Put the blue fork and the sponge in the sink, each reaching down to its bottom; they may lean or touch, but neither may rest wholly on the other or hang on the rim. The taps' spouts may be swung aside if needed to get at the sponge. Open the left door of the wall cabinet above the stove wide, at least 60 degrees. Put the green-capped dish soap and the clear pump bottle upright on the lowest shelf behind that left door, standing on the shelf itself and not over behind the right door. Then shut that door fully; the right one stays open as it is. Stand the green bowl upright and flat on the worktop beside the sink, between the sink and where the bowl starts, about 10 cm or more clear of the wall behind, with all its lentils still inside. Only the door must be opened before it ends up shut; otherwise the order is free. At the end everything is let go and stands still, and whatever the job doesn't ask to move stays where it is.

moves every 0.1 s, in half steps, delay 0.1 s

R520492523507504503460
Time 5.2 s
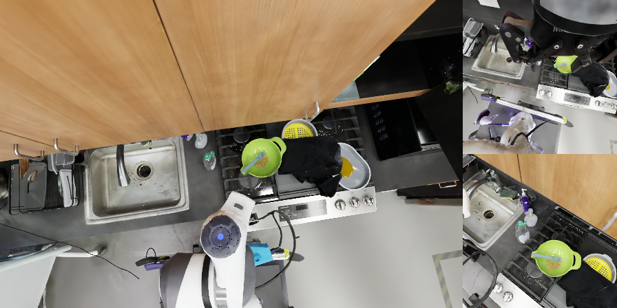C580 R506700226508600496405506469089e502647111

R537486545512506504460
R538486547512506504460
R550480558515508505470
R559474569517508504480
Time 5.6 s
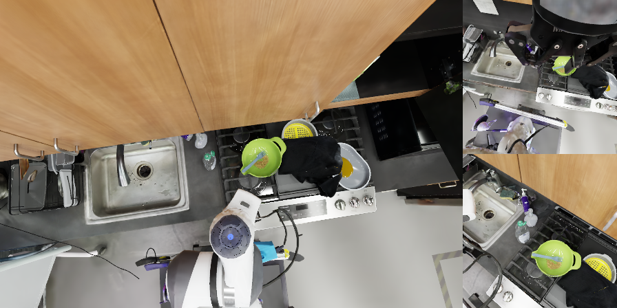C580 R509699230505600500404505472059e503646112

R570470579519510504491
R562474567517506504500
R564474568516506502500
R565472575518506502500
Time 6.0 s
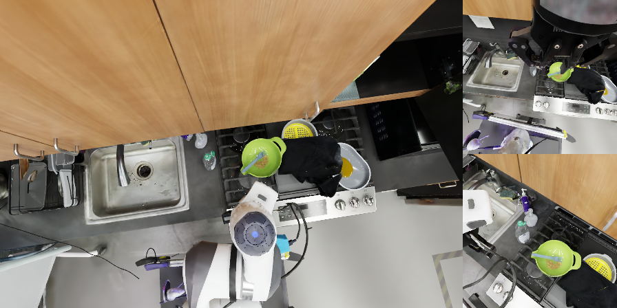C580 R516696239501600508403503478044e503644115

R571470580520508501500
R562474567517506501500
R564474568517506501500
R564472573518506502500
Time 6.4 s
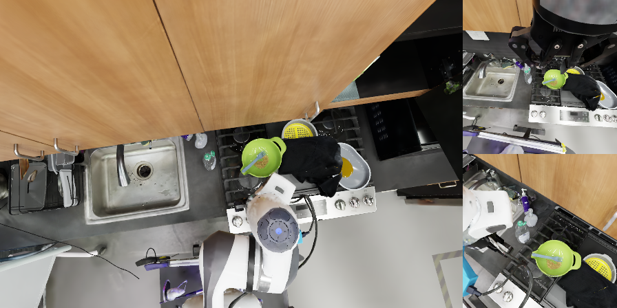C580 R524693249500598518401503483044e504642120

R568468580521508503500
R558472567516506502500
R557474570517506504500
R556472576519506504500
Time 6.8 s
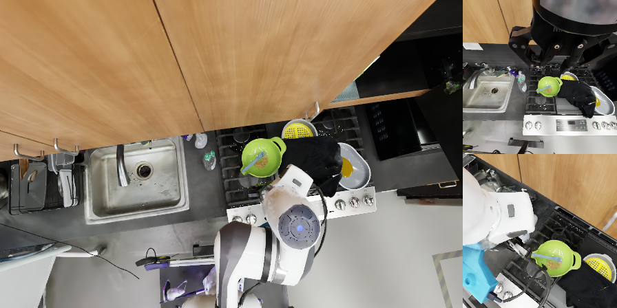C580 R533690258500596527401503488044e505640124

R562470584522506505500
R553474571519504504500
R554472572519504504500
R555470577519506504500
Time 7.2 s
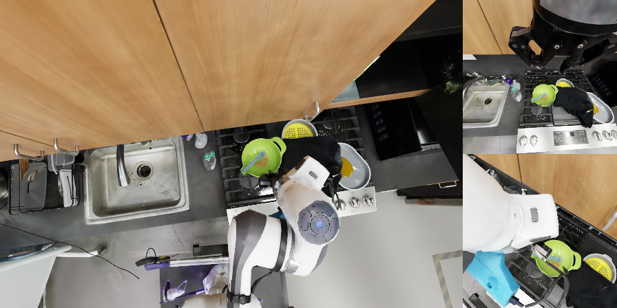C580 R540688267500594535400503493044e506638129

R559468583522506505500
R549472571518504502500
R551472574518504502500
R554470579520504501500
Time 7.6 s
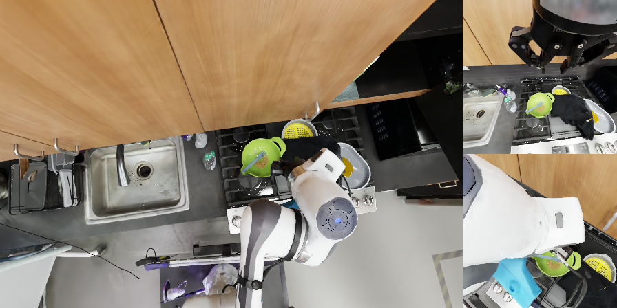C580 R549684277501590544400502498044e507636136

R557468584523506502500
R551472574520504501500
R546474568517504501500
R542476561514502500500
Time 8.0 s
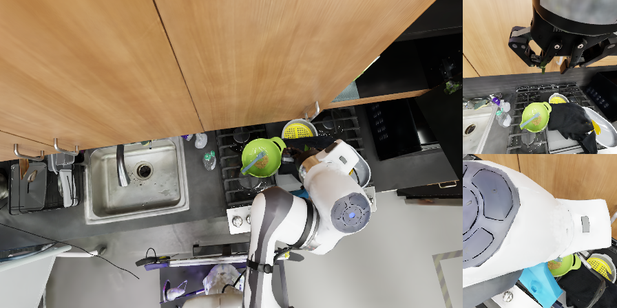C580 R555682285501586552400500502044e508635141

R538476554514502500500
R534478549513502498500
R528480544512500500500
R522480538511500498500
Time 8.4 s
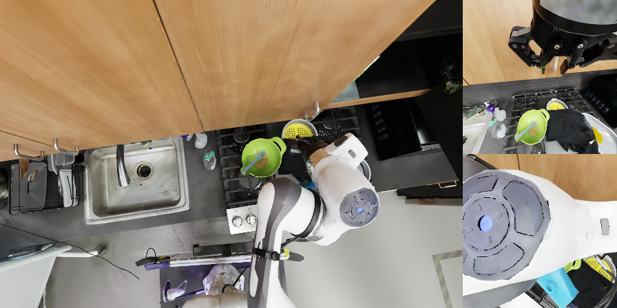C580 R560680291502583556400500505044e509634146

R520482535509500499500
R520482530509498499500
R520484530509498499500
R520484530509498499500
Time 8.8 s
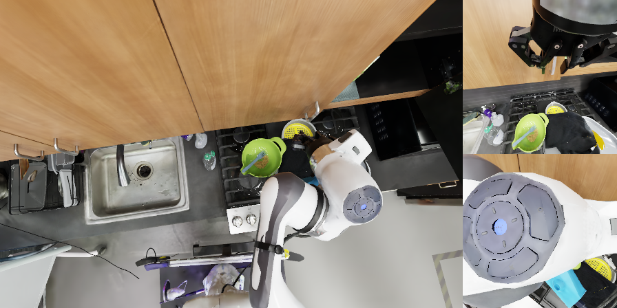C580 R563679295503581559400499506044e509634149

R516486525508500497500
R511486521506498498500
R508488519
R507488515
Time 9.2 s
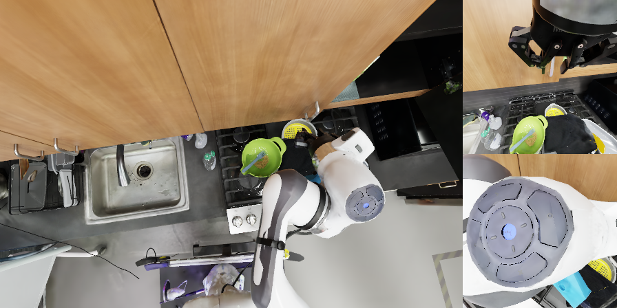C580 R564679296503580560400500506044e509634150

R507488515
R506488513
R505490511
R503494508
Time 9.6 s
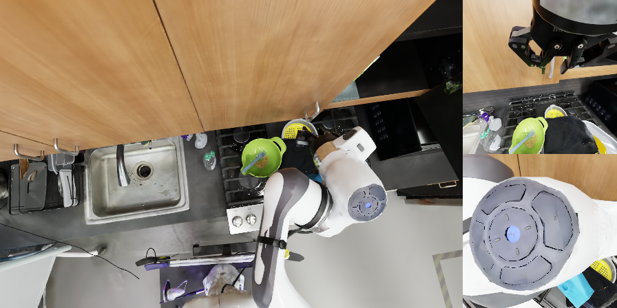C580 R565677297503579561400500505044e509634151

R501498504
hold
hold
hold
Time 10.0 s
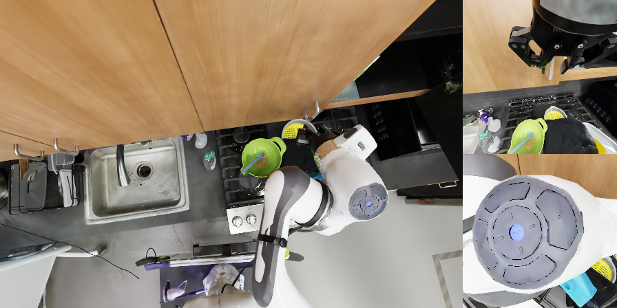C580 R565677298503579561400500505044e509634152

hold
R503510527
R503522556
R505532578
R507528569
R509520551
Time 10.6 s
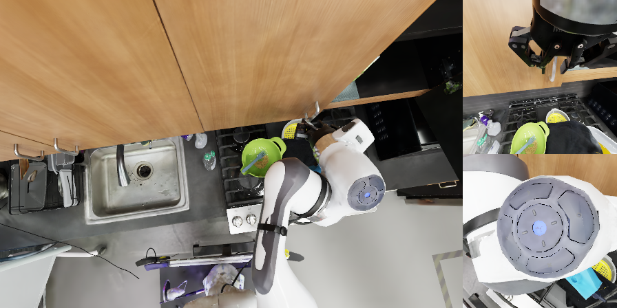C580 R564680306502578562400499504044e509634158

R509508528498502497460
R508500512499502498460
R506496501500502500460
R503496498500500500470
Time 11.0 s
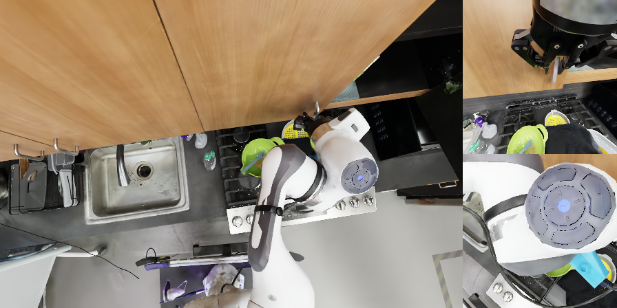C580 R565682309504579561400501505020e508634164

R501498497501500502480
R490498499499498503489
R490498499499498503489
R490498499499498503489
R490498499
R490498499
R490498499
R490498499
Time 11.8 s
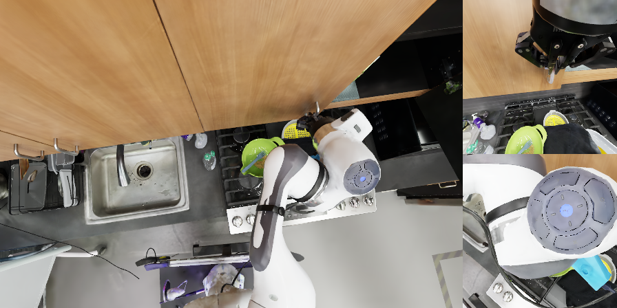C580 R567682309504579562400501506011e508634164

R492498484498508501490
R491498468498516501490
R491498439498532501490
R489498409500544500490
R488498419503538501490
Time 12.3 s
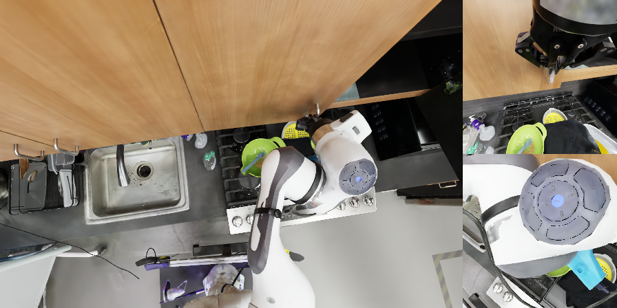C580 R567682305510580559401501516011e507634160

R483498408507540500490
R480496403507544500490
R479496420508538497490
R474496416508540497490
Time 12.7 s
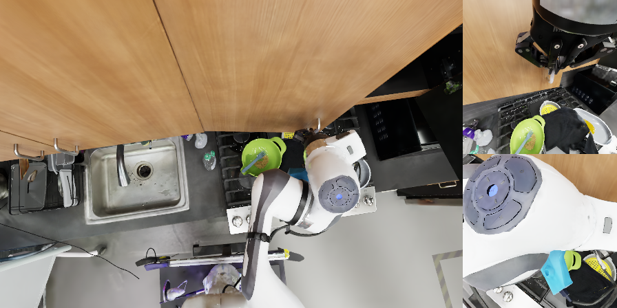C580 R566682293520581555406500535011e505634149

R471496411508542497490
R470496421507538496490
R464496416507540496490
R459496407507542496490
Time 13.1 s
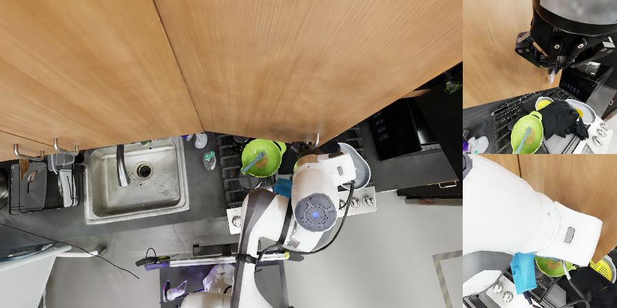C580 R564682283530581551414500551011e500635139

R459496415507540496490
R452496412507540496490
R447496411506540494490
R446496413506540494490
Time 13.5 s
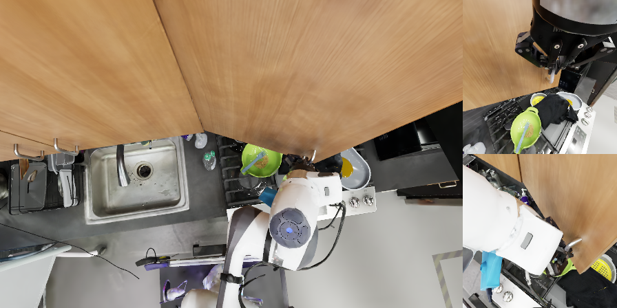C580 R560682272538581545424500565011e493637131

R440496415506540494490
R434496417507538493490
R431496419507538493490
R445496441507528493490
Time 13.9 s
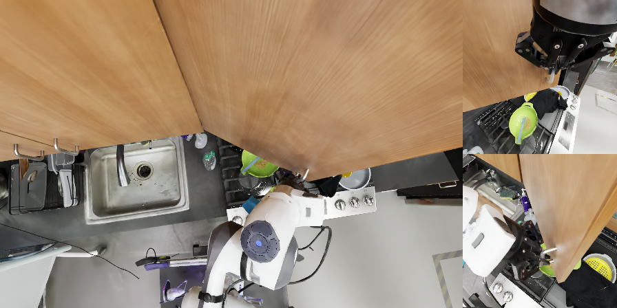C580 R552682257546582534439500580011e485641122

R441496445508528490490
R437496448508528490490
R432496444508530490490
R443496456506524491490
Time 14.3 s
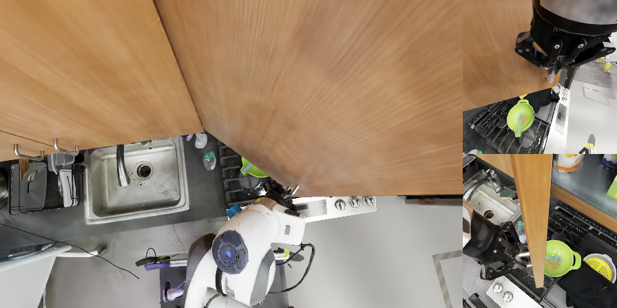C580 R544682247551582527452501588011e478646115

R438496459507522493490
R433496460507522493490
R426496455508524495490
R438496467508520495490
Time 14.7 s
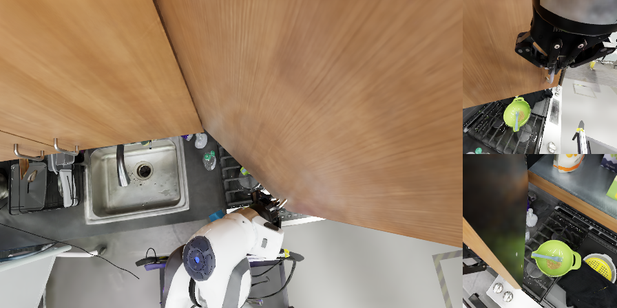C580 R535682238555581520462503593011e474651110

R433496470510518493490
R431496471510518493490
R425496470508520495490
R438496478508518495490
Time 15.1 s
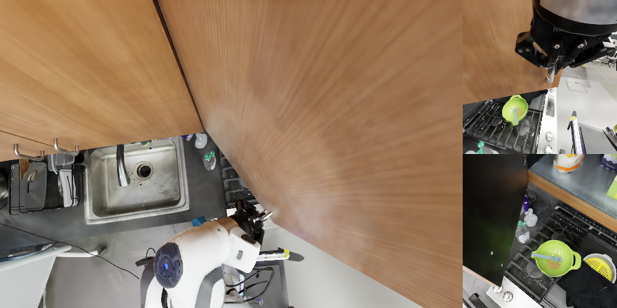C580 R524682232557581515471503596011e470656106

R435496480508518495490
R431496483507518496490
R423496481507518496490
R437496488505514497490
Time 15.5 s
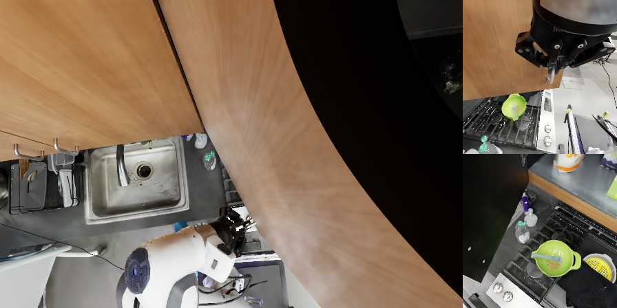C580 R513682227559580511478502598011e467659103

R434496490505514497490
R430496491505514497490
R421496492505516497490
R437496495505514497490
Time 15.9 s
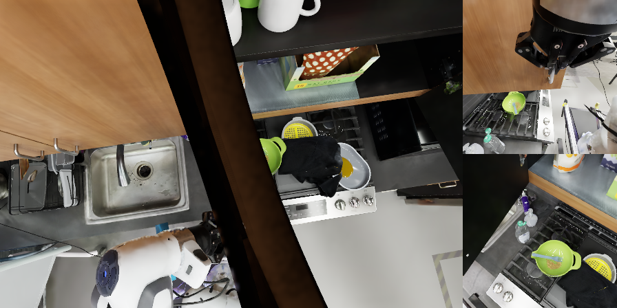C580 R502682224559580509482502598011e465661103

R434496498505514497490
R433496500505514497490
R425496501505514497490
R442496502502514496490
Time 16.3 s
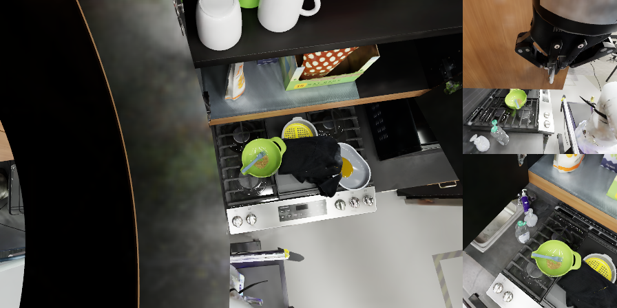C580 R488682222560580509485500599011e463661103

R439496506501514497490
R438496507501514497490
R431496507499516498490
R447496506498514497490
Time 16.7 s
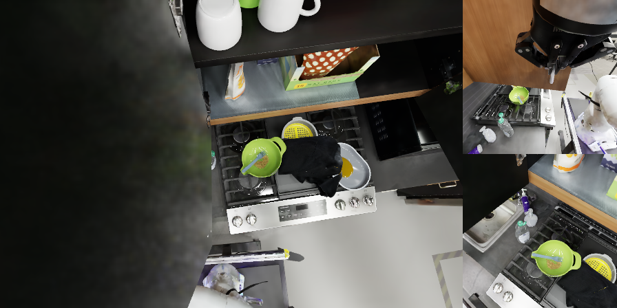C580 R476682223560579510485499599011e461661105

R458496506498514497490
R470496505498514497490
R487496502499514498529
R497496499499512498529
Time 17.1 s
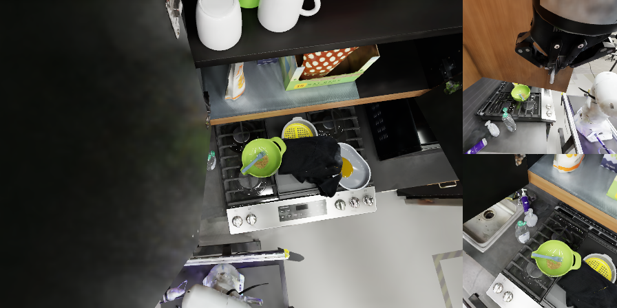C580 R469682224560579509486500599011e459660108

R506496498501512497528
R513494506502512496518
R518494510504512495508
R519494511504512495500
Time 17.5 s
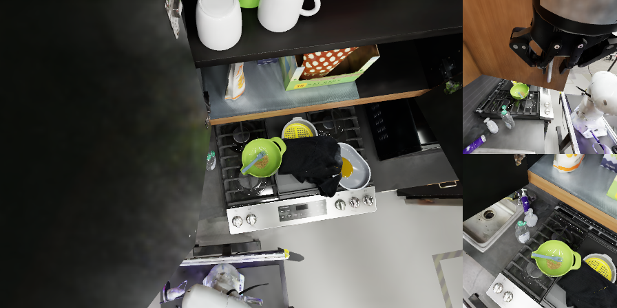C580 R466682223560580507487501599040e458659109

R519494511504510495500
R517494511502508496500
R513494508502504496500
R509494506
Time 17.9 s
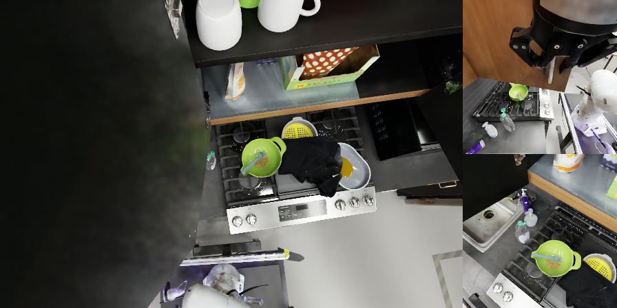C580 R468682224560580505492500600040e457659110

R504494502
hold
R472464497
R445430495
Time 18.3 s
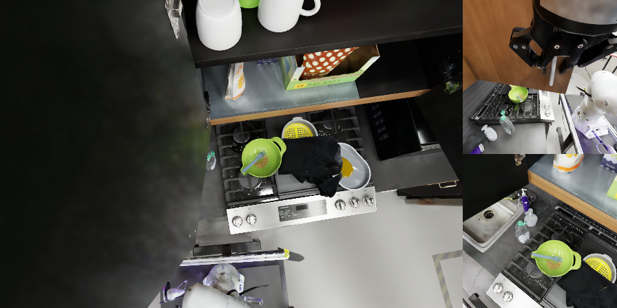C580 R468680224561579505492500600040e457658111

R449436495
R466454498
R487480502
R498496501
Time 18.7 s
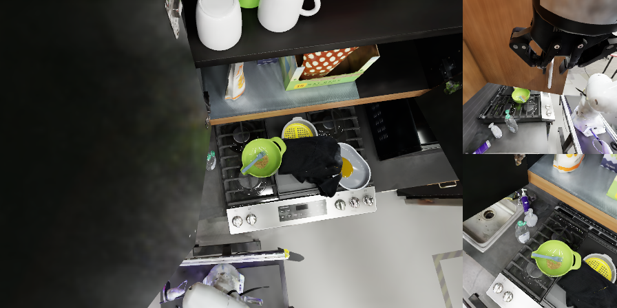C580 R462672224562578507490498600040e456657113

hold
hold
hold
hold
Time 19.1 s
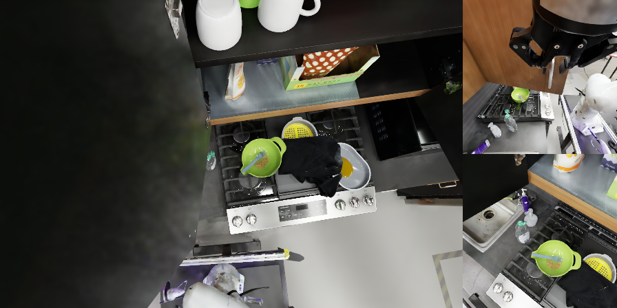C580 R462672224561579506491500600040e456656114

hold
hold
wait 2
R495492477496494501500
R492484455491490504500
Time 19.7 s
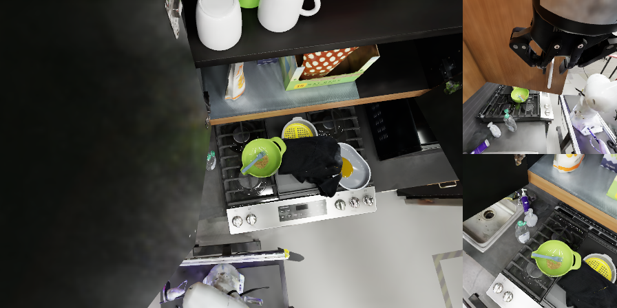C580 R462672223561579505492500600040e457656114

R489474431487482506500
R488466415485474510500
R491462406483470511500
R495470422488474510500
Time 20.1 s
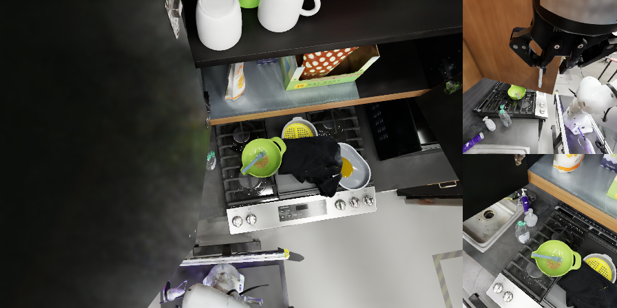C580 R460668213559581503485507599040e460656111

R503472424485472510500
R511474421482470509500
R515472416479466509500
R530470414479462509500
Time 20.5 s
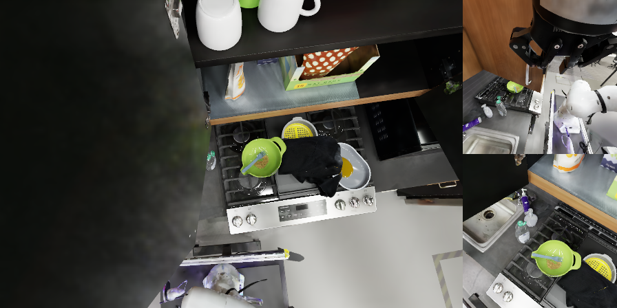C580 R459663201555583503473515595040e467657106

R542470413478460507500
R545476426481462508500
R558482436483462506500
R571486444482460505500
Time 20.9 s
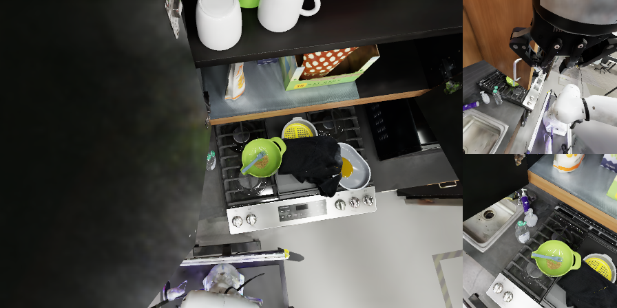C580 R465658189553585503458523588040e475658101

R577490450482460505500
R589500461482462505500
R596506468483462504500
R603510476483462504500
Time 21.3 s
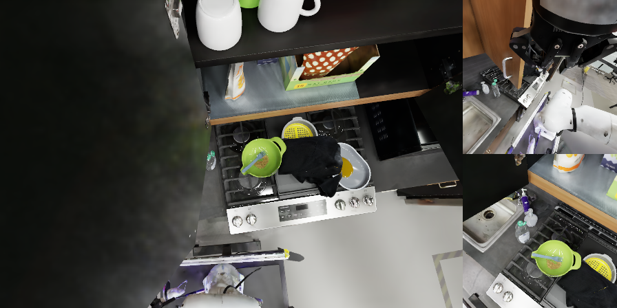C580 R476654183551586504444529578040e484659098

R582514483488468503500
R583520489489470505500
R588524496489468502500
R600524500489466502500
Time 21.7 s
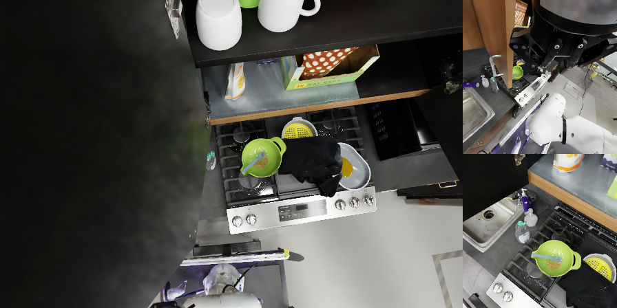C580 R488654181550587505435533569040e493661095

R583526503492470503500
R582534516495468503500
R582540528495464503500
R590544539497462502500
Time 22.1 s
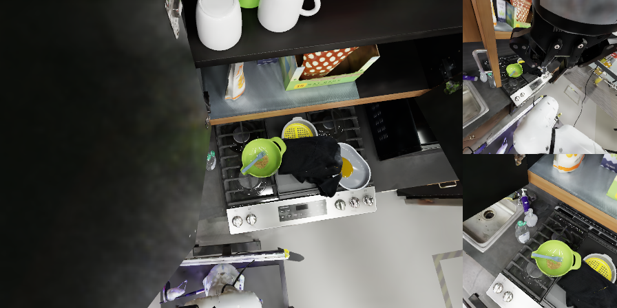C580 R500655180549587505429536560040e501663093

R572542537498466501500
R567552547499464503540
R561558558501462502540
R566566569503460501540
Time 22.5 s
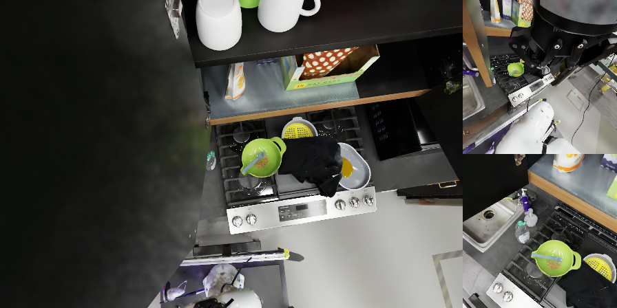C580 R510659184548587509422537551053e509667092

R553560559503466501536
R544566564504466502526
R538570573507466503516
R537576583507464503506
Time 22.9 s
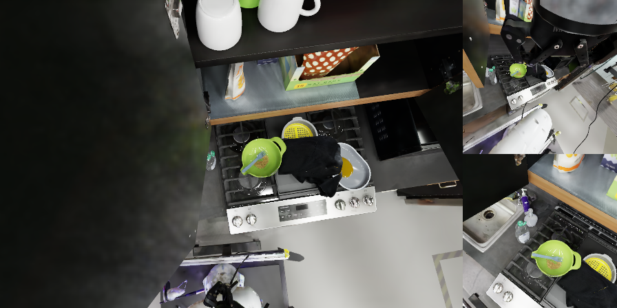C580 R517664190547587513418537544086e515670091

R530570571506468501500
R522572574507468503500
R516576580507468503500
R514580588509466503500
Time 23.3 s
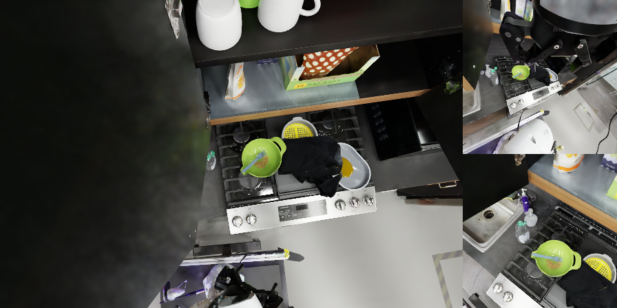C580 R523672200545587520414536536089e521673091

R510572574507470503500
R504574576508470505500
R497576580509470503500
R496582589509468503500
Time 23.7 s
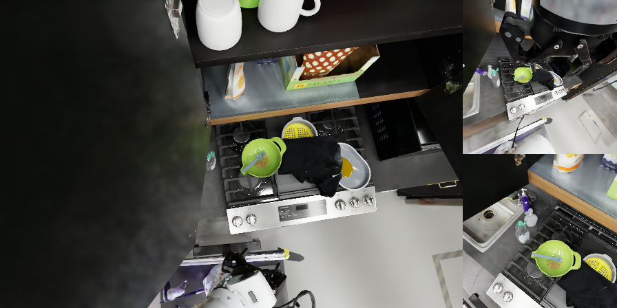C580 R526679210543587525412535531089e525674092

R493572574508472505500
R490574576508472505500
R487574580509470506500
R486580588510468505500
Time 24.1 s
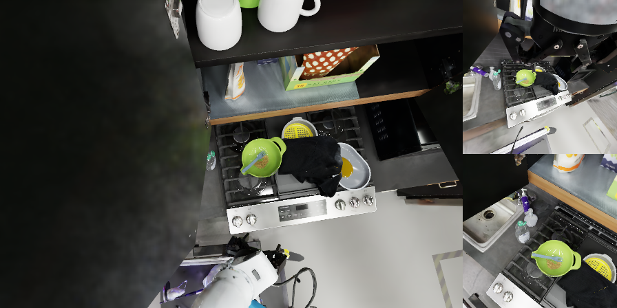C580 R528686219541586530410534527089e528675093

R484572575509472506500
R480574575509472506500
R479576581509470506500
R477582589509470506500
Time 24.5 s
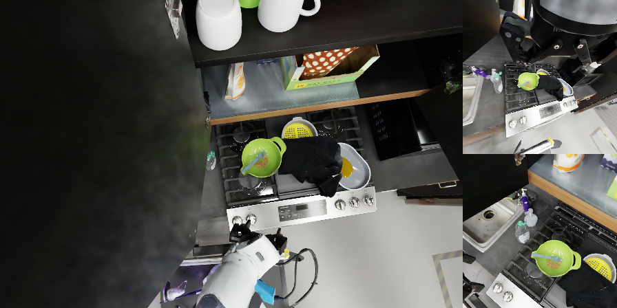C580 R530694229538585536408532522089e531675094

R474572574506472506500
R470574575506472506500
R469576580506470506500
R467582588507468507500
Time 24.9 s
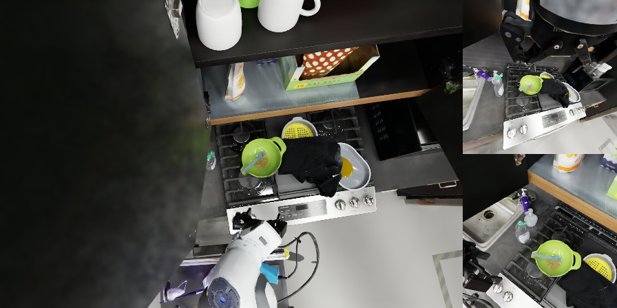C580 R531702238535584542406531517089e534674097

R464574573504472507500
R458576570505472508500
R454578573507470507500e542490539
R451588579510468508500e547488546
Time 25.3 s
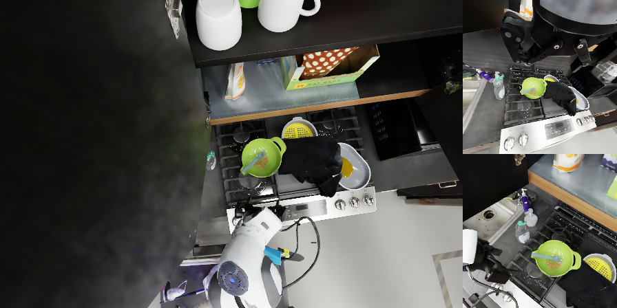C580 R532710248531583547405529511089e537672101

R449578564508472509500
R440580563509472513500
R434582564511472514500
R432590568513470516500
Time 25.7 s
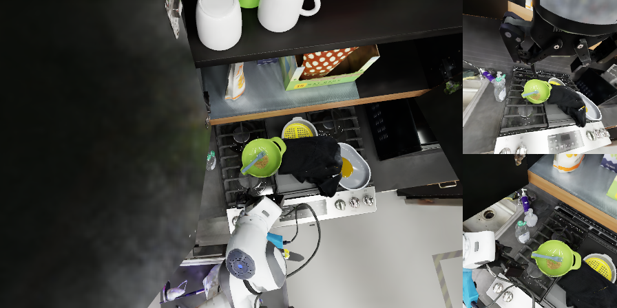C580 R532718256526582552404528504089e540670105

R432578554509474513500
R426580551510474515500
R419582552513472516500
R414590556514470517500
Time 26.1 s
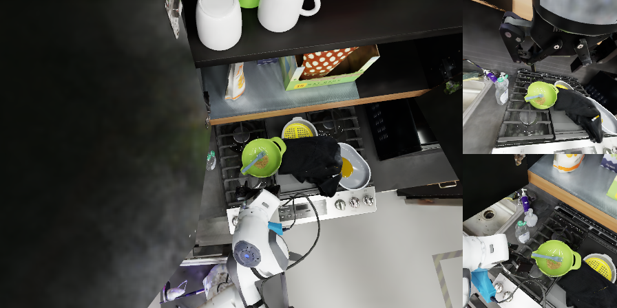C580 R530727264519580557403525497089e544667111

R417580542509474518500
R412578538509472518500
R409576540512472518500
R406582542514470522500
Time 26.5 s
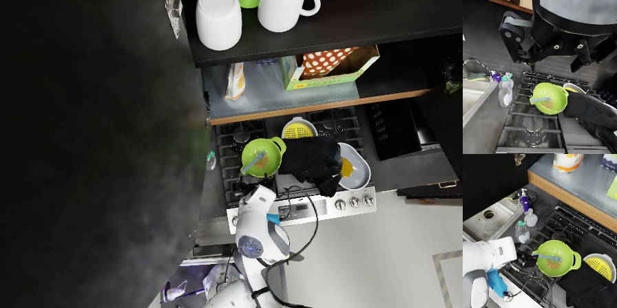C580 R525739271510576564403522489089e549664121

R412570533510474520500
R407570529511472521500
R399570528512470523500
R389578524515468526500
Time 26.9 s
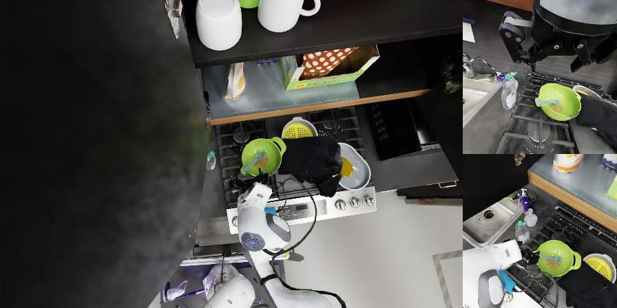C580 R520750276501573568404519482089e556666132

R395562518511472524500
R386558515513470527500
R378556510515468531500
R370564508517466534500
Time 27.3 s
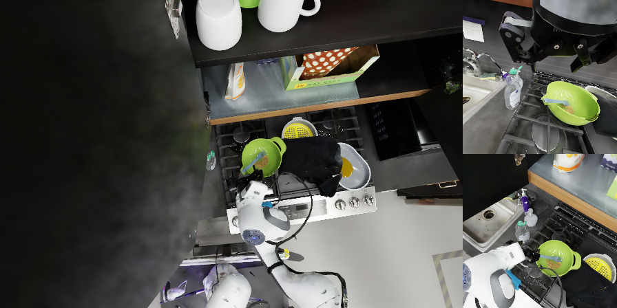C580 R515761279493570571405517474089e564674140

R376550504515468533500
R366550503515468533500
R362550504517466534500
R358554502517464534500
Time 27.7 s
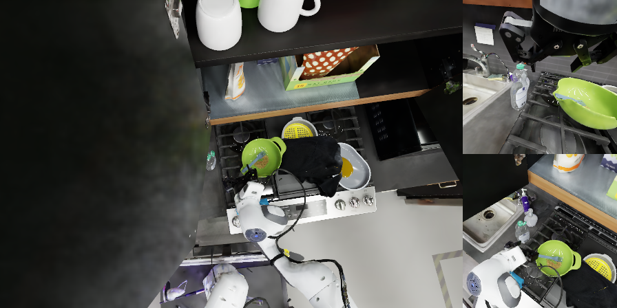C580 R510770281484566573406513468089e571687144

R364544500516466532500
R369536500515468531500
R375526498514468529500
R380520495513468527500
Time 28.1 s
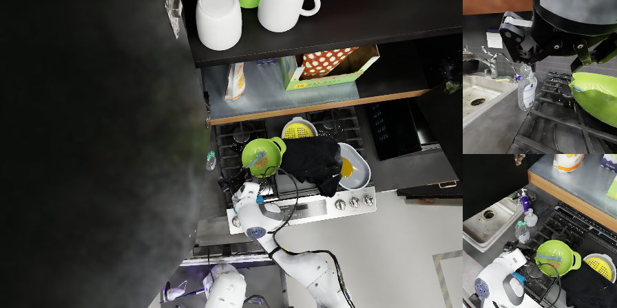C580 R502779282474561575408508461089e575702148

R386516493512470523500
R391510490511472521500e504596524
R394506488511474521500e500588519
R396500487511476521500
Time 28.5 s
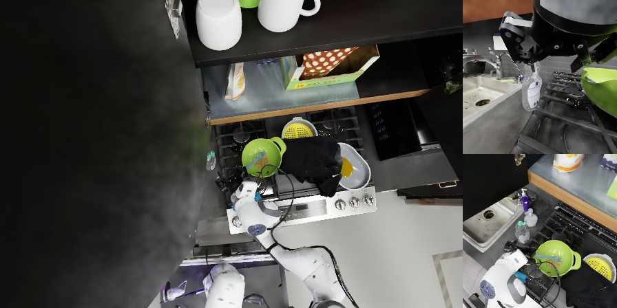C580 R498784284467558575410506456089e577711150

R399498484510476520500
R399498484510476520500
R399496484510476520500
R403494482508478519500
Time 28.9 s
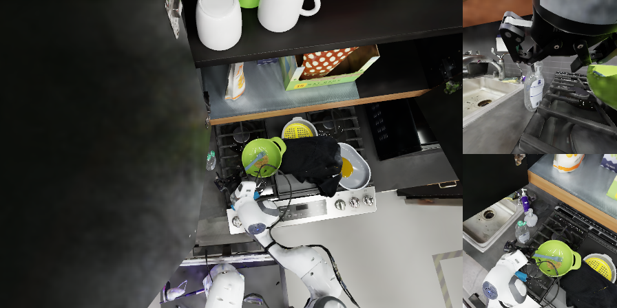C580 R496787284464555575411505454089e577717151

R405490483506478517500
R409484481506480517500
R412482478508480516500e498542511
R414482477507480515500e497542509
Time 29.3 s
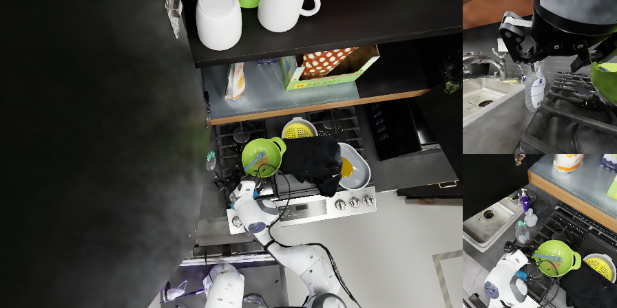C580 R495788285463555575412504453089e576720152

R414482477507480515500
R425484480504484514500
R446488487502490511500
R471490492500496507500
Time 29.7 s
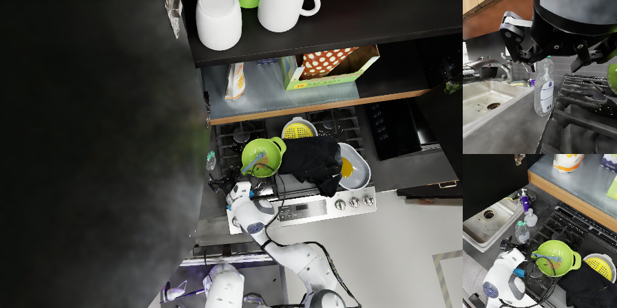C580 R485787283454550573416501446089e576723153

R492494495
R505498497
R509500496
R511500495
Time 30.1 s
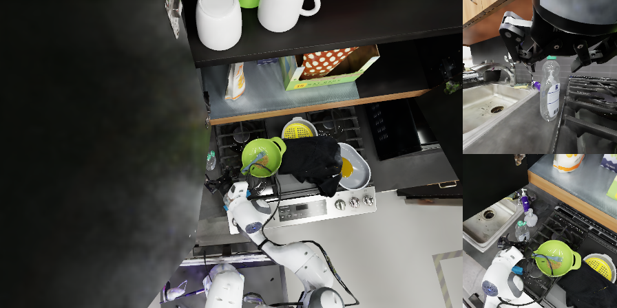C580 R483786283452549573416499445089e576726154

R509500496
R508500495
R506500494
R502502496
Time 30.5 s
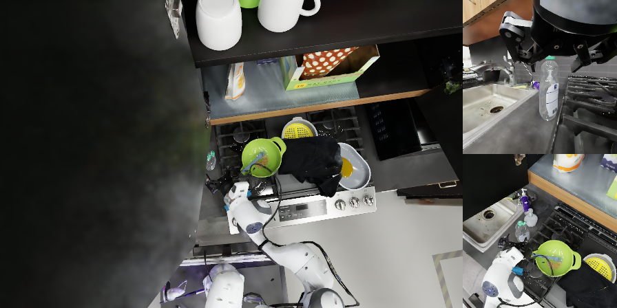C580 R484786282453549573416499446089e576725153

R502502496
hold
hold
hold
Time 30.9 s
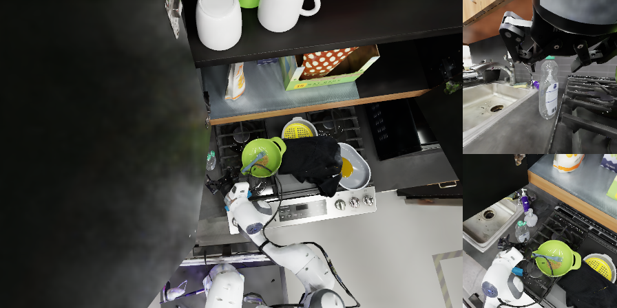C580 R484786282453550573416500446089e576724153

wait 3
R481508526
R468516547
R468516550
R465520563
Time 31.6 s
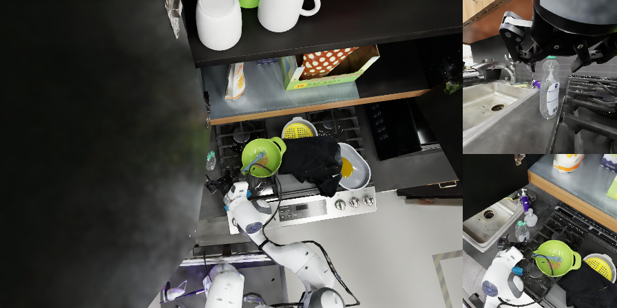C580 R482787283452551572417500444089e576725156

R468520568
R471520566502506503500
R474518562502506503500
R479516556502506503500e487538549
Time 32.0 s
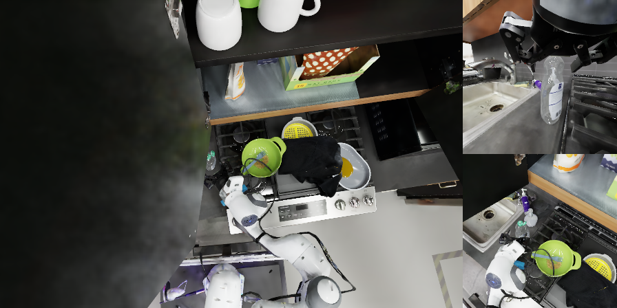C580 R478789288451551571418500443089e575728162

R483514551501506502500e489530545
R487512546503506501500
R490510543503506501500
R490510540503506501500
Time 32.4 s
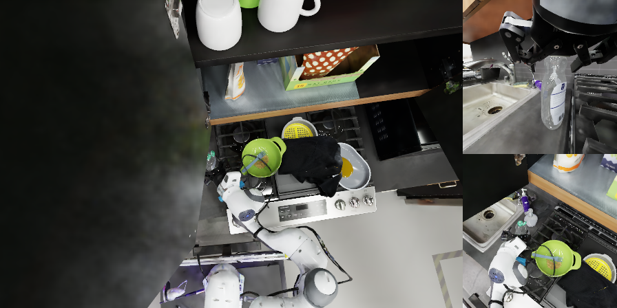C580 R475790292451550571418499443089e574730168

R490512540503506501500e489522531
R492510536503508501500e491518530
R494508530503506501500
R496506527503506501500
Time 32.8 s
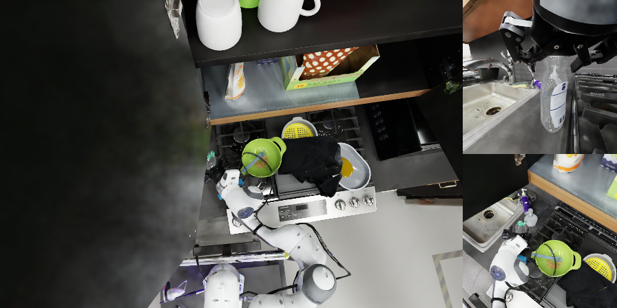C580 R474791295451550571417499444089e574731171

R498506523502506499500
R501506521503506498500
R500506519503506498500
R499504517
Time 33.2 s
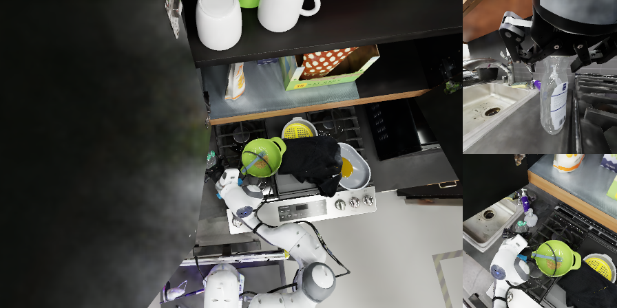C580 R474792296452550572417499444089e574731172

R497502514
R497502509
R498500504
R498500501
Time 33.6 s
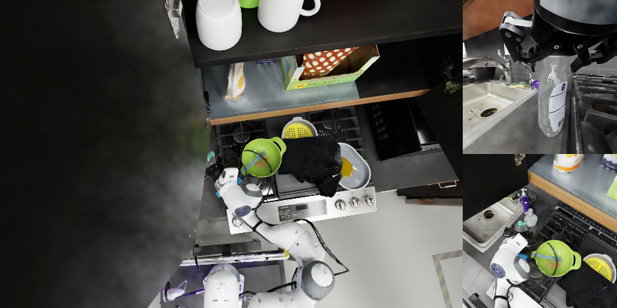C580 R474792298453550573416500446089e573732173

hold
hold
R503500498
R503500498
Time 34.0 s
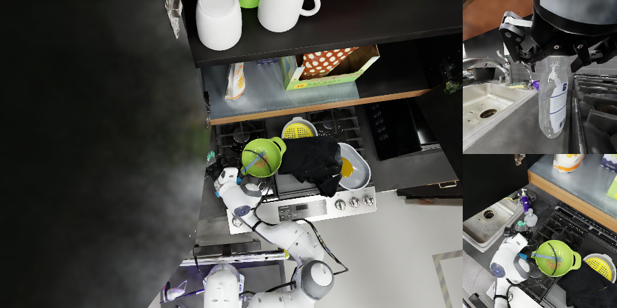C580 R473792298453550573416500446089e573733173

R503500498
R503500498
R503500498
R503500498
R503500498500498500460
R502500496500498500460
R501500497500498500460
R501500497500498500460
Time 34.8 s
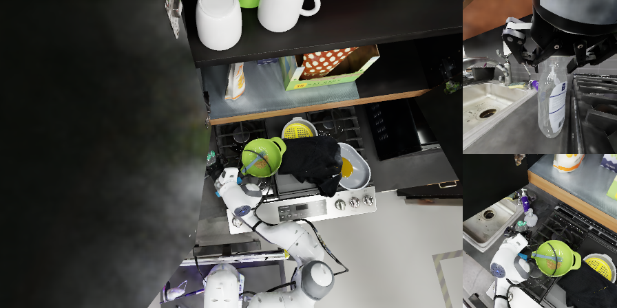C580 R474792298453550573416500446065e573733173

R499500496500498500460
R499500496500498500460
R499500496500498500460
R499500496500498500460
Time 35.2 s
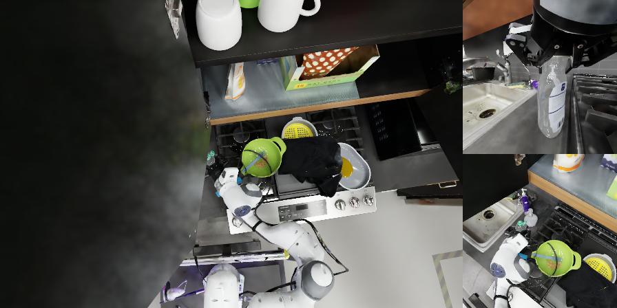C580 R474792298453550573416500446058e573733173

hold
hold
hold
hold
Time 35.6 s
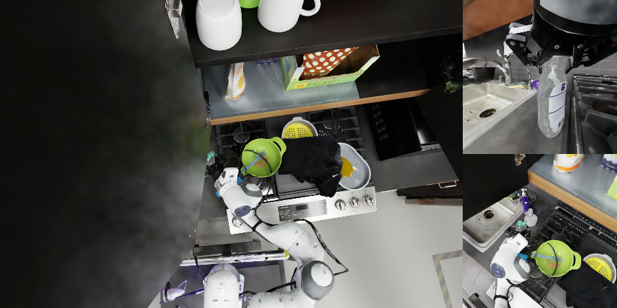C580 R474792298453549573416500446058e573732173

R496476498
R492452498
R484406498
R479366497
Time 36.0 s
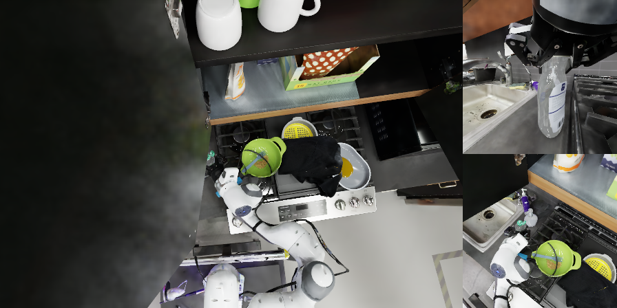C580 R473789298452549573416499445058e573731173

R495346496498506497490
R513346491496514493490
R555366488495526492490
R588386486493538493490e509380422
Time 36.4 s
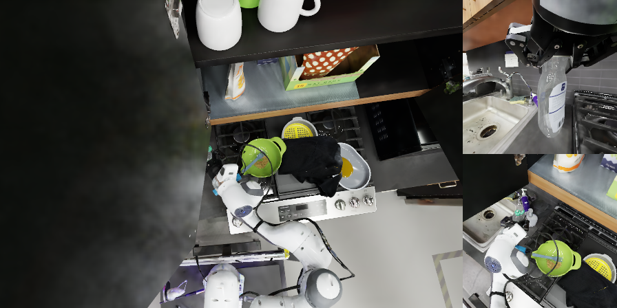C580 R473763300453546575415499448058e575718169

R610396486491544494490e503388410
R617398489491546497490
R609390491491544497490
R601386494493542497490
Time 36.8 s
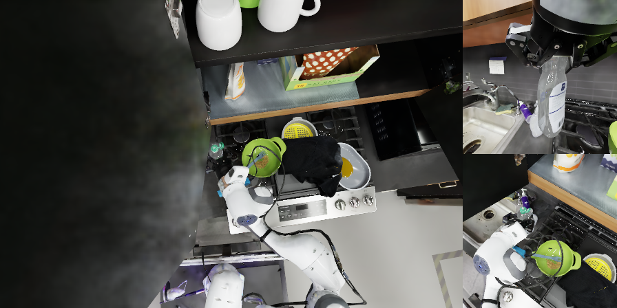C580 R490745300469547583406499465058e576705158

R587378498493536497490
R578374499493532497490
R570370502493528497490e473416451
R567368504494524494490e472424456
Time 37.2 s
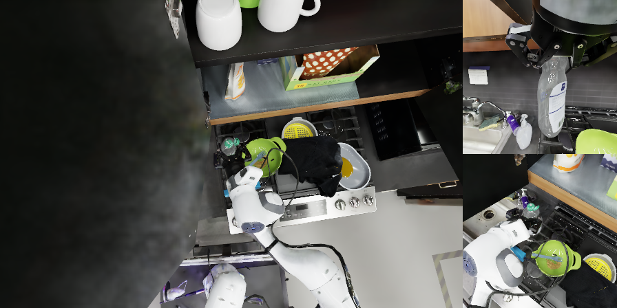C580 R503724300481547586402497479058e573693148

R563366505494518494490
R565362508497516495490
R564358511497514495490
R561356513497512495490
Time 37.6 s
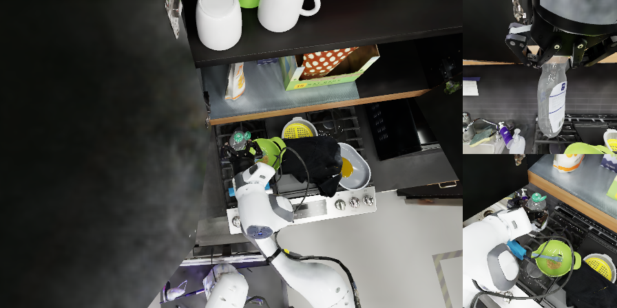C580 R511703301486548587401497486058e570685143

R556354513497510495490
R555352515497510495490
R553352516495508496490
R552350518495508496490
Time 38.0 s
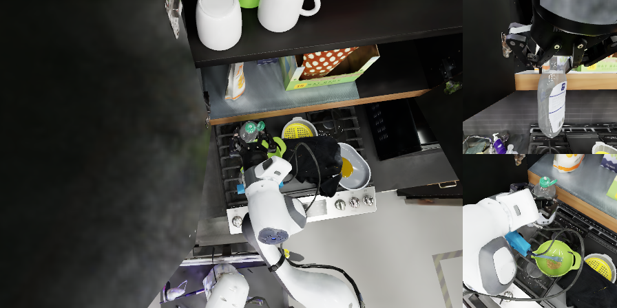C580 R519680302490547587401498489058e568680141

R549348523495506496490
R547348529495504496490
R548352541493500497490
R550356551493496497490
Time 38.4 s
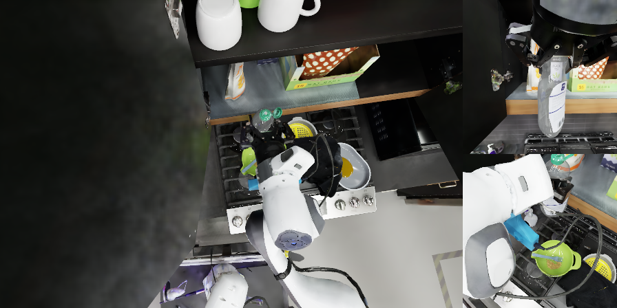C580 R527658304491547588400499490058e567676146

R541400574493490497490e486462592
R530444590493486497490e490474602
R520480601493484497490
R513500582493488500490
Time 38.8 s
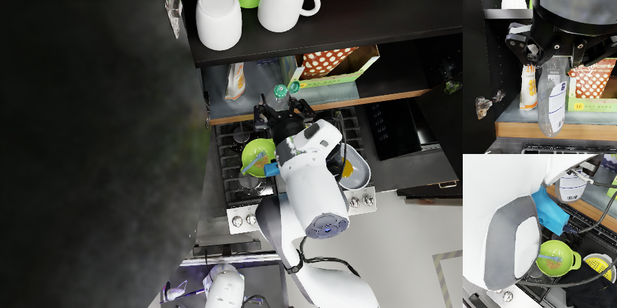C580 R532646314486547587401500484058e566673157

R502506580493492500490
R497506573494496499490
R494504568
R494502564
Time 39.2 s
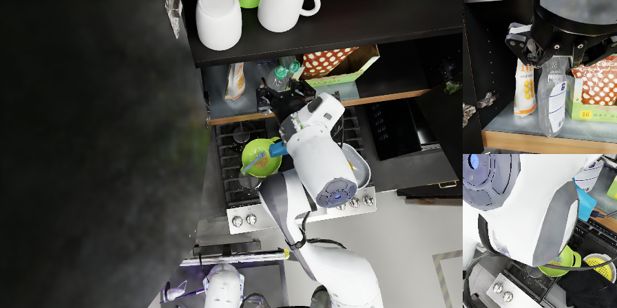C580 R532647324482548586402500479058e565673166

R495500555
R499498546
R502502537
R504506528
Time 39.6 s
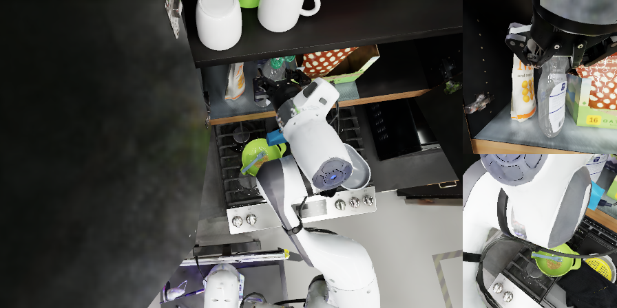C580 R530649331481549585402499478058e564673173

R504510524
R503512522
R503512522
R501512523
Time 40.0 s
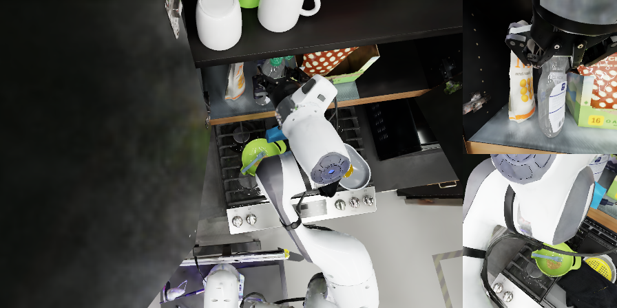C580 R530651333481549585402499479058e563673174

R501508521
R502502518
R503500515
R504500514
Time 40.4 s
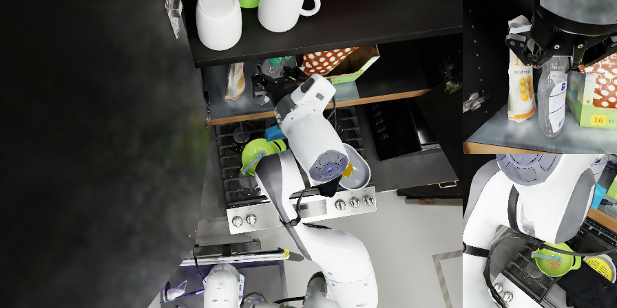C580 R530652334480549585402499478058e563673175

R504500514
R504500514
R503500512
R503502508
R502502503
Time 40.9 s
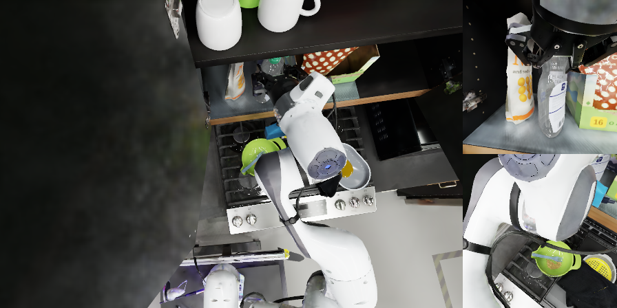C580 R530651335482549585402501479058e563672176

hold
hold
hold
hold
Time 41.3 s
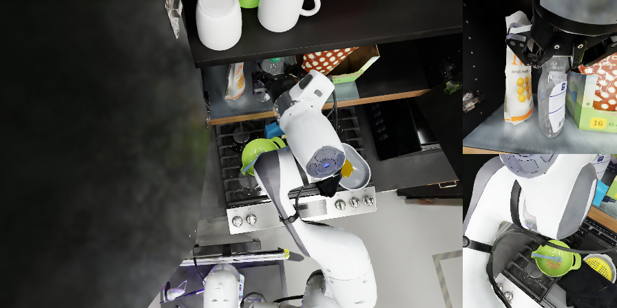C580 R530651336483549585402501480058e562672176

hold
hold
hold
hold
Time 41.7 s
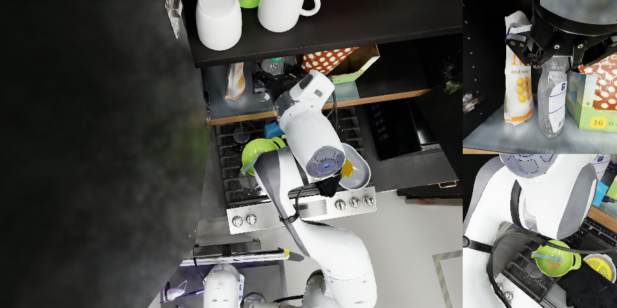C580 R530651336483549585402500480058e562672176

hold
R499502496498498501521
R499502496498498501521
R499502496498498501521
R499500496498498501513
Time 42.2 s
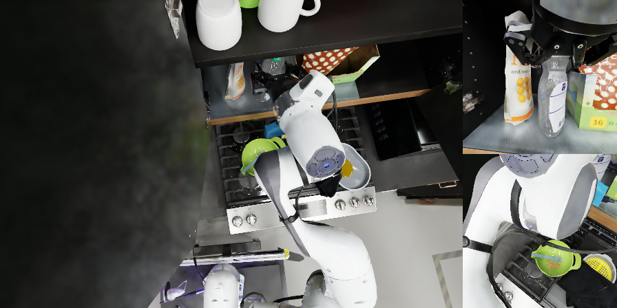C580 R530652336483549585402500480070e562672176

R499500496
hold
hold
hold
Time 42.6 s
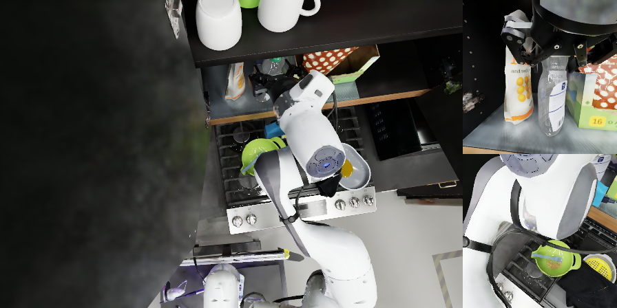C580 R530652336483550585402500480079e562672176

hold
hold
hold
hold
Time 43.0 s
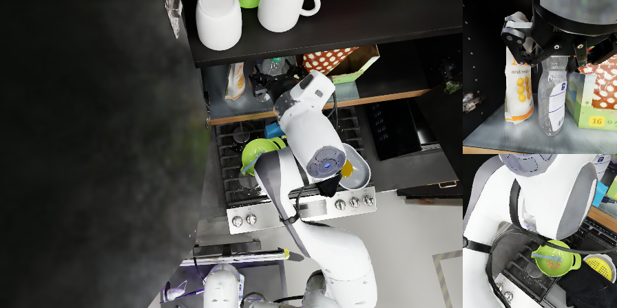C580 R530652335483550585402500480079e563672176

R504494473
R512486445
R516482418
R513488425
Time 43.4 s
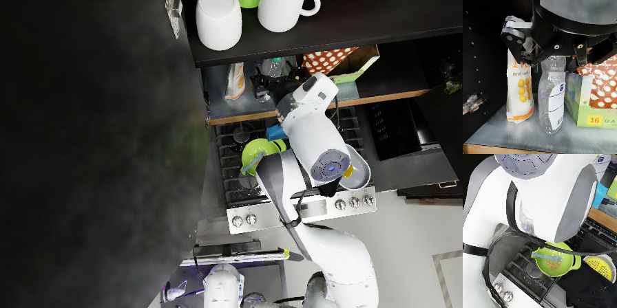C580 R532649331482550585402499480079e564672172

R507506419
R499522415498494497500
R496532405496492498500
R494528428498492497500
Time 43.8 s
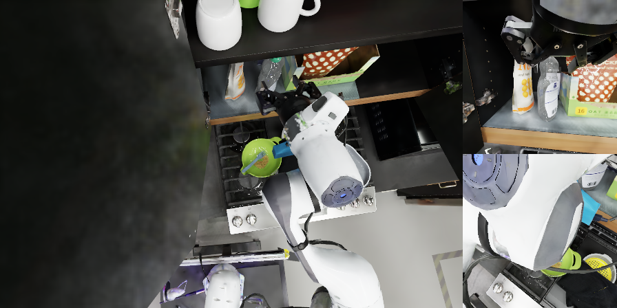C580 R534649319483551584402499480079e566674163

R486550445497490495500
R476574463494486494500
R468594469491484494500
R470580476493486497500
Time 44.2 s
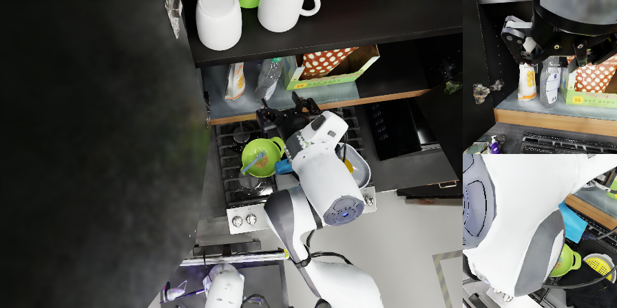C580 R534654312481554582403501477079e568677156

R474586479493486497500
R477590479494486494500e511526474
R476600478493486493500e510524472
R480584480494488494500
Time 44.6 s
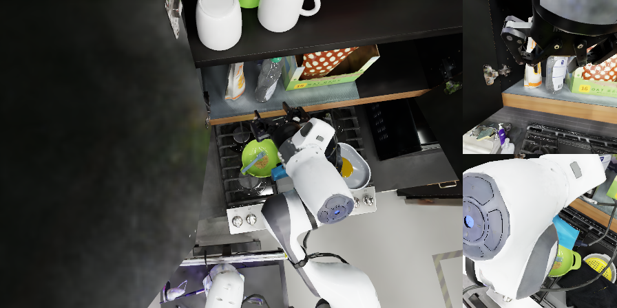C580 R530666309477558578405503470079e570681154

R476584482494488494500
R472586482497488495500
R467594483497486495500
R472580487498488497500
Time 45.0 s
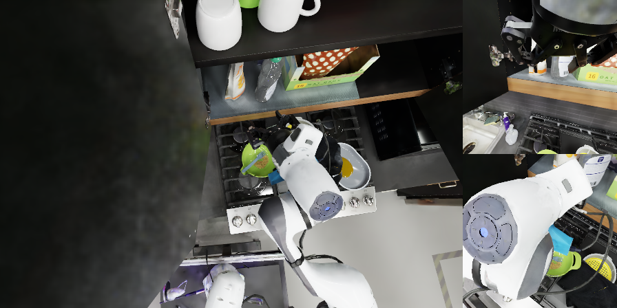C580 R527678306475563574406504465079e571683152

R470578491501490497489
R468580495501490497489
R463588495502490496492
R470574498502492496500
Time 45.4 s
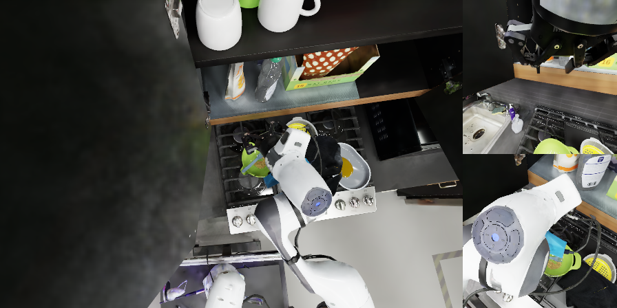C580 R522692304472568568409504459068e572686151

R468574499505492497500
R467576500505492497500
R461584502503492498500e503512498
R465570501504494499500e503508498
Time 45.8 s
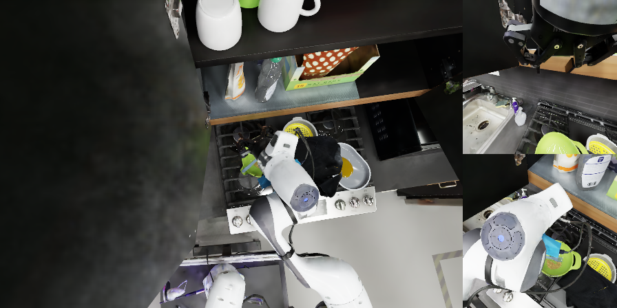C580 R518704303470570565411504455068e572688151

R462570503504494499500
R461574506506494498500
R455582508503494498500
R459570510504496499500
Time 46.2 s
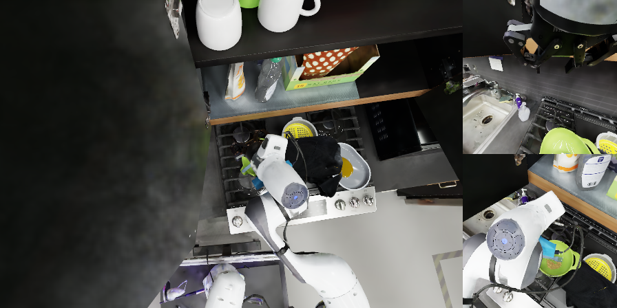C580 R513715303468571563413504452068e573690152

R454570511503496501500
R451572513
R447580513501498502500
R455566512
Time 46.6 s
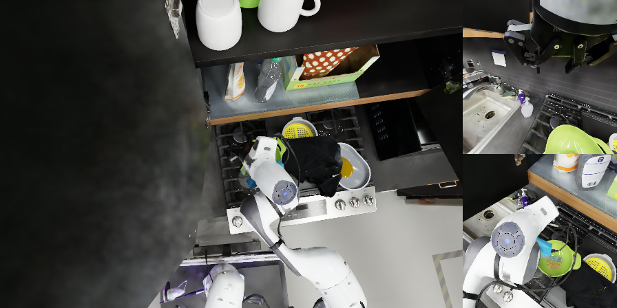C580 R507724303466572561414503449068e574691155

R454568513501498502500
R455570515
R450578515503500501500
R455566512
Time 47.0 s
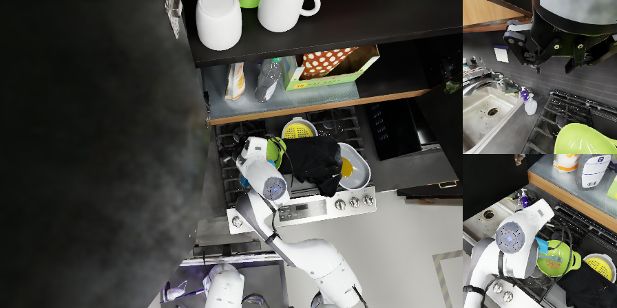C580 R500736304464573558416502446068e574693160

R454568513501498502500
R452570514
R450578518501498502500
R460564519
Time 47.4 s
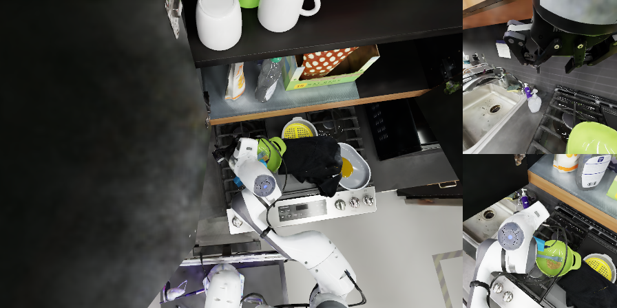C580 R494746304463574556417501444068e574695166

R458564523503498501500
R457566526
R453574526503498501500
R458562523
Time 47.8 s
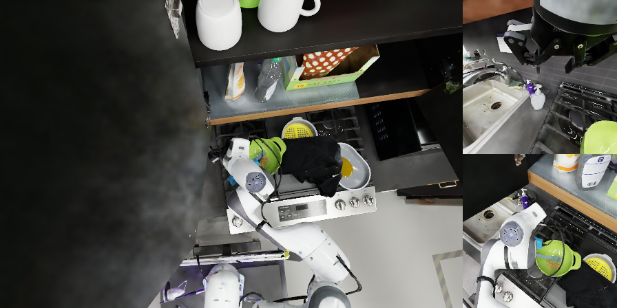C580 R488756306462575554419500442068e573697173

R454562525502498503500
R453564526504498502500
R449572528505498504500
R453562526503498505500
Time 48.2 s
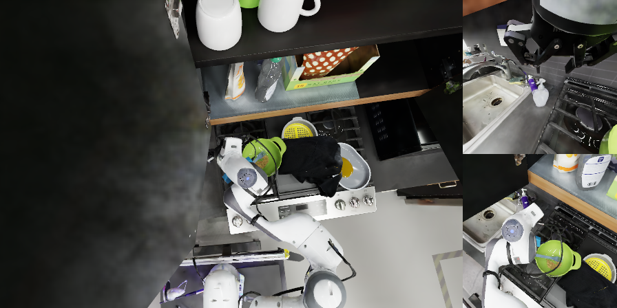C580 R483767308463577551420501440068e572699180

R454556525504498507500
R459546524504498507500
R462542522504498507500
R465536520505498508500
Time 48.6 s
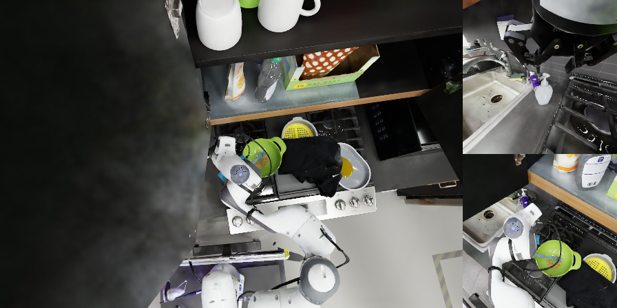C580 R477776310462579549421500438068e570703188

R469530518507500507500
R475524516507500507500e490514525
R475520514507500507500e489510524
R477518512506500506500
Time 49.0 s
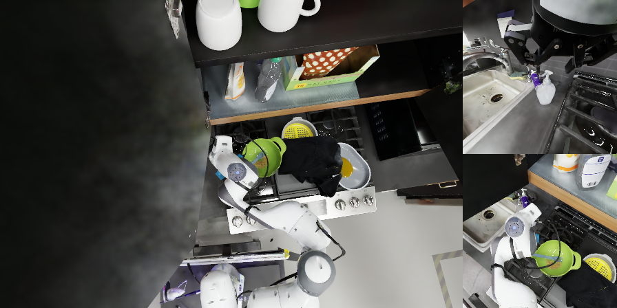C580 R474780311461578548422500437068e569706191

R479518511506500506500
R479518511506500506500
R480514510506502506500
R485510510506502506500
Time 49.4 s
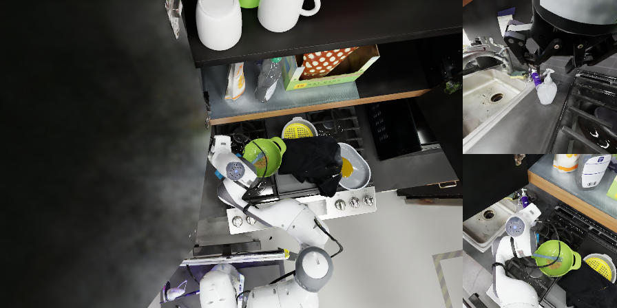C580 R473782312461578548423500437068e568706193

R487506509506502506500
R488504508506502506500
R489502505506502506500
R489502505506502506500
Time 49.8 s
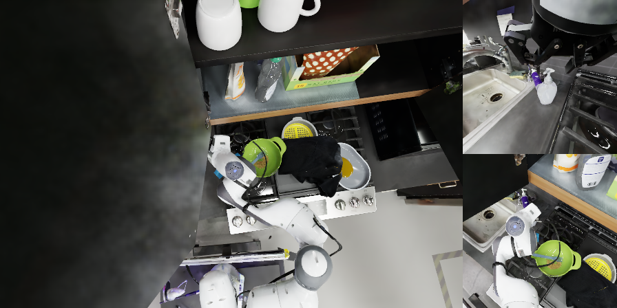C580 R472783313461578549422500437068e567706194

R488504503504500507500
R492502503
R495500503
hold
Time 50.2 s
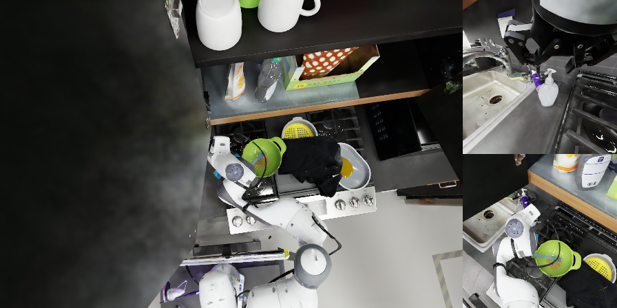C580 R471783313459576550422499437068e567707195

hold
hold
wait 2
R490522514
R480542527
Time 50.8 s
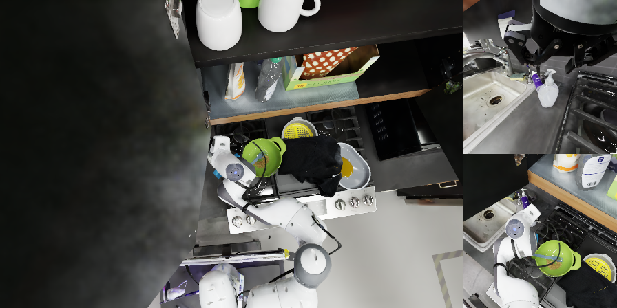C580 R471784313459576550422499437068e567708196

R478544529
R471548533e472520549
R473544532e471514547
R480540532
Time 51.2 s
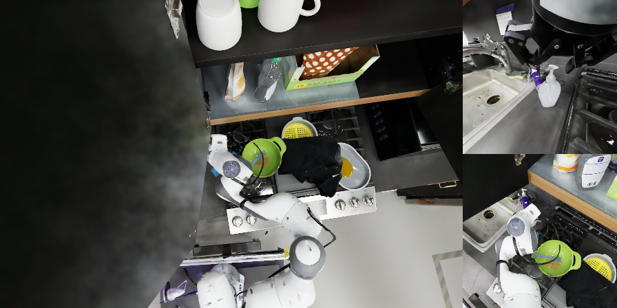C580 R467791317458576550423499437068e564711201

R487534528
R490526525
R494520520e480498525
R495518518e482492524
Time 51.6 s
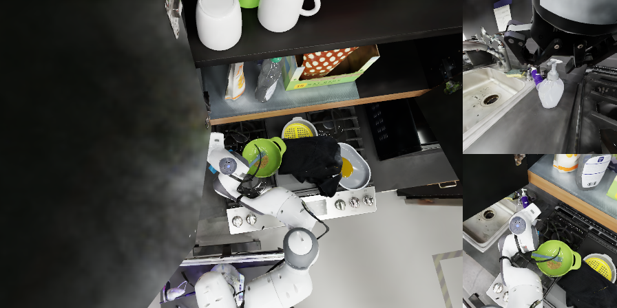C580 R464795320459576550423499437068e560713206

R496516517
R498514516
R500512514
R502508513
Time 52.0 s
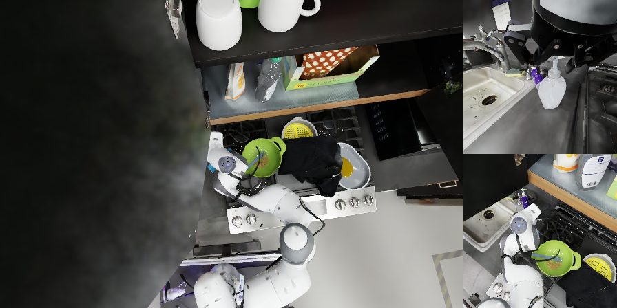C580 R463798322458576550423499437068e558713208

R504504509e487482513
R504502507e490482511
R507500503
R509498503
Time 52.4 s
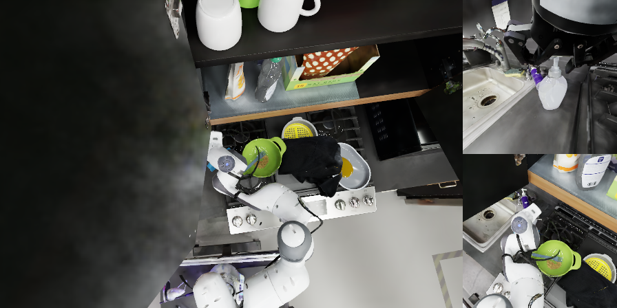C580 R462799323457576550423498437068e557713210

R509494503
R510494501
R507496500
R504498499
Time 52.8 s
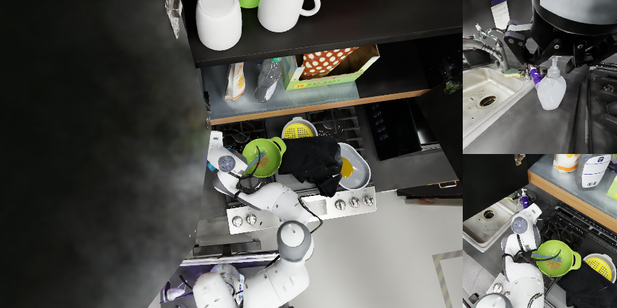C580 R463799324458576550422499437068e557712210

hold
hold
R499502496
R499502496
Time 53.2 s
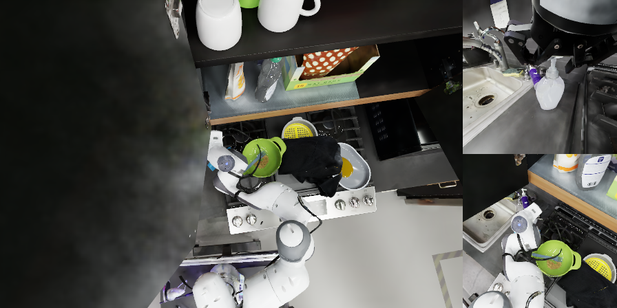C580 R463798324459576551422500437068e557711210

R498502497
R498500497
R498500497
R498500497
hold
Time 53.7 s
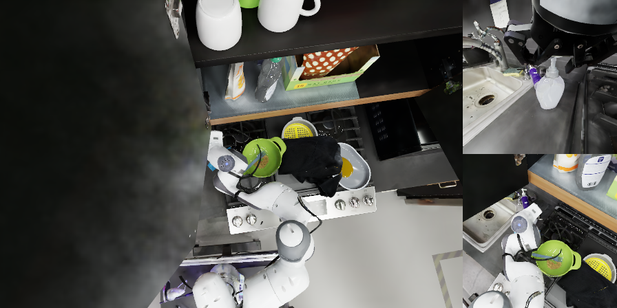C580 R463799324459576550422500437068e557711211

R498500497500500500460
R499500498500500500460
R499500498500500500460
R500500500500500500460
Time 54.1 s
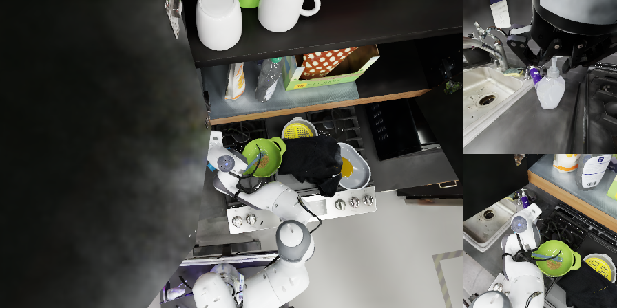C580 R463799323459576550422500437048e557711211

R500500500500500500460
R502500499500500500467
R502502499499500498469
R502502499499500498469
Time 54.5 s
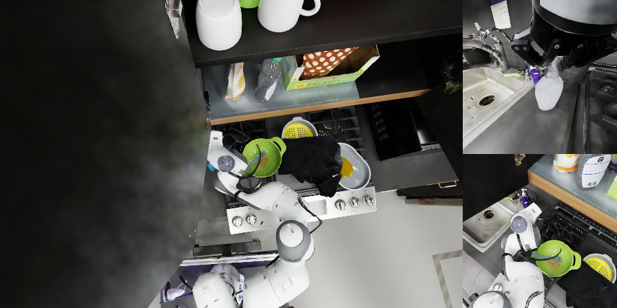C580 R463798323459576550422499437031e557710210

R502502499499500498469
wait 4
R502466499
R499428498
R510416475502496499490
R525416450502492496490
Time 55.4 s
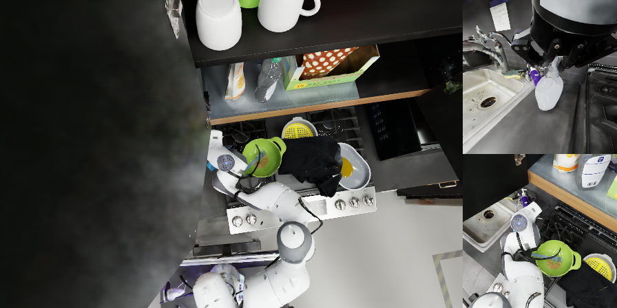C580 R462794323458576550422498438030e558709209

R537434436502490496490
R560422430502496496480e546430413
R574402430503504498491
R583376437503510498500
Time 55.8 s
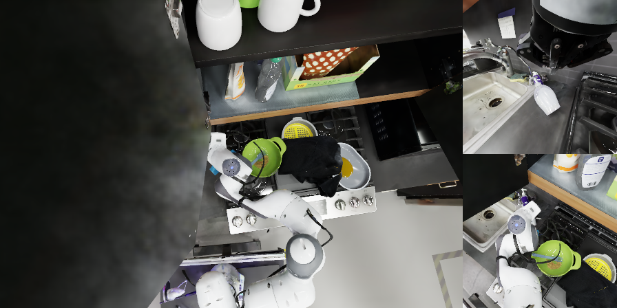C580 R469781315457575550423498437000e563701200

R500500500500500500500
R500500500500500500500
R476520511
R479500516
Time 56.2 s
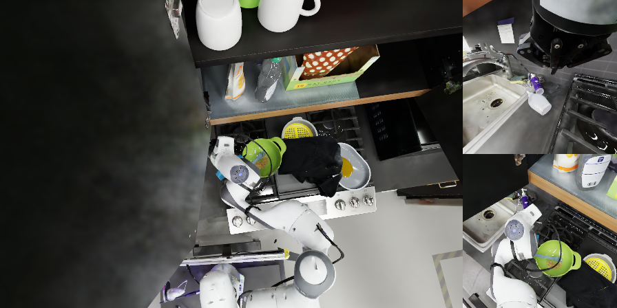C580 R473778311458576550422498438000e566696193

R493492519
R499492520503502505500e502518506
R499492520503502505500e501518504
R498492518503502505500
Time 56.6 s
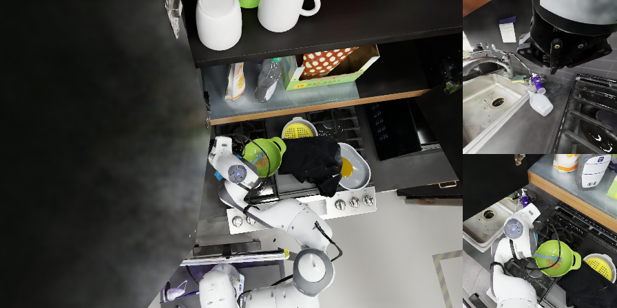C580 R473778311458576550422498438000e566696194

R495492518
R493492514
R492492510
R493494504
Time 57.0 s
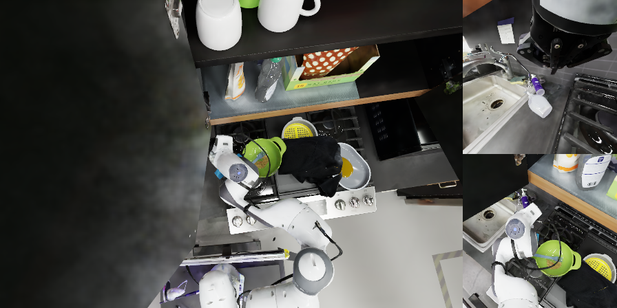C580 R473777313457575551421497439000e566698194

R497496502
hold
hold
hold
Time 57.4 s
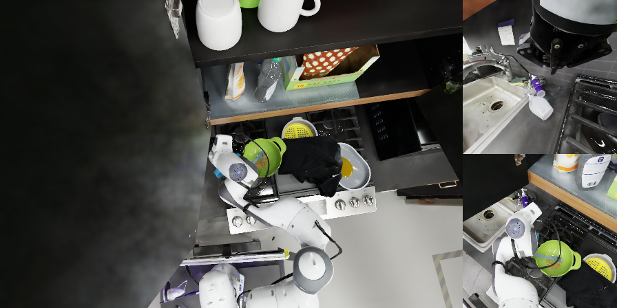C580 R472777313457574551421496439000e566699195

R489522502500492493540
R479544504498486489540
R466568506494476483540
R455588508489472479530
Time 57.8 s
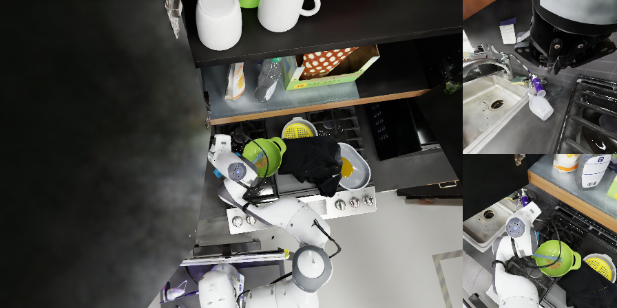C580 R469779314457575549424499435023e564699198

R455590508486472478520
R452590510484468475510
R452588510480464473500
R467570507483472478500
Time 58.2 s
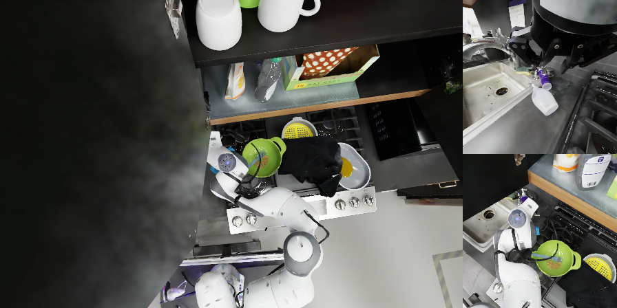C580 R462790315458582540434503425044e559702206

R463570510482470476500
R462574508481466471500
R457580507478460466500
R451578508478460466500
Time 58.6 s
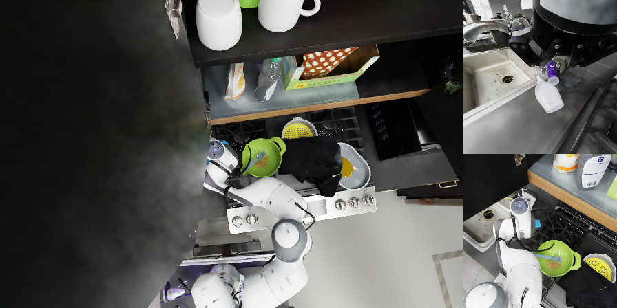C580 R455801316465590525450505414044e550706216

R465556508482470476500
R470550510485472477500
R481546508485474477500
R484544505485476477500
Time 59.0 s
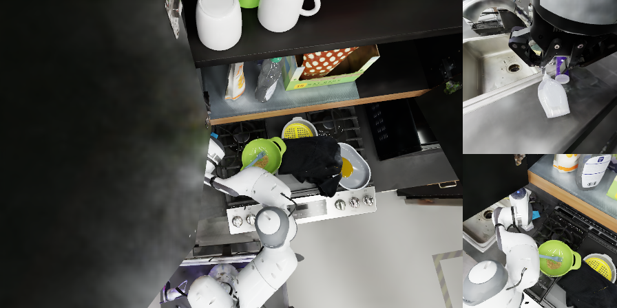C580 R447809317474596514464504407044e539708225

R489532505488482482500
R489526505489484483500
R495522503490486485500
R497520502490488485500
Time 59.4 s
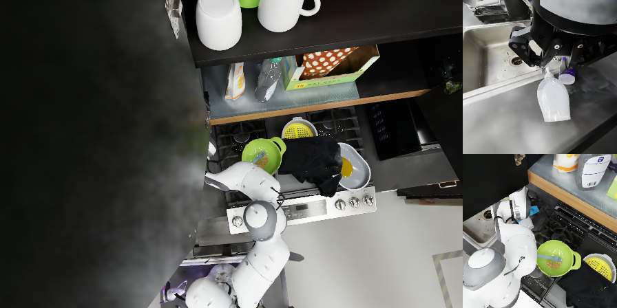C580 R443814318481598509473504404044e532710230

R498518501490488488500
R498516501490490488500
R498514501490490488500
R498512501492490488500
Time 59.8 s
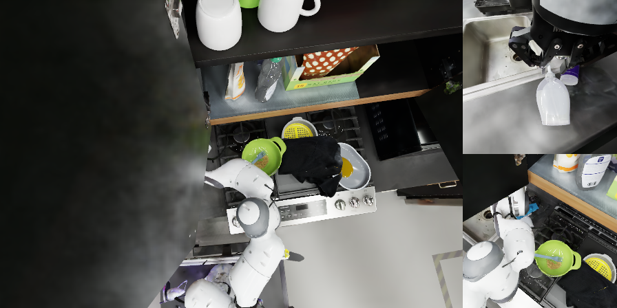C580 R442816318486599507478503403044e527711232

R498510501492492491500
R503506501493494493500e470486510
R507502500494496494500e478484507
R512498500494498494500
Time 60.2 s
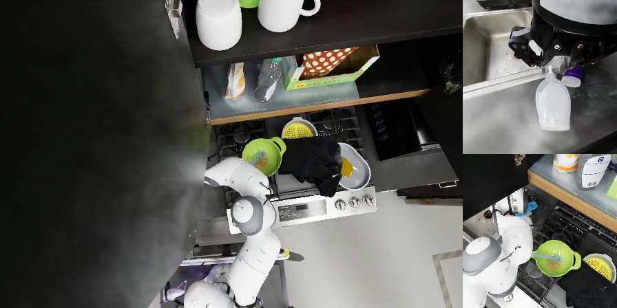C580 R440819318488599504481502402044e523712233

R513492501495498496500
R513490501495498496500
R514490500
R514490500497500495500
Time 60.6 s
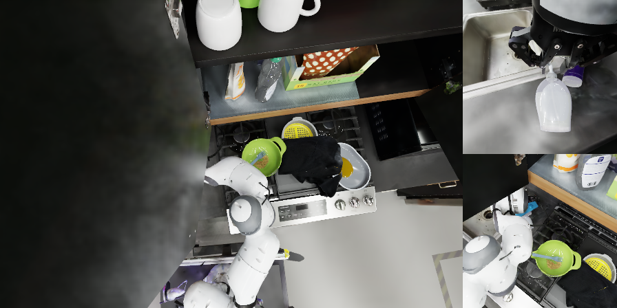C580 R440819318488599503482501402044e522711234

R512490500498500494500
R509492499
R503496498
hold
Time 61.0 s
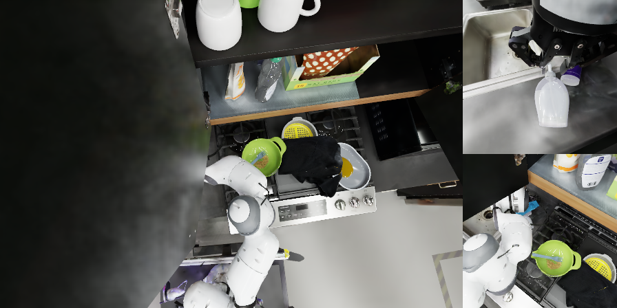C580 R441818319490600502482501402044e522710234

R501502497
R501504497
hold
hold
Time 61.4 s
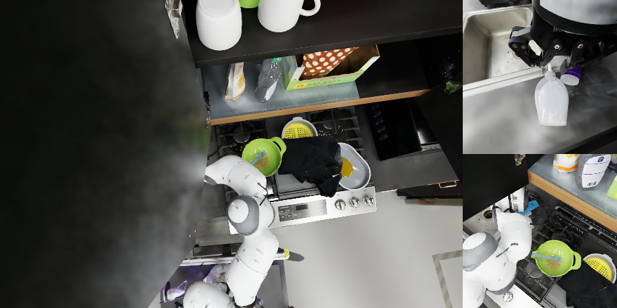C580 R442818319491600502482501402044e521709234

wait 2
R496514498
R493526497
R492534498499502503500
R487538499
R483536504502502506500
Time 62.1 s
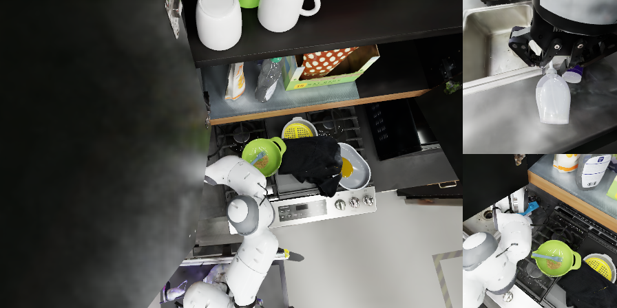C580 R443821317492600501482500402044e521710234

R482534509502502506500
R482532512503502508500
R483530514504502507500
R483530514504502507500e486518504
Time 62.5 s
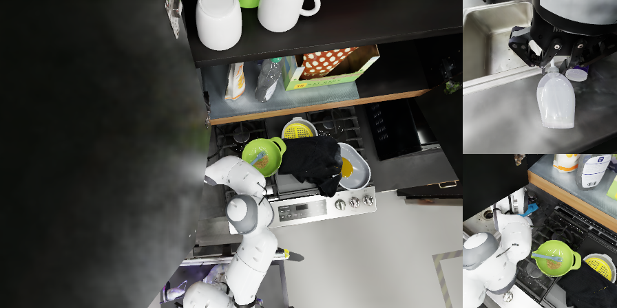C580 R442823316492600500482498402044e521711234

R485528514504500507500e486516504
R485522514503500505500
R484514513503500505500
R484508513503500505500
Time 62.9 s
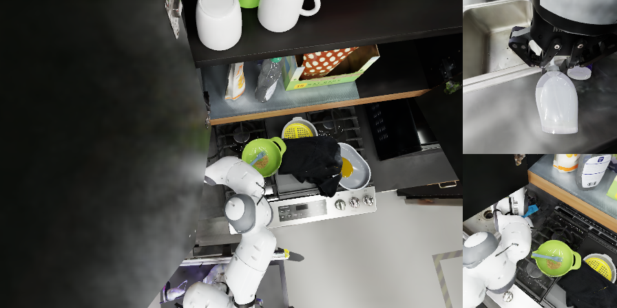C580 R442826317492600500481499402044e519712235

R486506511503500505500
R486506511503500505500
R489506512503500505500
R489508509
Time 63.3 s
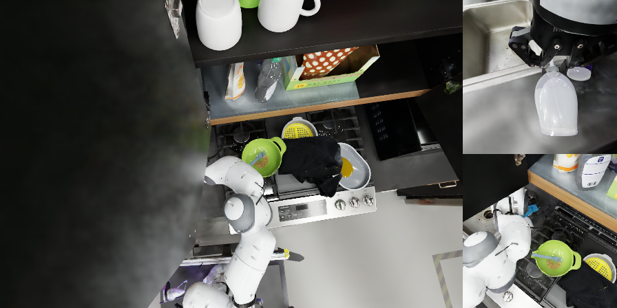C580 R441826317491600501481499402044e519713235

R492506505
R494506502
R496504501
hold
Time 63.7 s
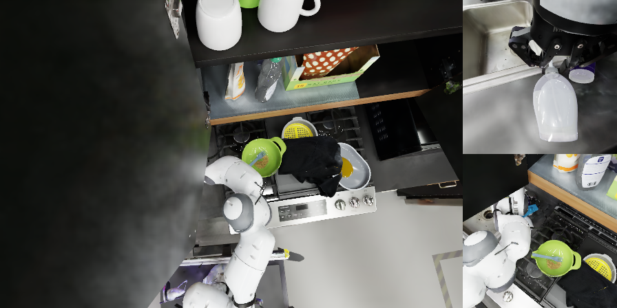C580 R440827318490599502481500402044e518713235

hold
hold
hold
hold
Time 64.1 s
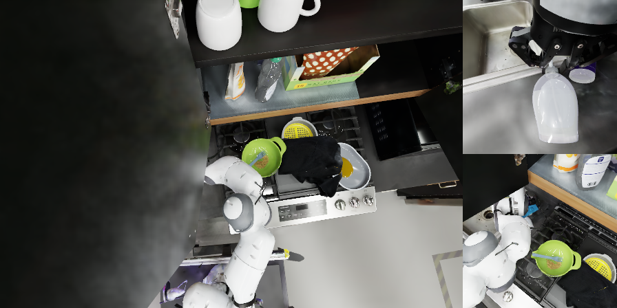C580 R440827318490599502482500402044e518714235

R503498493
R506498487
R506498487500500500460
R506498487500500500460
R507498488501500502460
R507498488501500502470
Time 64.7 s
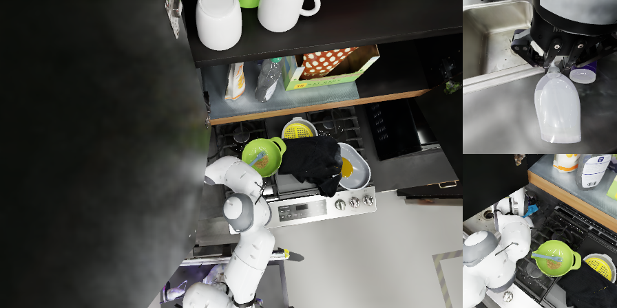C580 R440827318489599502482500402030e519714235

R508498490500500500470
R508498490500500500470
R507496493
R507496496
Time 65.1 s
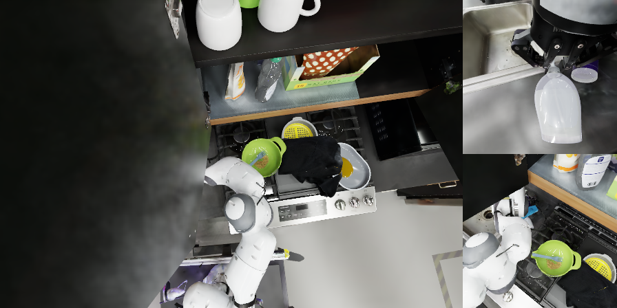C580 R440828317488599502482499402030e520714235

R506498498
R504498502
R506458501502502499490
R507420500501504502490
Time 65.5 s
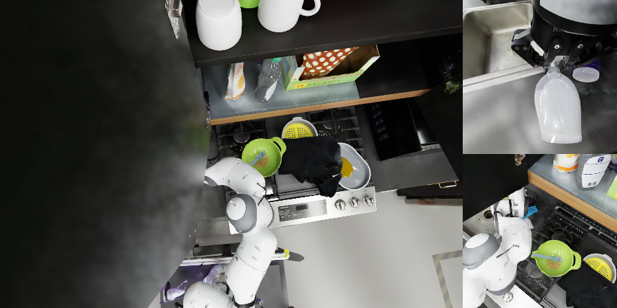C580 R441827316488599501482499402030e522712234

R517390486501510516490
R528374470498514530490
R535384451498518542490
R538400442499520550490
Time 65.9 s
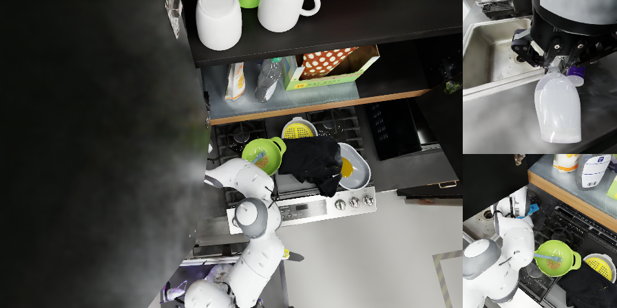C580 R443814316480598504478499402030e530708230

R535412437500520555490
R530414435501518557490
R530402443507518558490
R533388452510518560490
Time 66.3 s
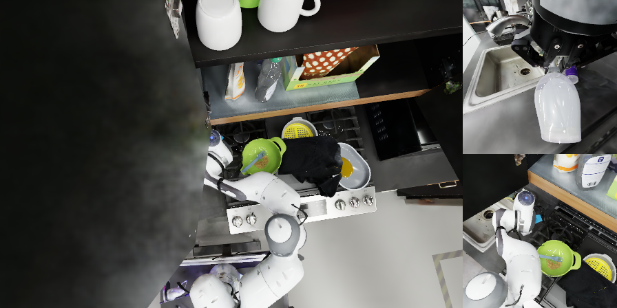C580 R453800307456589510467494406030e552705213

R545370463514520558490
R555360471517522556490
R565352482519524552490
R569348489522524548490
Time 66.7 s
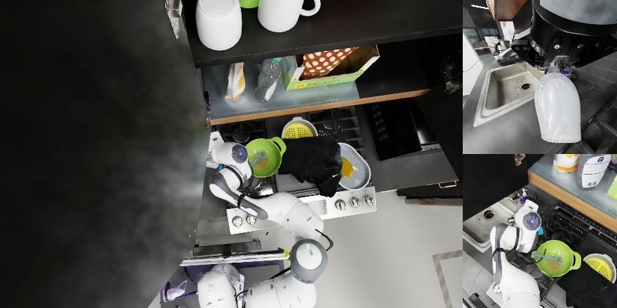C580 R464783301438575523457492410030e567707193

R572348494523522542490e549512370
R574348500522522538490e536506379
R579352504523522532490
R584354508523524528490
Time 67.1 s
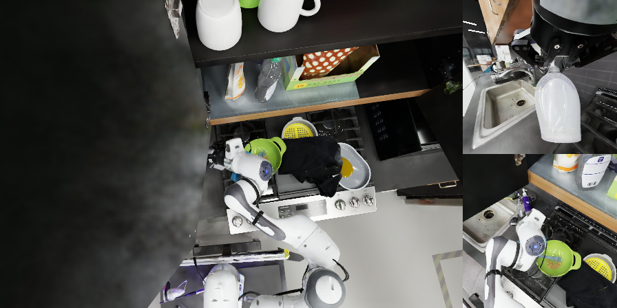C580 R477762300431561539446493416030e574707173

R588354510522524526490
R589354512524524525490e508502409
R591352512524524525490e504502414
R593352511524524522490
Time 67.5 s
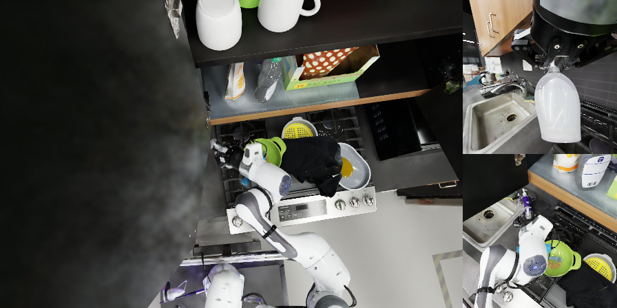C580 R491742301432550554435495424030e576705158

R595354510523524521490
R595354510525524520490
R598352511526524521490
R598350511524524522490e494506447
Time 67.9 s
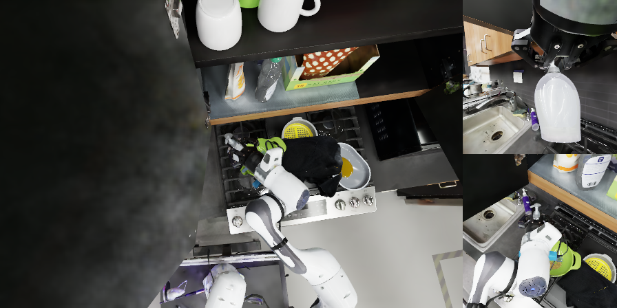C580 R504725301437541566427498432030e576703148

R600350511525524524490e492502455
R602350510526526521490
R602352510526526519490
R605354511527526516490
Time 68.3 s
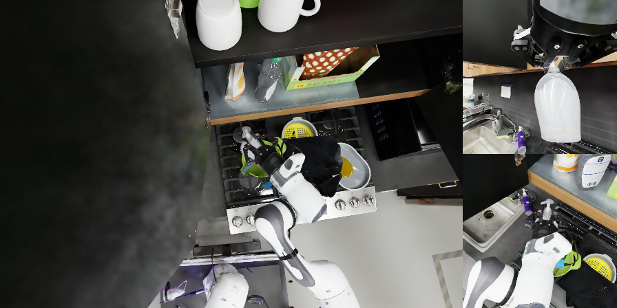C580 R520703302445525580417499444030e574702140

R607354514524526515490
R612352518524526515490
R615350523525526517490
R616350527525528517490
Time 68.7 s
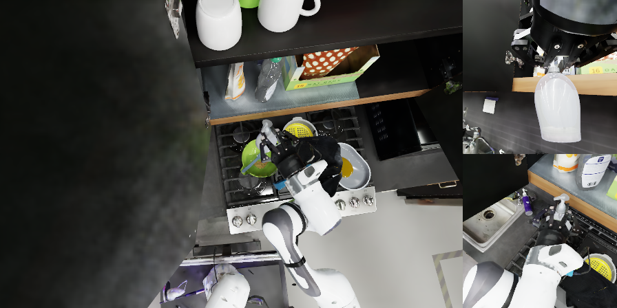C580 R535683303455511589411501455030e573700137

R614352536526528514490e498460530
R611352547526528514490
R593366580522524512490
R577378612521522510490
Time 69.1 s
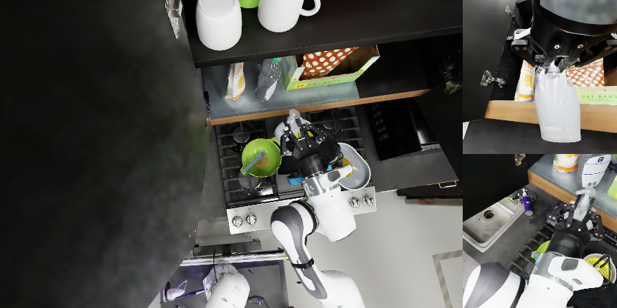C580 R550665305467497594405500467030e573696141

R553410599514516507490
R530444597509510506490
R520474585503508505490
R522488574501508504490
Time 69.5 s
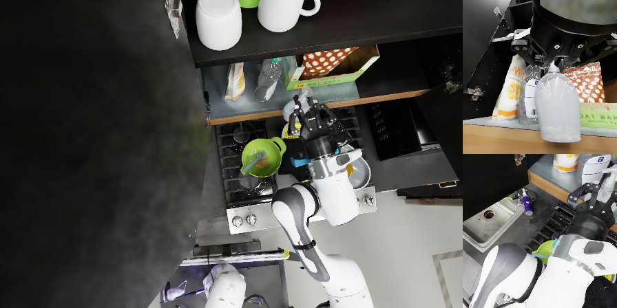C580 R551656318471490595404501471030e573691152

R521492565501506504490
R521494558501506504490
R522496552501506504490
R521496546499506503490
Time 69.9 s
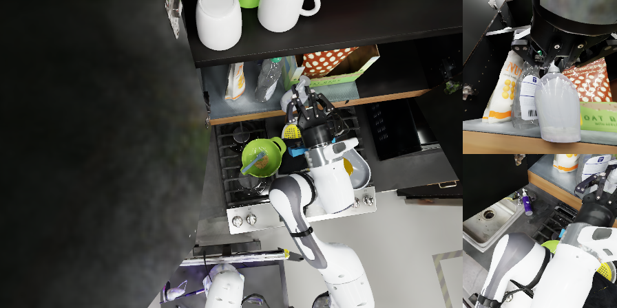C580 R551656324472489595404500472030e573690159

R522496538
R522502531
R525508527
R524514525
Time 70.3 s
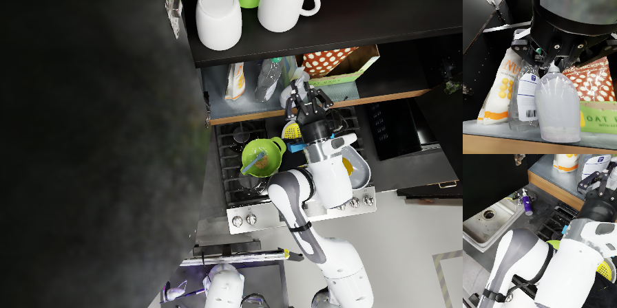C580 R550656326472489595404500472030e573690161

R522520524
R521520525
R521520525
R520520523
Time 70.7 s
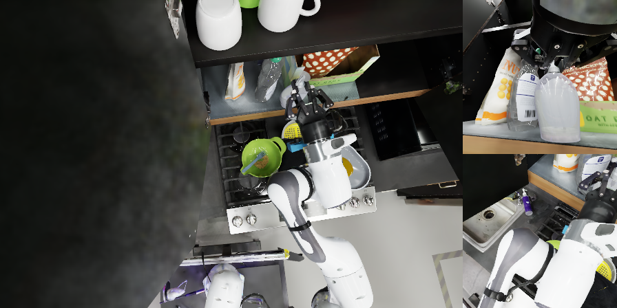C580 R551656326473488596404500473030e573690162

R520520523
R518520524
R518520524
R517518522
R515518519
R511518514
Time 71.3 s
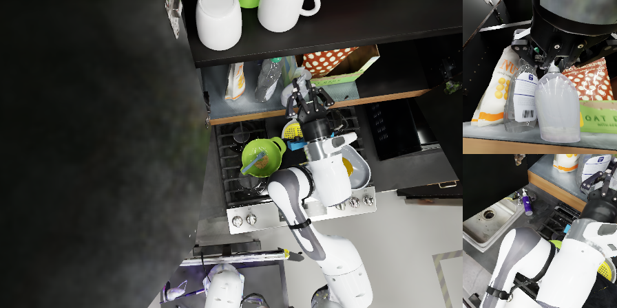C580 R552656328474487596404499473030e573690163

R512518511
R511518510
R509518511
R509518511
R509518511
R509518511
R509518511
R509518511
R509518511
R509518511
R509514511
R509510511497502499490
R509502511500502500490
R509494511501500502490
R509500511
R508506509
R507508507
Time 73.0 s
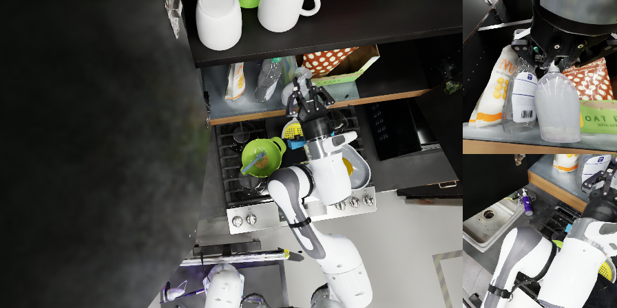C580 R552656328474487596404499474030e573690164

R509508506
R509508506
R507508507
R507508507
R507508507
R506508506
R505508504
R504508502
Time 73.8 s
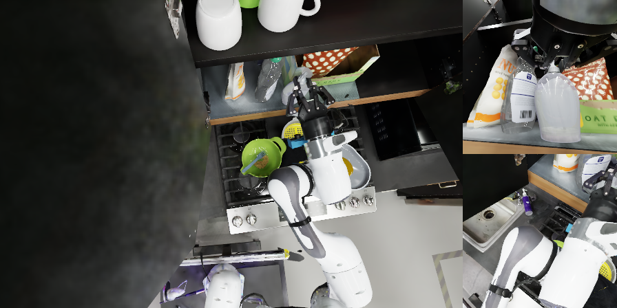C580 R552656329474487596404499474030e573690164

R504508502
R504508502
R504508502
R504508502
R504508502
R504508502
R504508502
R504508502
R504508502500500500534
R504508502500500500534
R504508502500500500534
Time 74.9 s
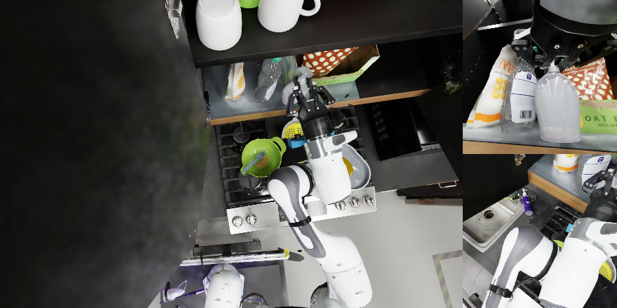C580 R553658329474488596403499474039e573690164

R502494499503500501524
R496494498502498499514
R493494497502498499505
R495494496
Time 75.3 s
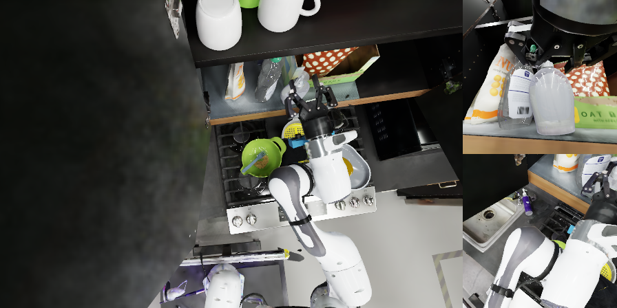C580 R554658330475487596403499474064e573691165

R495494496
R495494496
R495494496
R497494495
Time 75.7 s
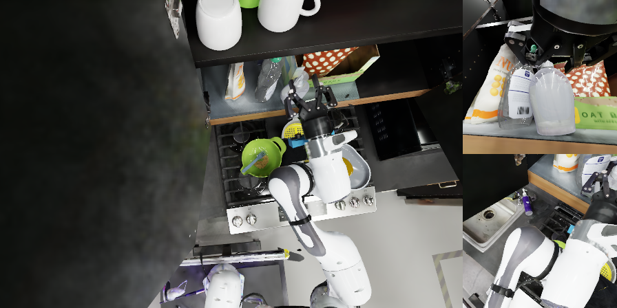C580 R553658330475487596403499474064e573691165

R497496495
R498496497
R508488468
R517482441
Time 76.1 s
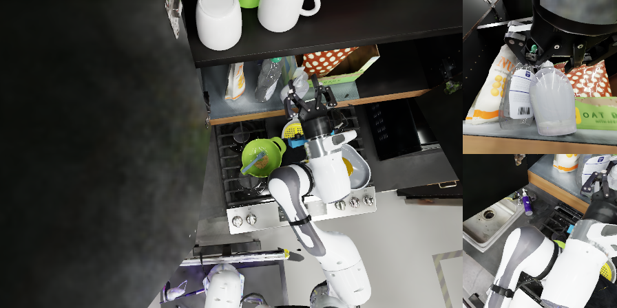C580 R553658329474487596404499473064e573692163

R525478422
R526474404497502499500
R522474398
R516474396493500500500
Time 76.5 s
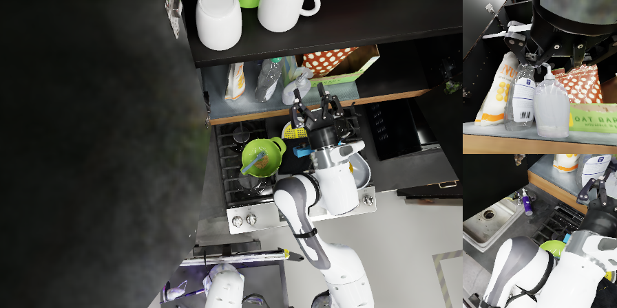C580 R557654318474487596403500474064e574693154

R509480418494500502500
R490480423485502503500
R474478424477502501500
R462476420470504498500
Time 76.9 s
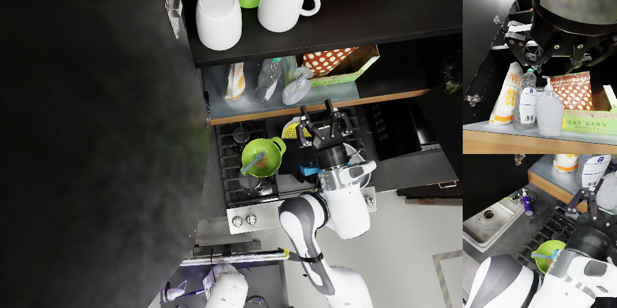C580 R557650305473491596404501473064e571691140

R472486442472506497500
R471494445465508497500
R466498448460510497500
R461492444457510497500
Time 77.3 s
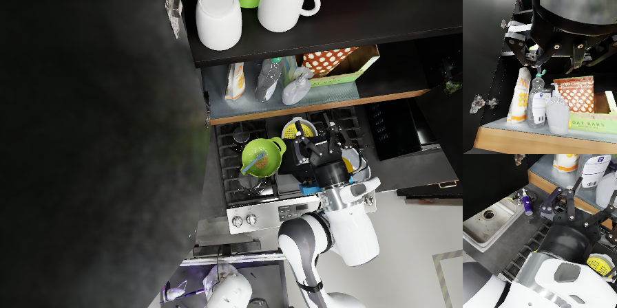C580 R551645294472503596404501472064e565684127

R461490437456514498500
R463490436454514499500
R464492437454516499500
R465492439456516502500
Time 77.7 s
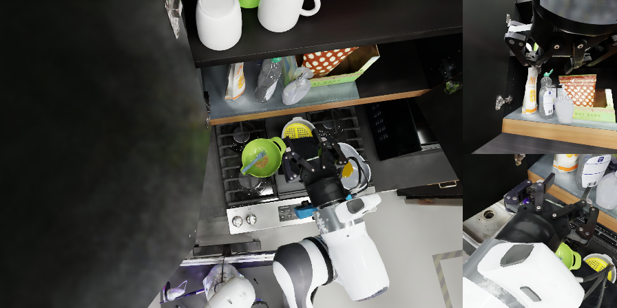C580 R544641283473521594404500472064e557677118

R466490441457518504500
R469486441457518504500
R486488464467518505500
R486484464468520506500
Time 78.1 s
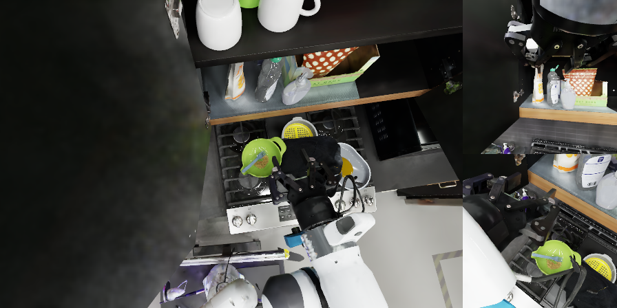C580 R535638269477540589403497476064e547672109

R484486460468520506500
R477482450467522507500
R484482460471522507500e439450490
R484482458473524506460e433450489
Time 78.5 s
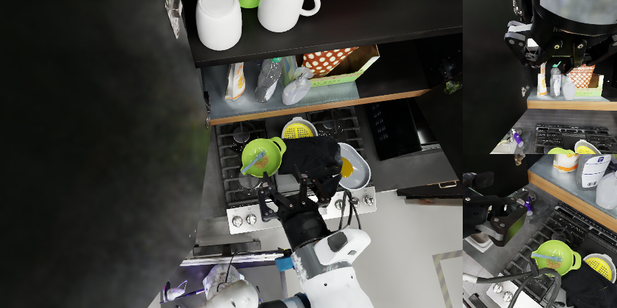C580 R529636259479552583402494480064e541670106

R482484454471526507460
R478482448469530508460
R485482462476528506460
R486482459476528506461
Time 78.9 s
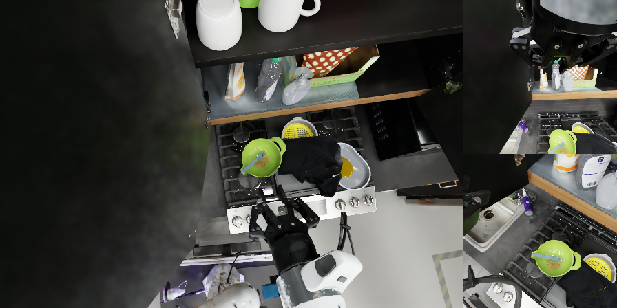C580 R523634248485561578401492487029e534668102

R483486456476530506471
R478484448476532506481
R484482460481530508492
R483482456483532506500
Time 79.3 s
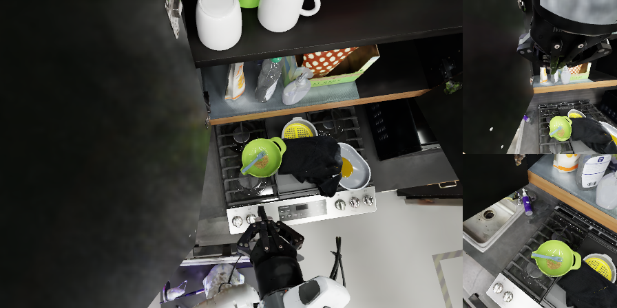C580 R518633238491569572400491496000e527666099

R483484452483534506500
R477484443480534506500
R483484456484532505500
R482484454486534504500
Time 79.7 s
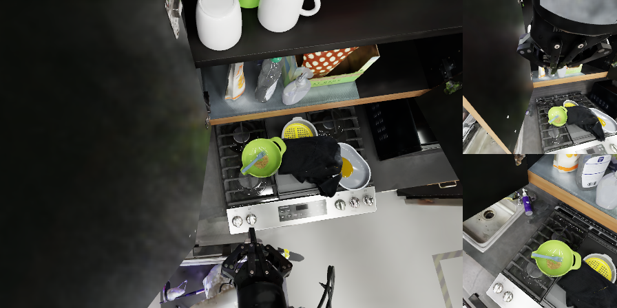C580 R512632227498574567400492506000e521666096

R482486450487536506500
R475488440486538504500
R481486453489534505500
R476486451491536504500
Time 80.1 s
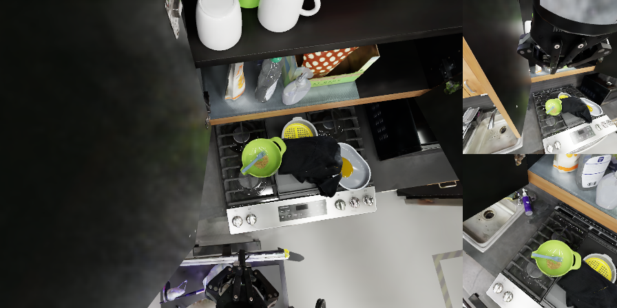C580 R507631216506578562402495517000e515665094

R470488450492538505500
R464490445489540505500
R472488456492536505500
R464488464493538504500
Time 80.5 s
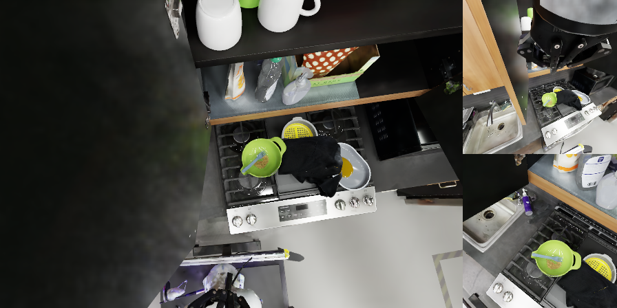C580 R501631206515581556404497529000e508666092

R455490465492540505500
R444494462492544505500
R455490474493538504500e428474514
R447492492495540503500
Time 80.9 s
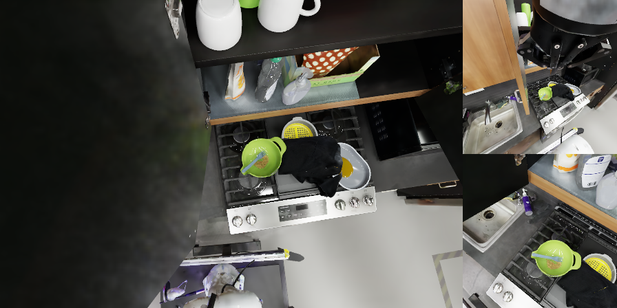C580 R493632198521583551408500539000e501666091

R438496504496542505500
R427498512496546505500
R442494516496540505500
R441496531499540506500
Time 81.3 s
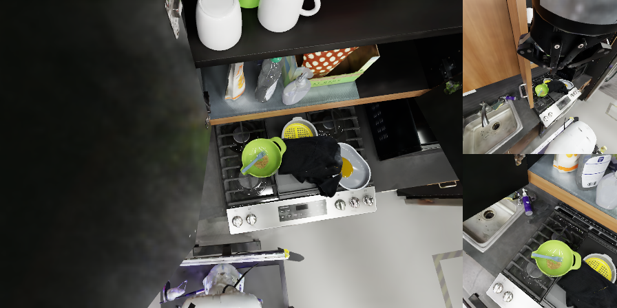C580 R482635193529584545414502551000e492665092

R438500545501540504500
R429504553503542505500
R443502549502536503500
R451506560505540504500
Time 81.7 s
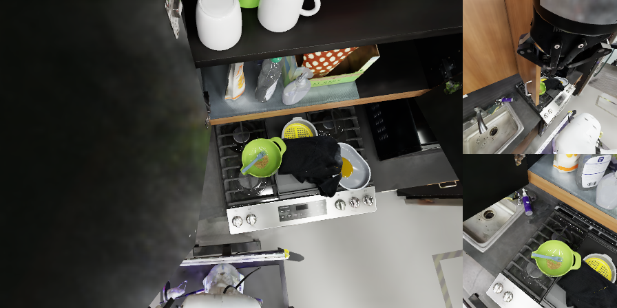C580 R470638196537584540423504563000e482663095

R456508572505544504500
R454512580508546505500
R466504572508538505500
R482502576509534503500
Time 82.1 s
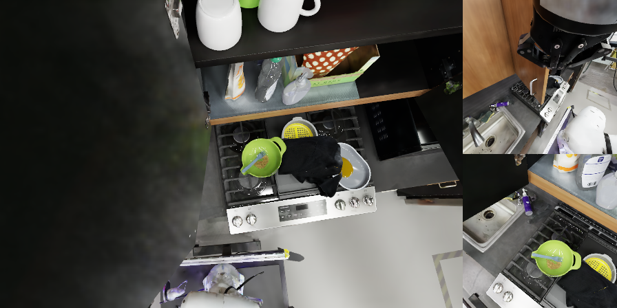C580 R463643202545583534434506575000e474661099

R496496574512530504500
R500494574513528506500
R502494573513524506500
R502494570513522506500
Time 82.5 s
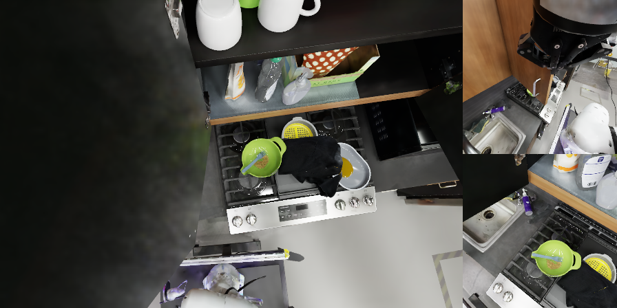C580 R462645207549582530441506580000e469659102

R504492564512520504500
R503492560512518504500
R505492559514518503500
R507490558514518503500
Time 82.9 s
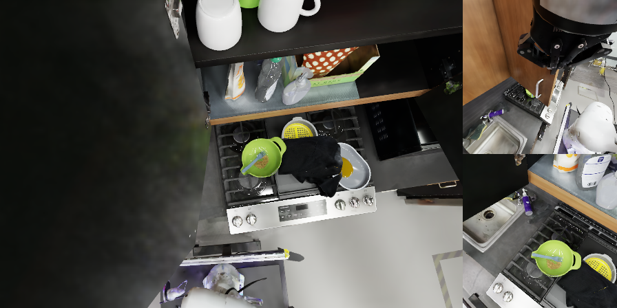C580 R461647211551581528445505583000e467658105

R508492557514516503500
R508490552512514504500
R509488547512514504500
R509488544512512504500
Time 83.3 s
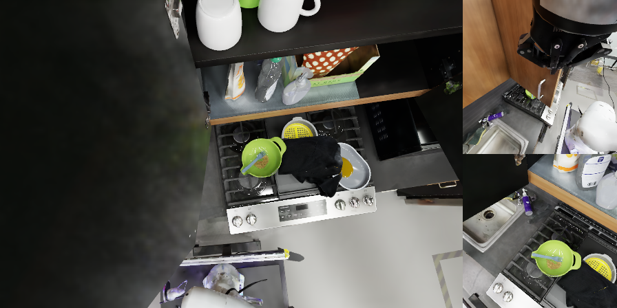C580 R461648213552581528447505585000e465658106

R510486541510510505500
R510486541510510505500
R510486541510510505500
R510488534509510503500
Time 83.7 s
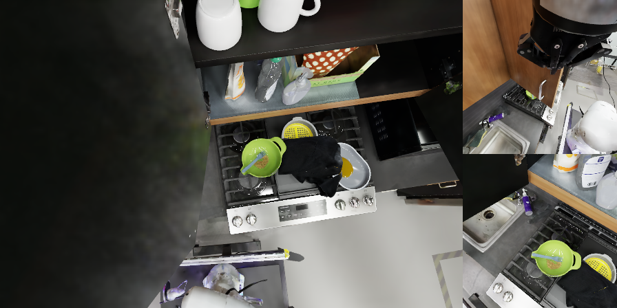C580 R461647215552580529449502586000e465657107

R508488523507506503500
R505490511
R503490501
R502490496
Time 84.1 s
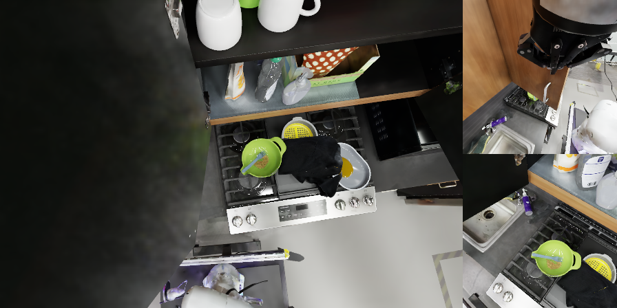C580 R462647219551581529451499587000e465656108

R503494493
R501498494
R501502494
R501504494
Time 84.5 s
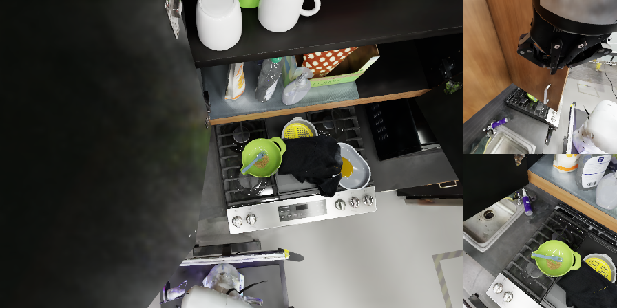C580 R462645219552580530451499587000e465656108

R501504494
R501504494
R502504496
R502504496
R502504496
R502504496
R502504496
R502504496
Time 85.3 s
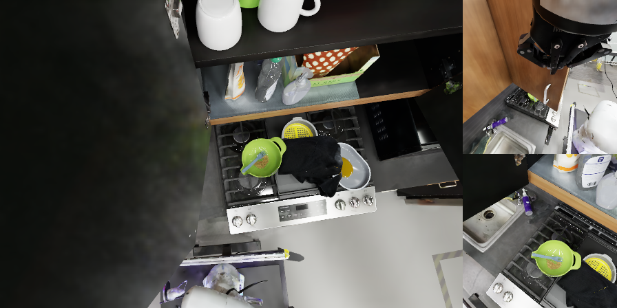C580 R462646219552580530451499587000e465656108

R502502496
hold
hold
hold
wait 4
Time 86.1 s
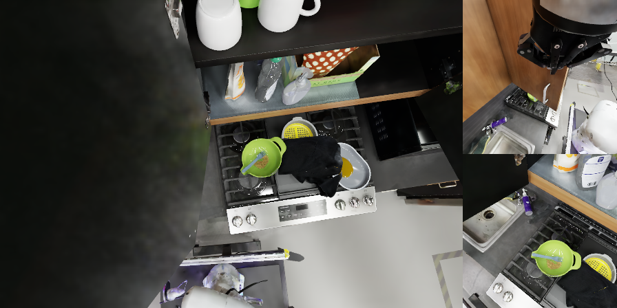C580 R462646218552580530451499587000e465656108

hold
R528500499
R553498497499500498500
R577502493497504499500
R588506493498506501500
R592510495498508501500
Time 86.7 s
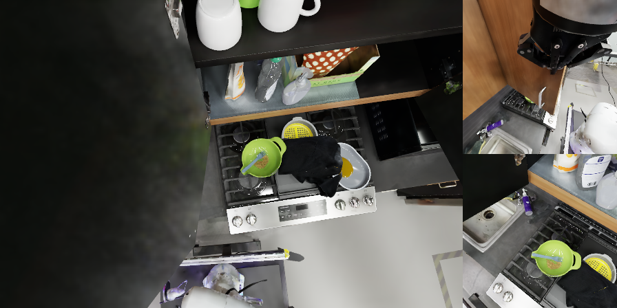C580 R469646217553581528454500589000e466656107

R579510497500506500500
R580510503502504499500
R579510508504504499500
R587510513504504499500
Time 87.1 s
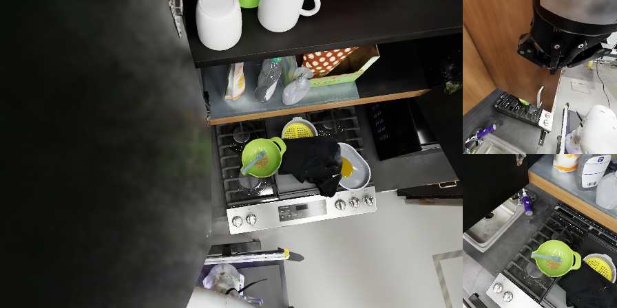C580 R482647215553582523459501591000e468657105

R573508513
R576508518
R579508523503500498500
R587508527
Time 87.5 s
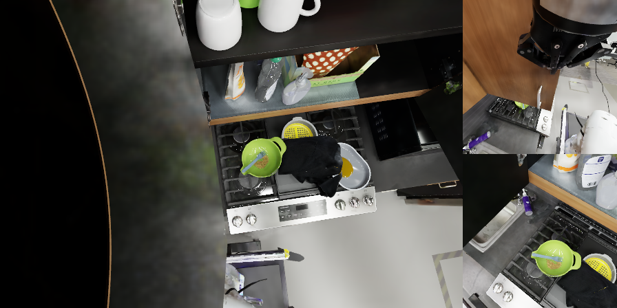C580 R496648215553582521462501592000e470658103

R574508526
R575508530
R578506535
R584506541503496498500
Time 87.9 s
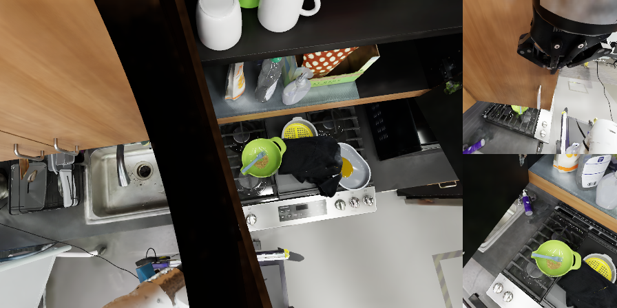C580 R508650217553582521463501593000e471657103

R570504538
R573504546
R575502554502494499500
R582502561502494499500
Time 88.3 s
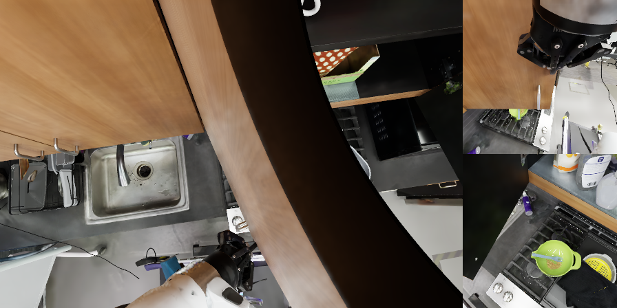C580 R518651220553582521462500593000e473656104

R571502554
R573502560502494499500
R574502566502492499500
R580500572502490499500
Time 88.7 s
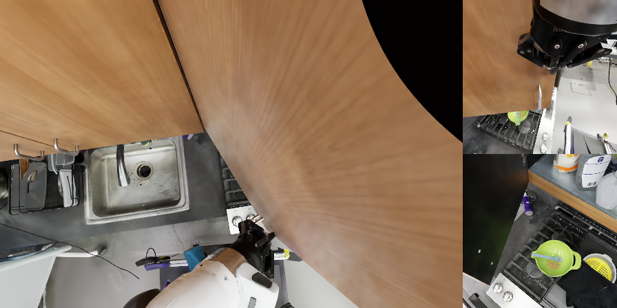C580 R530652226552582522460500592000e476652107

R567500563502492499500e506468542
R568500568501490497500e508466545
R570498574502490496500
R574496581502488496500
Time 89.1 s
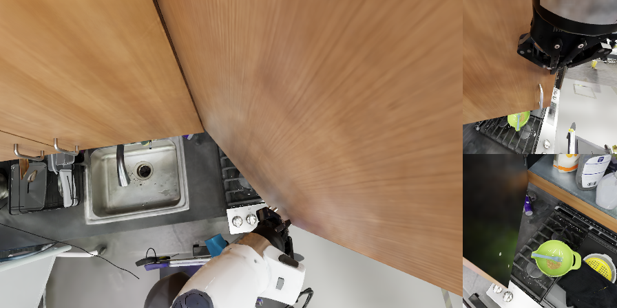C580 R538653232551583524457500590000e478649111

R563494571502490496500
R563494576503488498500
R563490583503486498500
R567490592503484498500
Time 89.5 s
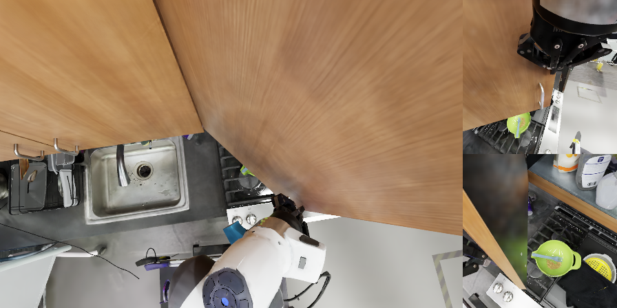C580 R548655241550582528451500587000e481644117

R558488582502486496500
R555490588502484496500
R552490595502482496500
R553490604503478498500
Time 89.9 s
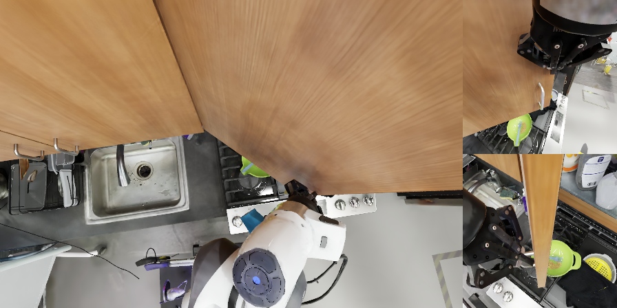C580 R557656250549582531445501584000e485641123

R545490592503482498500
R543490599504480499500
R540490605504478499500
R539490615506474498500
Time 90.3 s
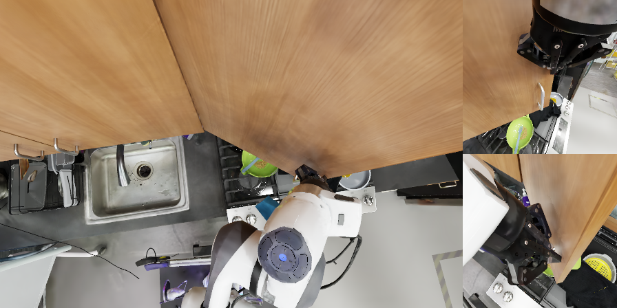C580 R564656261547581535438502578000e490637130

R530490602506478501500
R526492607506476501500
R523490612507474503500
R524490621508470502500
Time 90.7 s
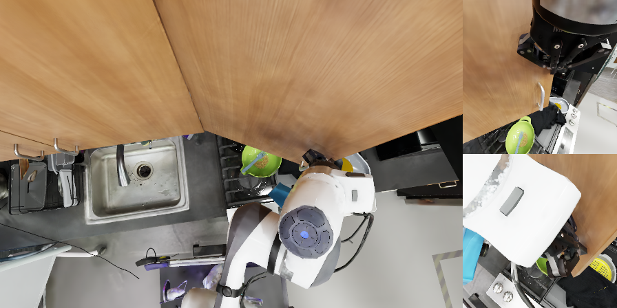C580 R569657272544580540430503571000e495635138

R519490607508474502500
R515490612508474502500
R511490617508470502500
R511488627508466502500
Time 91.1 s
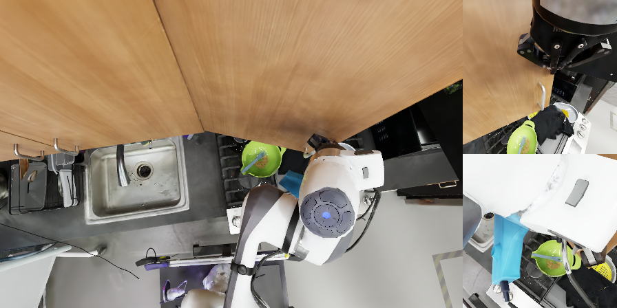C580 R571658282539580546422502563000e498633145

R510488611507472500500
R507488610507474500500
R504488605507474500500
R502488602507474500500
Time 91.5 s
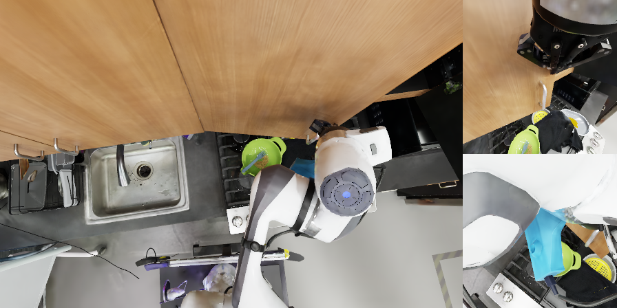C580 R573658295531579552413501549000e502633155

R501486593509476499500
R501486583509480499500
R500486569507486500500
R499486560508490502500
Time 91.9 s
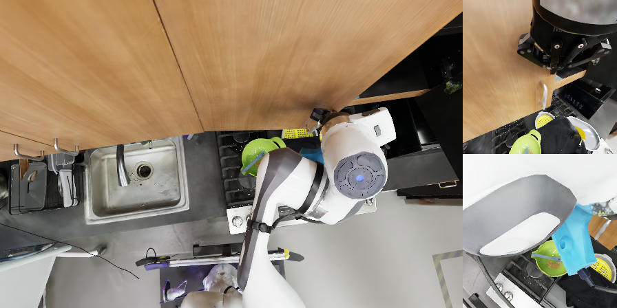C580 R573658304526579556408502540000e504633162

R498486556508492502500
R498488552508492502500
R498488552507492500500
R497488550507494500500
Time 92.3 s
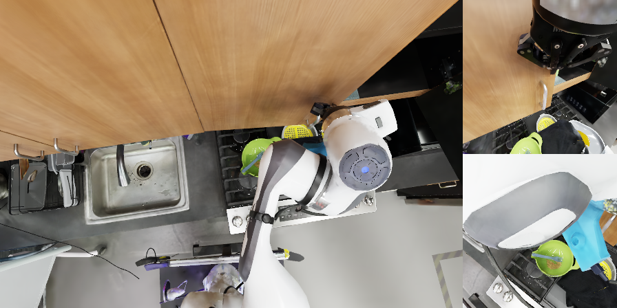C580 R573658307524579557407501537000e504633166

R498488552508494502500
R496488545507496503500
R497488540507496503500
R498488534506498501500
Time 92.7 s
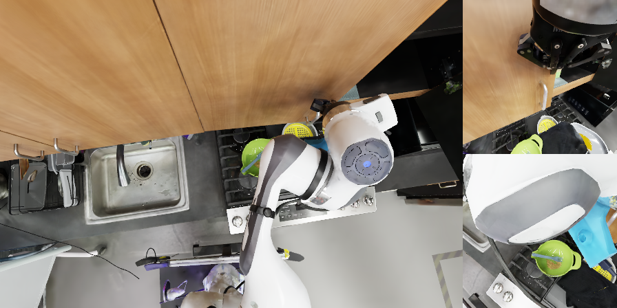C580 R573658310523578558406501535000e505634168

R496490531506498501500
R496490527507498503500
R496490527507498503500
R496492524
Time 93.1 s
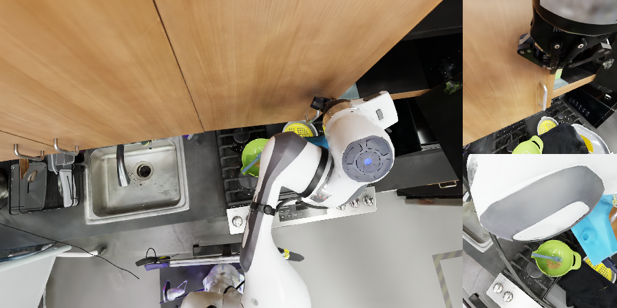C580 R573657311522578559406500535000e505634169

R499494520
R500496512
R500498507
R498498508
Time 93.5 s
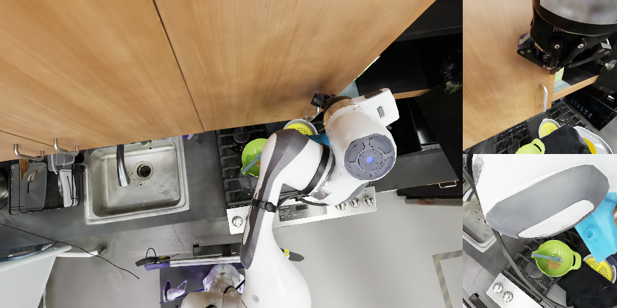C580 R573657313521577560406499534000e505634169

R498498508
R498498508
R498498508
R498498508
R498498508
R498498508
R498498508
R498498508
R497506478
R496514450
R497522421500500500500
R488548408494502502535
R481570400489502505535
R476586404484504505531
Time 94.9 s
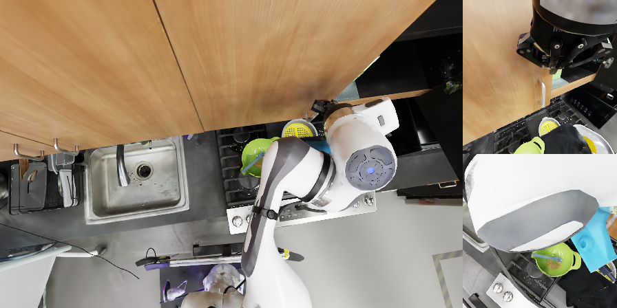C580 R573661307520578559406498535013e504633165

R478574422488504503521
R477580436486506504511
R474588445483508506500
R466608451479510509500
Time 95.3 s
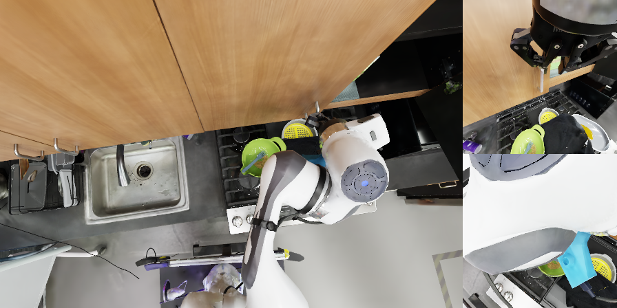C580 R571670301518581555406497535035e504633160

R472592456483510506500
R474588457483510506500
R477588458483512506500
R479598456480512506500
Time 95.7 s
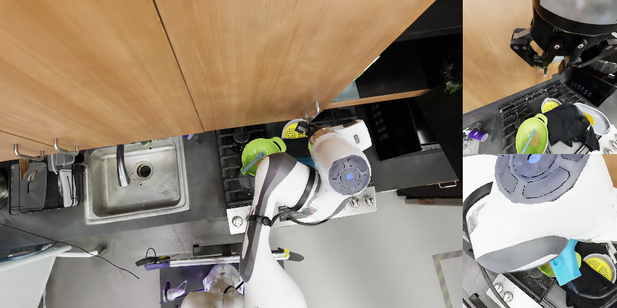C580 R567683299515586549407495538035e504633160

R482584462482510505500
R482586462482510505500
R482588462480512506500
R480598458479512509500
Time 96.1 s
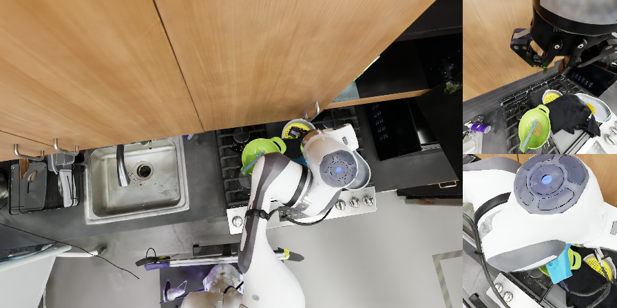C580 R565694298513589543409494540035e504633162

R482582462483512506500
R481584460483512506500
R478586462482512509500
R475594461480512510500
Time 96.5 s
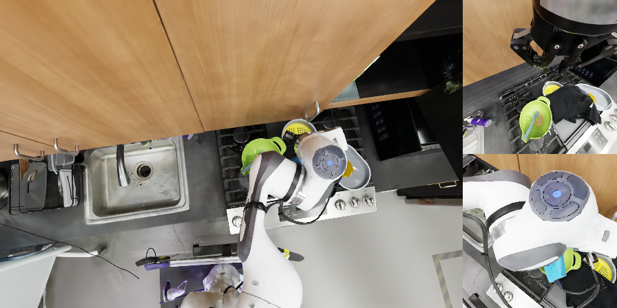C580 R562708296510593535410493544035e504633166

R479580464484510508500
R474584464483512511500
R470586465484512513500
R465594465483514514500
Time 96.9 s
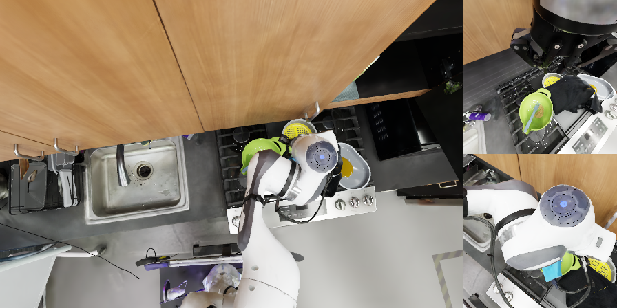C580 R560719294507596528412493547035e504634169

R469578467486512511500
R468580469486512511500
R466582470486514511500
R463590469484516513500
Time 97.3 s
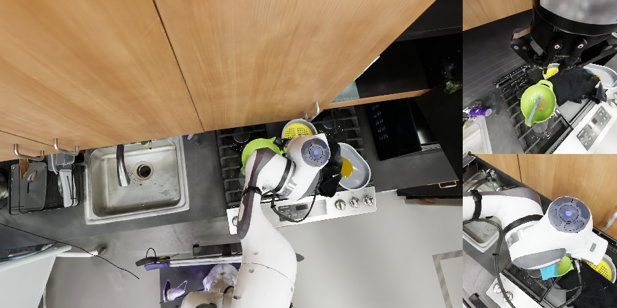C580 R556731292503598522414491551035e505635174

R467576471486514511500
R464578473486514511500
R462580475486516511500
R456586473486516511500
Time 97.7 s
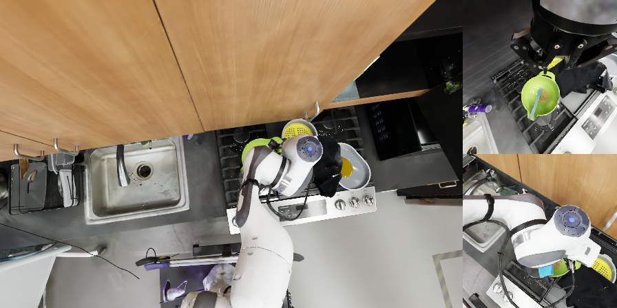C580 R552744291497599514418490556035e505637181

R462572475488514510500
R456572476488516510500
R451574477486518511500
R445576478486520511500
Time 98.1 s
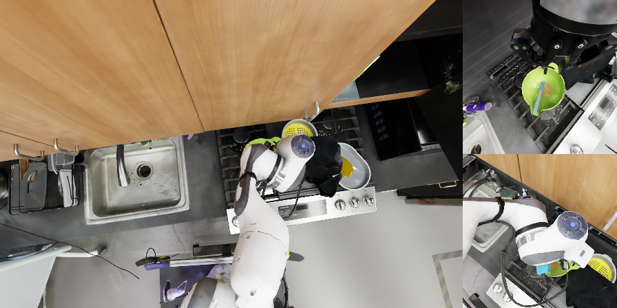C580 R547754290493599509421489560035e505639186

R453566478487518509500
R454558480488518508500
R455548482490516507500
R455538482490516507500
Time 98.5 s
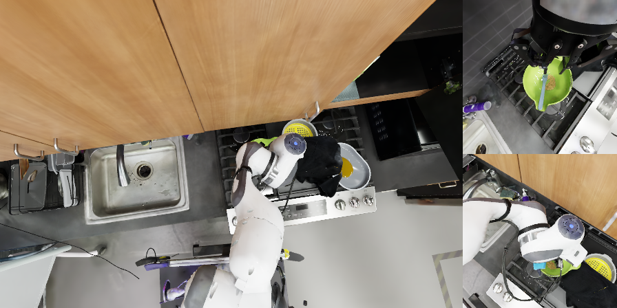C580 R541765290489599504426489566035e505641192

R459530481492514505500
R465524482493512504500
R470518484493512504500
R474516481495510503500
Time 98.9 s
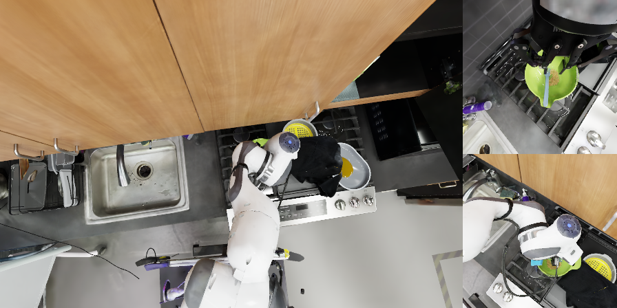C580 R537770290487599502429489570035e505643195

R475514483495510503500
R475514483495510503500
R474514481495510503500
R476510482495508503500
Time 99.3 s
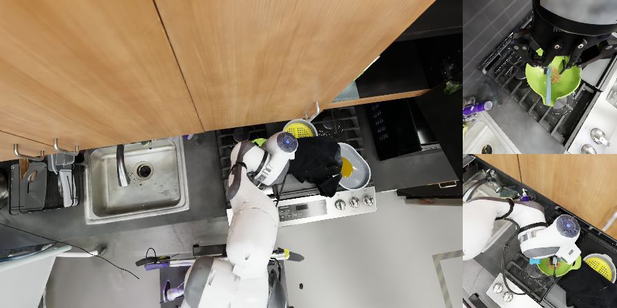C580 R535772290486599501431489571035e505643196

R481506481495508503500
R485502481497506502500
R488498482496506501500
R488498482496506501500
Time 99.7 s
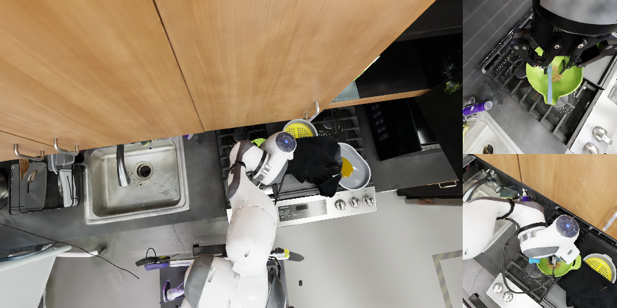C580 R534773290485599501431489572035e505644197

R488498482496506501500
R490498480
R492496481
R498494482
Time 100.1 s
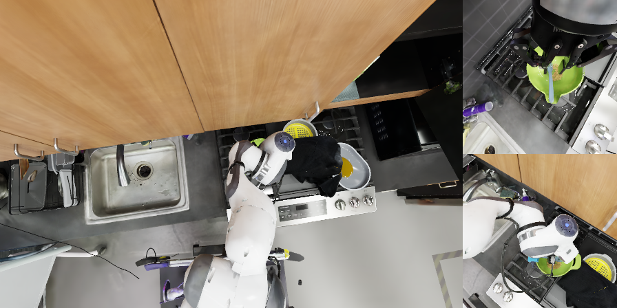C580 R532774290485599500433490574035e505644197

R500492486
R502490489
R502492492
R501494494
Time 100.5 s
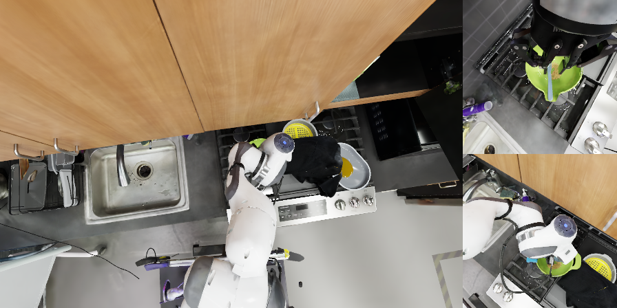C580 R532773289485599500434490574035e505643196

R499498496
hold
hold
hold
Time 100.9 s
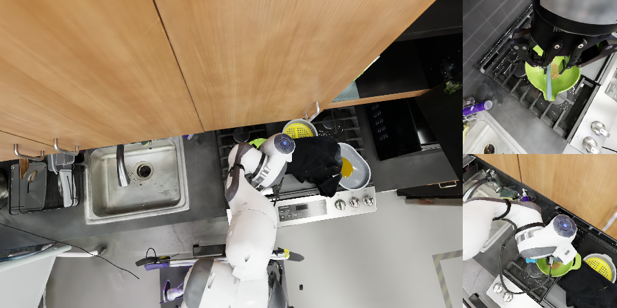C580 R532773288485599500433490574035e505643195

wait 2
R497532502
R492560503
R491580504
R493590512
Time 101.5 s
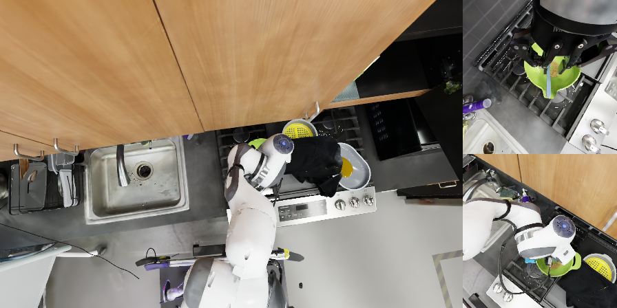C580 R531777286485599497433492574035e505644197

R494586516
R496574519507502500500
R497560521507502500500
R500548519508502502500
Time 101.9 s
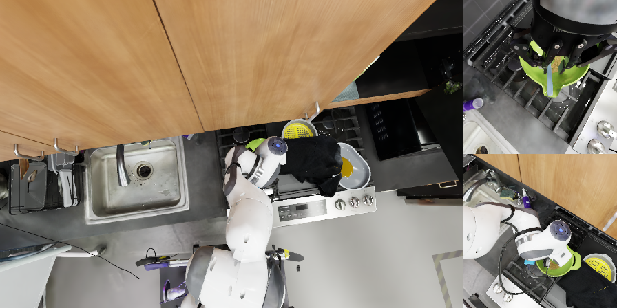C580 R529787286486599496433493574035e505647202

R500540519508500502500
R502534518508500502500
R502532518508500502500
R502532518507500500500
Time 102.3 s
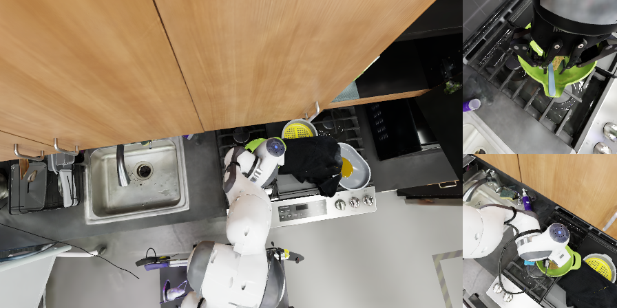C580 R529790286485599497434493575035e506649204

R502534518507498500500
R502532518507498500500
R504526517507498500500
R505520518508498502500
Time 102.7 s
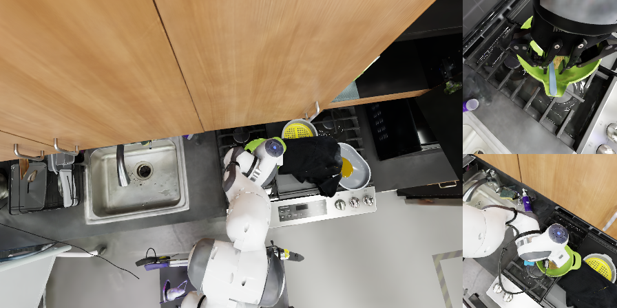C580 R528793286486599497434493575035e506650206

R506516517508500502500
R508514519508500502500
R506514517507498500500
R504514514
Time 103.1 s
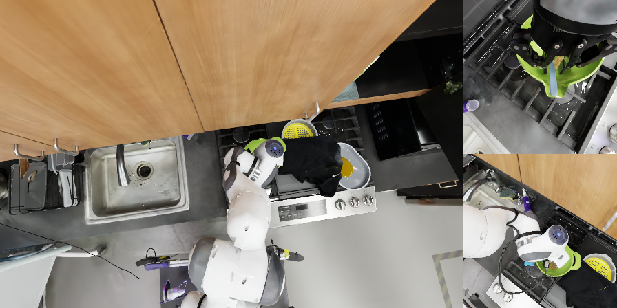C580 R529794287485599498434491575035e506650206

R502510511
R501506509
R500500507
R499498506
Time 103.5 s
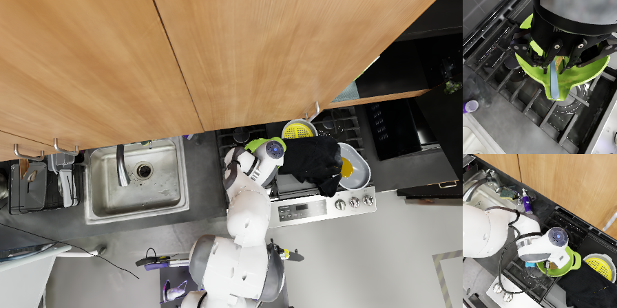C580 R529795288485599500433490574035e506651208

R499498503
hold
hold
hold
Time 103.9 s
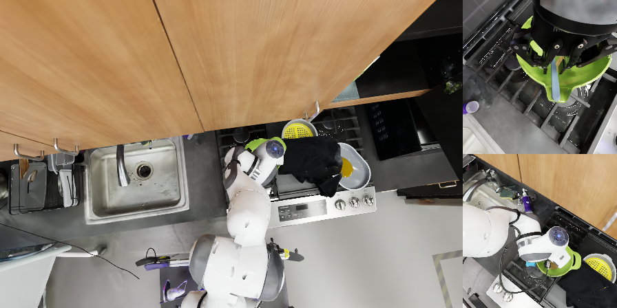C580 R529795289485599500433490574035e506651208

R499500498500500500465
R499500498500502500465
R499500498500502500469
R499500498500500500480
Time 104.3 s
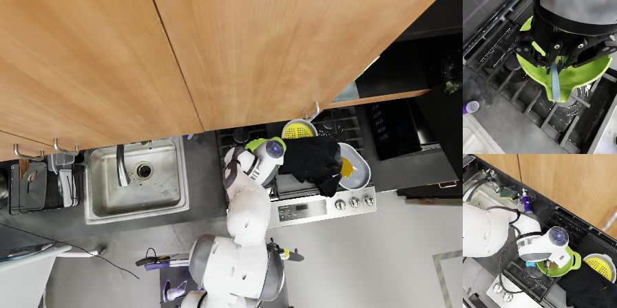C580 R529795289485599500433490574014e506651207

R499500498500500500486
R501500497500500500486
R501500497500500500486
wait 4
R503452498
R505404497
R499358496
R492326488
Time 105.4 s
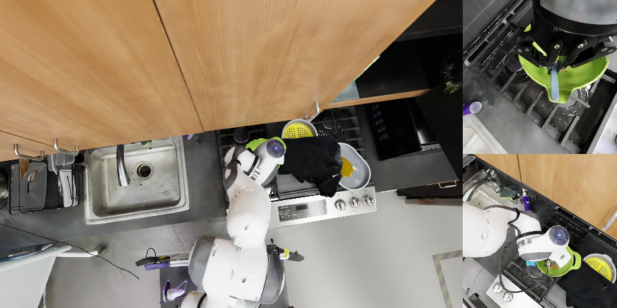C580 R529789290485599502433489574014e505648204

R492360484
R466400474
R445440467495502496490
R424464461494502494490
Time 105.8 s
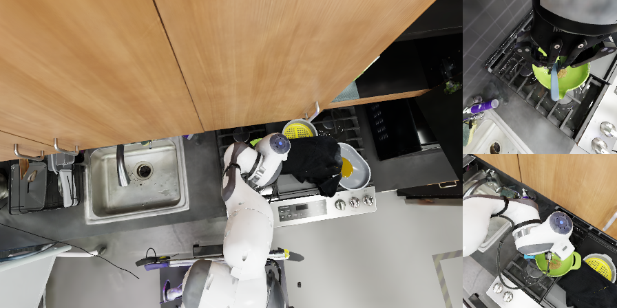C580 R525771291484599503433486573014e503642194

R437476465494502494490
R433484467497502495490
R433492467500502493490
R424500468502502492490
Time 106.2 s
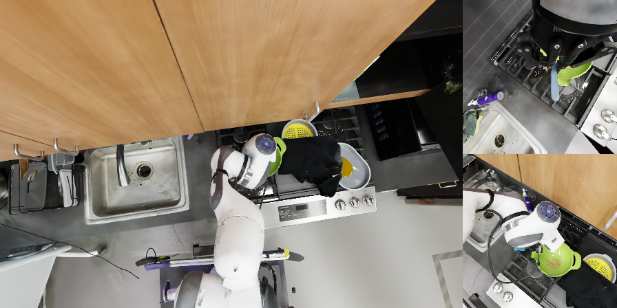C580 R515770288483599502433487573014e501640190

R437500472502502492490
R433502474502502492490
R432500475502502492490
R424502475503502491490
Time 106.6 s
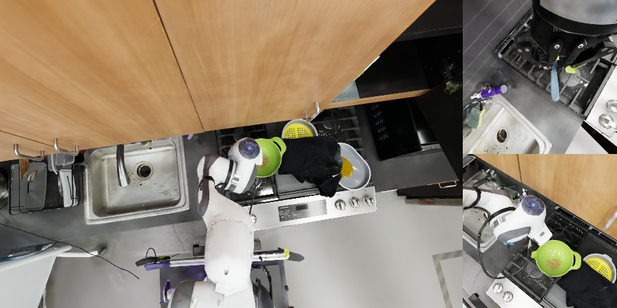C580 R501772285484599502432488573014e498639188

R438500478503502493490
R435500478503502493490
R433500477505502492490
R425502477505502492490
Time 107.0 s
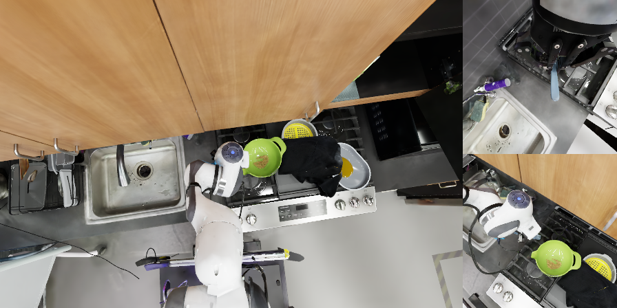C580 R491774284485599503432488572014e496638187

R436500479505502492490
R434500479503502493490
R432502480505502492490
R425504480506502494490
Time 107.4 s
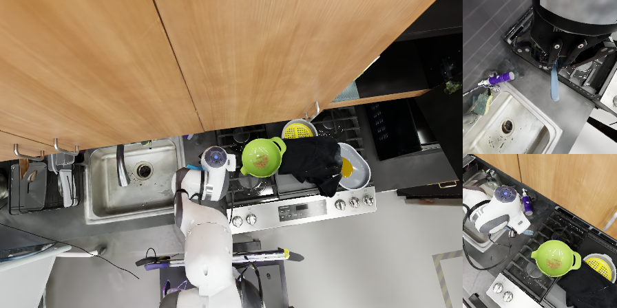C580 R477776281487599504432488572014e493638187

R439502483506502494490
R436508482504500495490
R434512483503502493490
R425516484503502493490
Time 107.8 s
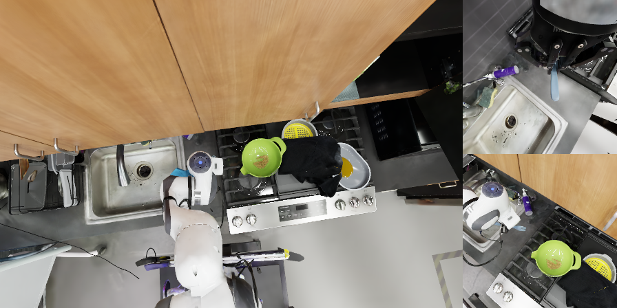C580 R466778278487599505431487572014e490638187

R437516488503502493490
R433522489504502495490
R431528490504502495490
R425534487506502494490
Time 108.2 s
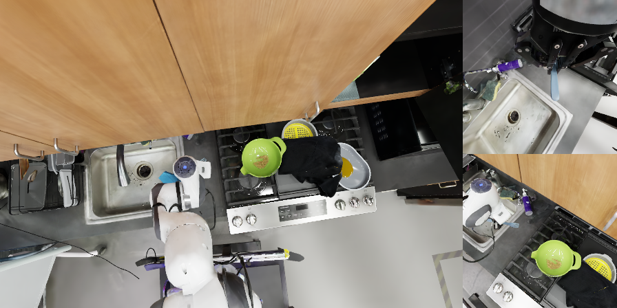C580 R454780276488599506431487571014e487639188

R437528491504500495490
R434532490504500495490
R432536491
R425540491504502495490
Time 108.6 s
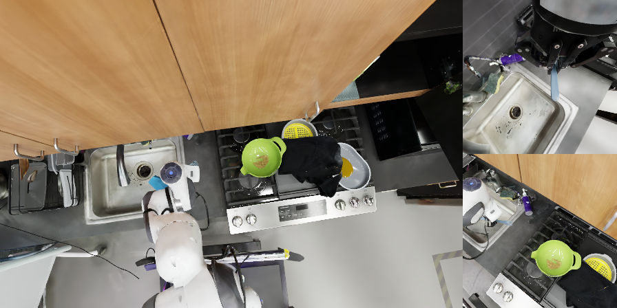C580 R444785273490599508430487571014e483641191

R435534495
R431540497
R432546499
R428552499505502497490e442536535
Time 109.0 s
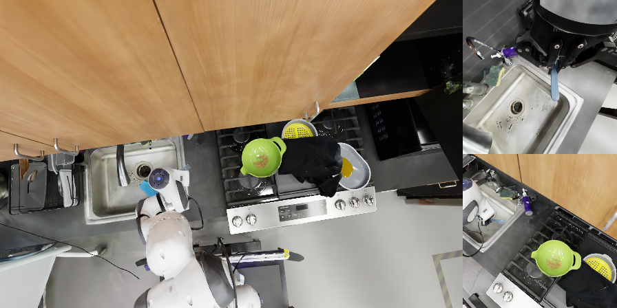C580 R434791270491599508430488571014e478644195

R440546503e446532528
R441554500
R442560499
R440568499
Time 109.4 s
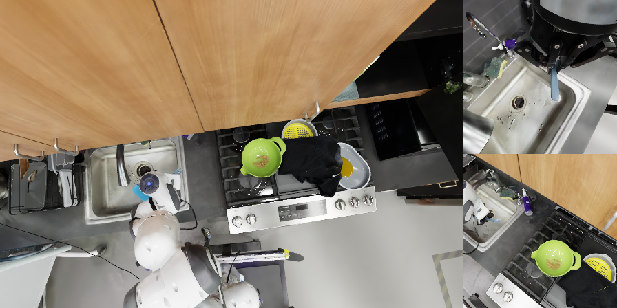C580 R424798267491599509430487570014e470648198

R452558503503502498490
R452564503
R451568501
R447576499505502497490
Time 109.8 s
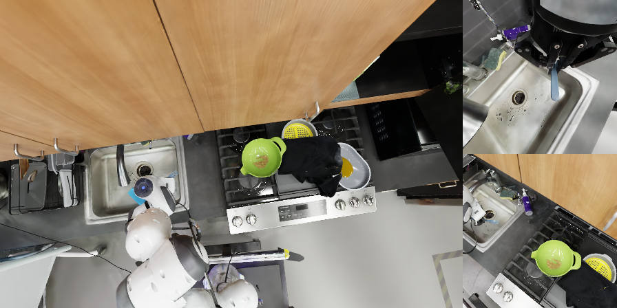C580 R417808264491599509430487570014e463655202

R455566501
R453570502
R453574502
R451580501
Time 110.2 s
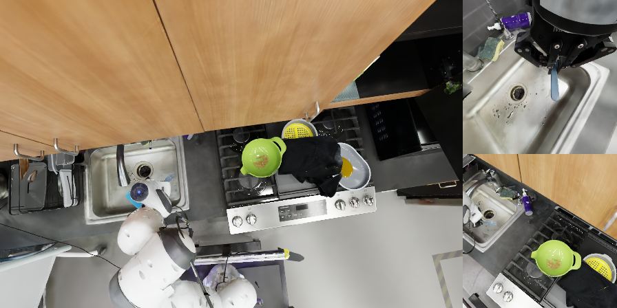C580 R411818262492599510430487570014e455662205

R457570504
R460576505503500498490
R463582505
R463590505
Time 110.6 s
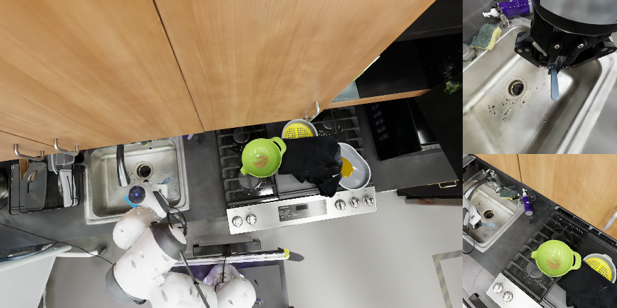C580 R405828260493599510429488570014e448671207

R468576506
R475582509
R483580514
R486578516
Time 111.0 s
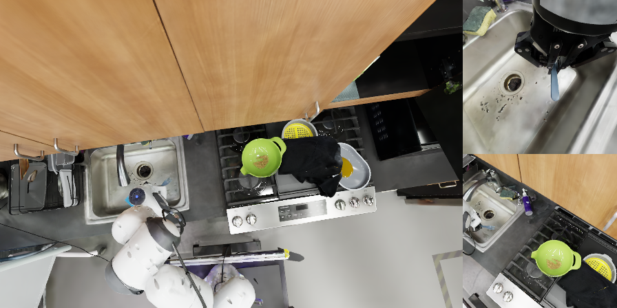C580 R403840258493599510429488569014e443680210

R488570515
R487560513
R487540513
R489532512
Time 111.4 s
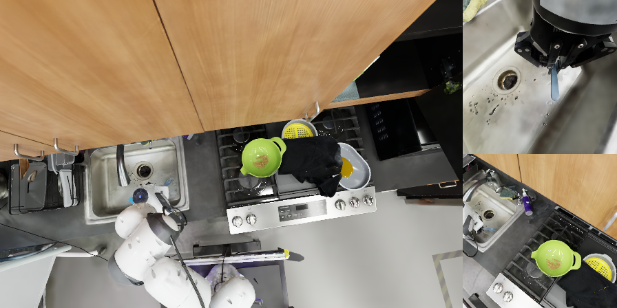C580 R403849259494599511429488569014e441688212

R488526510
R489524509
R489524509
R491524508
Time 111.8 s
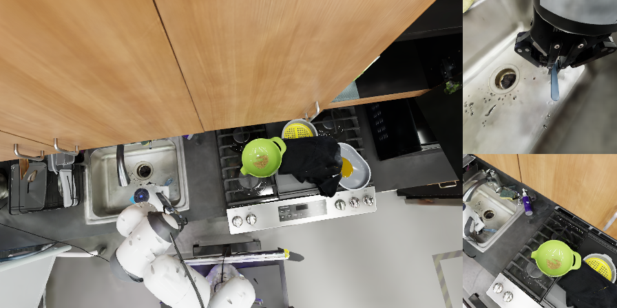C580 R402852259494599511429488569014e440692213

R491524508
R491524508
R491518508
R491512508
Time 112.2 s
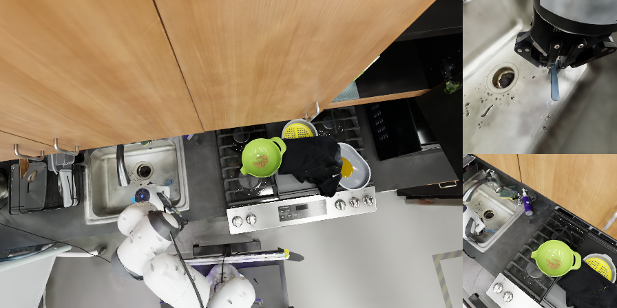C580 R402855259494599511429488569014e439694213

R491508508
R493504507
R493502504
R497502502
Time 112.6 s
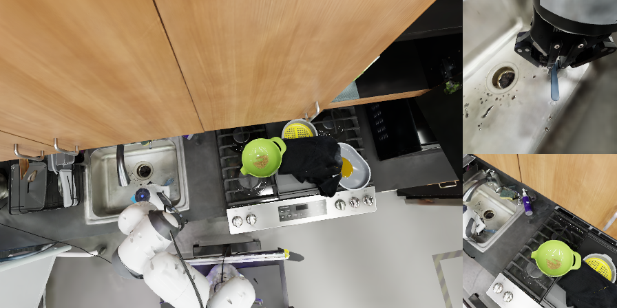C580 R402856260493599511430487570014e439695213

hold
hold
hold
hold
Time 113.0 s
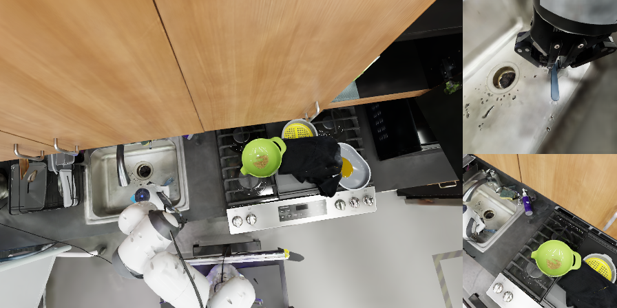C580 R401856260493599512430487570014e439696213

hold
R500498500500500500521
R500498500500500500521
R500498500500500500521
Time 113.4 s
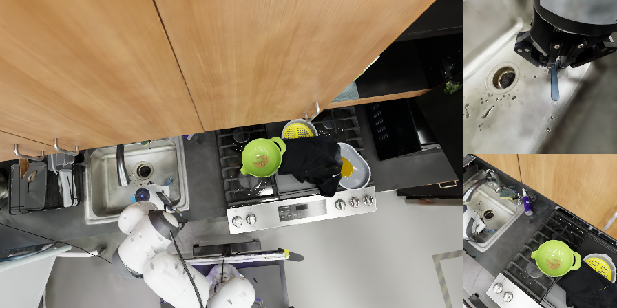C580 R401856260493599512430487570019e439696213

R500498500500500500511
hold
hold
hold
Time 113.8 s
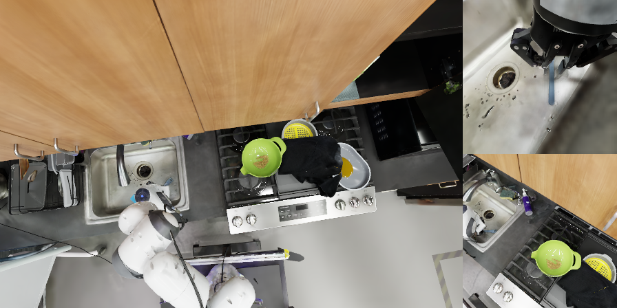C580 R401856260493599512430487570035e439695213

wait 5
R501474497
R502450496
R505402492
R511362483
R514332484501500497500
R519316481
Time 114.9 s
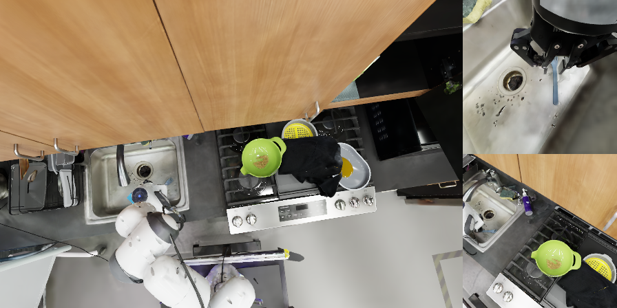C580 R399843263491598515430483570035e441685210

R522362476
R519366485499500496500
R516368499503500498500
R507362522509498499500
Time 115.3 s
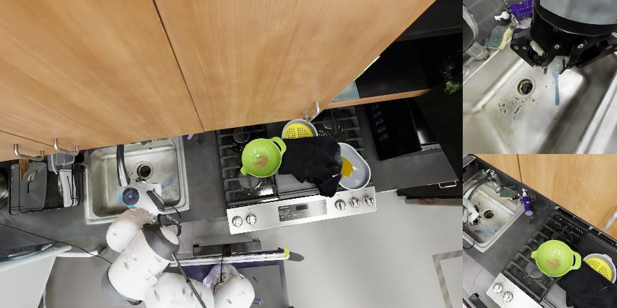C580 R398822265490598518430480569035e446669203

R498354537513498501500
R491352549514496503500
R488356555516496502500
R487362561516496502500
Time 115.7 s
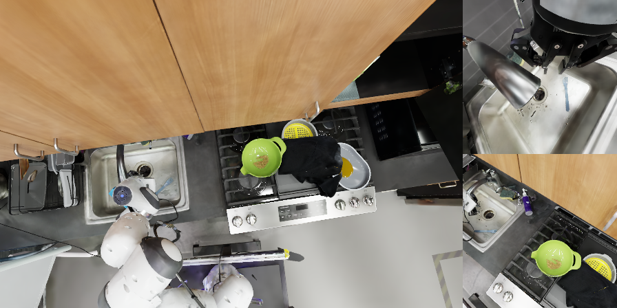C580 R394800275486595528430471565035e450659197

R486366566518496502500
R484374577520494501500
R484380589522492500500
R495414591521490499500
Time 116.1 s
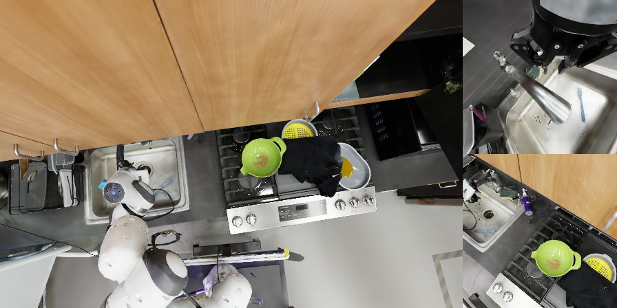C580 R391780288482590540429460558035e454653192

R504444590520486494500
R511468591519484492500
R509486568515486493500
R515514571515484493500
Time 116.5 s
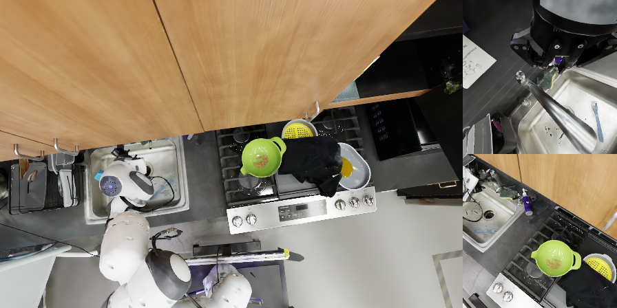C580 R392771300481586548427455551035e455653194

R520538575516482492500
R527554582520480490500
R522552571515482490500
R541544552512486492500
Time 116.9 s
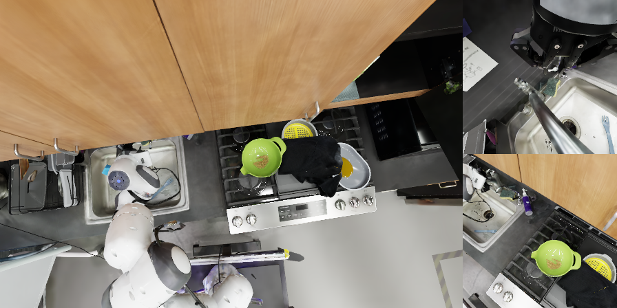C580 R396774308480583552423454544035e454656198

R558532534510488493500
R546516520507490496500
R560508501504492495500
R573504484502492496500
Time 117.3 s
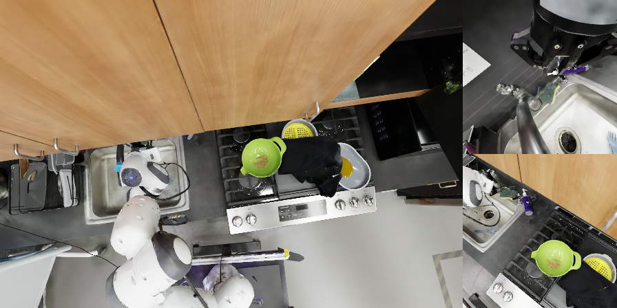C580 R403779314480581555420454539035e454660202

R562502479501494497500
R580498479501494497500
R590494484499494498500
R575490487499494498500
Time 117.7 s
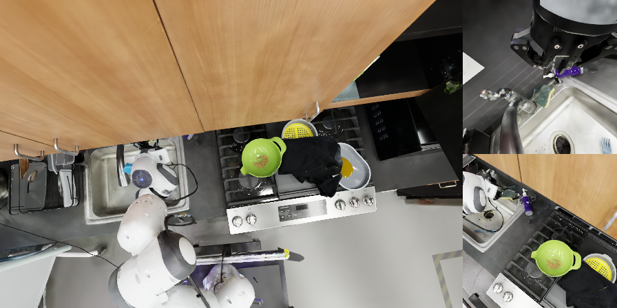C580 R413781313480580556420454538035e458659204

R580490495
R580490503
R562490500
R563492509
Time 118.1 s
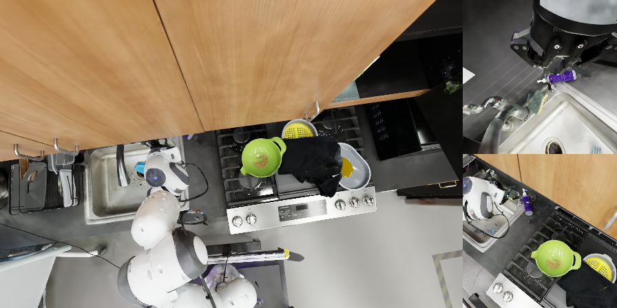C580 R423781314480581556420454538035e464657206

R556492513
R551492517
R538490514
R530488516
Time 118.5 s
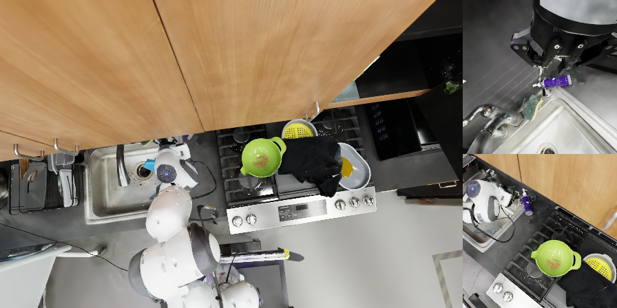C580 R432781317480581555420454538035e471657209

R522488519
R519490521
R517490522
R517492522
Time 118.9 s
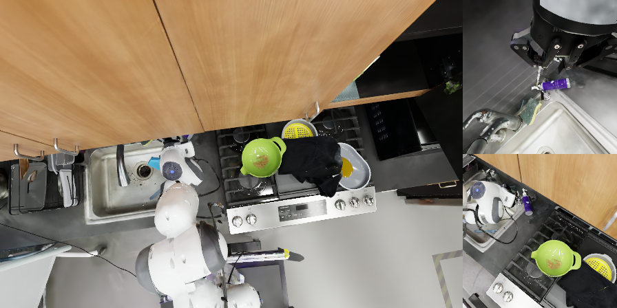C580 R435780319479581555420453538035e475657211

R516496521499496496500
R516498521499496496500
R516502521498496494500
R514504517498496494500
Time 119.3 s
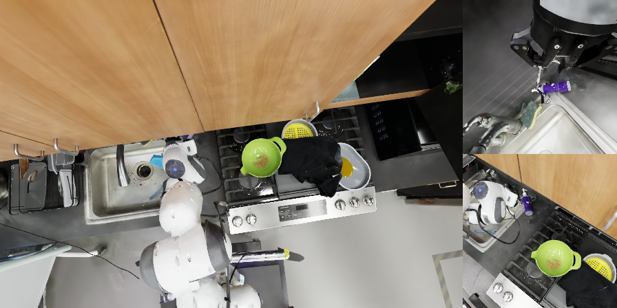C580 R437779321479580556420453538035e477657212

R511504514498496494500
R507506510498496494500
R504508509497496495500
R504508509497496495500
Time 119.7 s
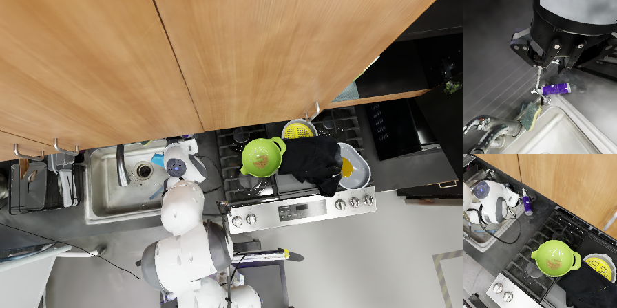C580 R438779322479580556420453537035e478657212

R504508509497496495500
R505506508
R503504505
hold
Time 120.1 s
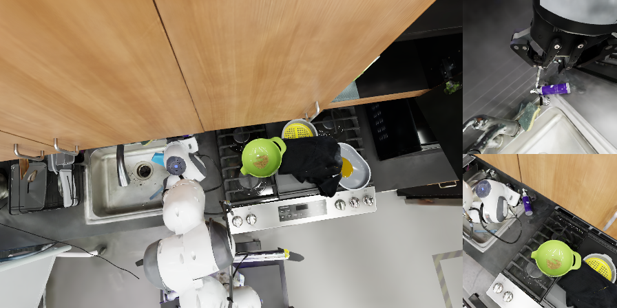C580 R439780323480581555419455537035e479657213

hold
hold
hold
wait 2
R481520486494512502540
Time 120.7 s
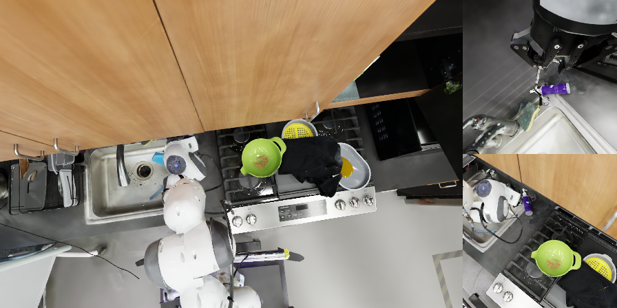C580 R439780323480581555418455537035e478658213

R464540471485522503540
R464536473486522504540
R452544469483528506540
R453548471481536508531
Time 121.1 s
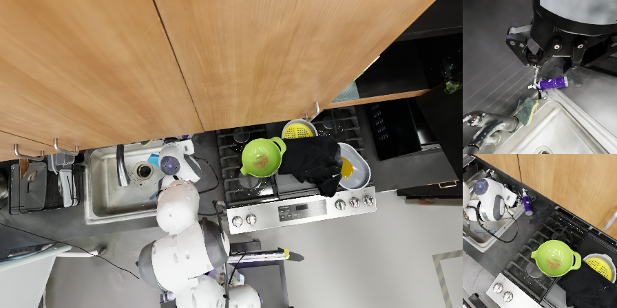C580 R433785319483585550421458545068e474659213

R461546477483536506521
R451550477481538508511
R447556477478540510500
R459546484482536509500
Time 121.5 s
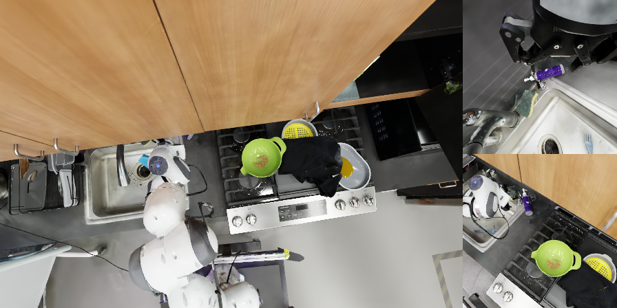C580 R426793313488590542431462561089e467661212

R452550488479538511500
R443554489477544512500
R453542494482536512500
R443542501480538513500
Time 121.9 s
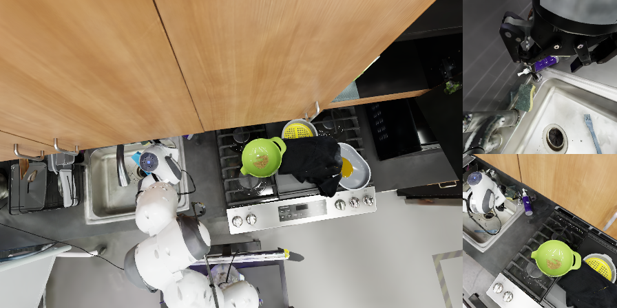C580 R419800311490594534444467576089e463665214

R438546507477542515500
R430540531473546517500
R425534553471548521500
R444524553480538518500
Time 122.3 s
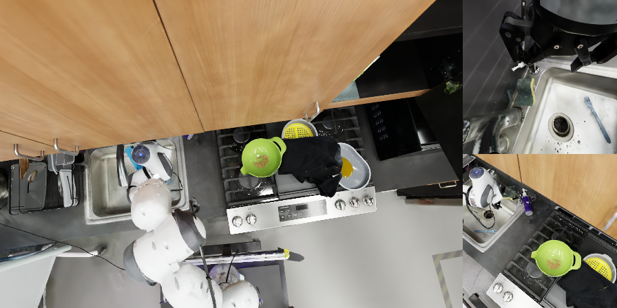C580 R410805312490597524461474588089e461672217

R455514570482534516500
R457508578484532515500
R455502584482532516500
R455500577485528514500
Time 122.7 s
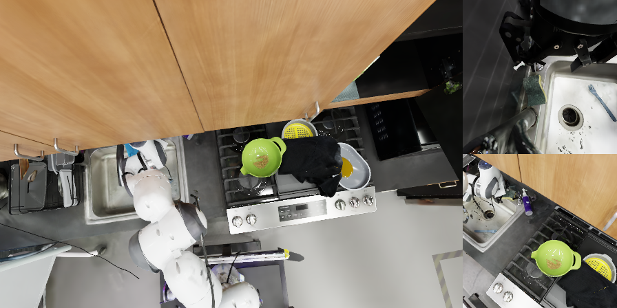C580 R406805321487598517475480595089e460680222

R457520562489522512500
R460536545492516510500
R461548532494514509500
R466546525495512508500
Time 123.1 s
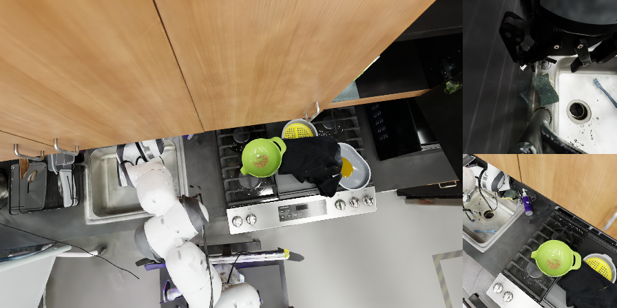C580 R403807329485598514482484597089e460689226

R468538521495510508500
R473530517495510508500
R474522515497510507500
R475520514497510507500
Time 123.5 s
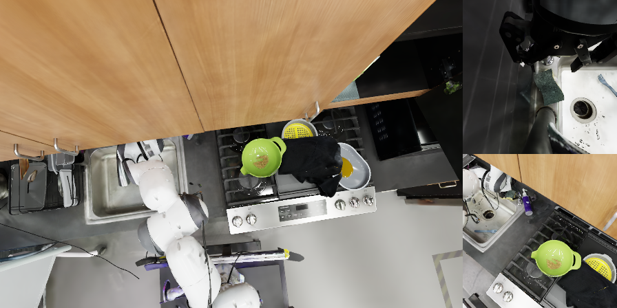C580 R401812332484598513484484597089e459696228

R476518511497508507500
R475520509497508507500
R478514507496508505500
R481510503496508505500
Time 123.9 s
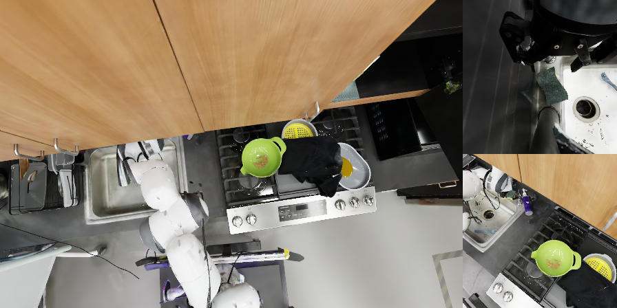C580 R400814333483598513485484598089e459700229

R481506500496508505500
R483504499496506505500
R483504496496506505500
R483504496499506506500
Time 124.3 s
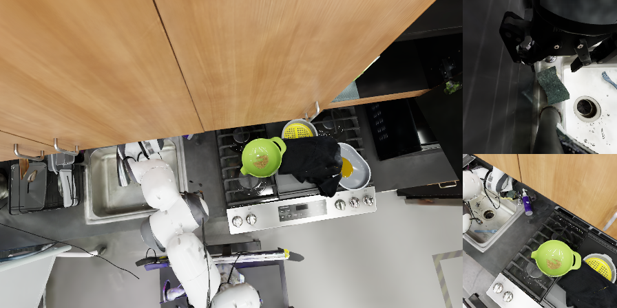C580 R399814334483598512486485598089e459702229

R486504497498506504500
R491504497
R494502499
hold
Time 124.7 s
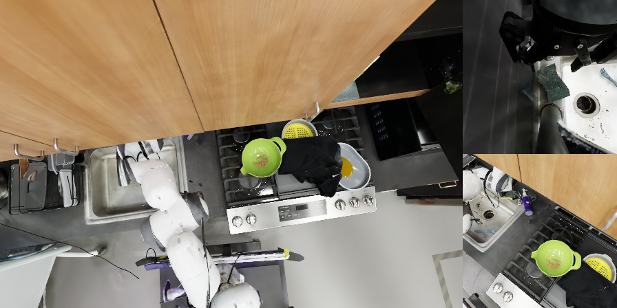C580 R398815333481598512489486598089e459703229

hold
hold
hold
R503500501
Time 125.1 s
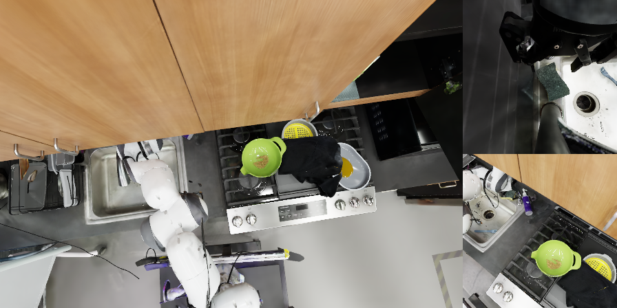C580 R397815333481598512489486598089e458703229

R503500501
R503500501
R503500501
hold
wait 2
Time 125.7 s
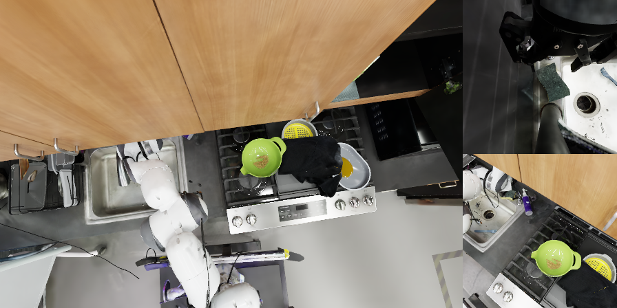C580 R397815333482598512489486598089e458704229

hold
R498518504
R497532509
R494544513
R493546514503500501500
R494542516
R493534514
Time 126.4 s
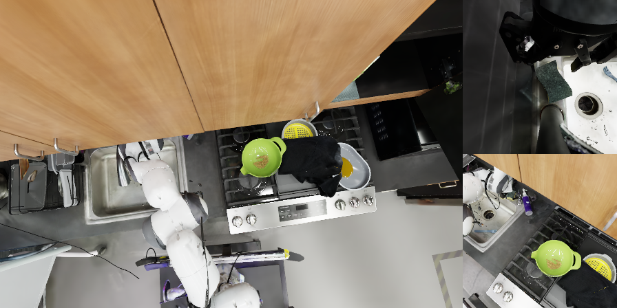C580 R397821334482598511489487598089e458710229

R494526516
R494520516
R495520515
R497520514
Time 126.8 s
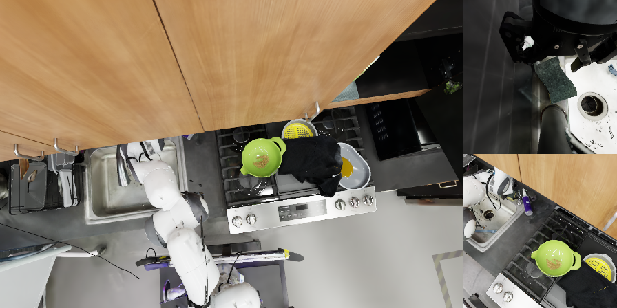C580 R396824335482598512488486598089e458715229

R498518511
R499512510
R499506510
R500502507
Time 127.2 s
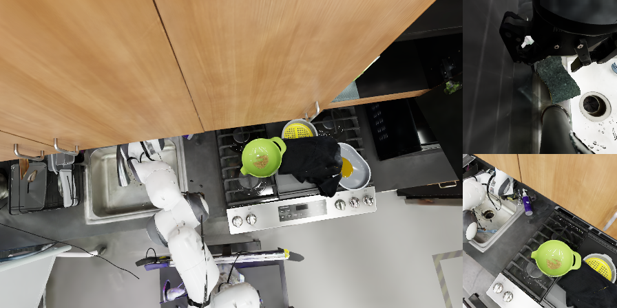C580 R396827336482598512488486598089e458719229

R502500506
R503502505
R503502505
R504502502
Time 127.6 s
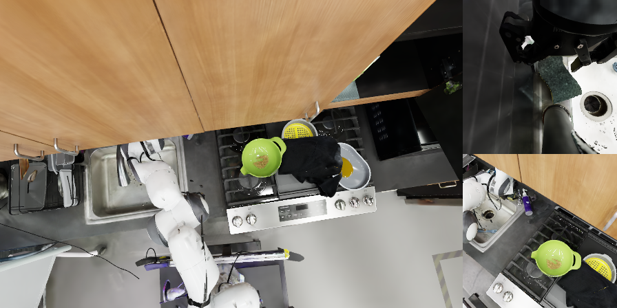C580 R396827336481597512489485598089e458720229

hold
hold
hold
hold
R501500502501502502460
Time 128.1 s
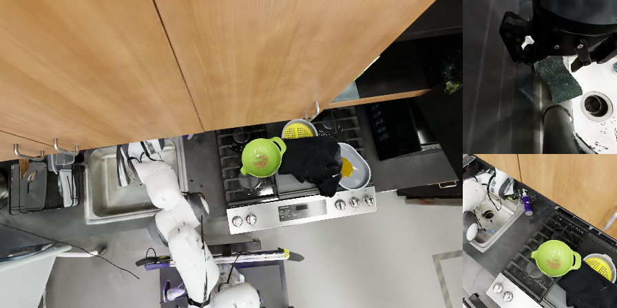C580 R396827336482598512489485598089e458720229

R501500502501502502460
R501500502503500501460
R501500502503500501460
R501500502503500501460
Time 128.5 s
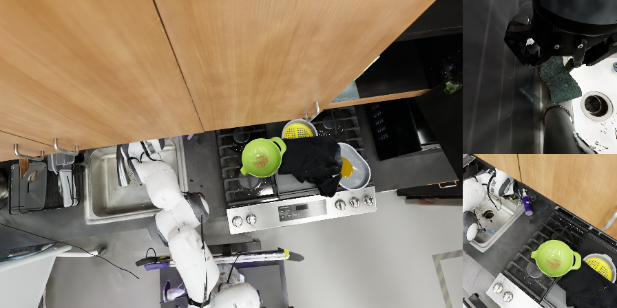C580 R396827337481597513489485598059e458720229

R500500500500500500460
R502500499500500500460
R502500499500500500460
hold
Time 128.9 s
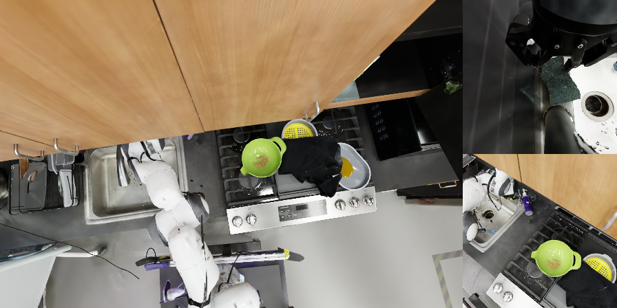C580 R396827337481597513489485598058e458720229

hold
hold
hold
R502470496
R506442494
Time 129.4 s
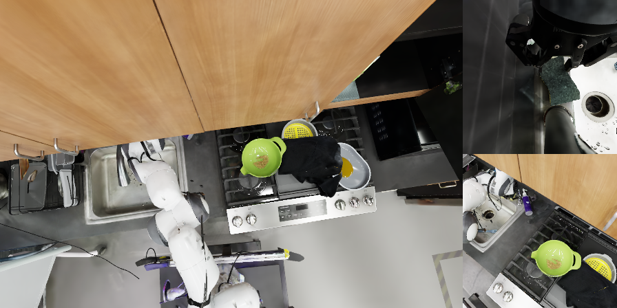C580 R396827337481597513489485598058e458718229

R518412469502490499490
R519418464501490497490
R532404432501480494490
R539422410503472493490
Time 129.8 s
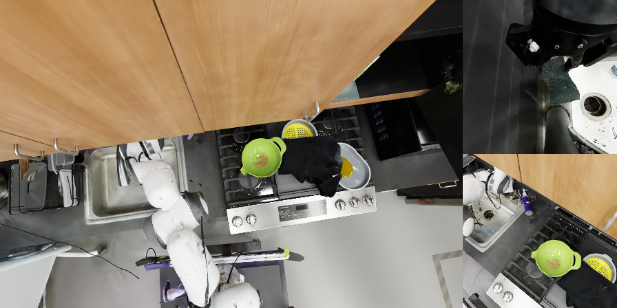C580 R397817336482597516487482597057e458705229

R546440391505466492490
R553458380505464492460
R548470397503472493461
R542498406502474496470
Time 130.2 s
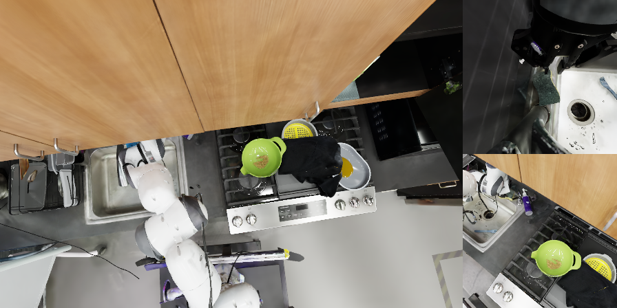C580 R401811326482597517474479594025e460689226

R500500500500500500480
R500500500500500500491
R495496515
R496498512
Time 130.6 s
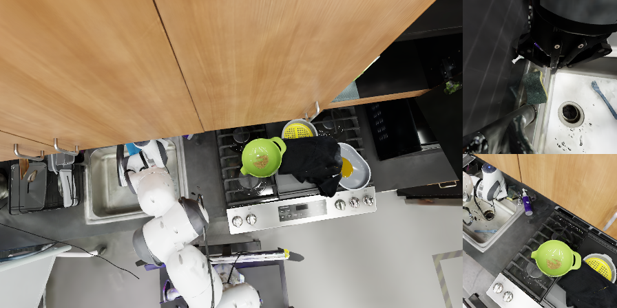C580 R404811319483597517469479593000e461683224

R496498512
R489500531497508502540
R479500549492516503540
R474508562489520505540
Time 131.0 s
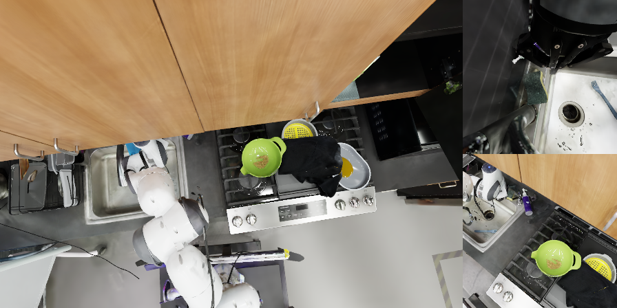C580 R403811320483597517472479594013e461684225

R473516568489520505540
R473524565489520505540
R473528558490518507540
R475526550492514505540
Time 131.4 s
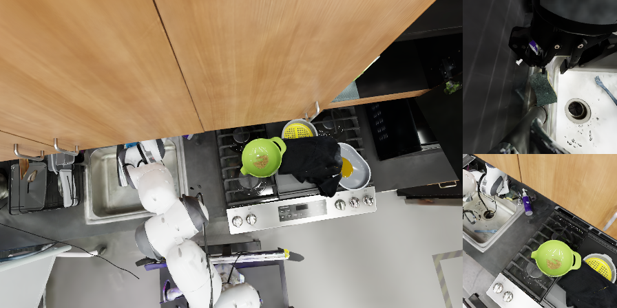C580 R401812327483597514480482596053e460691227

R476520544492512505536
R479516537492510505526
R481512536493510504517
R481512534493510504507
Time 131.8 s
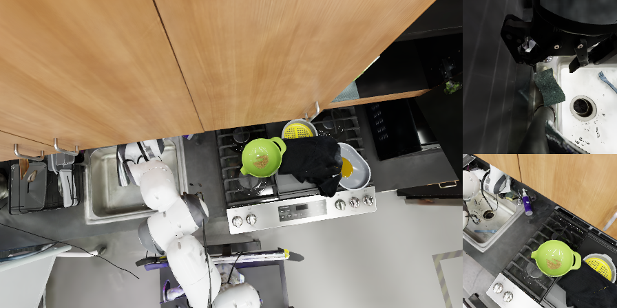C580 R399814331482598513485484598089e459698228

R480512532493508504500
R483510525493506504500
R486508519495504503500
R488506515495504503500
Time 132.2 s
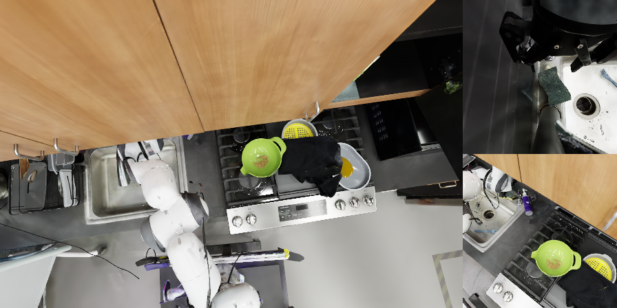C580 R398815333482598513488485598089e459702229

R489504509495504503500
R491502508495502503500
R490502507
R490498511
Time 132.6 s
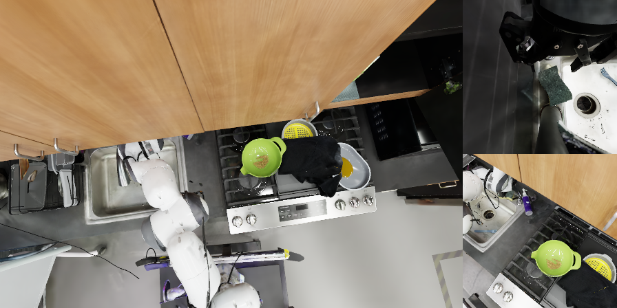C580 R398816333482598510489487599089e459704229

R490492514
R490488514
R492486510
R496490505
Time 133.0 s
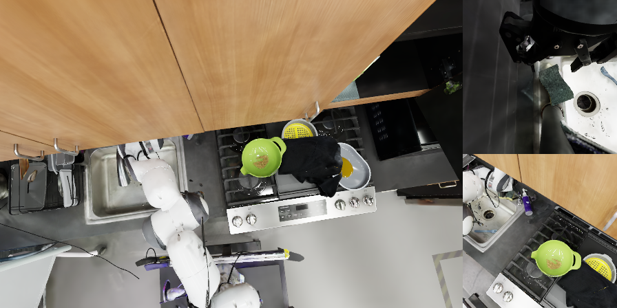C580 R397816334481598510490487599089e459706229

R499496503
hold
R503502498
hold
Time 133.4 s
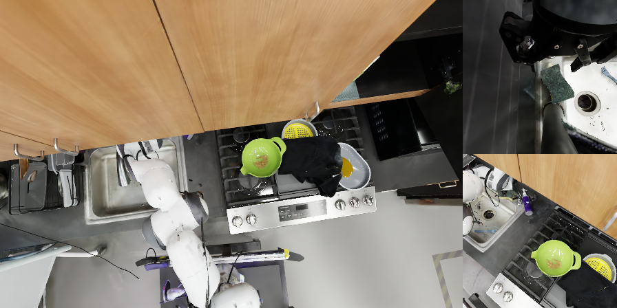C580 R397815335481598511489487598089e458707229

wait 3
R499518498
R494534499501500502500
R493544500
R488544503503500505500
R487538509503500505500
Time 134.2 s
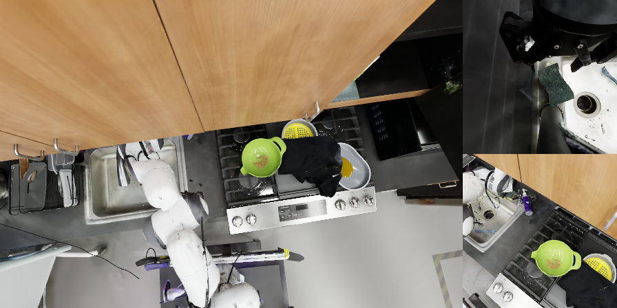C580 R397821333481598509488489599089e458709229

R484528513504500507500
R483522514506500506500
R483518514506500506500
R483518514506502506500
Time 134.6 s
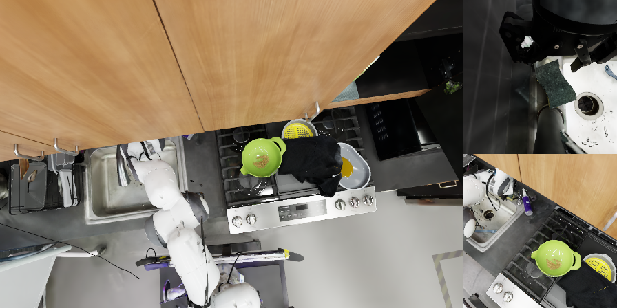C580 R397825333481598509488489599089e458714229

R483518514505502508500
R483514514505502508500
R484510513504502507500
R487504513506500506500
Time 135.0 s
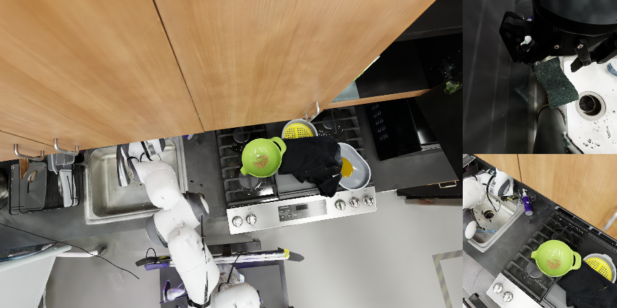C580 R396827333480598509488488599089e458716229

R487500513506500506500
R489498512506500506500
R488498510504502507500
R491500508
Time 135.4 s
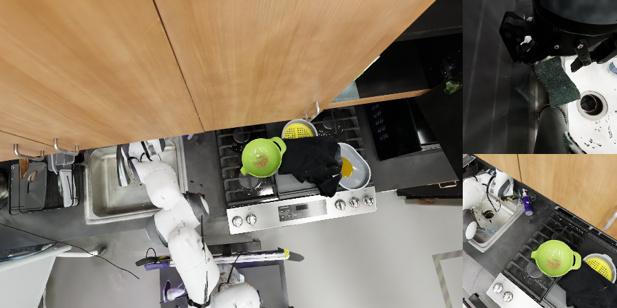C580 R395827334479597511488487598089e458717229

R496500505
R501500504
hold
hold
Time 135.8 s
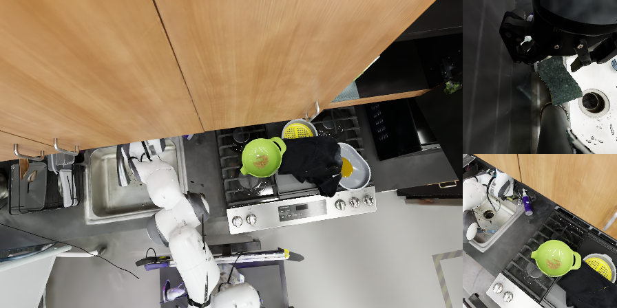C580 R395827335477597512489486598089e458717230

hold
hold
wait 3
R500500500501500497460
R500500500501500497460
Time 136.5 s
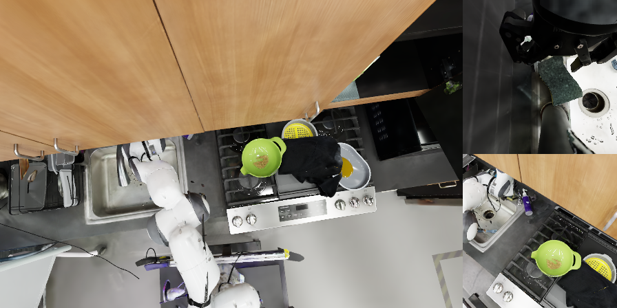C580 R395827335477597512489486598086e459718230

R500500500501500497460
R502502499501500497460
R502502499501500497460
R501502497499500498460
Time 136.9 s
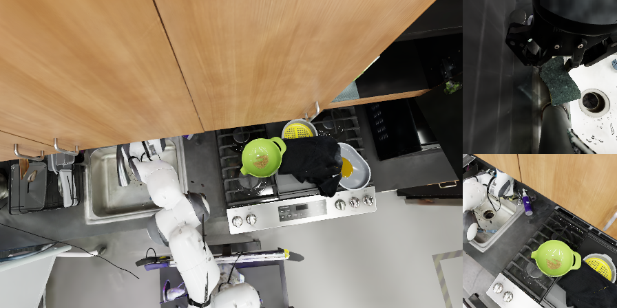C580 R395827335477597512489486598058e459718230

R501502497499500498460
R501502497499500498460
hold
hold
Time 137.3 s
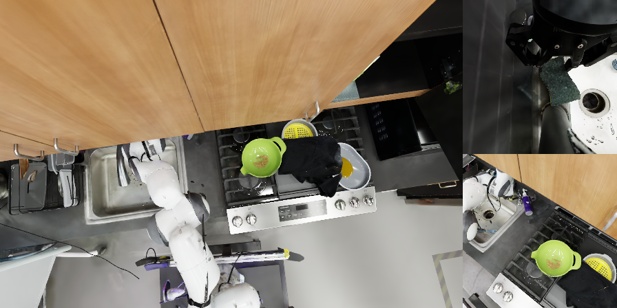C580 R395827335477597512489485598057e458717230

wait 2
R502476496
R506448494
R517440467501498497490
R529436438502494496490
R539440420503494493490
R548466402503492493490
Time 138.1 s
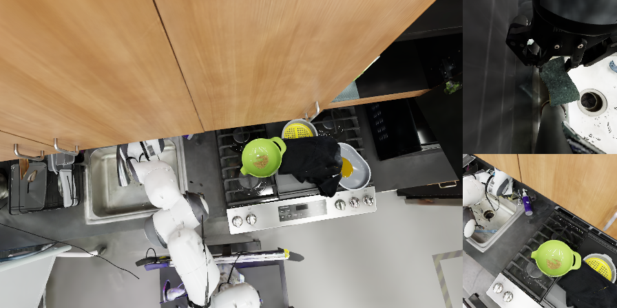C580 R394822332478597513488484598056e458709229

R556488392505490492490
R560506387505488492490
R557506404505490492490
R552512407506490494490
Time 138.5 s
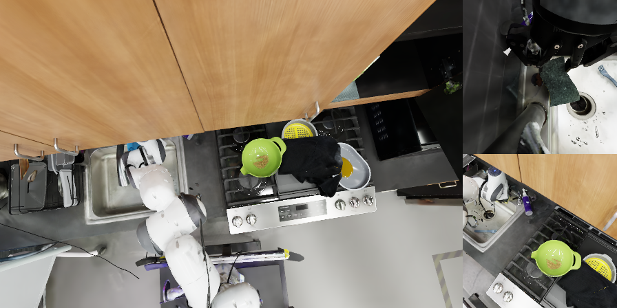C580 R399825320480597514484483597056e458697227

R547514410507490496490
R545522408507490496490
R538514423507490496490
R531522430507490496490
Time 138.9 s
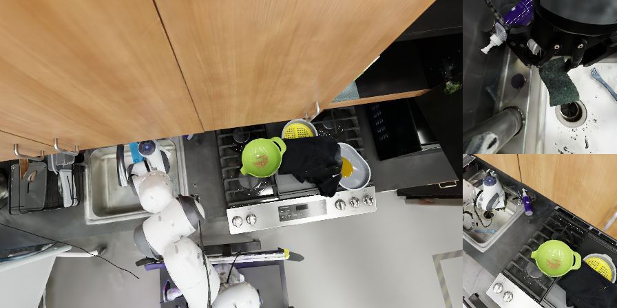C580 R402831311482597515481482596056e457693226

R524530437507490496490
R521542436508492497490
R519536452508492497490
R514548460508492497490
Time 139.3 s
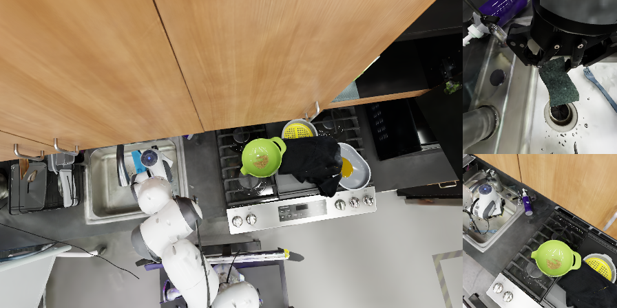C580 R404840300483597515477481595056e455695225

R511552469506494498490
R508552476507494500490
R505546482507494500490
R503538491507494500490
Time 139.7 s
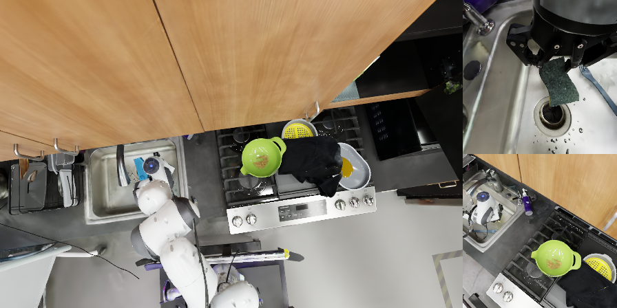C580 R404849294484597515475481595056e453699225

R502522499507496500490
R502516506507496500490
R504512509507498500490
R505510511507498500490
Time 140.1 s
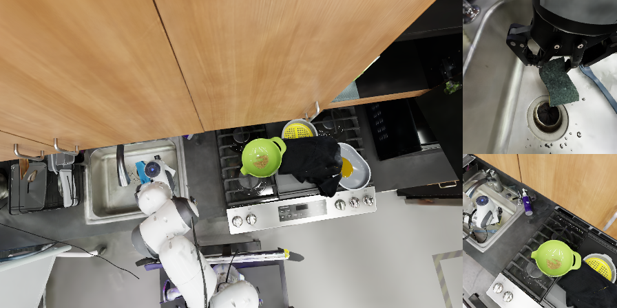C580 R403854292484598516474481595056e451703225

R505512511506498501490
R505512511506498501490
R505512511507498503490
R504512509507498503490
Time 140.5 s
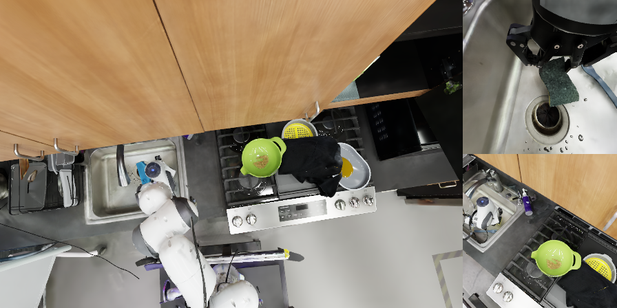C580 R403856292484598516474481594056e451706225

R504506509507498503490
R504500509506498501490
R504498509
R504496507
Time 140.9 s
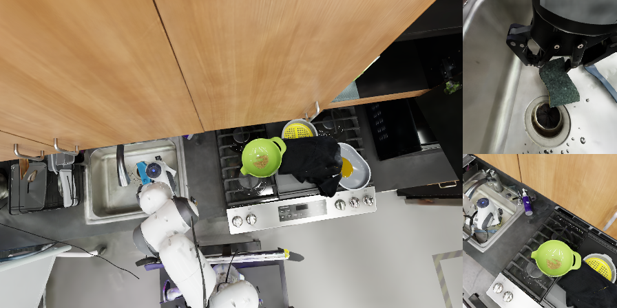C580 R403858293484597516474480594055e451707225

R504496507
R504496507
R504496507
R505498504
R507498503
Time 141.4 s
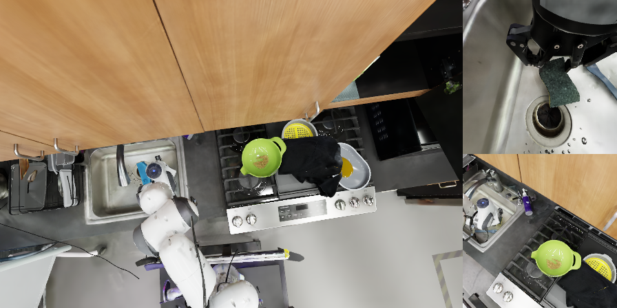C580 R403857294484597518473478594055e451707225

R507498500
R506498498
R505498497
R504498495
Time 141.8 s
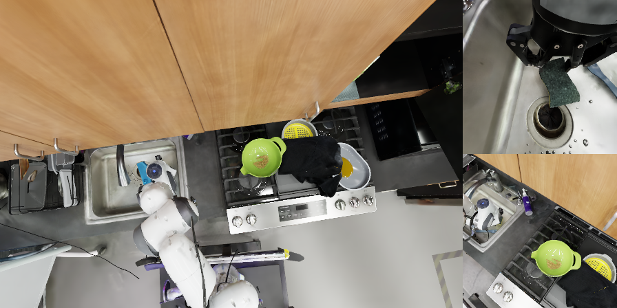C580 R404857294484597519473477594055e451708225

R502498496
R502498496
R502498496
R502498496
R502498496
R501498497
R501498497
R501498497
R501498497498500501529
R499496498500500500529
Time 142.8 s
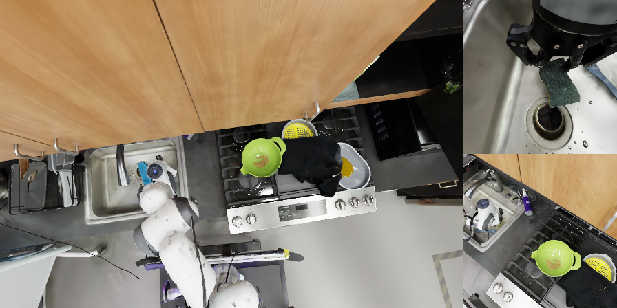C580 R404858294484597519473477594055e451708225

R498496497500500500529
R497496499500500500521
R494494502501500502511
R494494502
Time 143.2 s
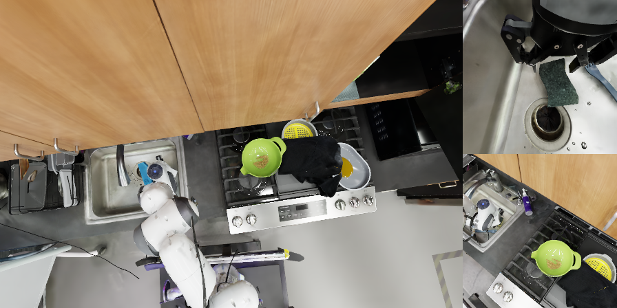C580 R405858294484597518473478594084e451707225

R496496501
R496498501
hold
hold
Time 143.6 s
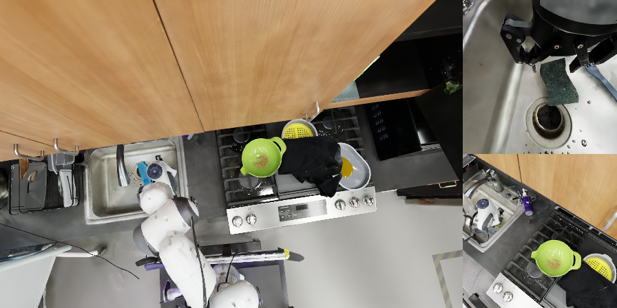C580 R404857294484597519473477594084e451707225

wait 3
R503478498
R506454494
R510408489
R515370483
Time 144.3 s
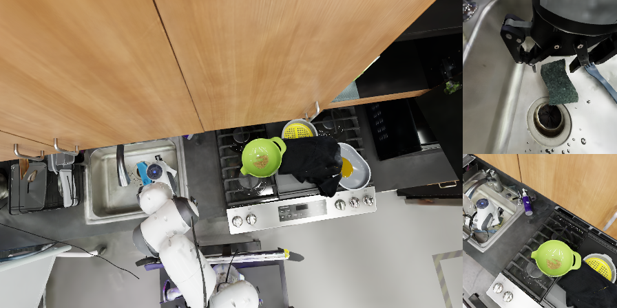C580 R404854294483597520473476593084e451704225

R529344479496498498500
R545334471495494496500
R574344464493488493461
R599356457492482488461
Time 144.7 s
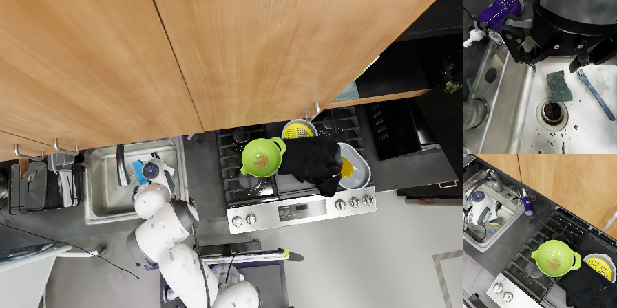C580 R407831294482596521471474592081e456685221

R609388458491478487464
R608416461492476484475
R601436465493476485486
R572458472492482488500
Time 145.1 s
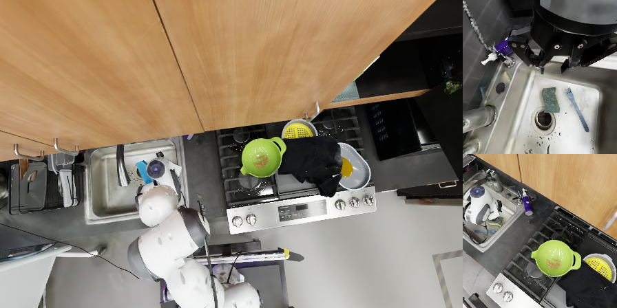C580 R422817291486597519459477588044e465669217

R571462478493482490500
R573462484495480489500
R582456487495478489500
R569462489495484489500
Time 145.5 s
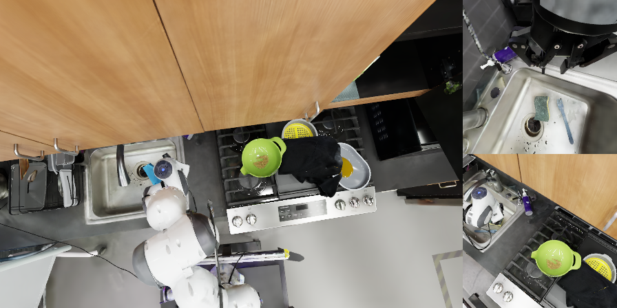C580 R433812289489598517449480584045e471662215

R571458492495484489500e529458472
R574454493495482489500
R582450494497480488500
R572458496498486489500
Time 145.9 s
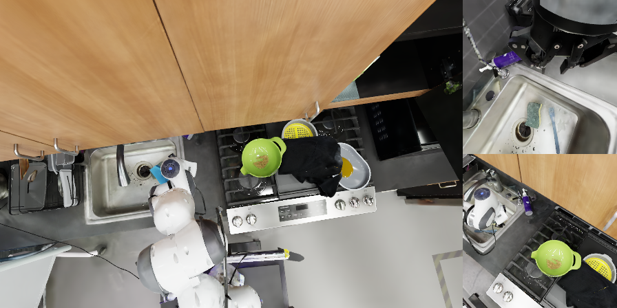C580 R443807288491598516441482578045e476657212

R575454499497486488500
R578452499497484488500
R587448501496480486500
R573456503497486488500
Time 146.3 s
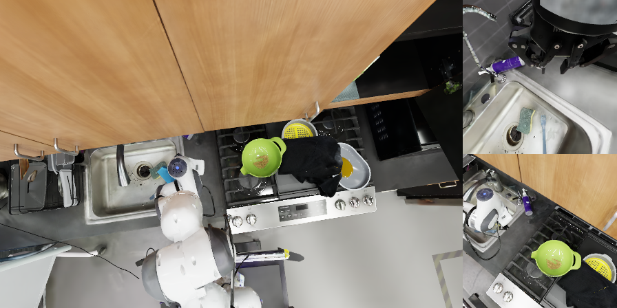C580 R454801288495599516433485573045e481652208

R576452503498486489500
R577450505497484488500
R586446504497482488500
R573454505498486489500
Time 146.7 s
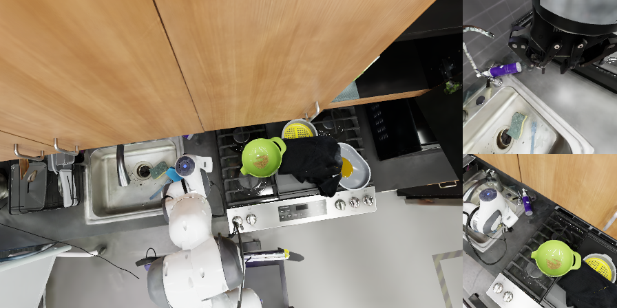C580 R464796288498599516426488567045e485648204

R589442509498484487500
R607430511499480484500
R627416515500476481500
R640406517500474481500
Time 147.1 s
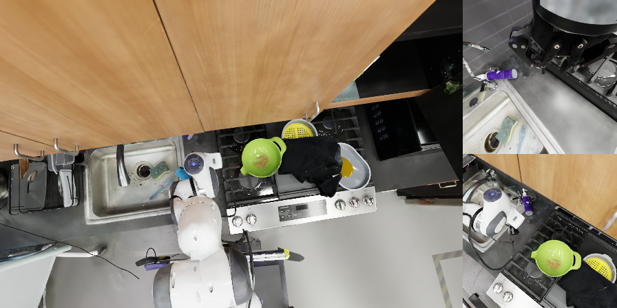C580 R475789290502599516420491560045e489645199

R643402514500474481500
R641402516501474480500
R623414513501476483500
R605426511500480486500
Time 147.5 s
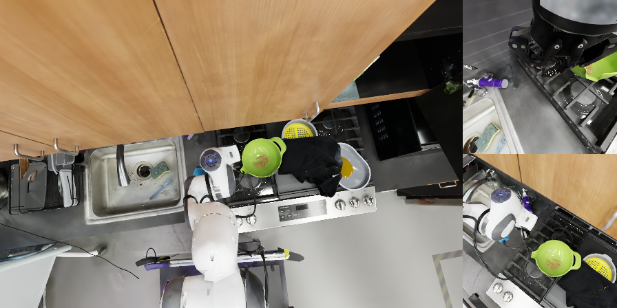C580 R499775293509598520412498547045e495640191

R588440510498484487500
R568454509500488488500
R553482511499492491500
R542504513498494494500
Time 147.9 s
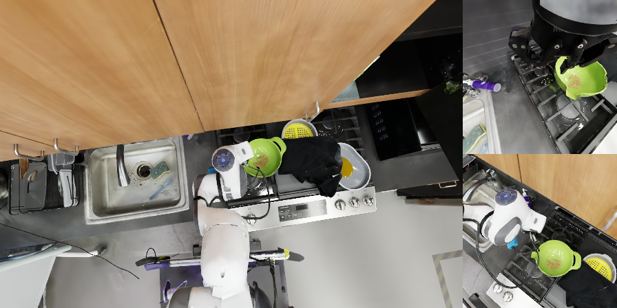C580 R509768294512597522408502540045e498638186

R534518516497496495500
R533524521
R529524526
R528522532502498496500
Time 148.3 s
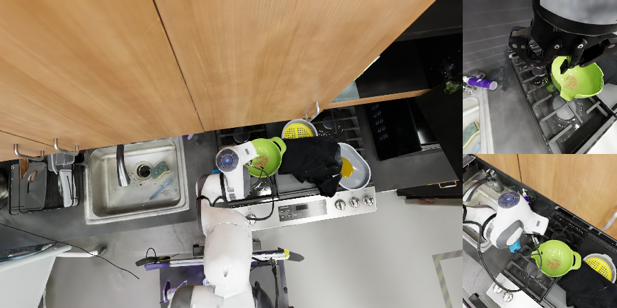C580 R512771293512597520407504538045e498638187

R527518535
R527516537
R527516537
R526512536
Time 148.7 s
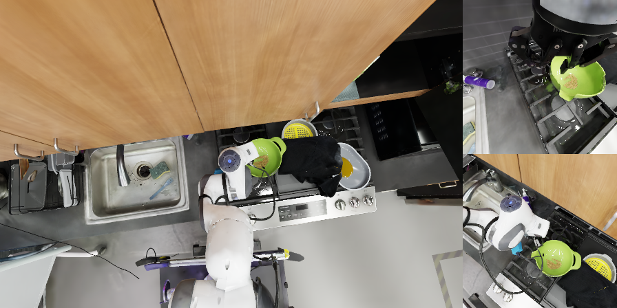C580 R514774293512597520407504537045e499639189

R523508535
R519504533
R519502533
R518500531
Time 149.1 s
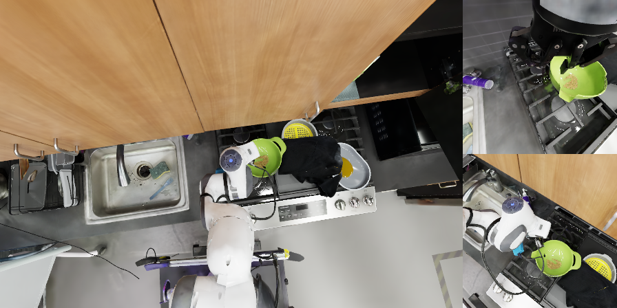C580 R515775294513597520407504537045e499640191

R518500531
R515502526
R508504519
R502504511
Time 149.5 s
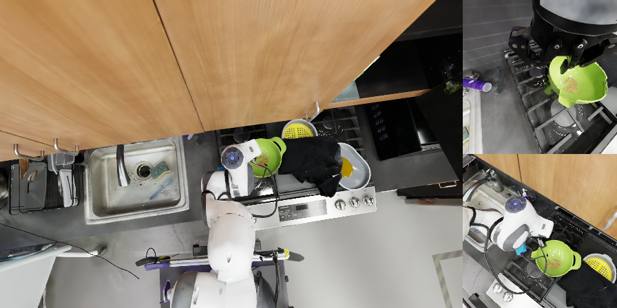C580 R517775297513597521407505537045e499641192

R498502504
R496498501
R496496498
R497496495
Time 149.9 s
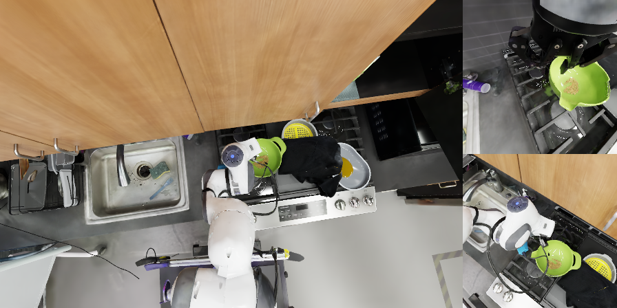C580 R517775298514597521407505537045e499641194

R499496496
R499496496
R499496496
R499496496
R498496494
R498496494
R501526502502498499500
R505556508
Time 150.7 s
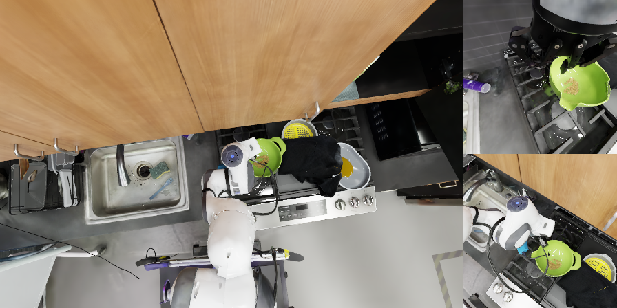C580 R517775298514597522407505537045e499642195

R509582513502498496500
R508586516
R505570516
R504548517
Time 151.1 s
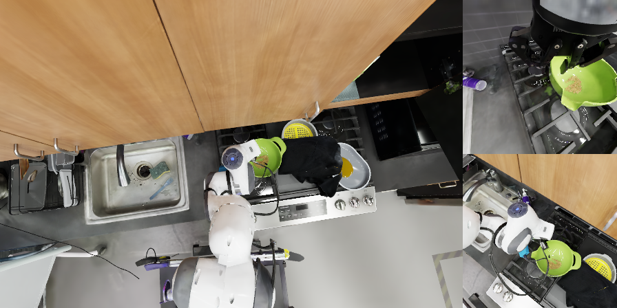C580 R518785298515596522407506535045e499645199

R503528519
R503516519
R503512515502502499460
R502512513500502500460
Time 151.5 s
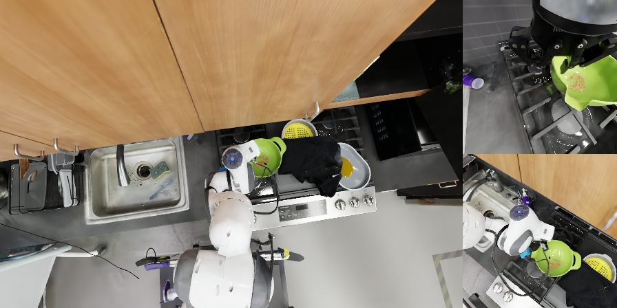C580 R518787299515596523406506535043e499646202

R502512511500502500460
R502512511500502500470
R502512511500502500480
R501510509500500500491
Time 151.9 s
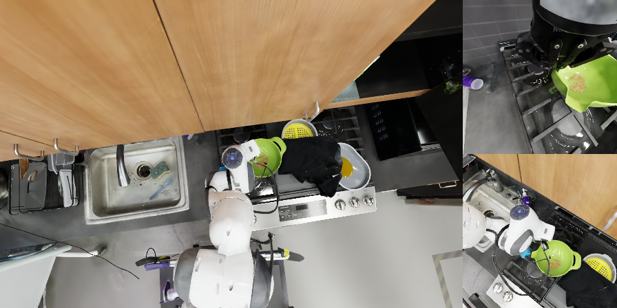C580 R518787300515596523407506535005e499647203

R501506504500500500495
R500506500
R499506498
R499506498
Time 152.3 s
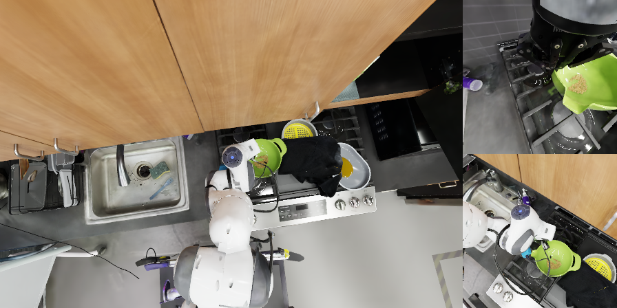C580 R519787301515596523407507535004e499647203

R499506498
R499506498
R499506498
R499490498
R499476498
R499446498
R499416498
R499418496
R501428490
R499446484
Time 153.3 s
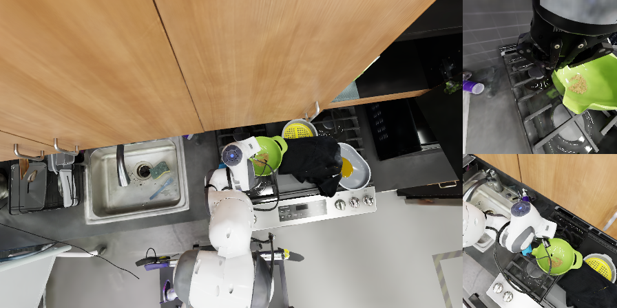C580 R519782303516596524407506536004e499646202

R498462482
R497470481
R497472481
R498472482
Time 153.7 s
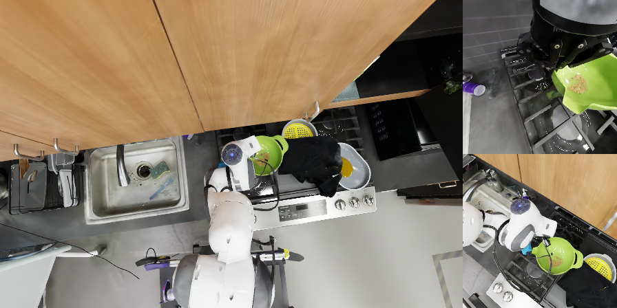C580 R519780302516596523407507536004e499644199

R497478485
R497486488
R497496492
R498502497
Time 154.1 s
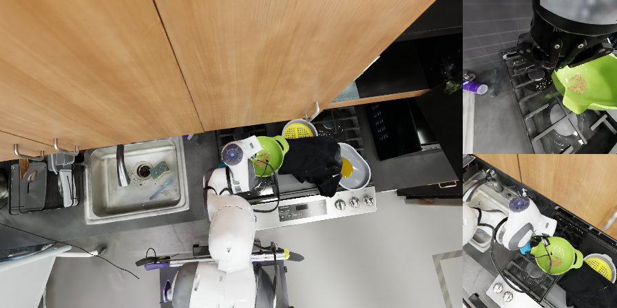C580 R518776300515596523407507535004e499643196

R499506503
R501506504
R502504506
R502504506
R502504506
R502504506
R502504506
R502504506
R472504501500496500496
R443502497501492502496
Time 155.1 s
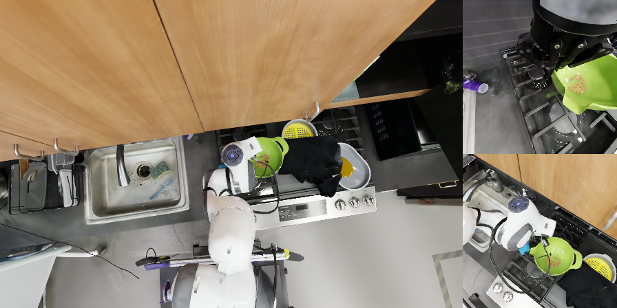C580 R518776300515596522407506535004e499642196

R416500492501488502496
R402500485501488502496
R407496482501490502496
R409492478503490501496
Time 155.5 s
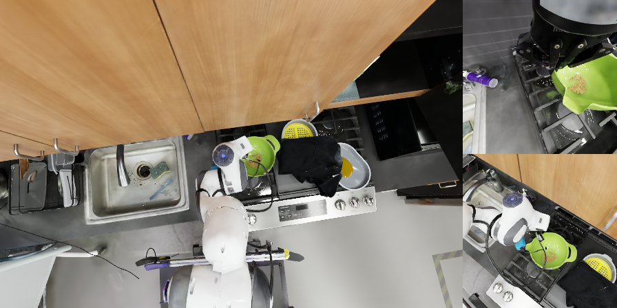C580 R505778299512597522404506528004e497642196

R410488475503490501496
R419486474503492501496
R415484472504490499496
R413484473504490499496
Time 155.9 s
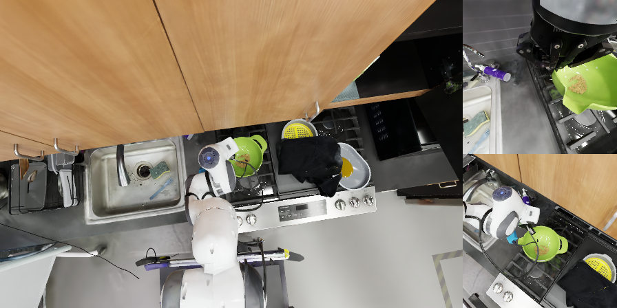C580 R492778297509597522403504522004e494642195

R418484472504492499496
R416486473504492499496
R415486472503490501496
R420486473503490501496
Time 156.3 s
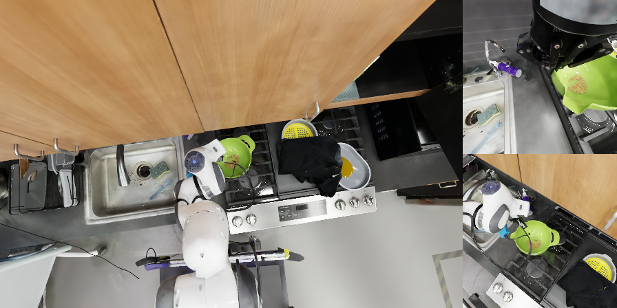C580 R478778295507597523401504516004e491641194

R418486472503490501496
R416486473502492499496
R420486473502492499496
R419486474502492499496
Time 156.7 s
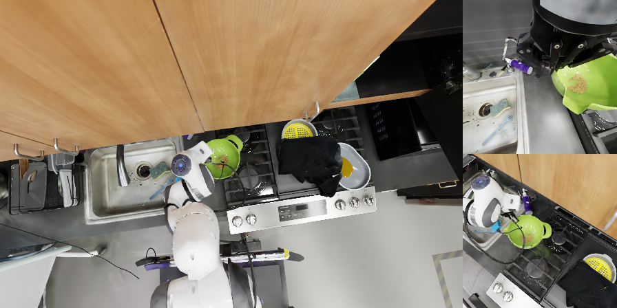C580 R465778293504597524400502509004e488641193

R419488474503492498496
R425488477502492496496
R424498478502492496496
R420508480501492497496
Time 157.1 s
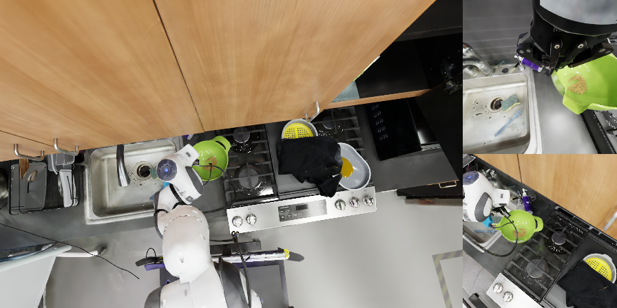C580 R452778289502597524400501503004e485641192

R428516485501492497496
R439540490501494497496
R446562494
R457570499502498499496
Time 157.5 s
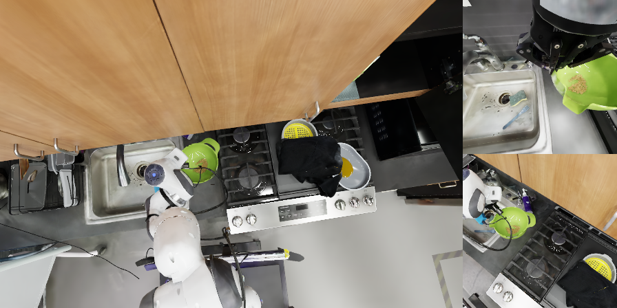C580 R442781285501597523400502498004e482643195

R466584506
R478592510
R486588511
R489586512
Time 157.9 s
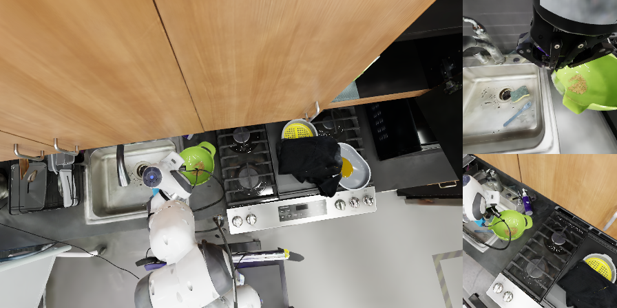C580 R438794284501598522400501497004e477648202

R489574512
R489564512506500498496
R489552512506500498496
R489542512
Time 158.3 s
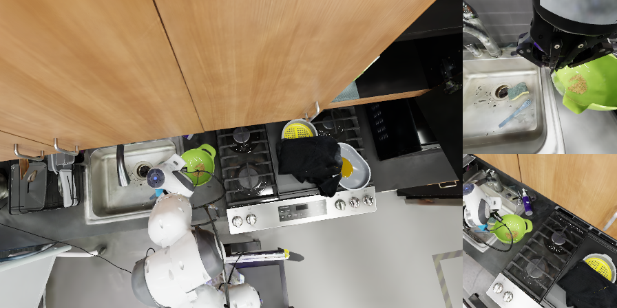C580 R438803284501598522400502497004e473654207

R490530511
R493524512
R495520510
R497520509
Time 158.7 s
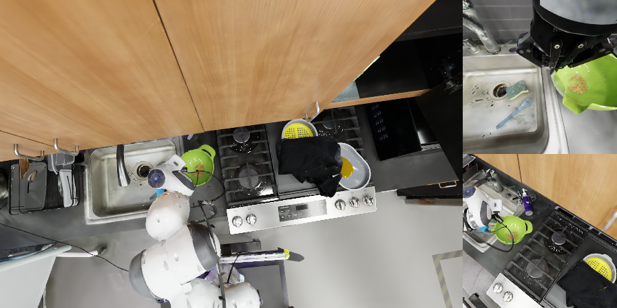C580 R437808284501598522400502497004e470658210

R495520508
R496520505
R494516506
R494510506
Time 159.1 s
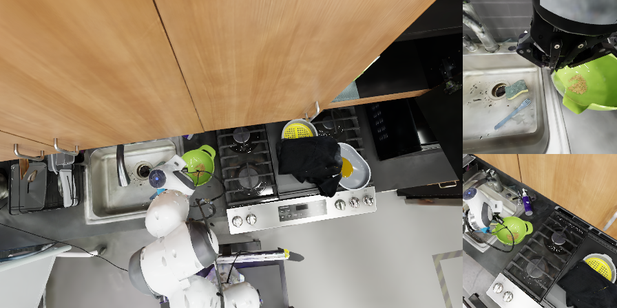C580 R437811284501597522400502497004e469659211

R495506508
R497502507
R497500507
R496500505
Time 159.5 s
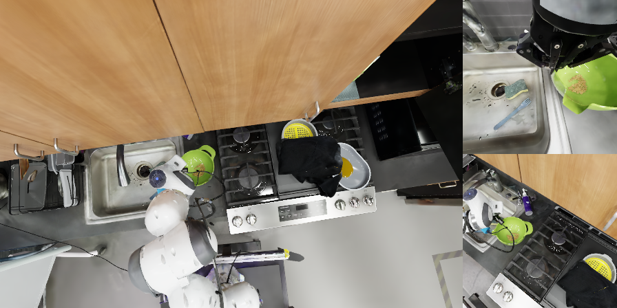C580 R437812285501597522400502497004e468660212

R496500505
R497502502
hold
hold
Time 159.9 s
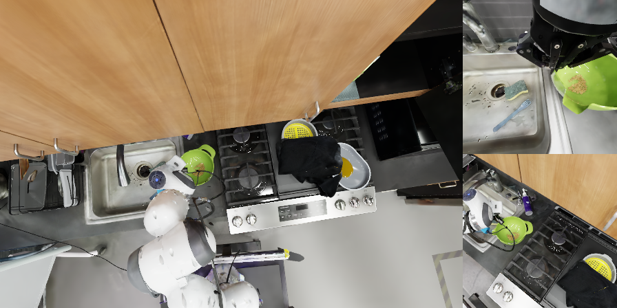C580 R436812285501597524400502497004e467660211

hold
hold
hold
R501500502500500500530
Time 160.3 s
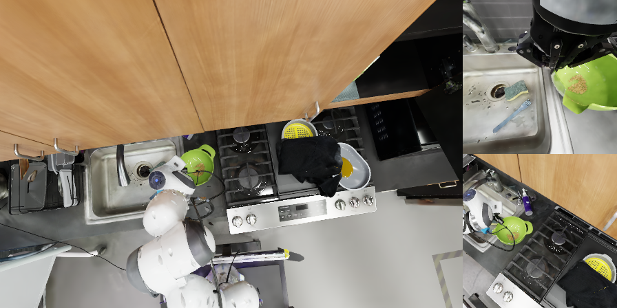C580 R436812285501597525400502498004e467660211

R500500500500500500530
R500500500500500500527
R502500499500500500517
R501500497500500500507
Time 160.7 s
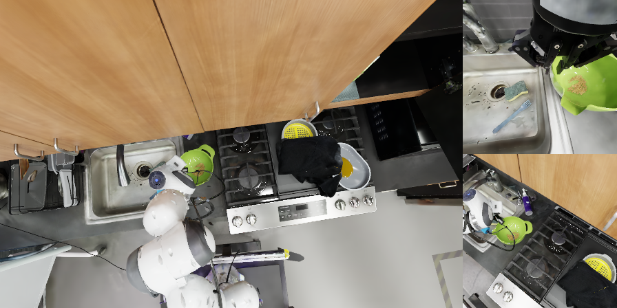C580 R436812286501597525400502498034e467660211

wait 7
R502476492
R500452486
R501406473
R502362458
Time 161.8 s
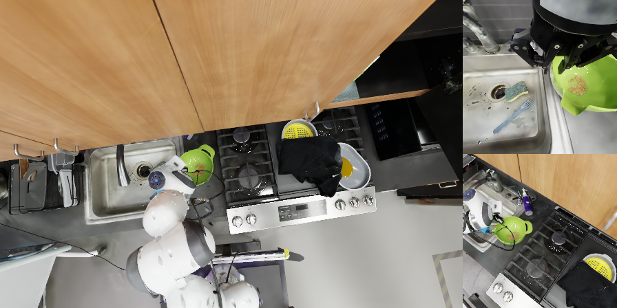C580 R435809286501597526400501498034e469657209

R508332442
R515364445
R522362438493500497500
R525408446492498495500
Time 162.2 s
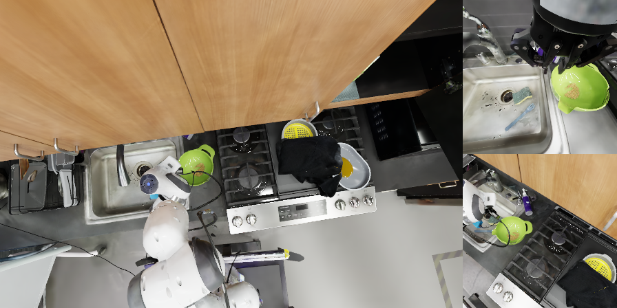C580 R434789282500596528400500499034e475647199

R522442457492498495500
R520472468493498497500
R515488476493498497500
R512494482493498497500
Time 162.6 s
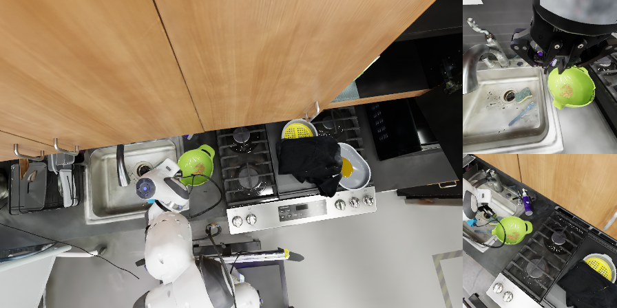C580 R435783279500596527400501499034e479642192

R510492486493498497500
R508490490495498496500
R506490491
R504492495
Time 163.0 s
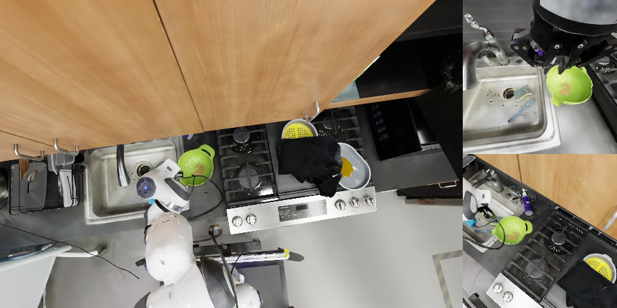C580 R436783277501597525400502498034e480642191

R502496496
hold
hold
hold
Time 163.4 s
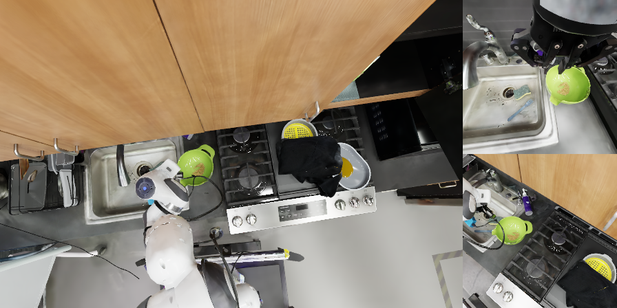C580 R437782276502597524400502498034e480641190

hold
hold
hold
hold
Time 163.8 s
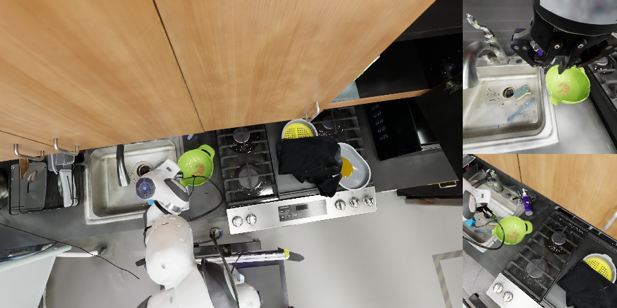C580 R437782276502597524400502498034e480641190

hold
hold
hold
hold
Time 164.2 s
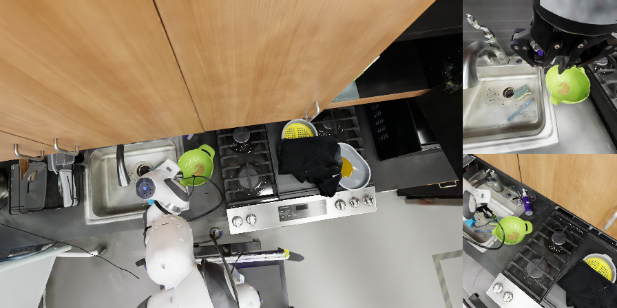C580 R437782276502597524400502498034e480641190

hold
hold
hold
hold
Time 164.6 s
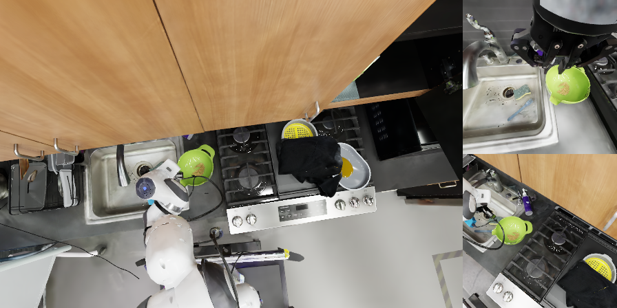C580 R437782276502597524400502498034e480641190

done
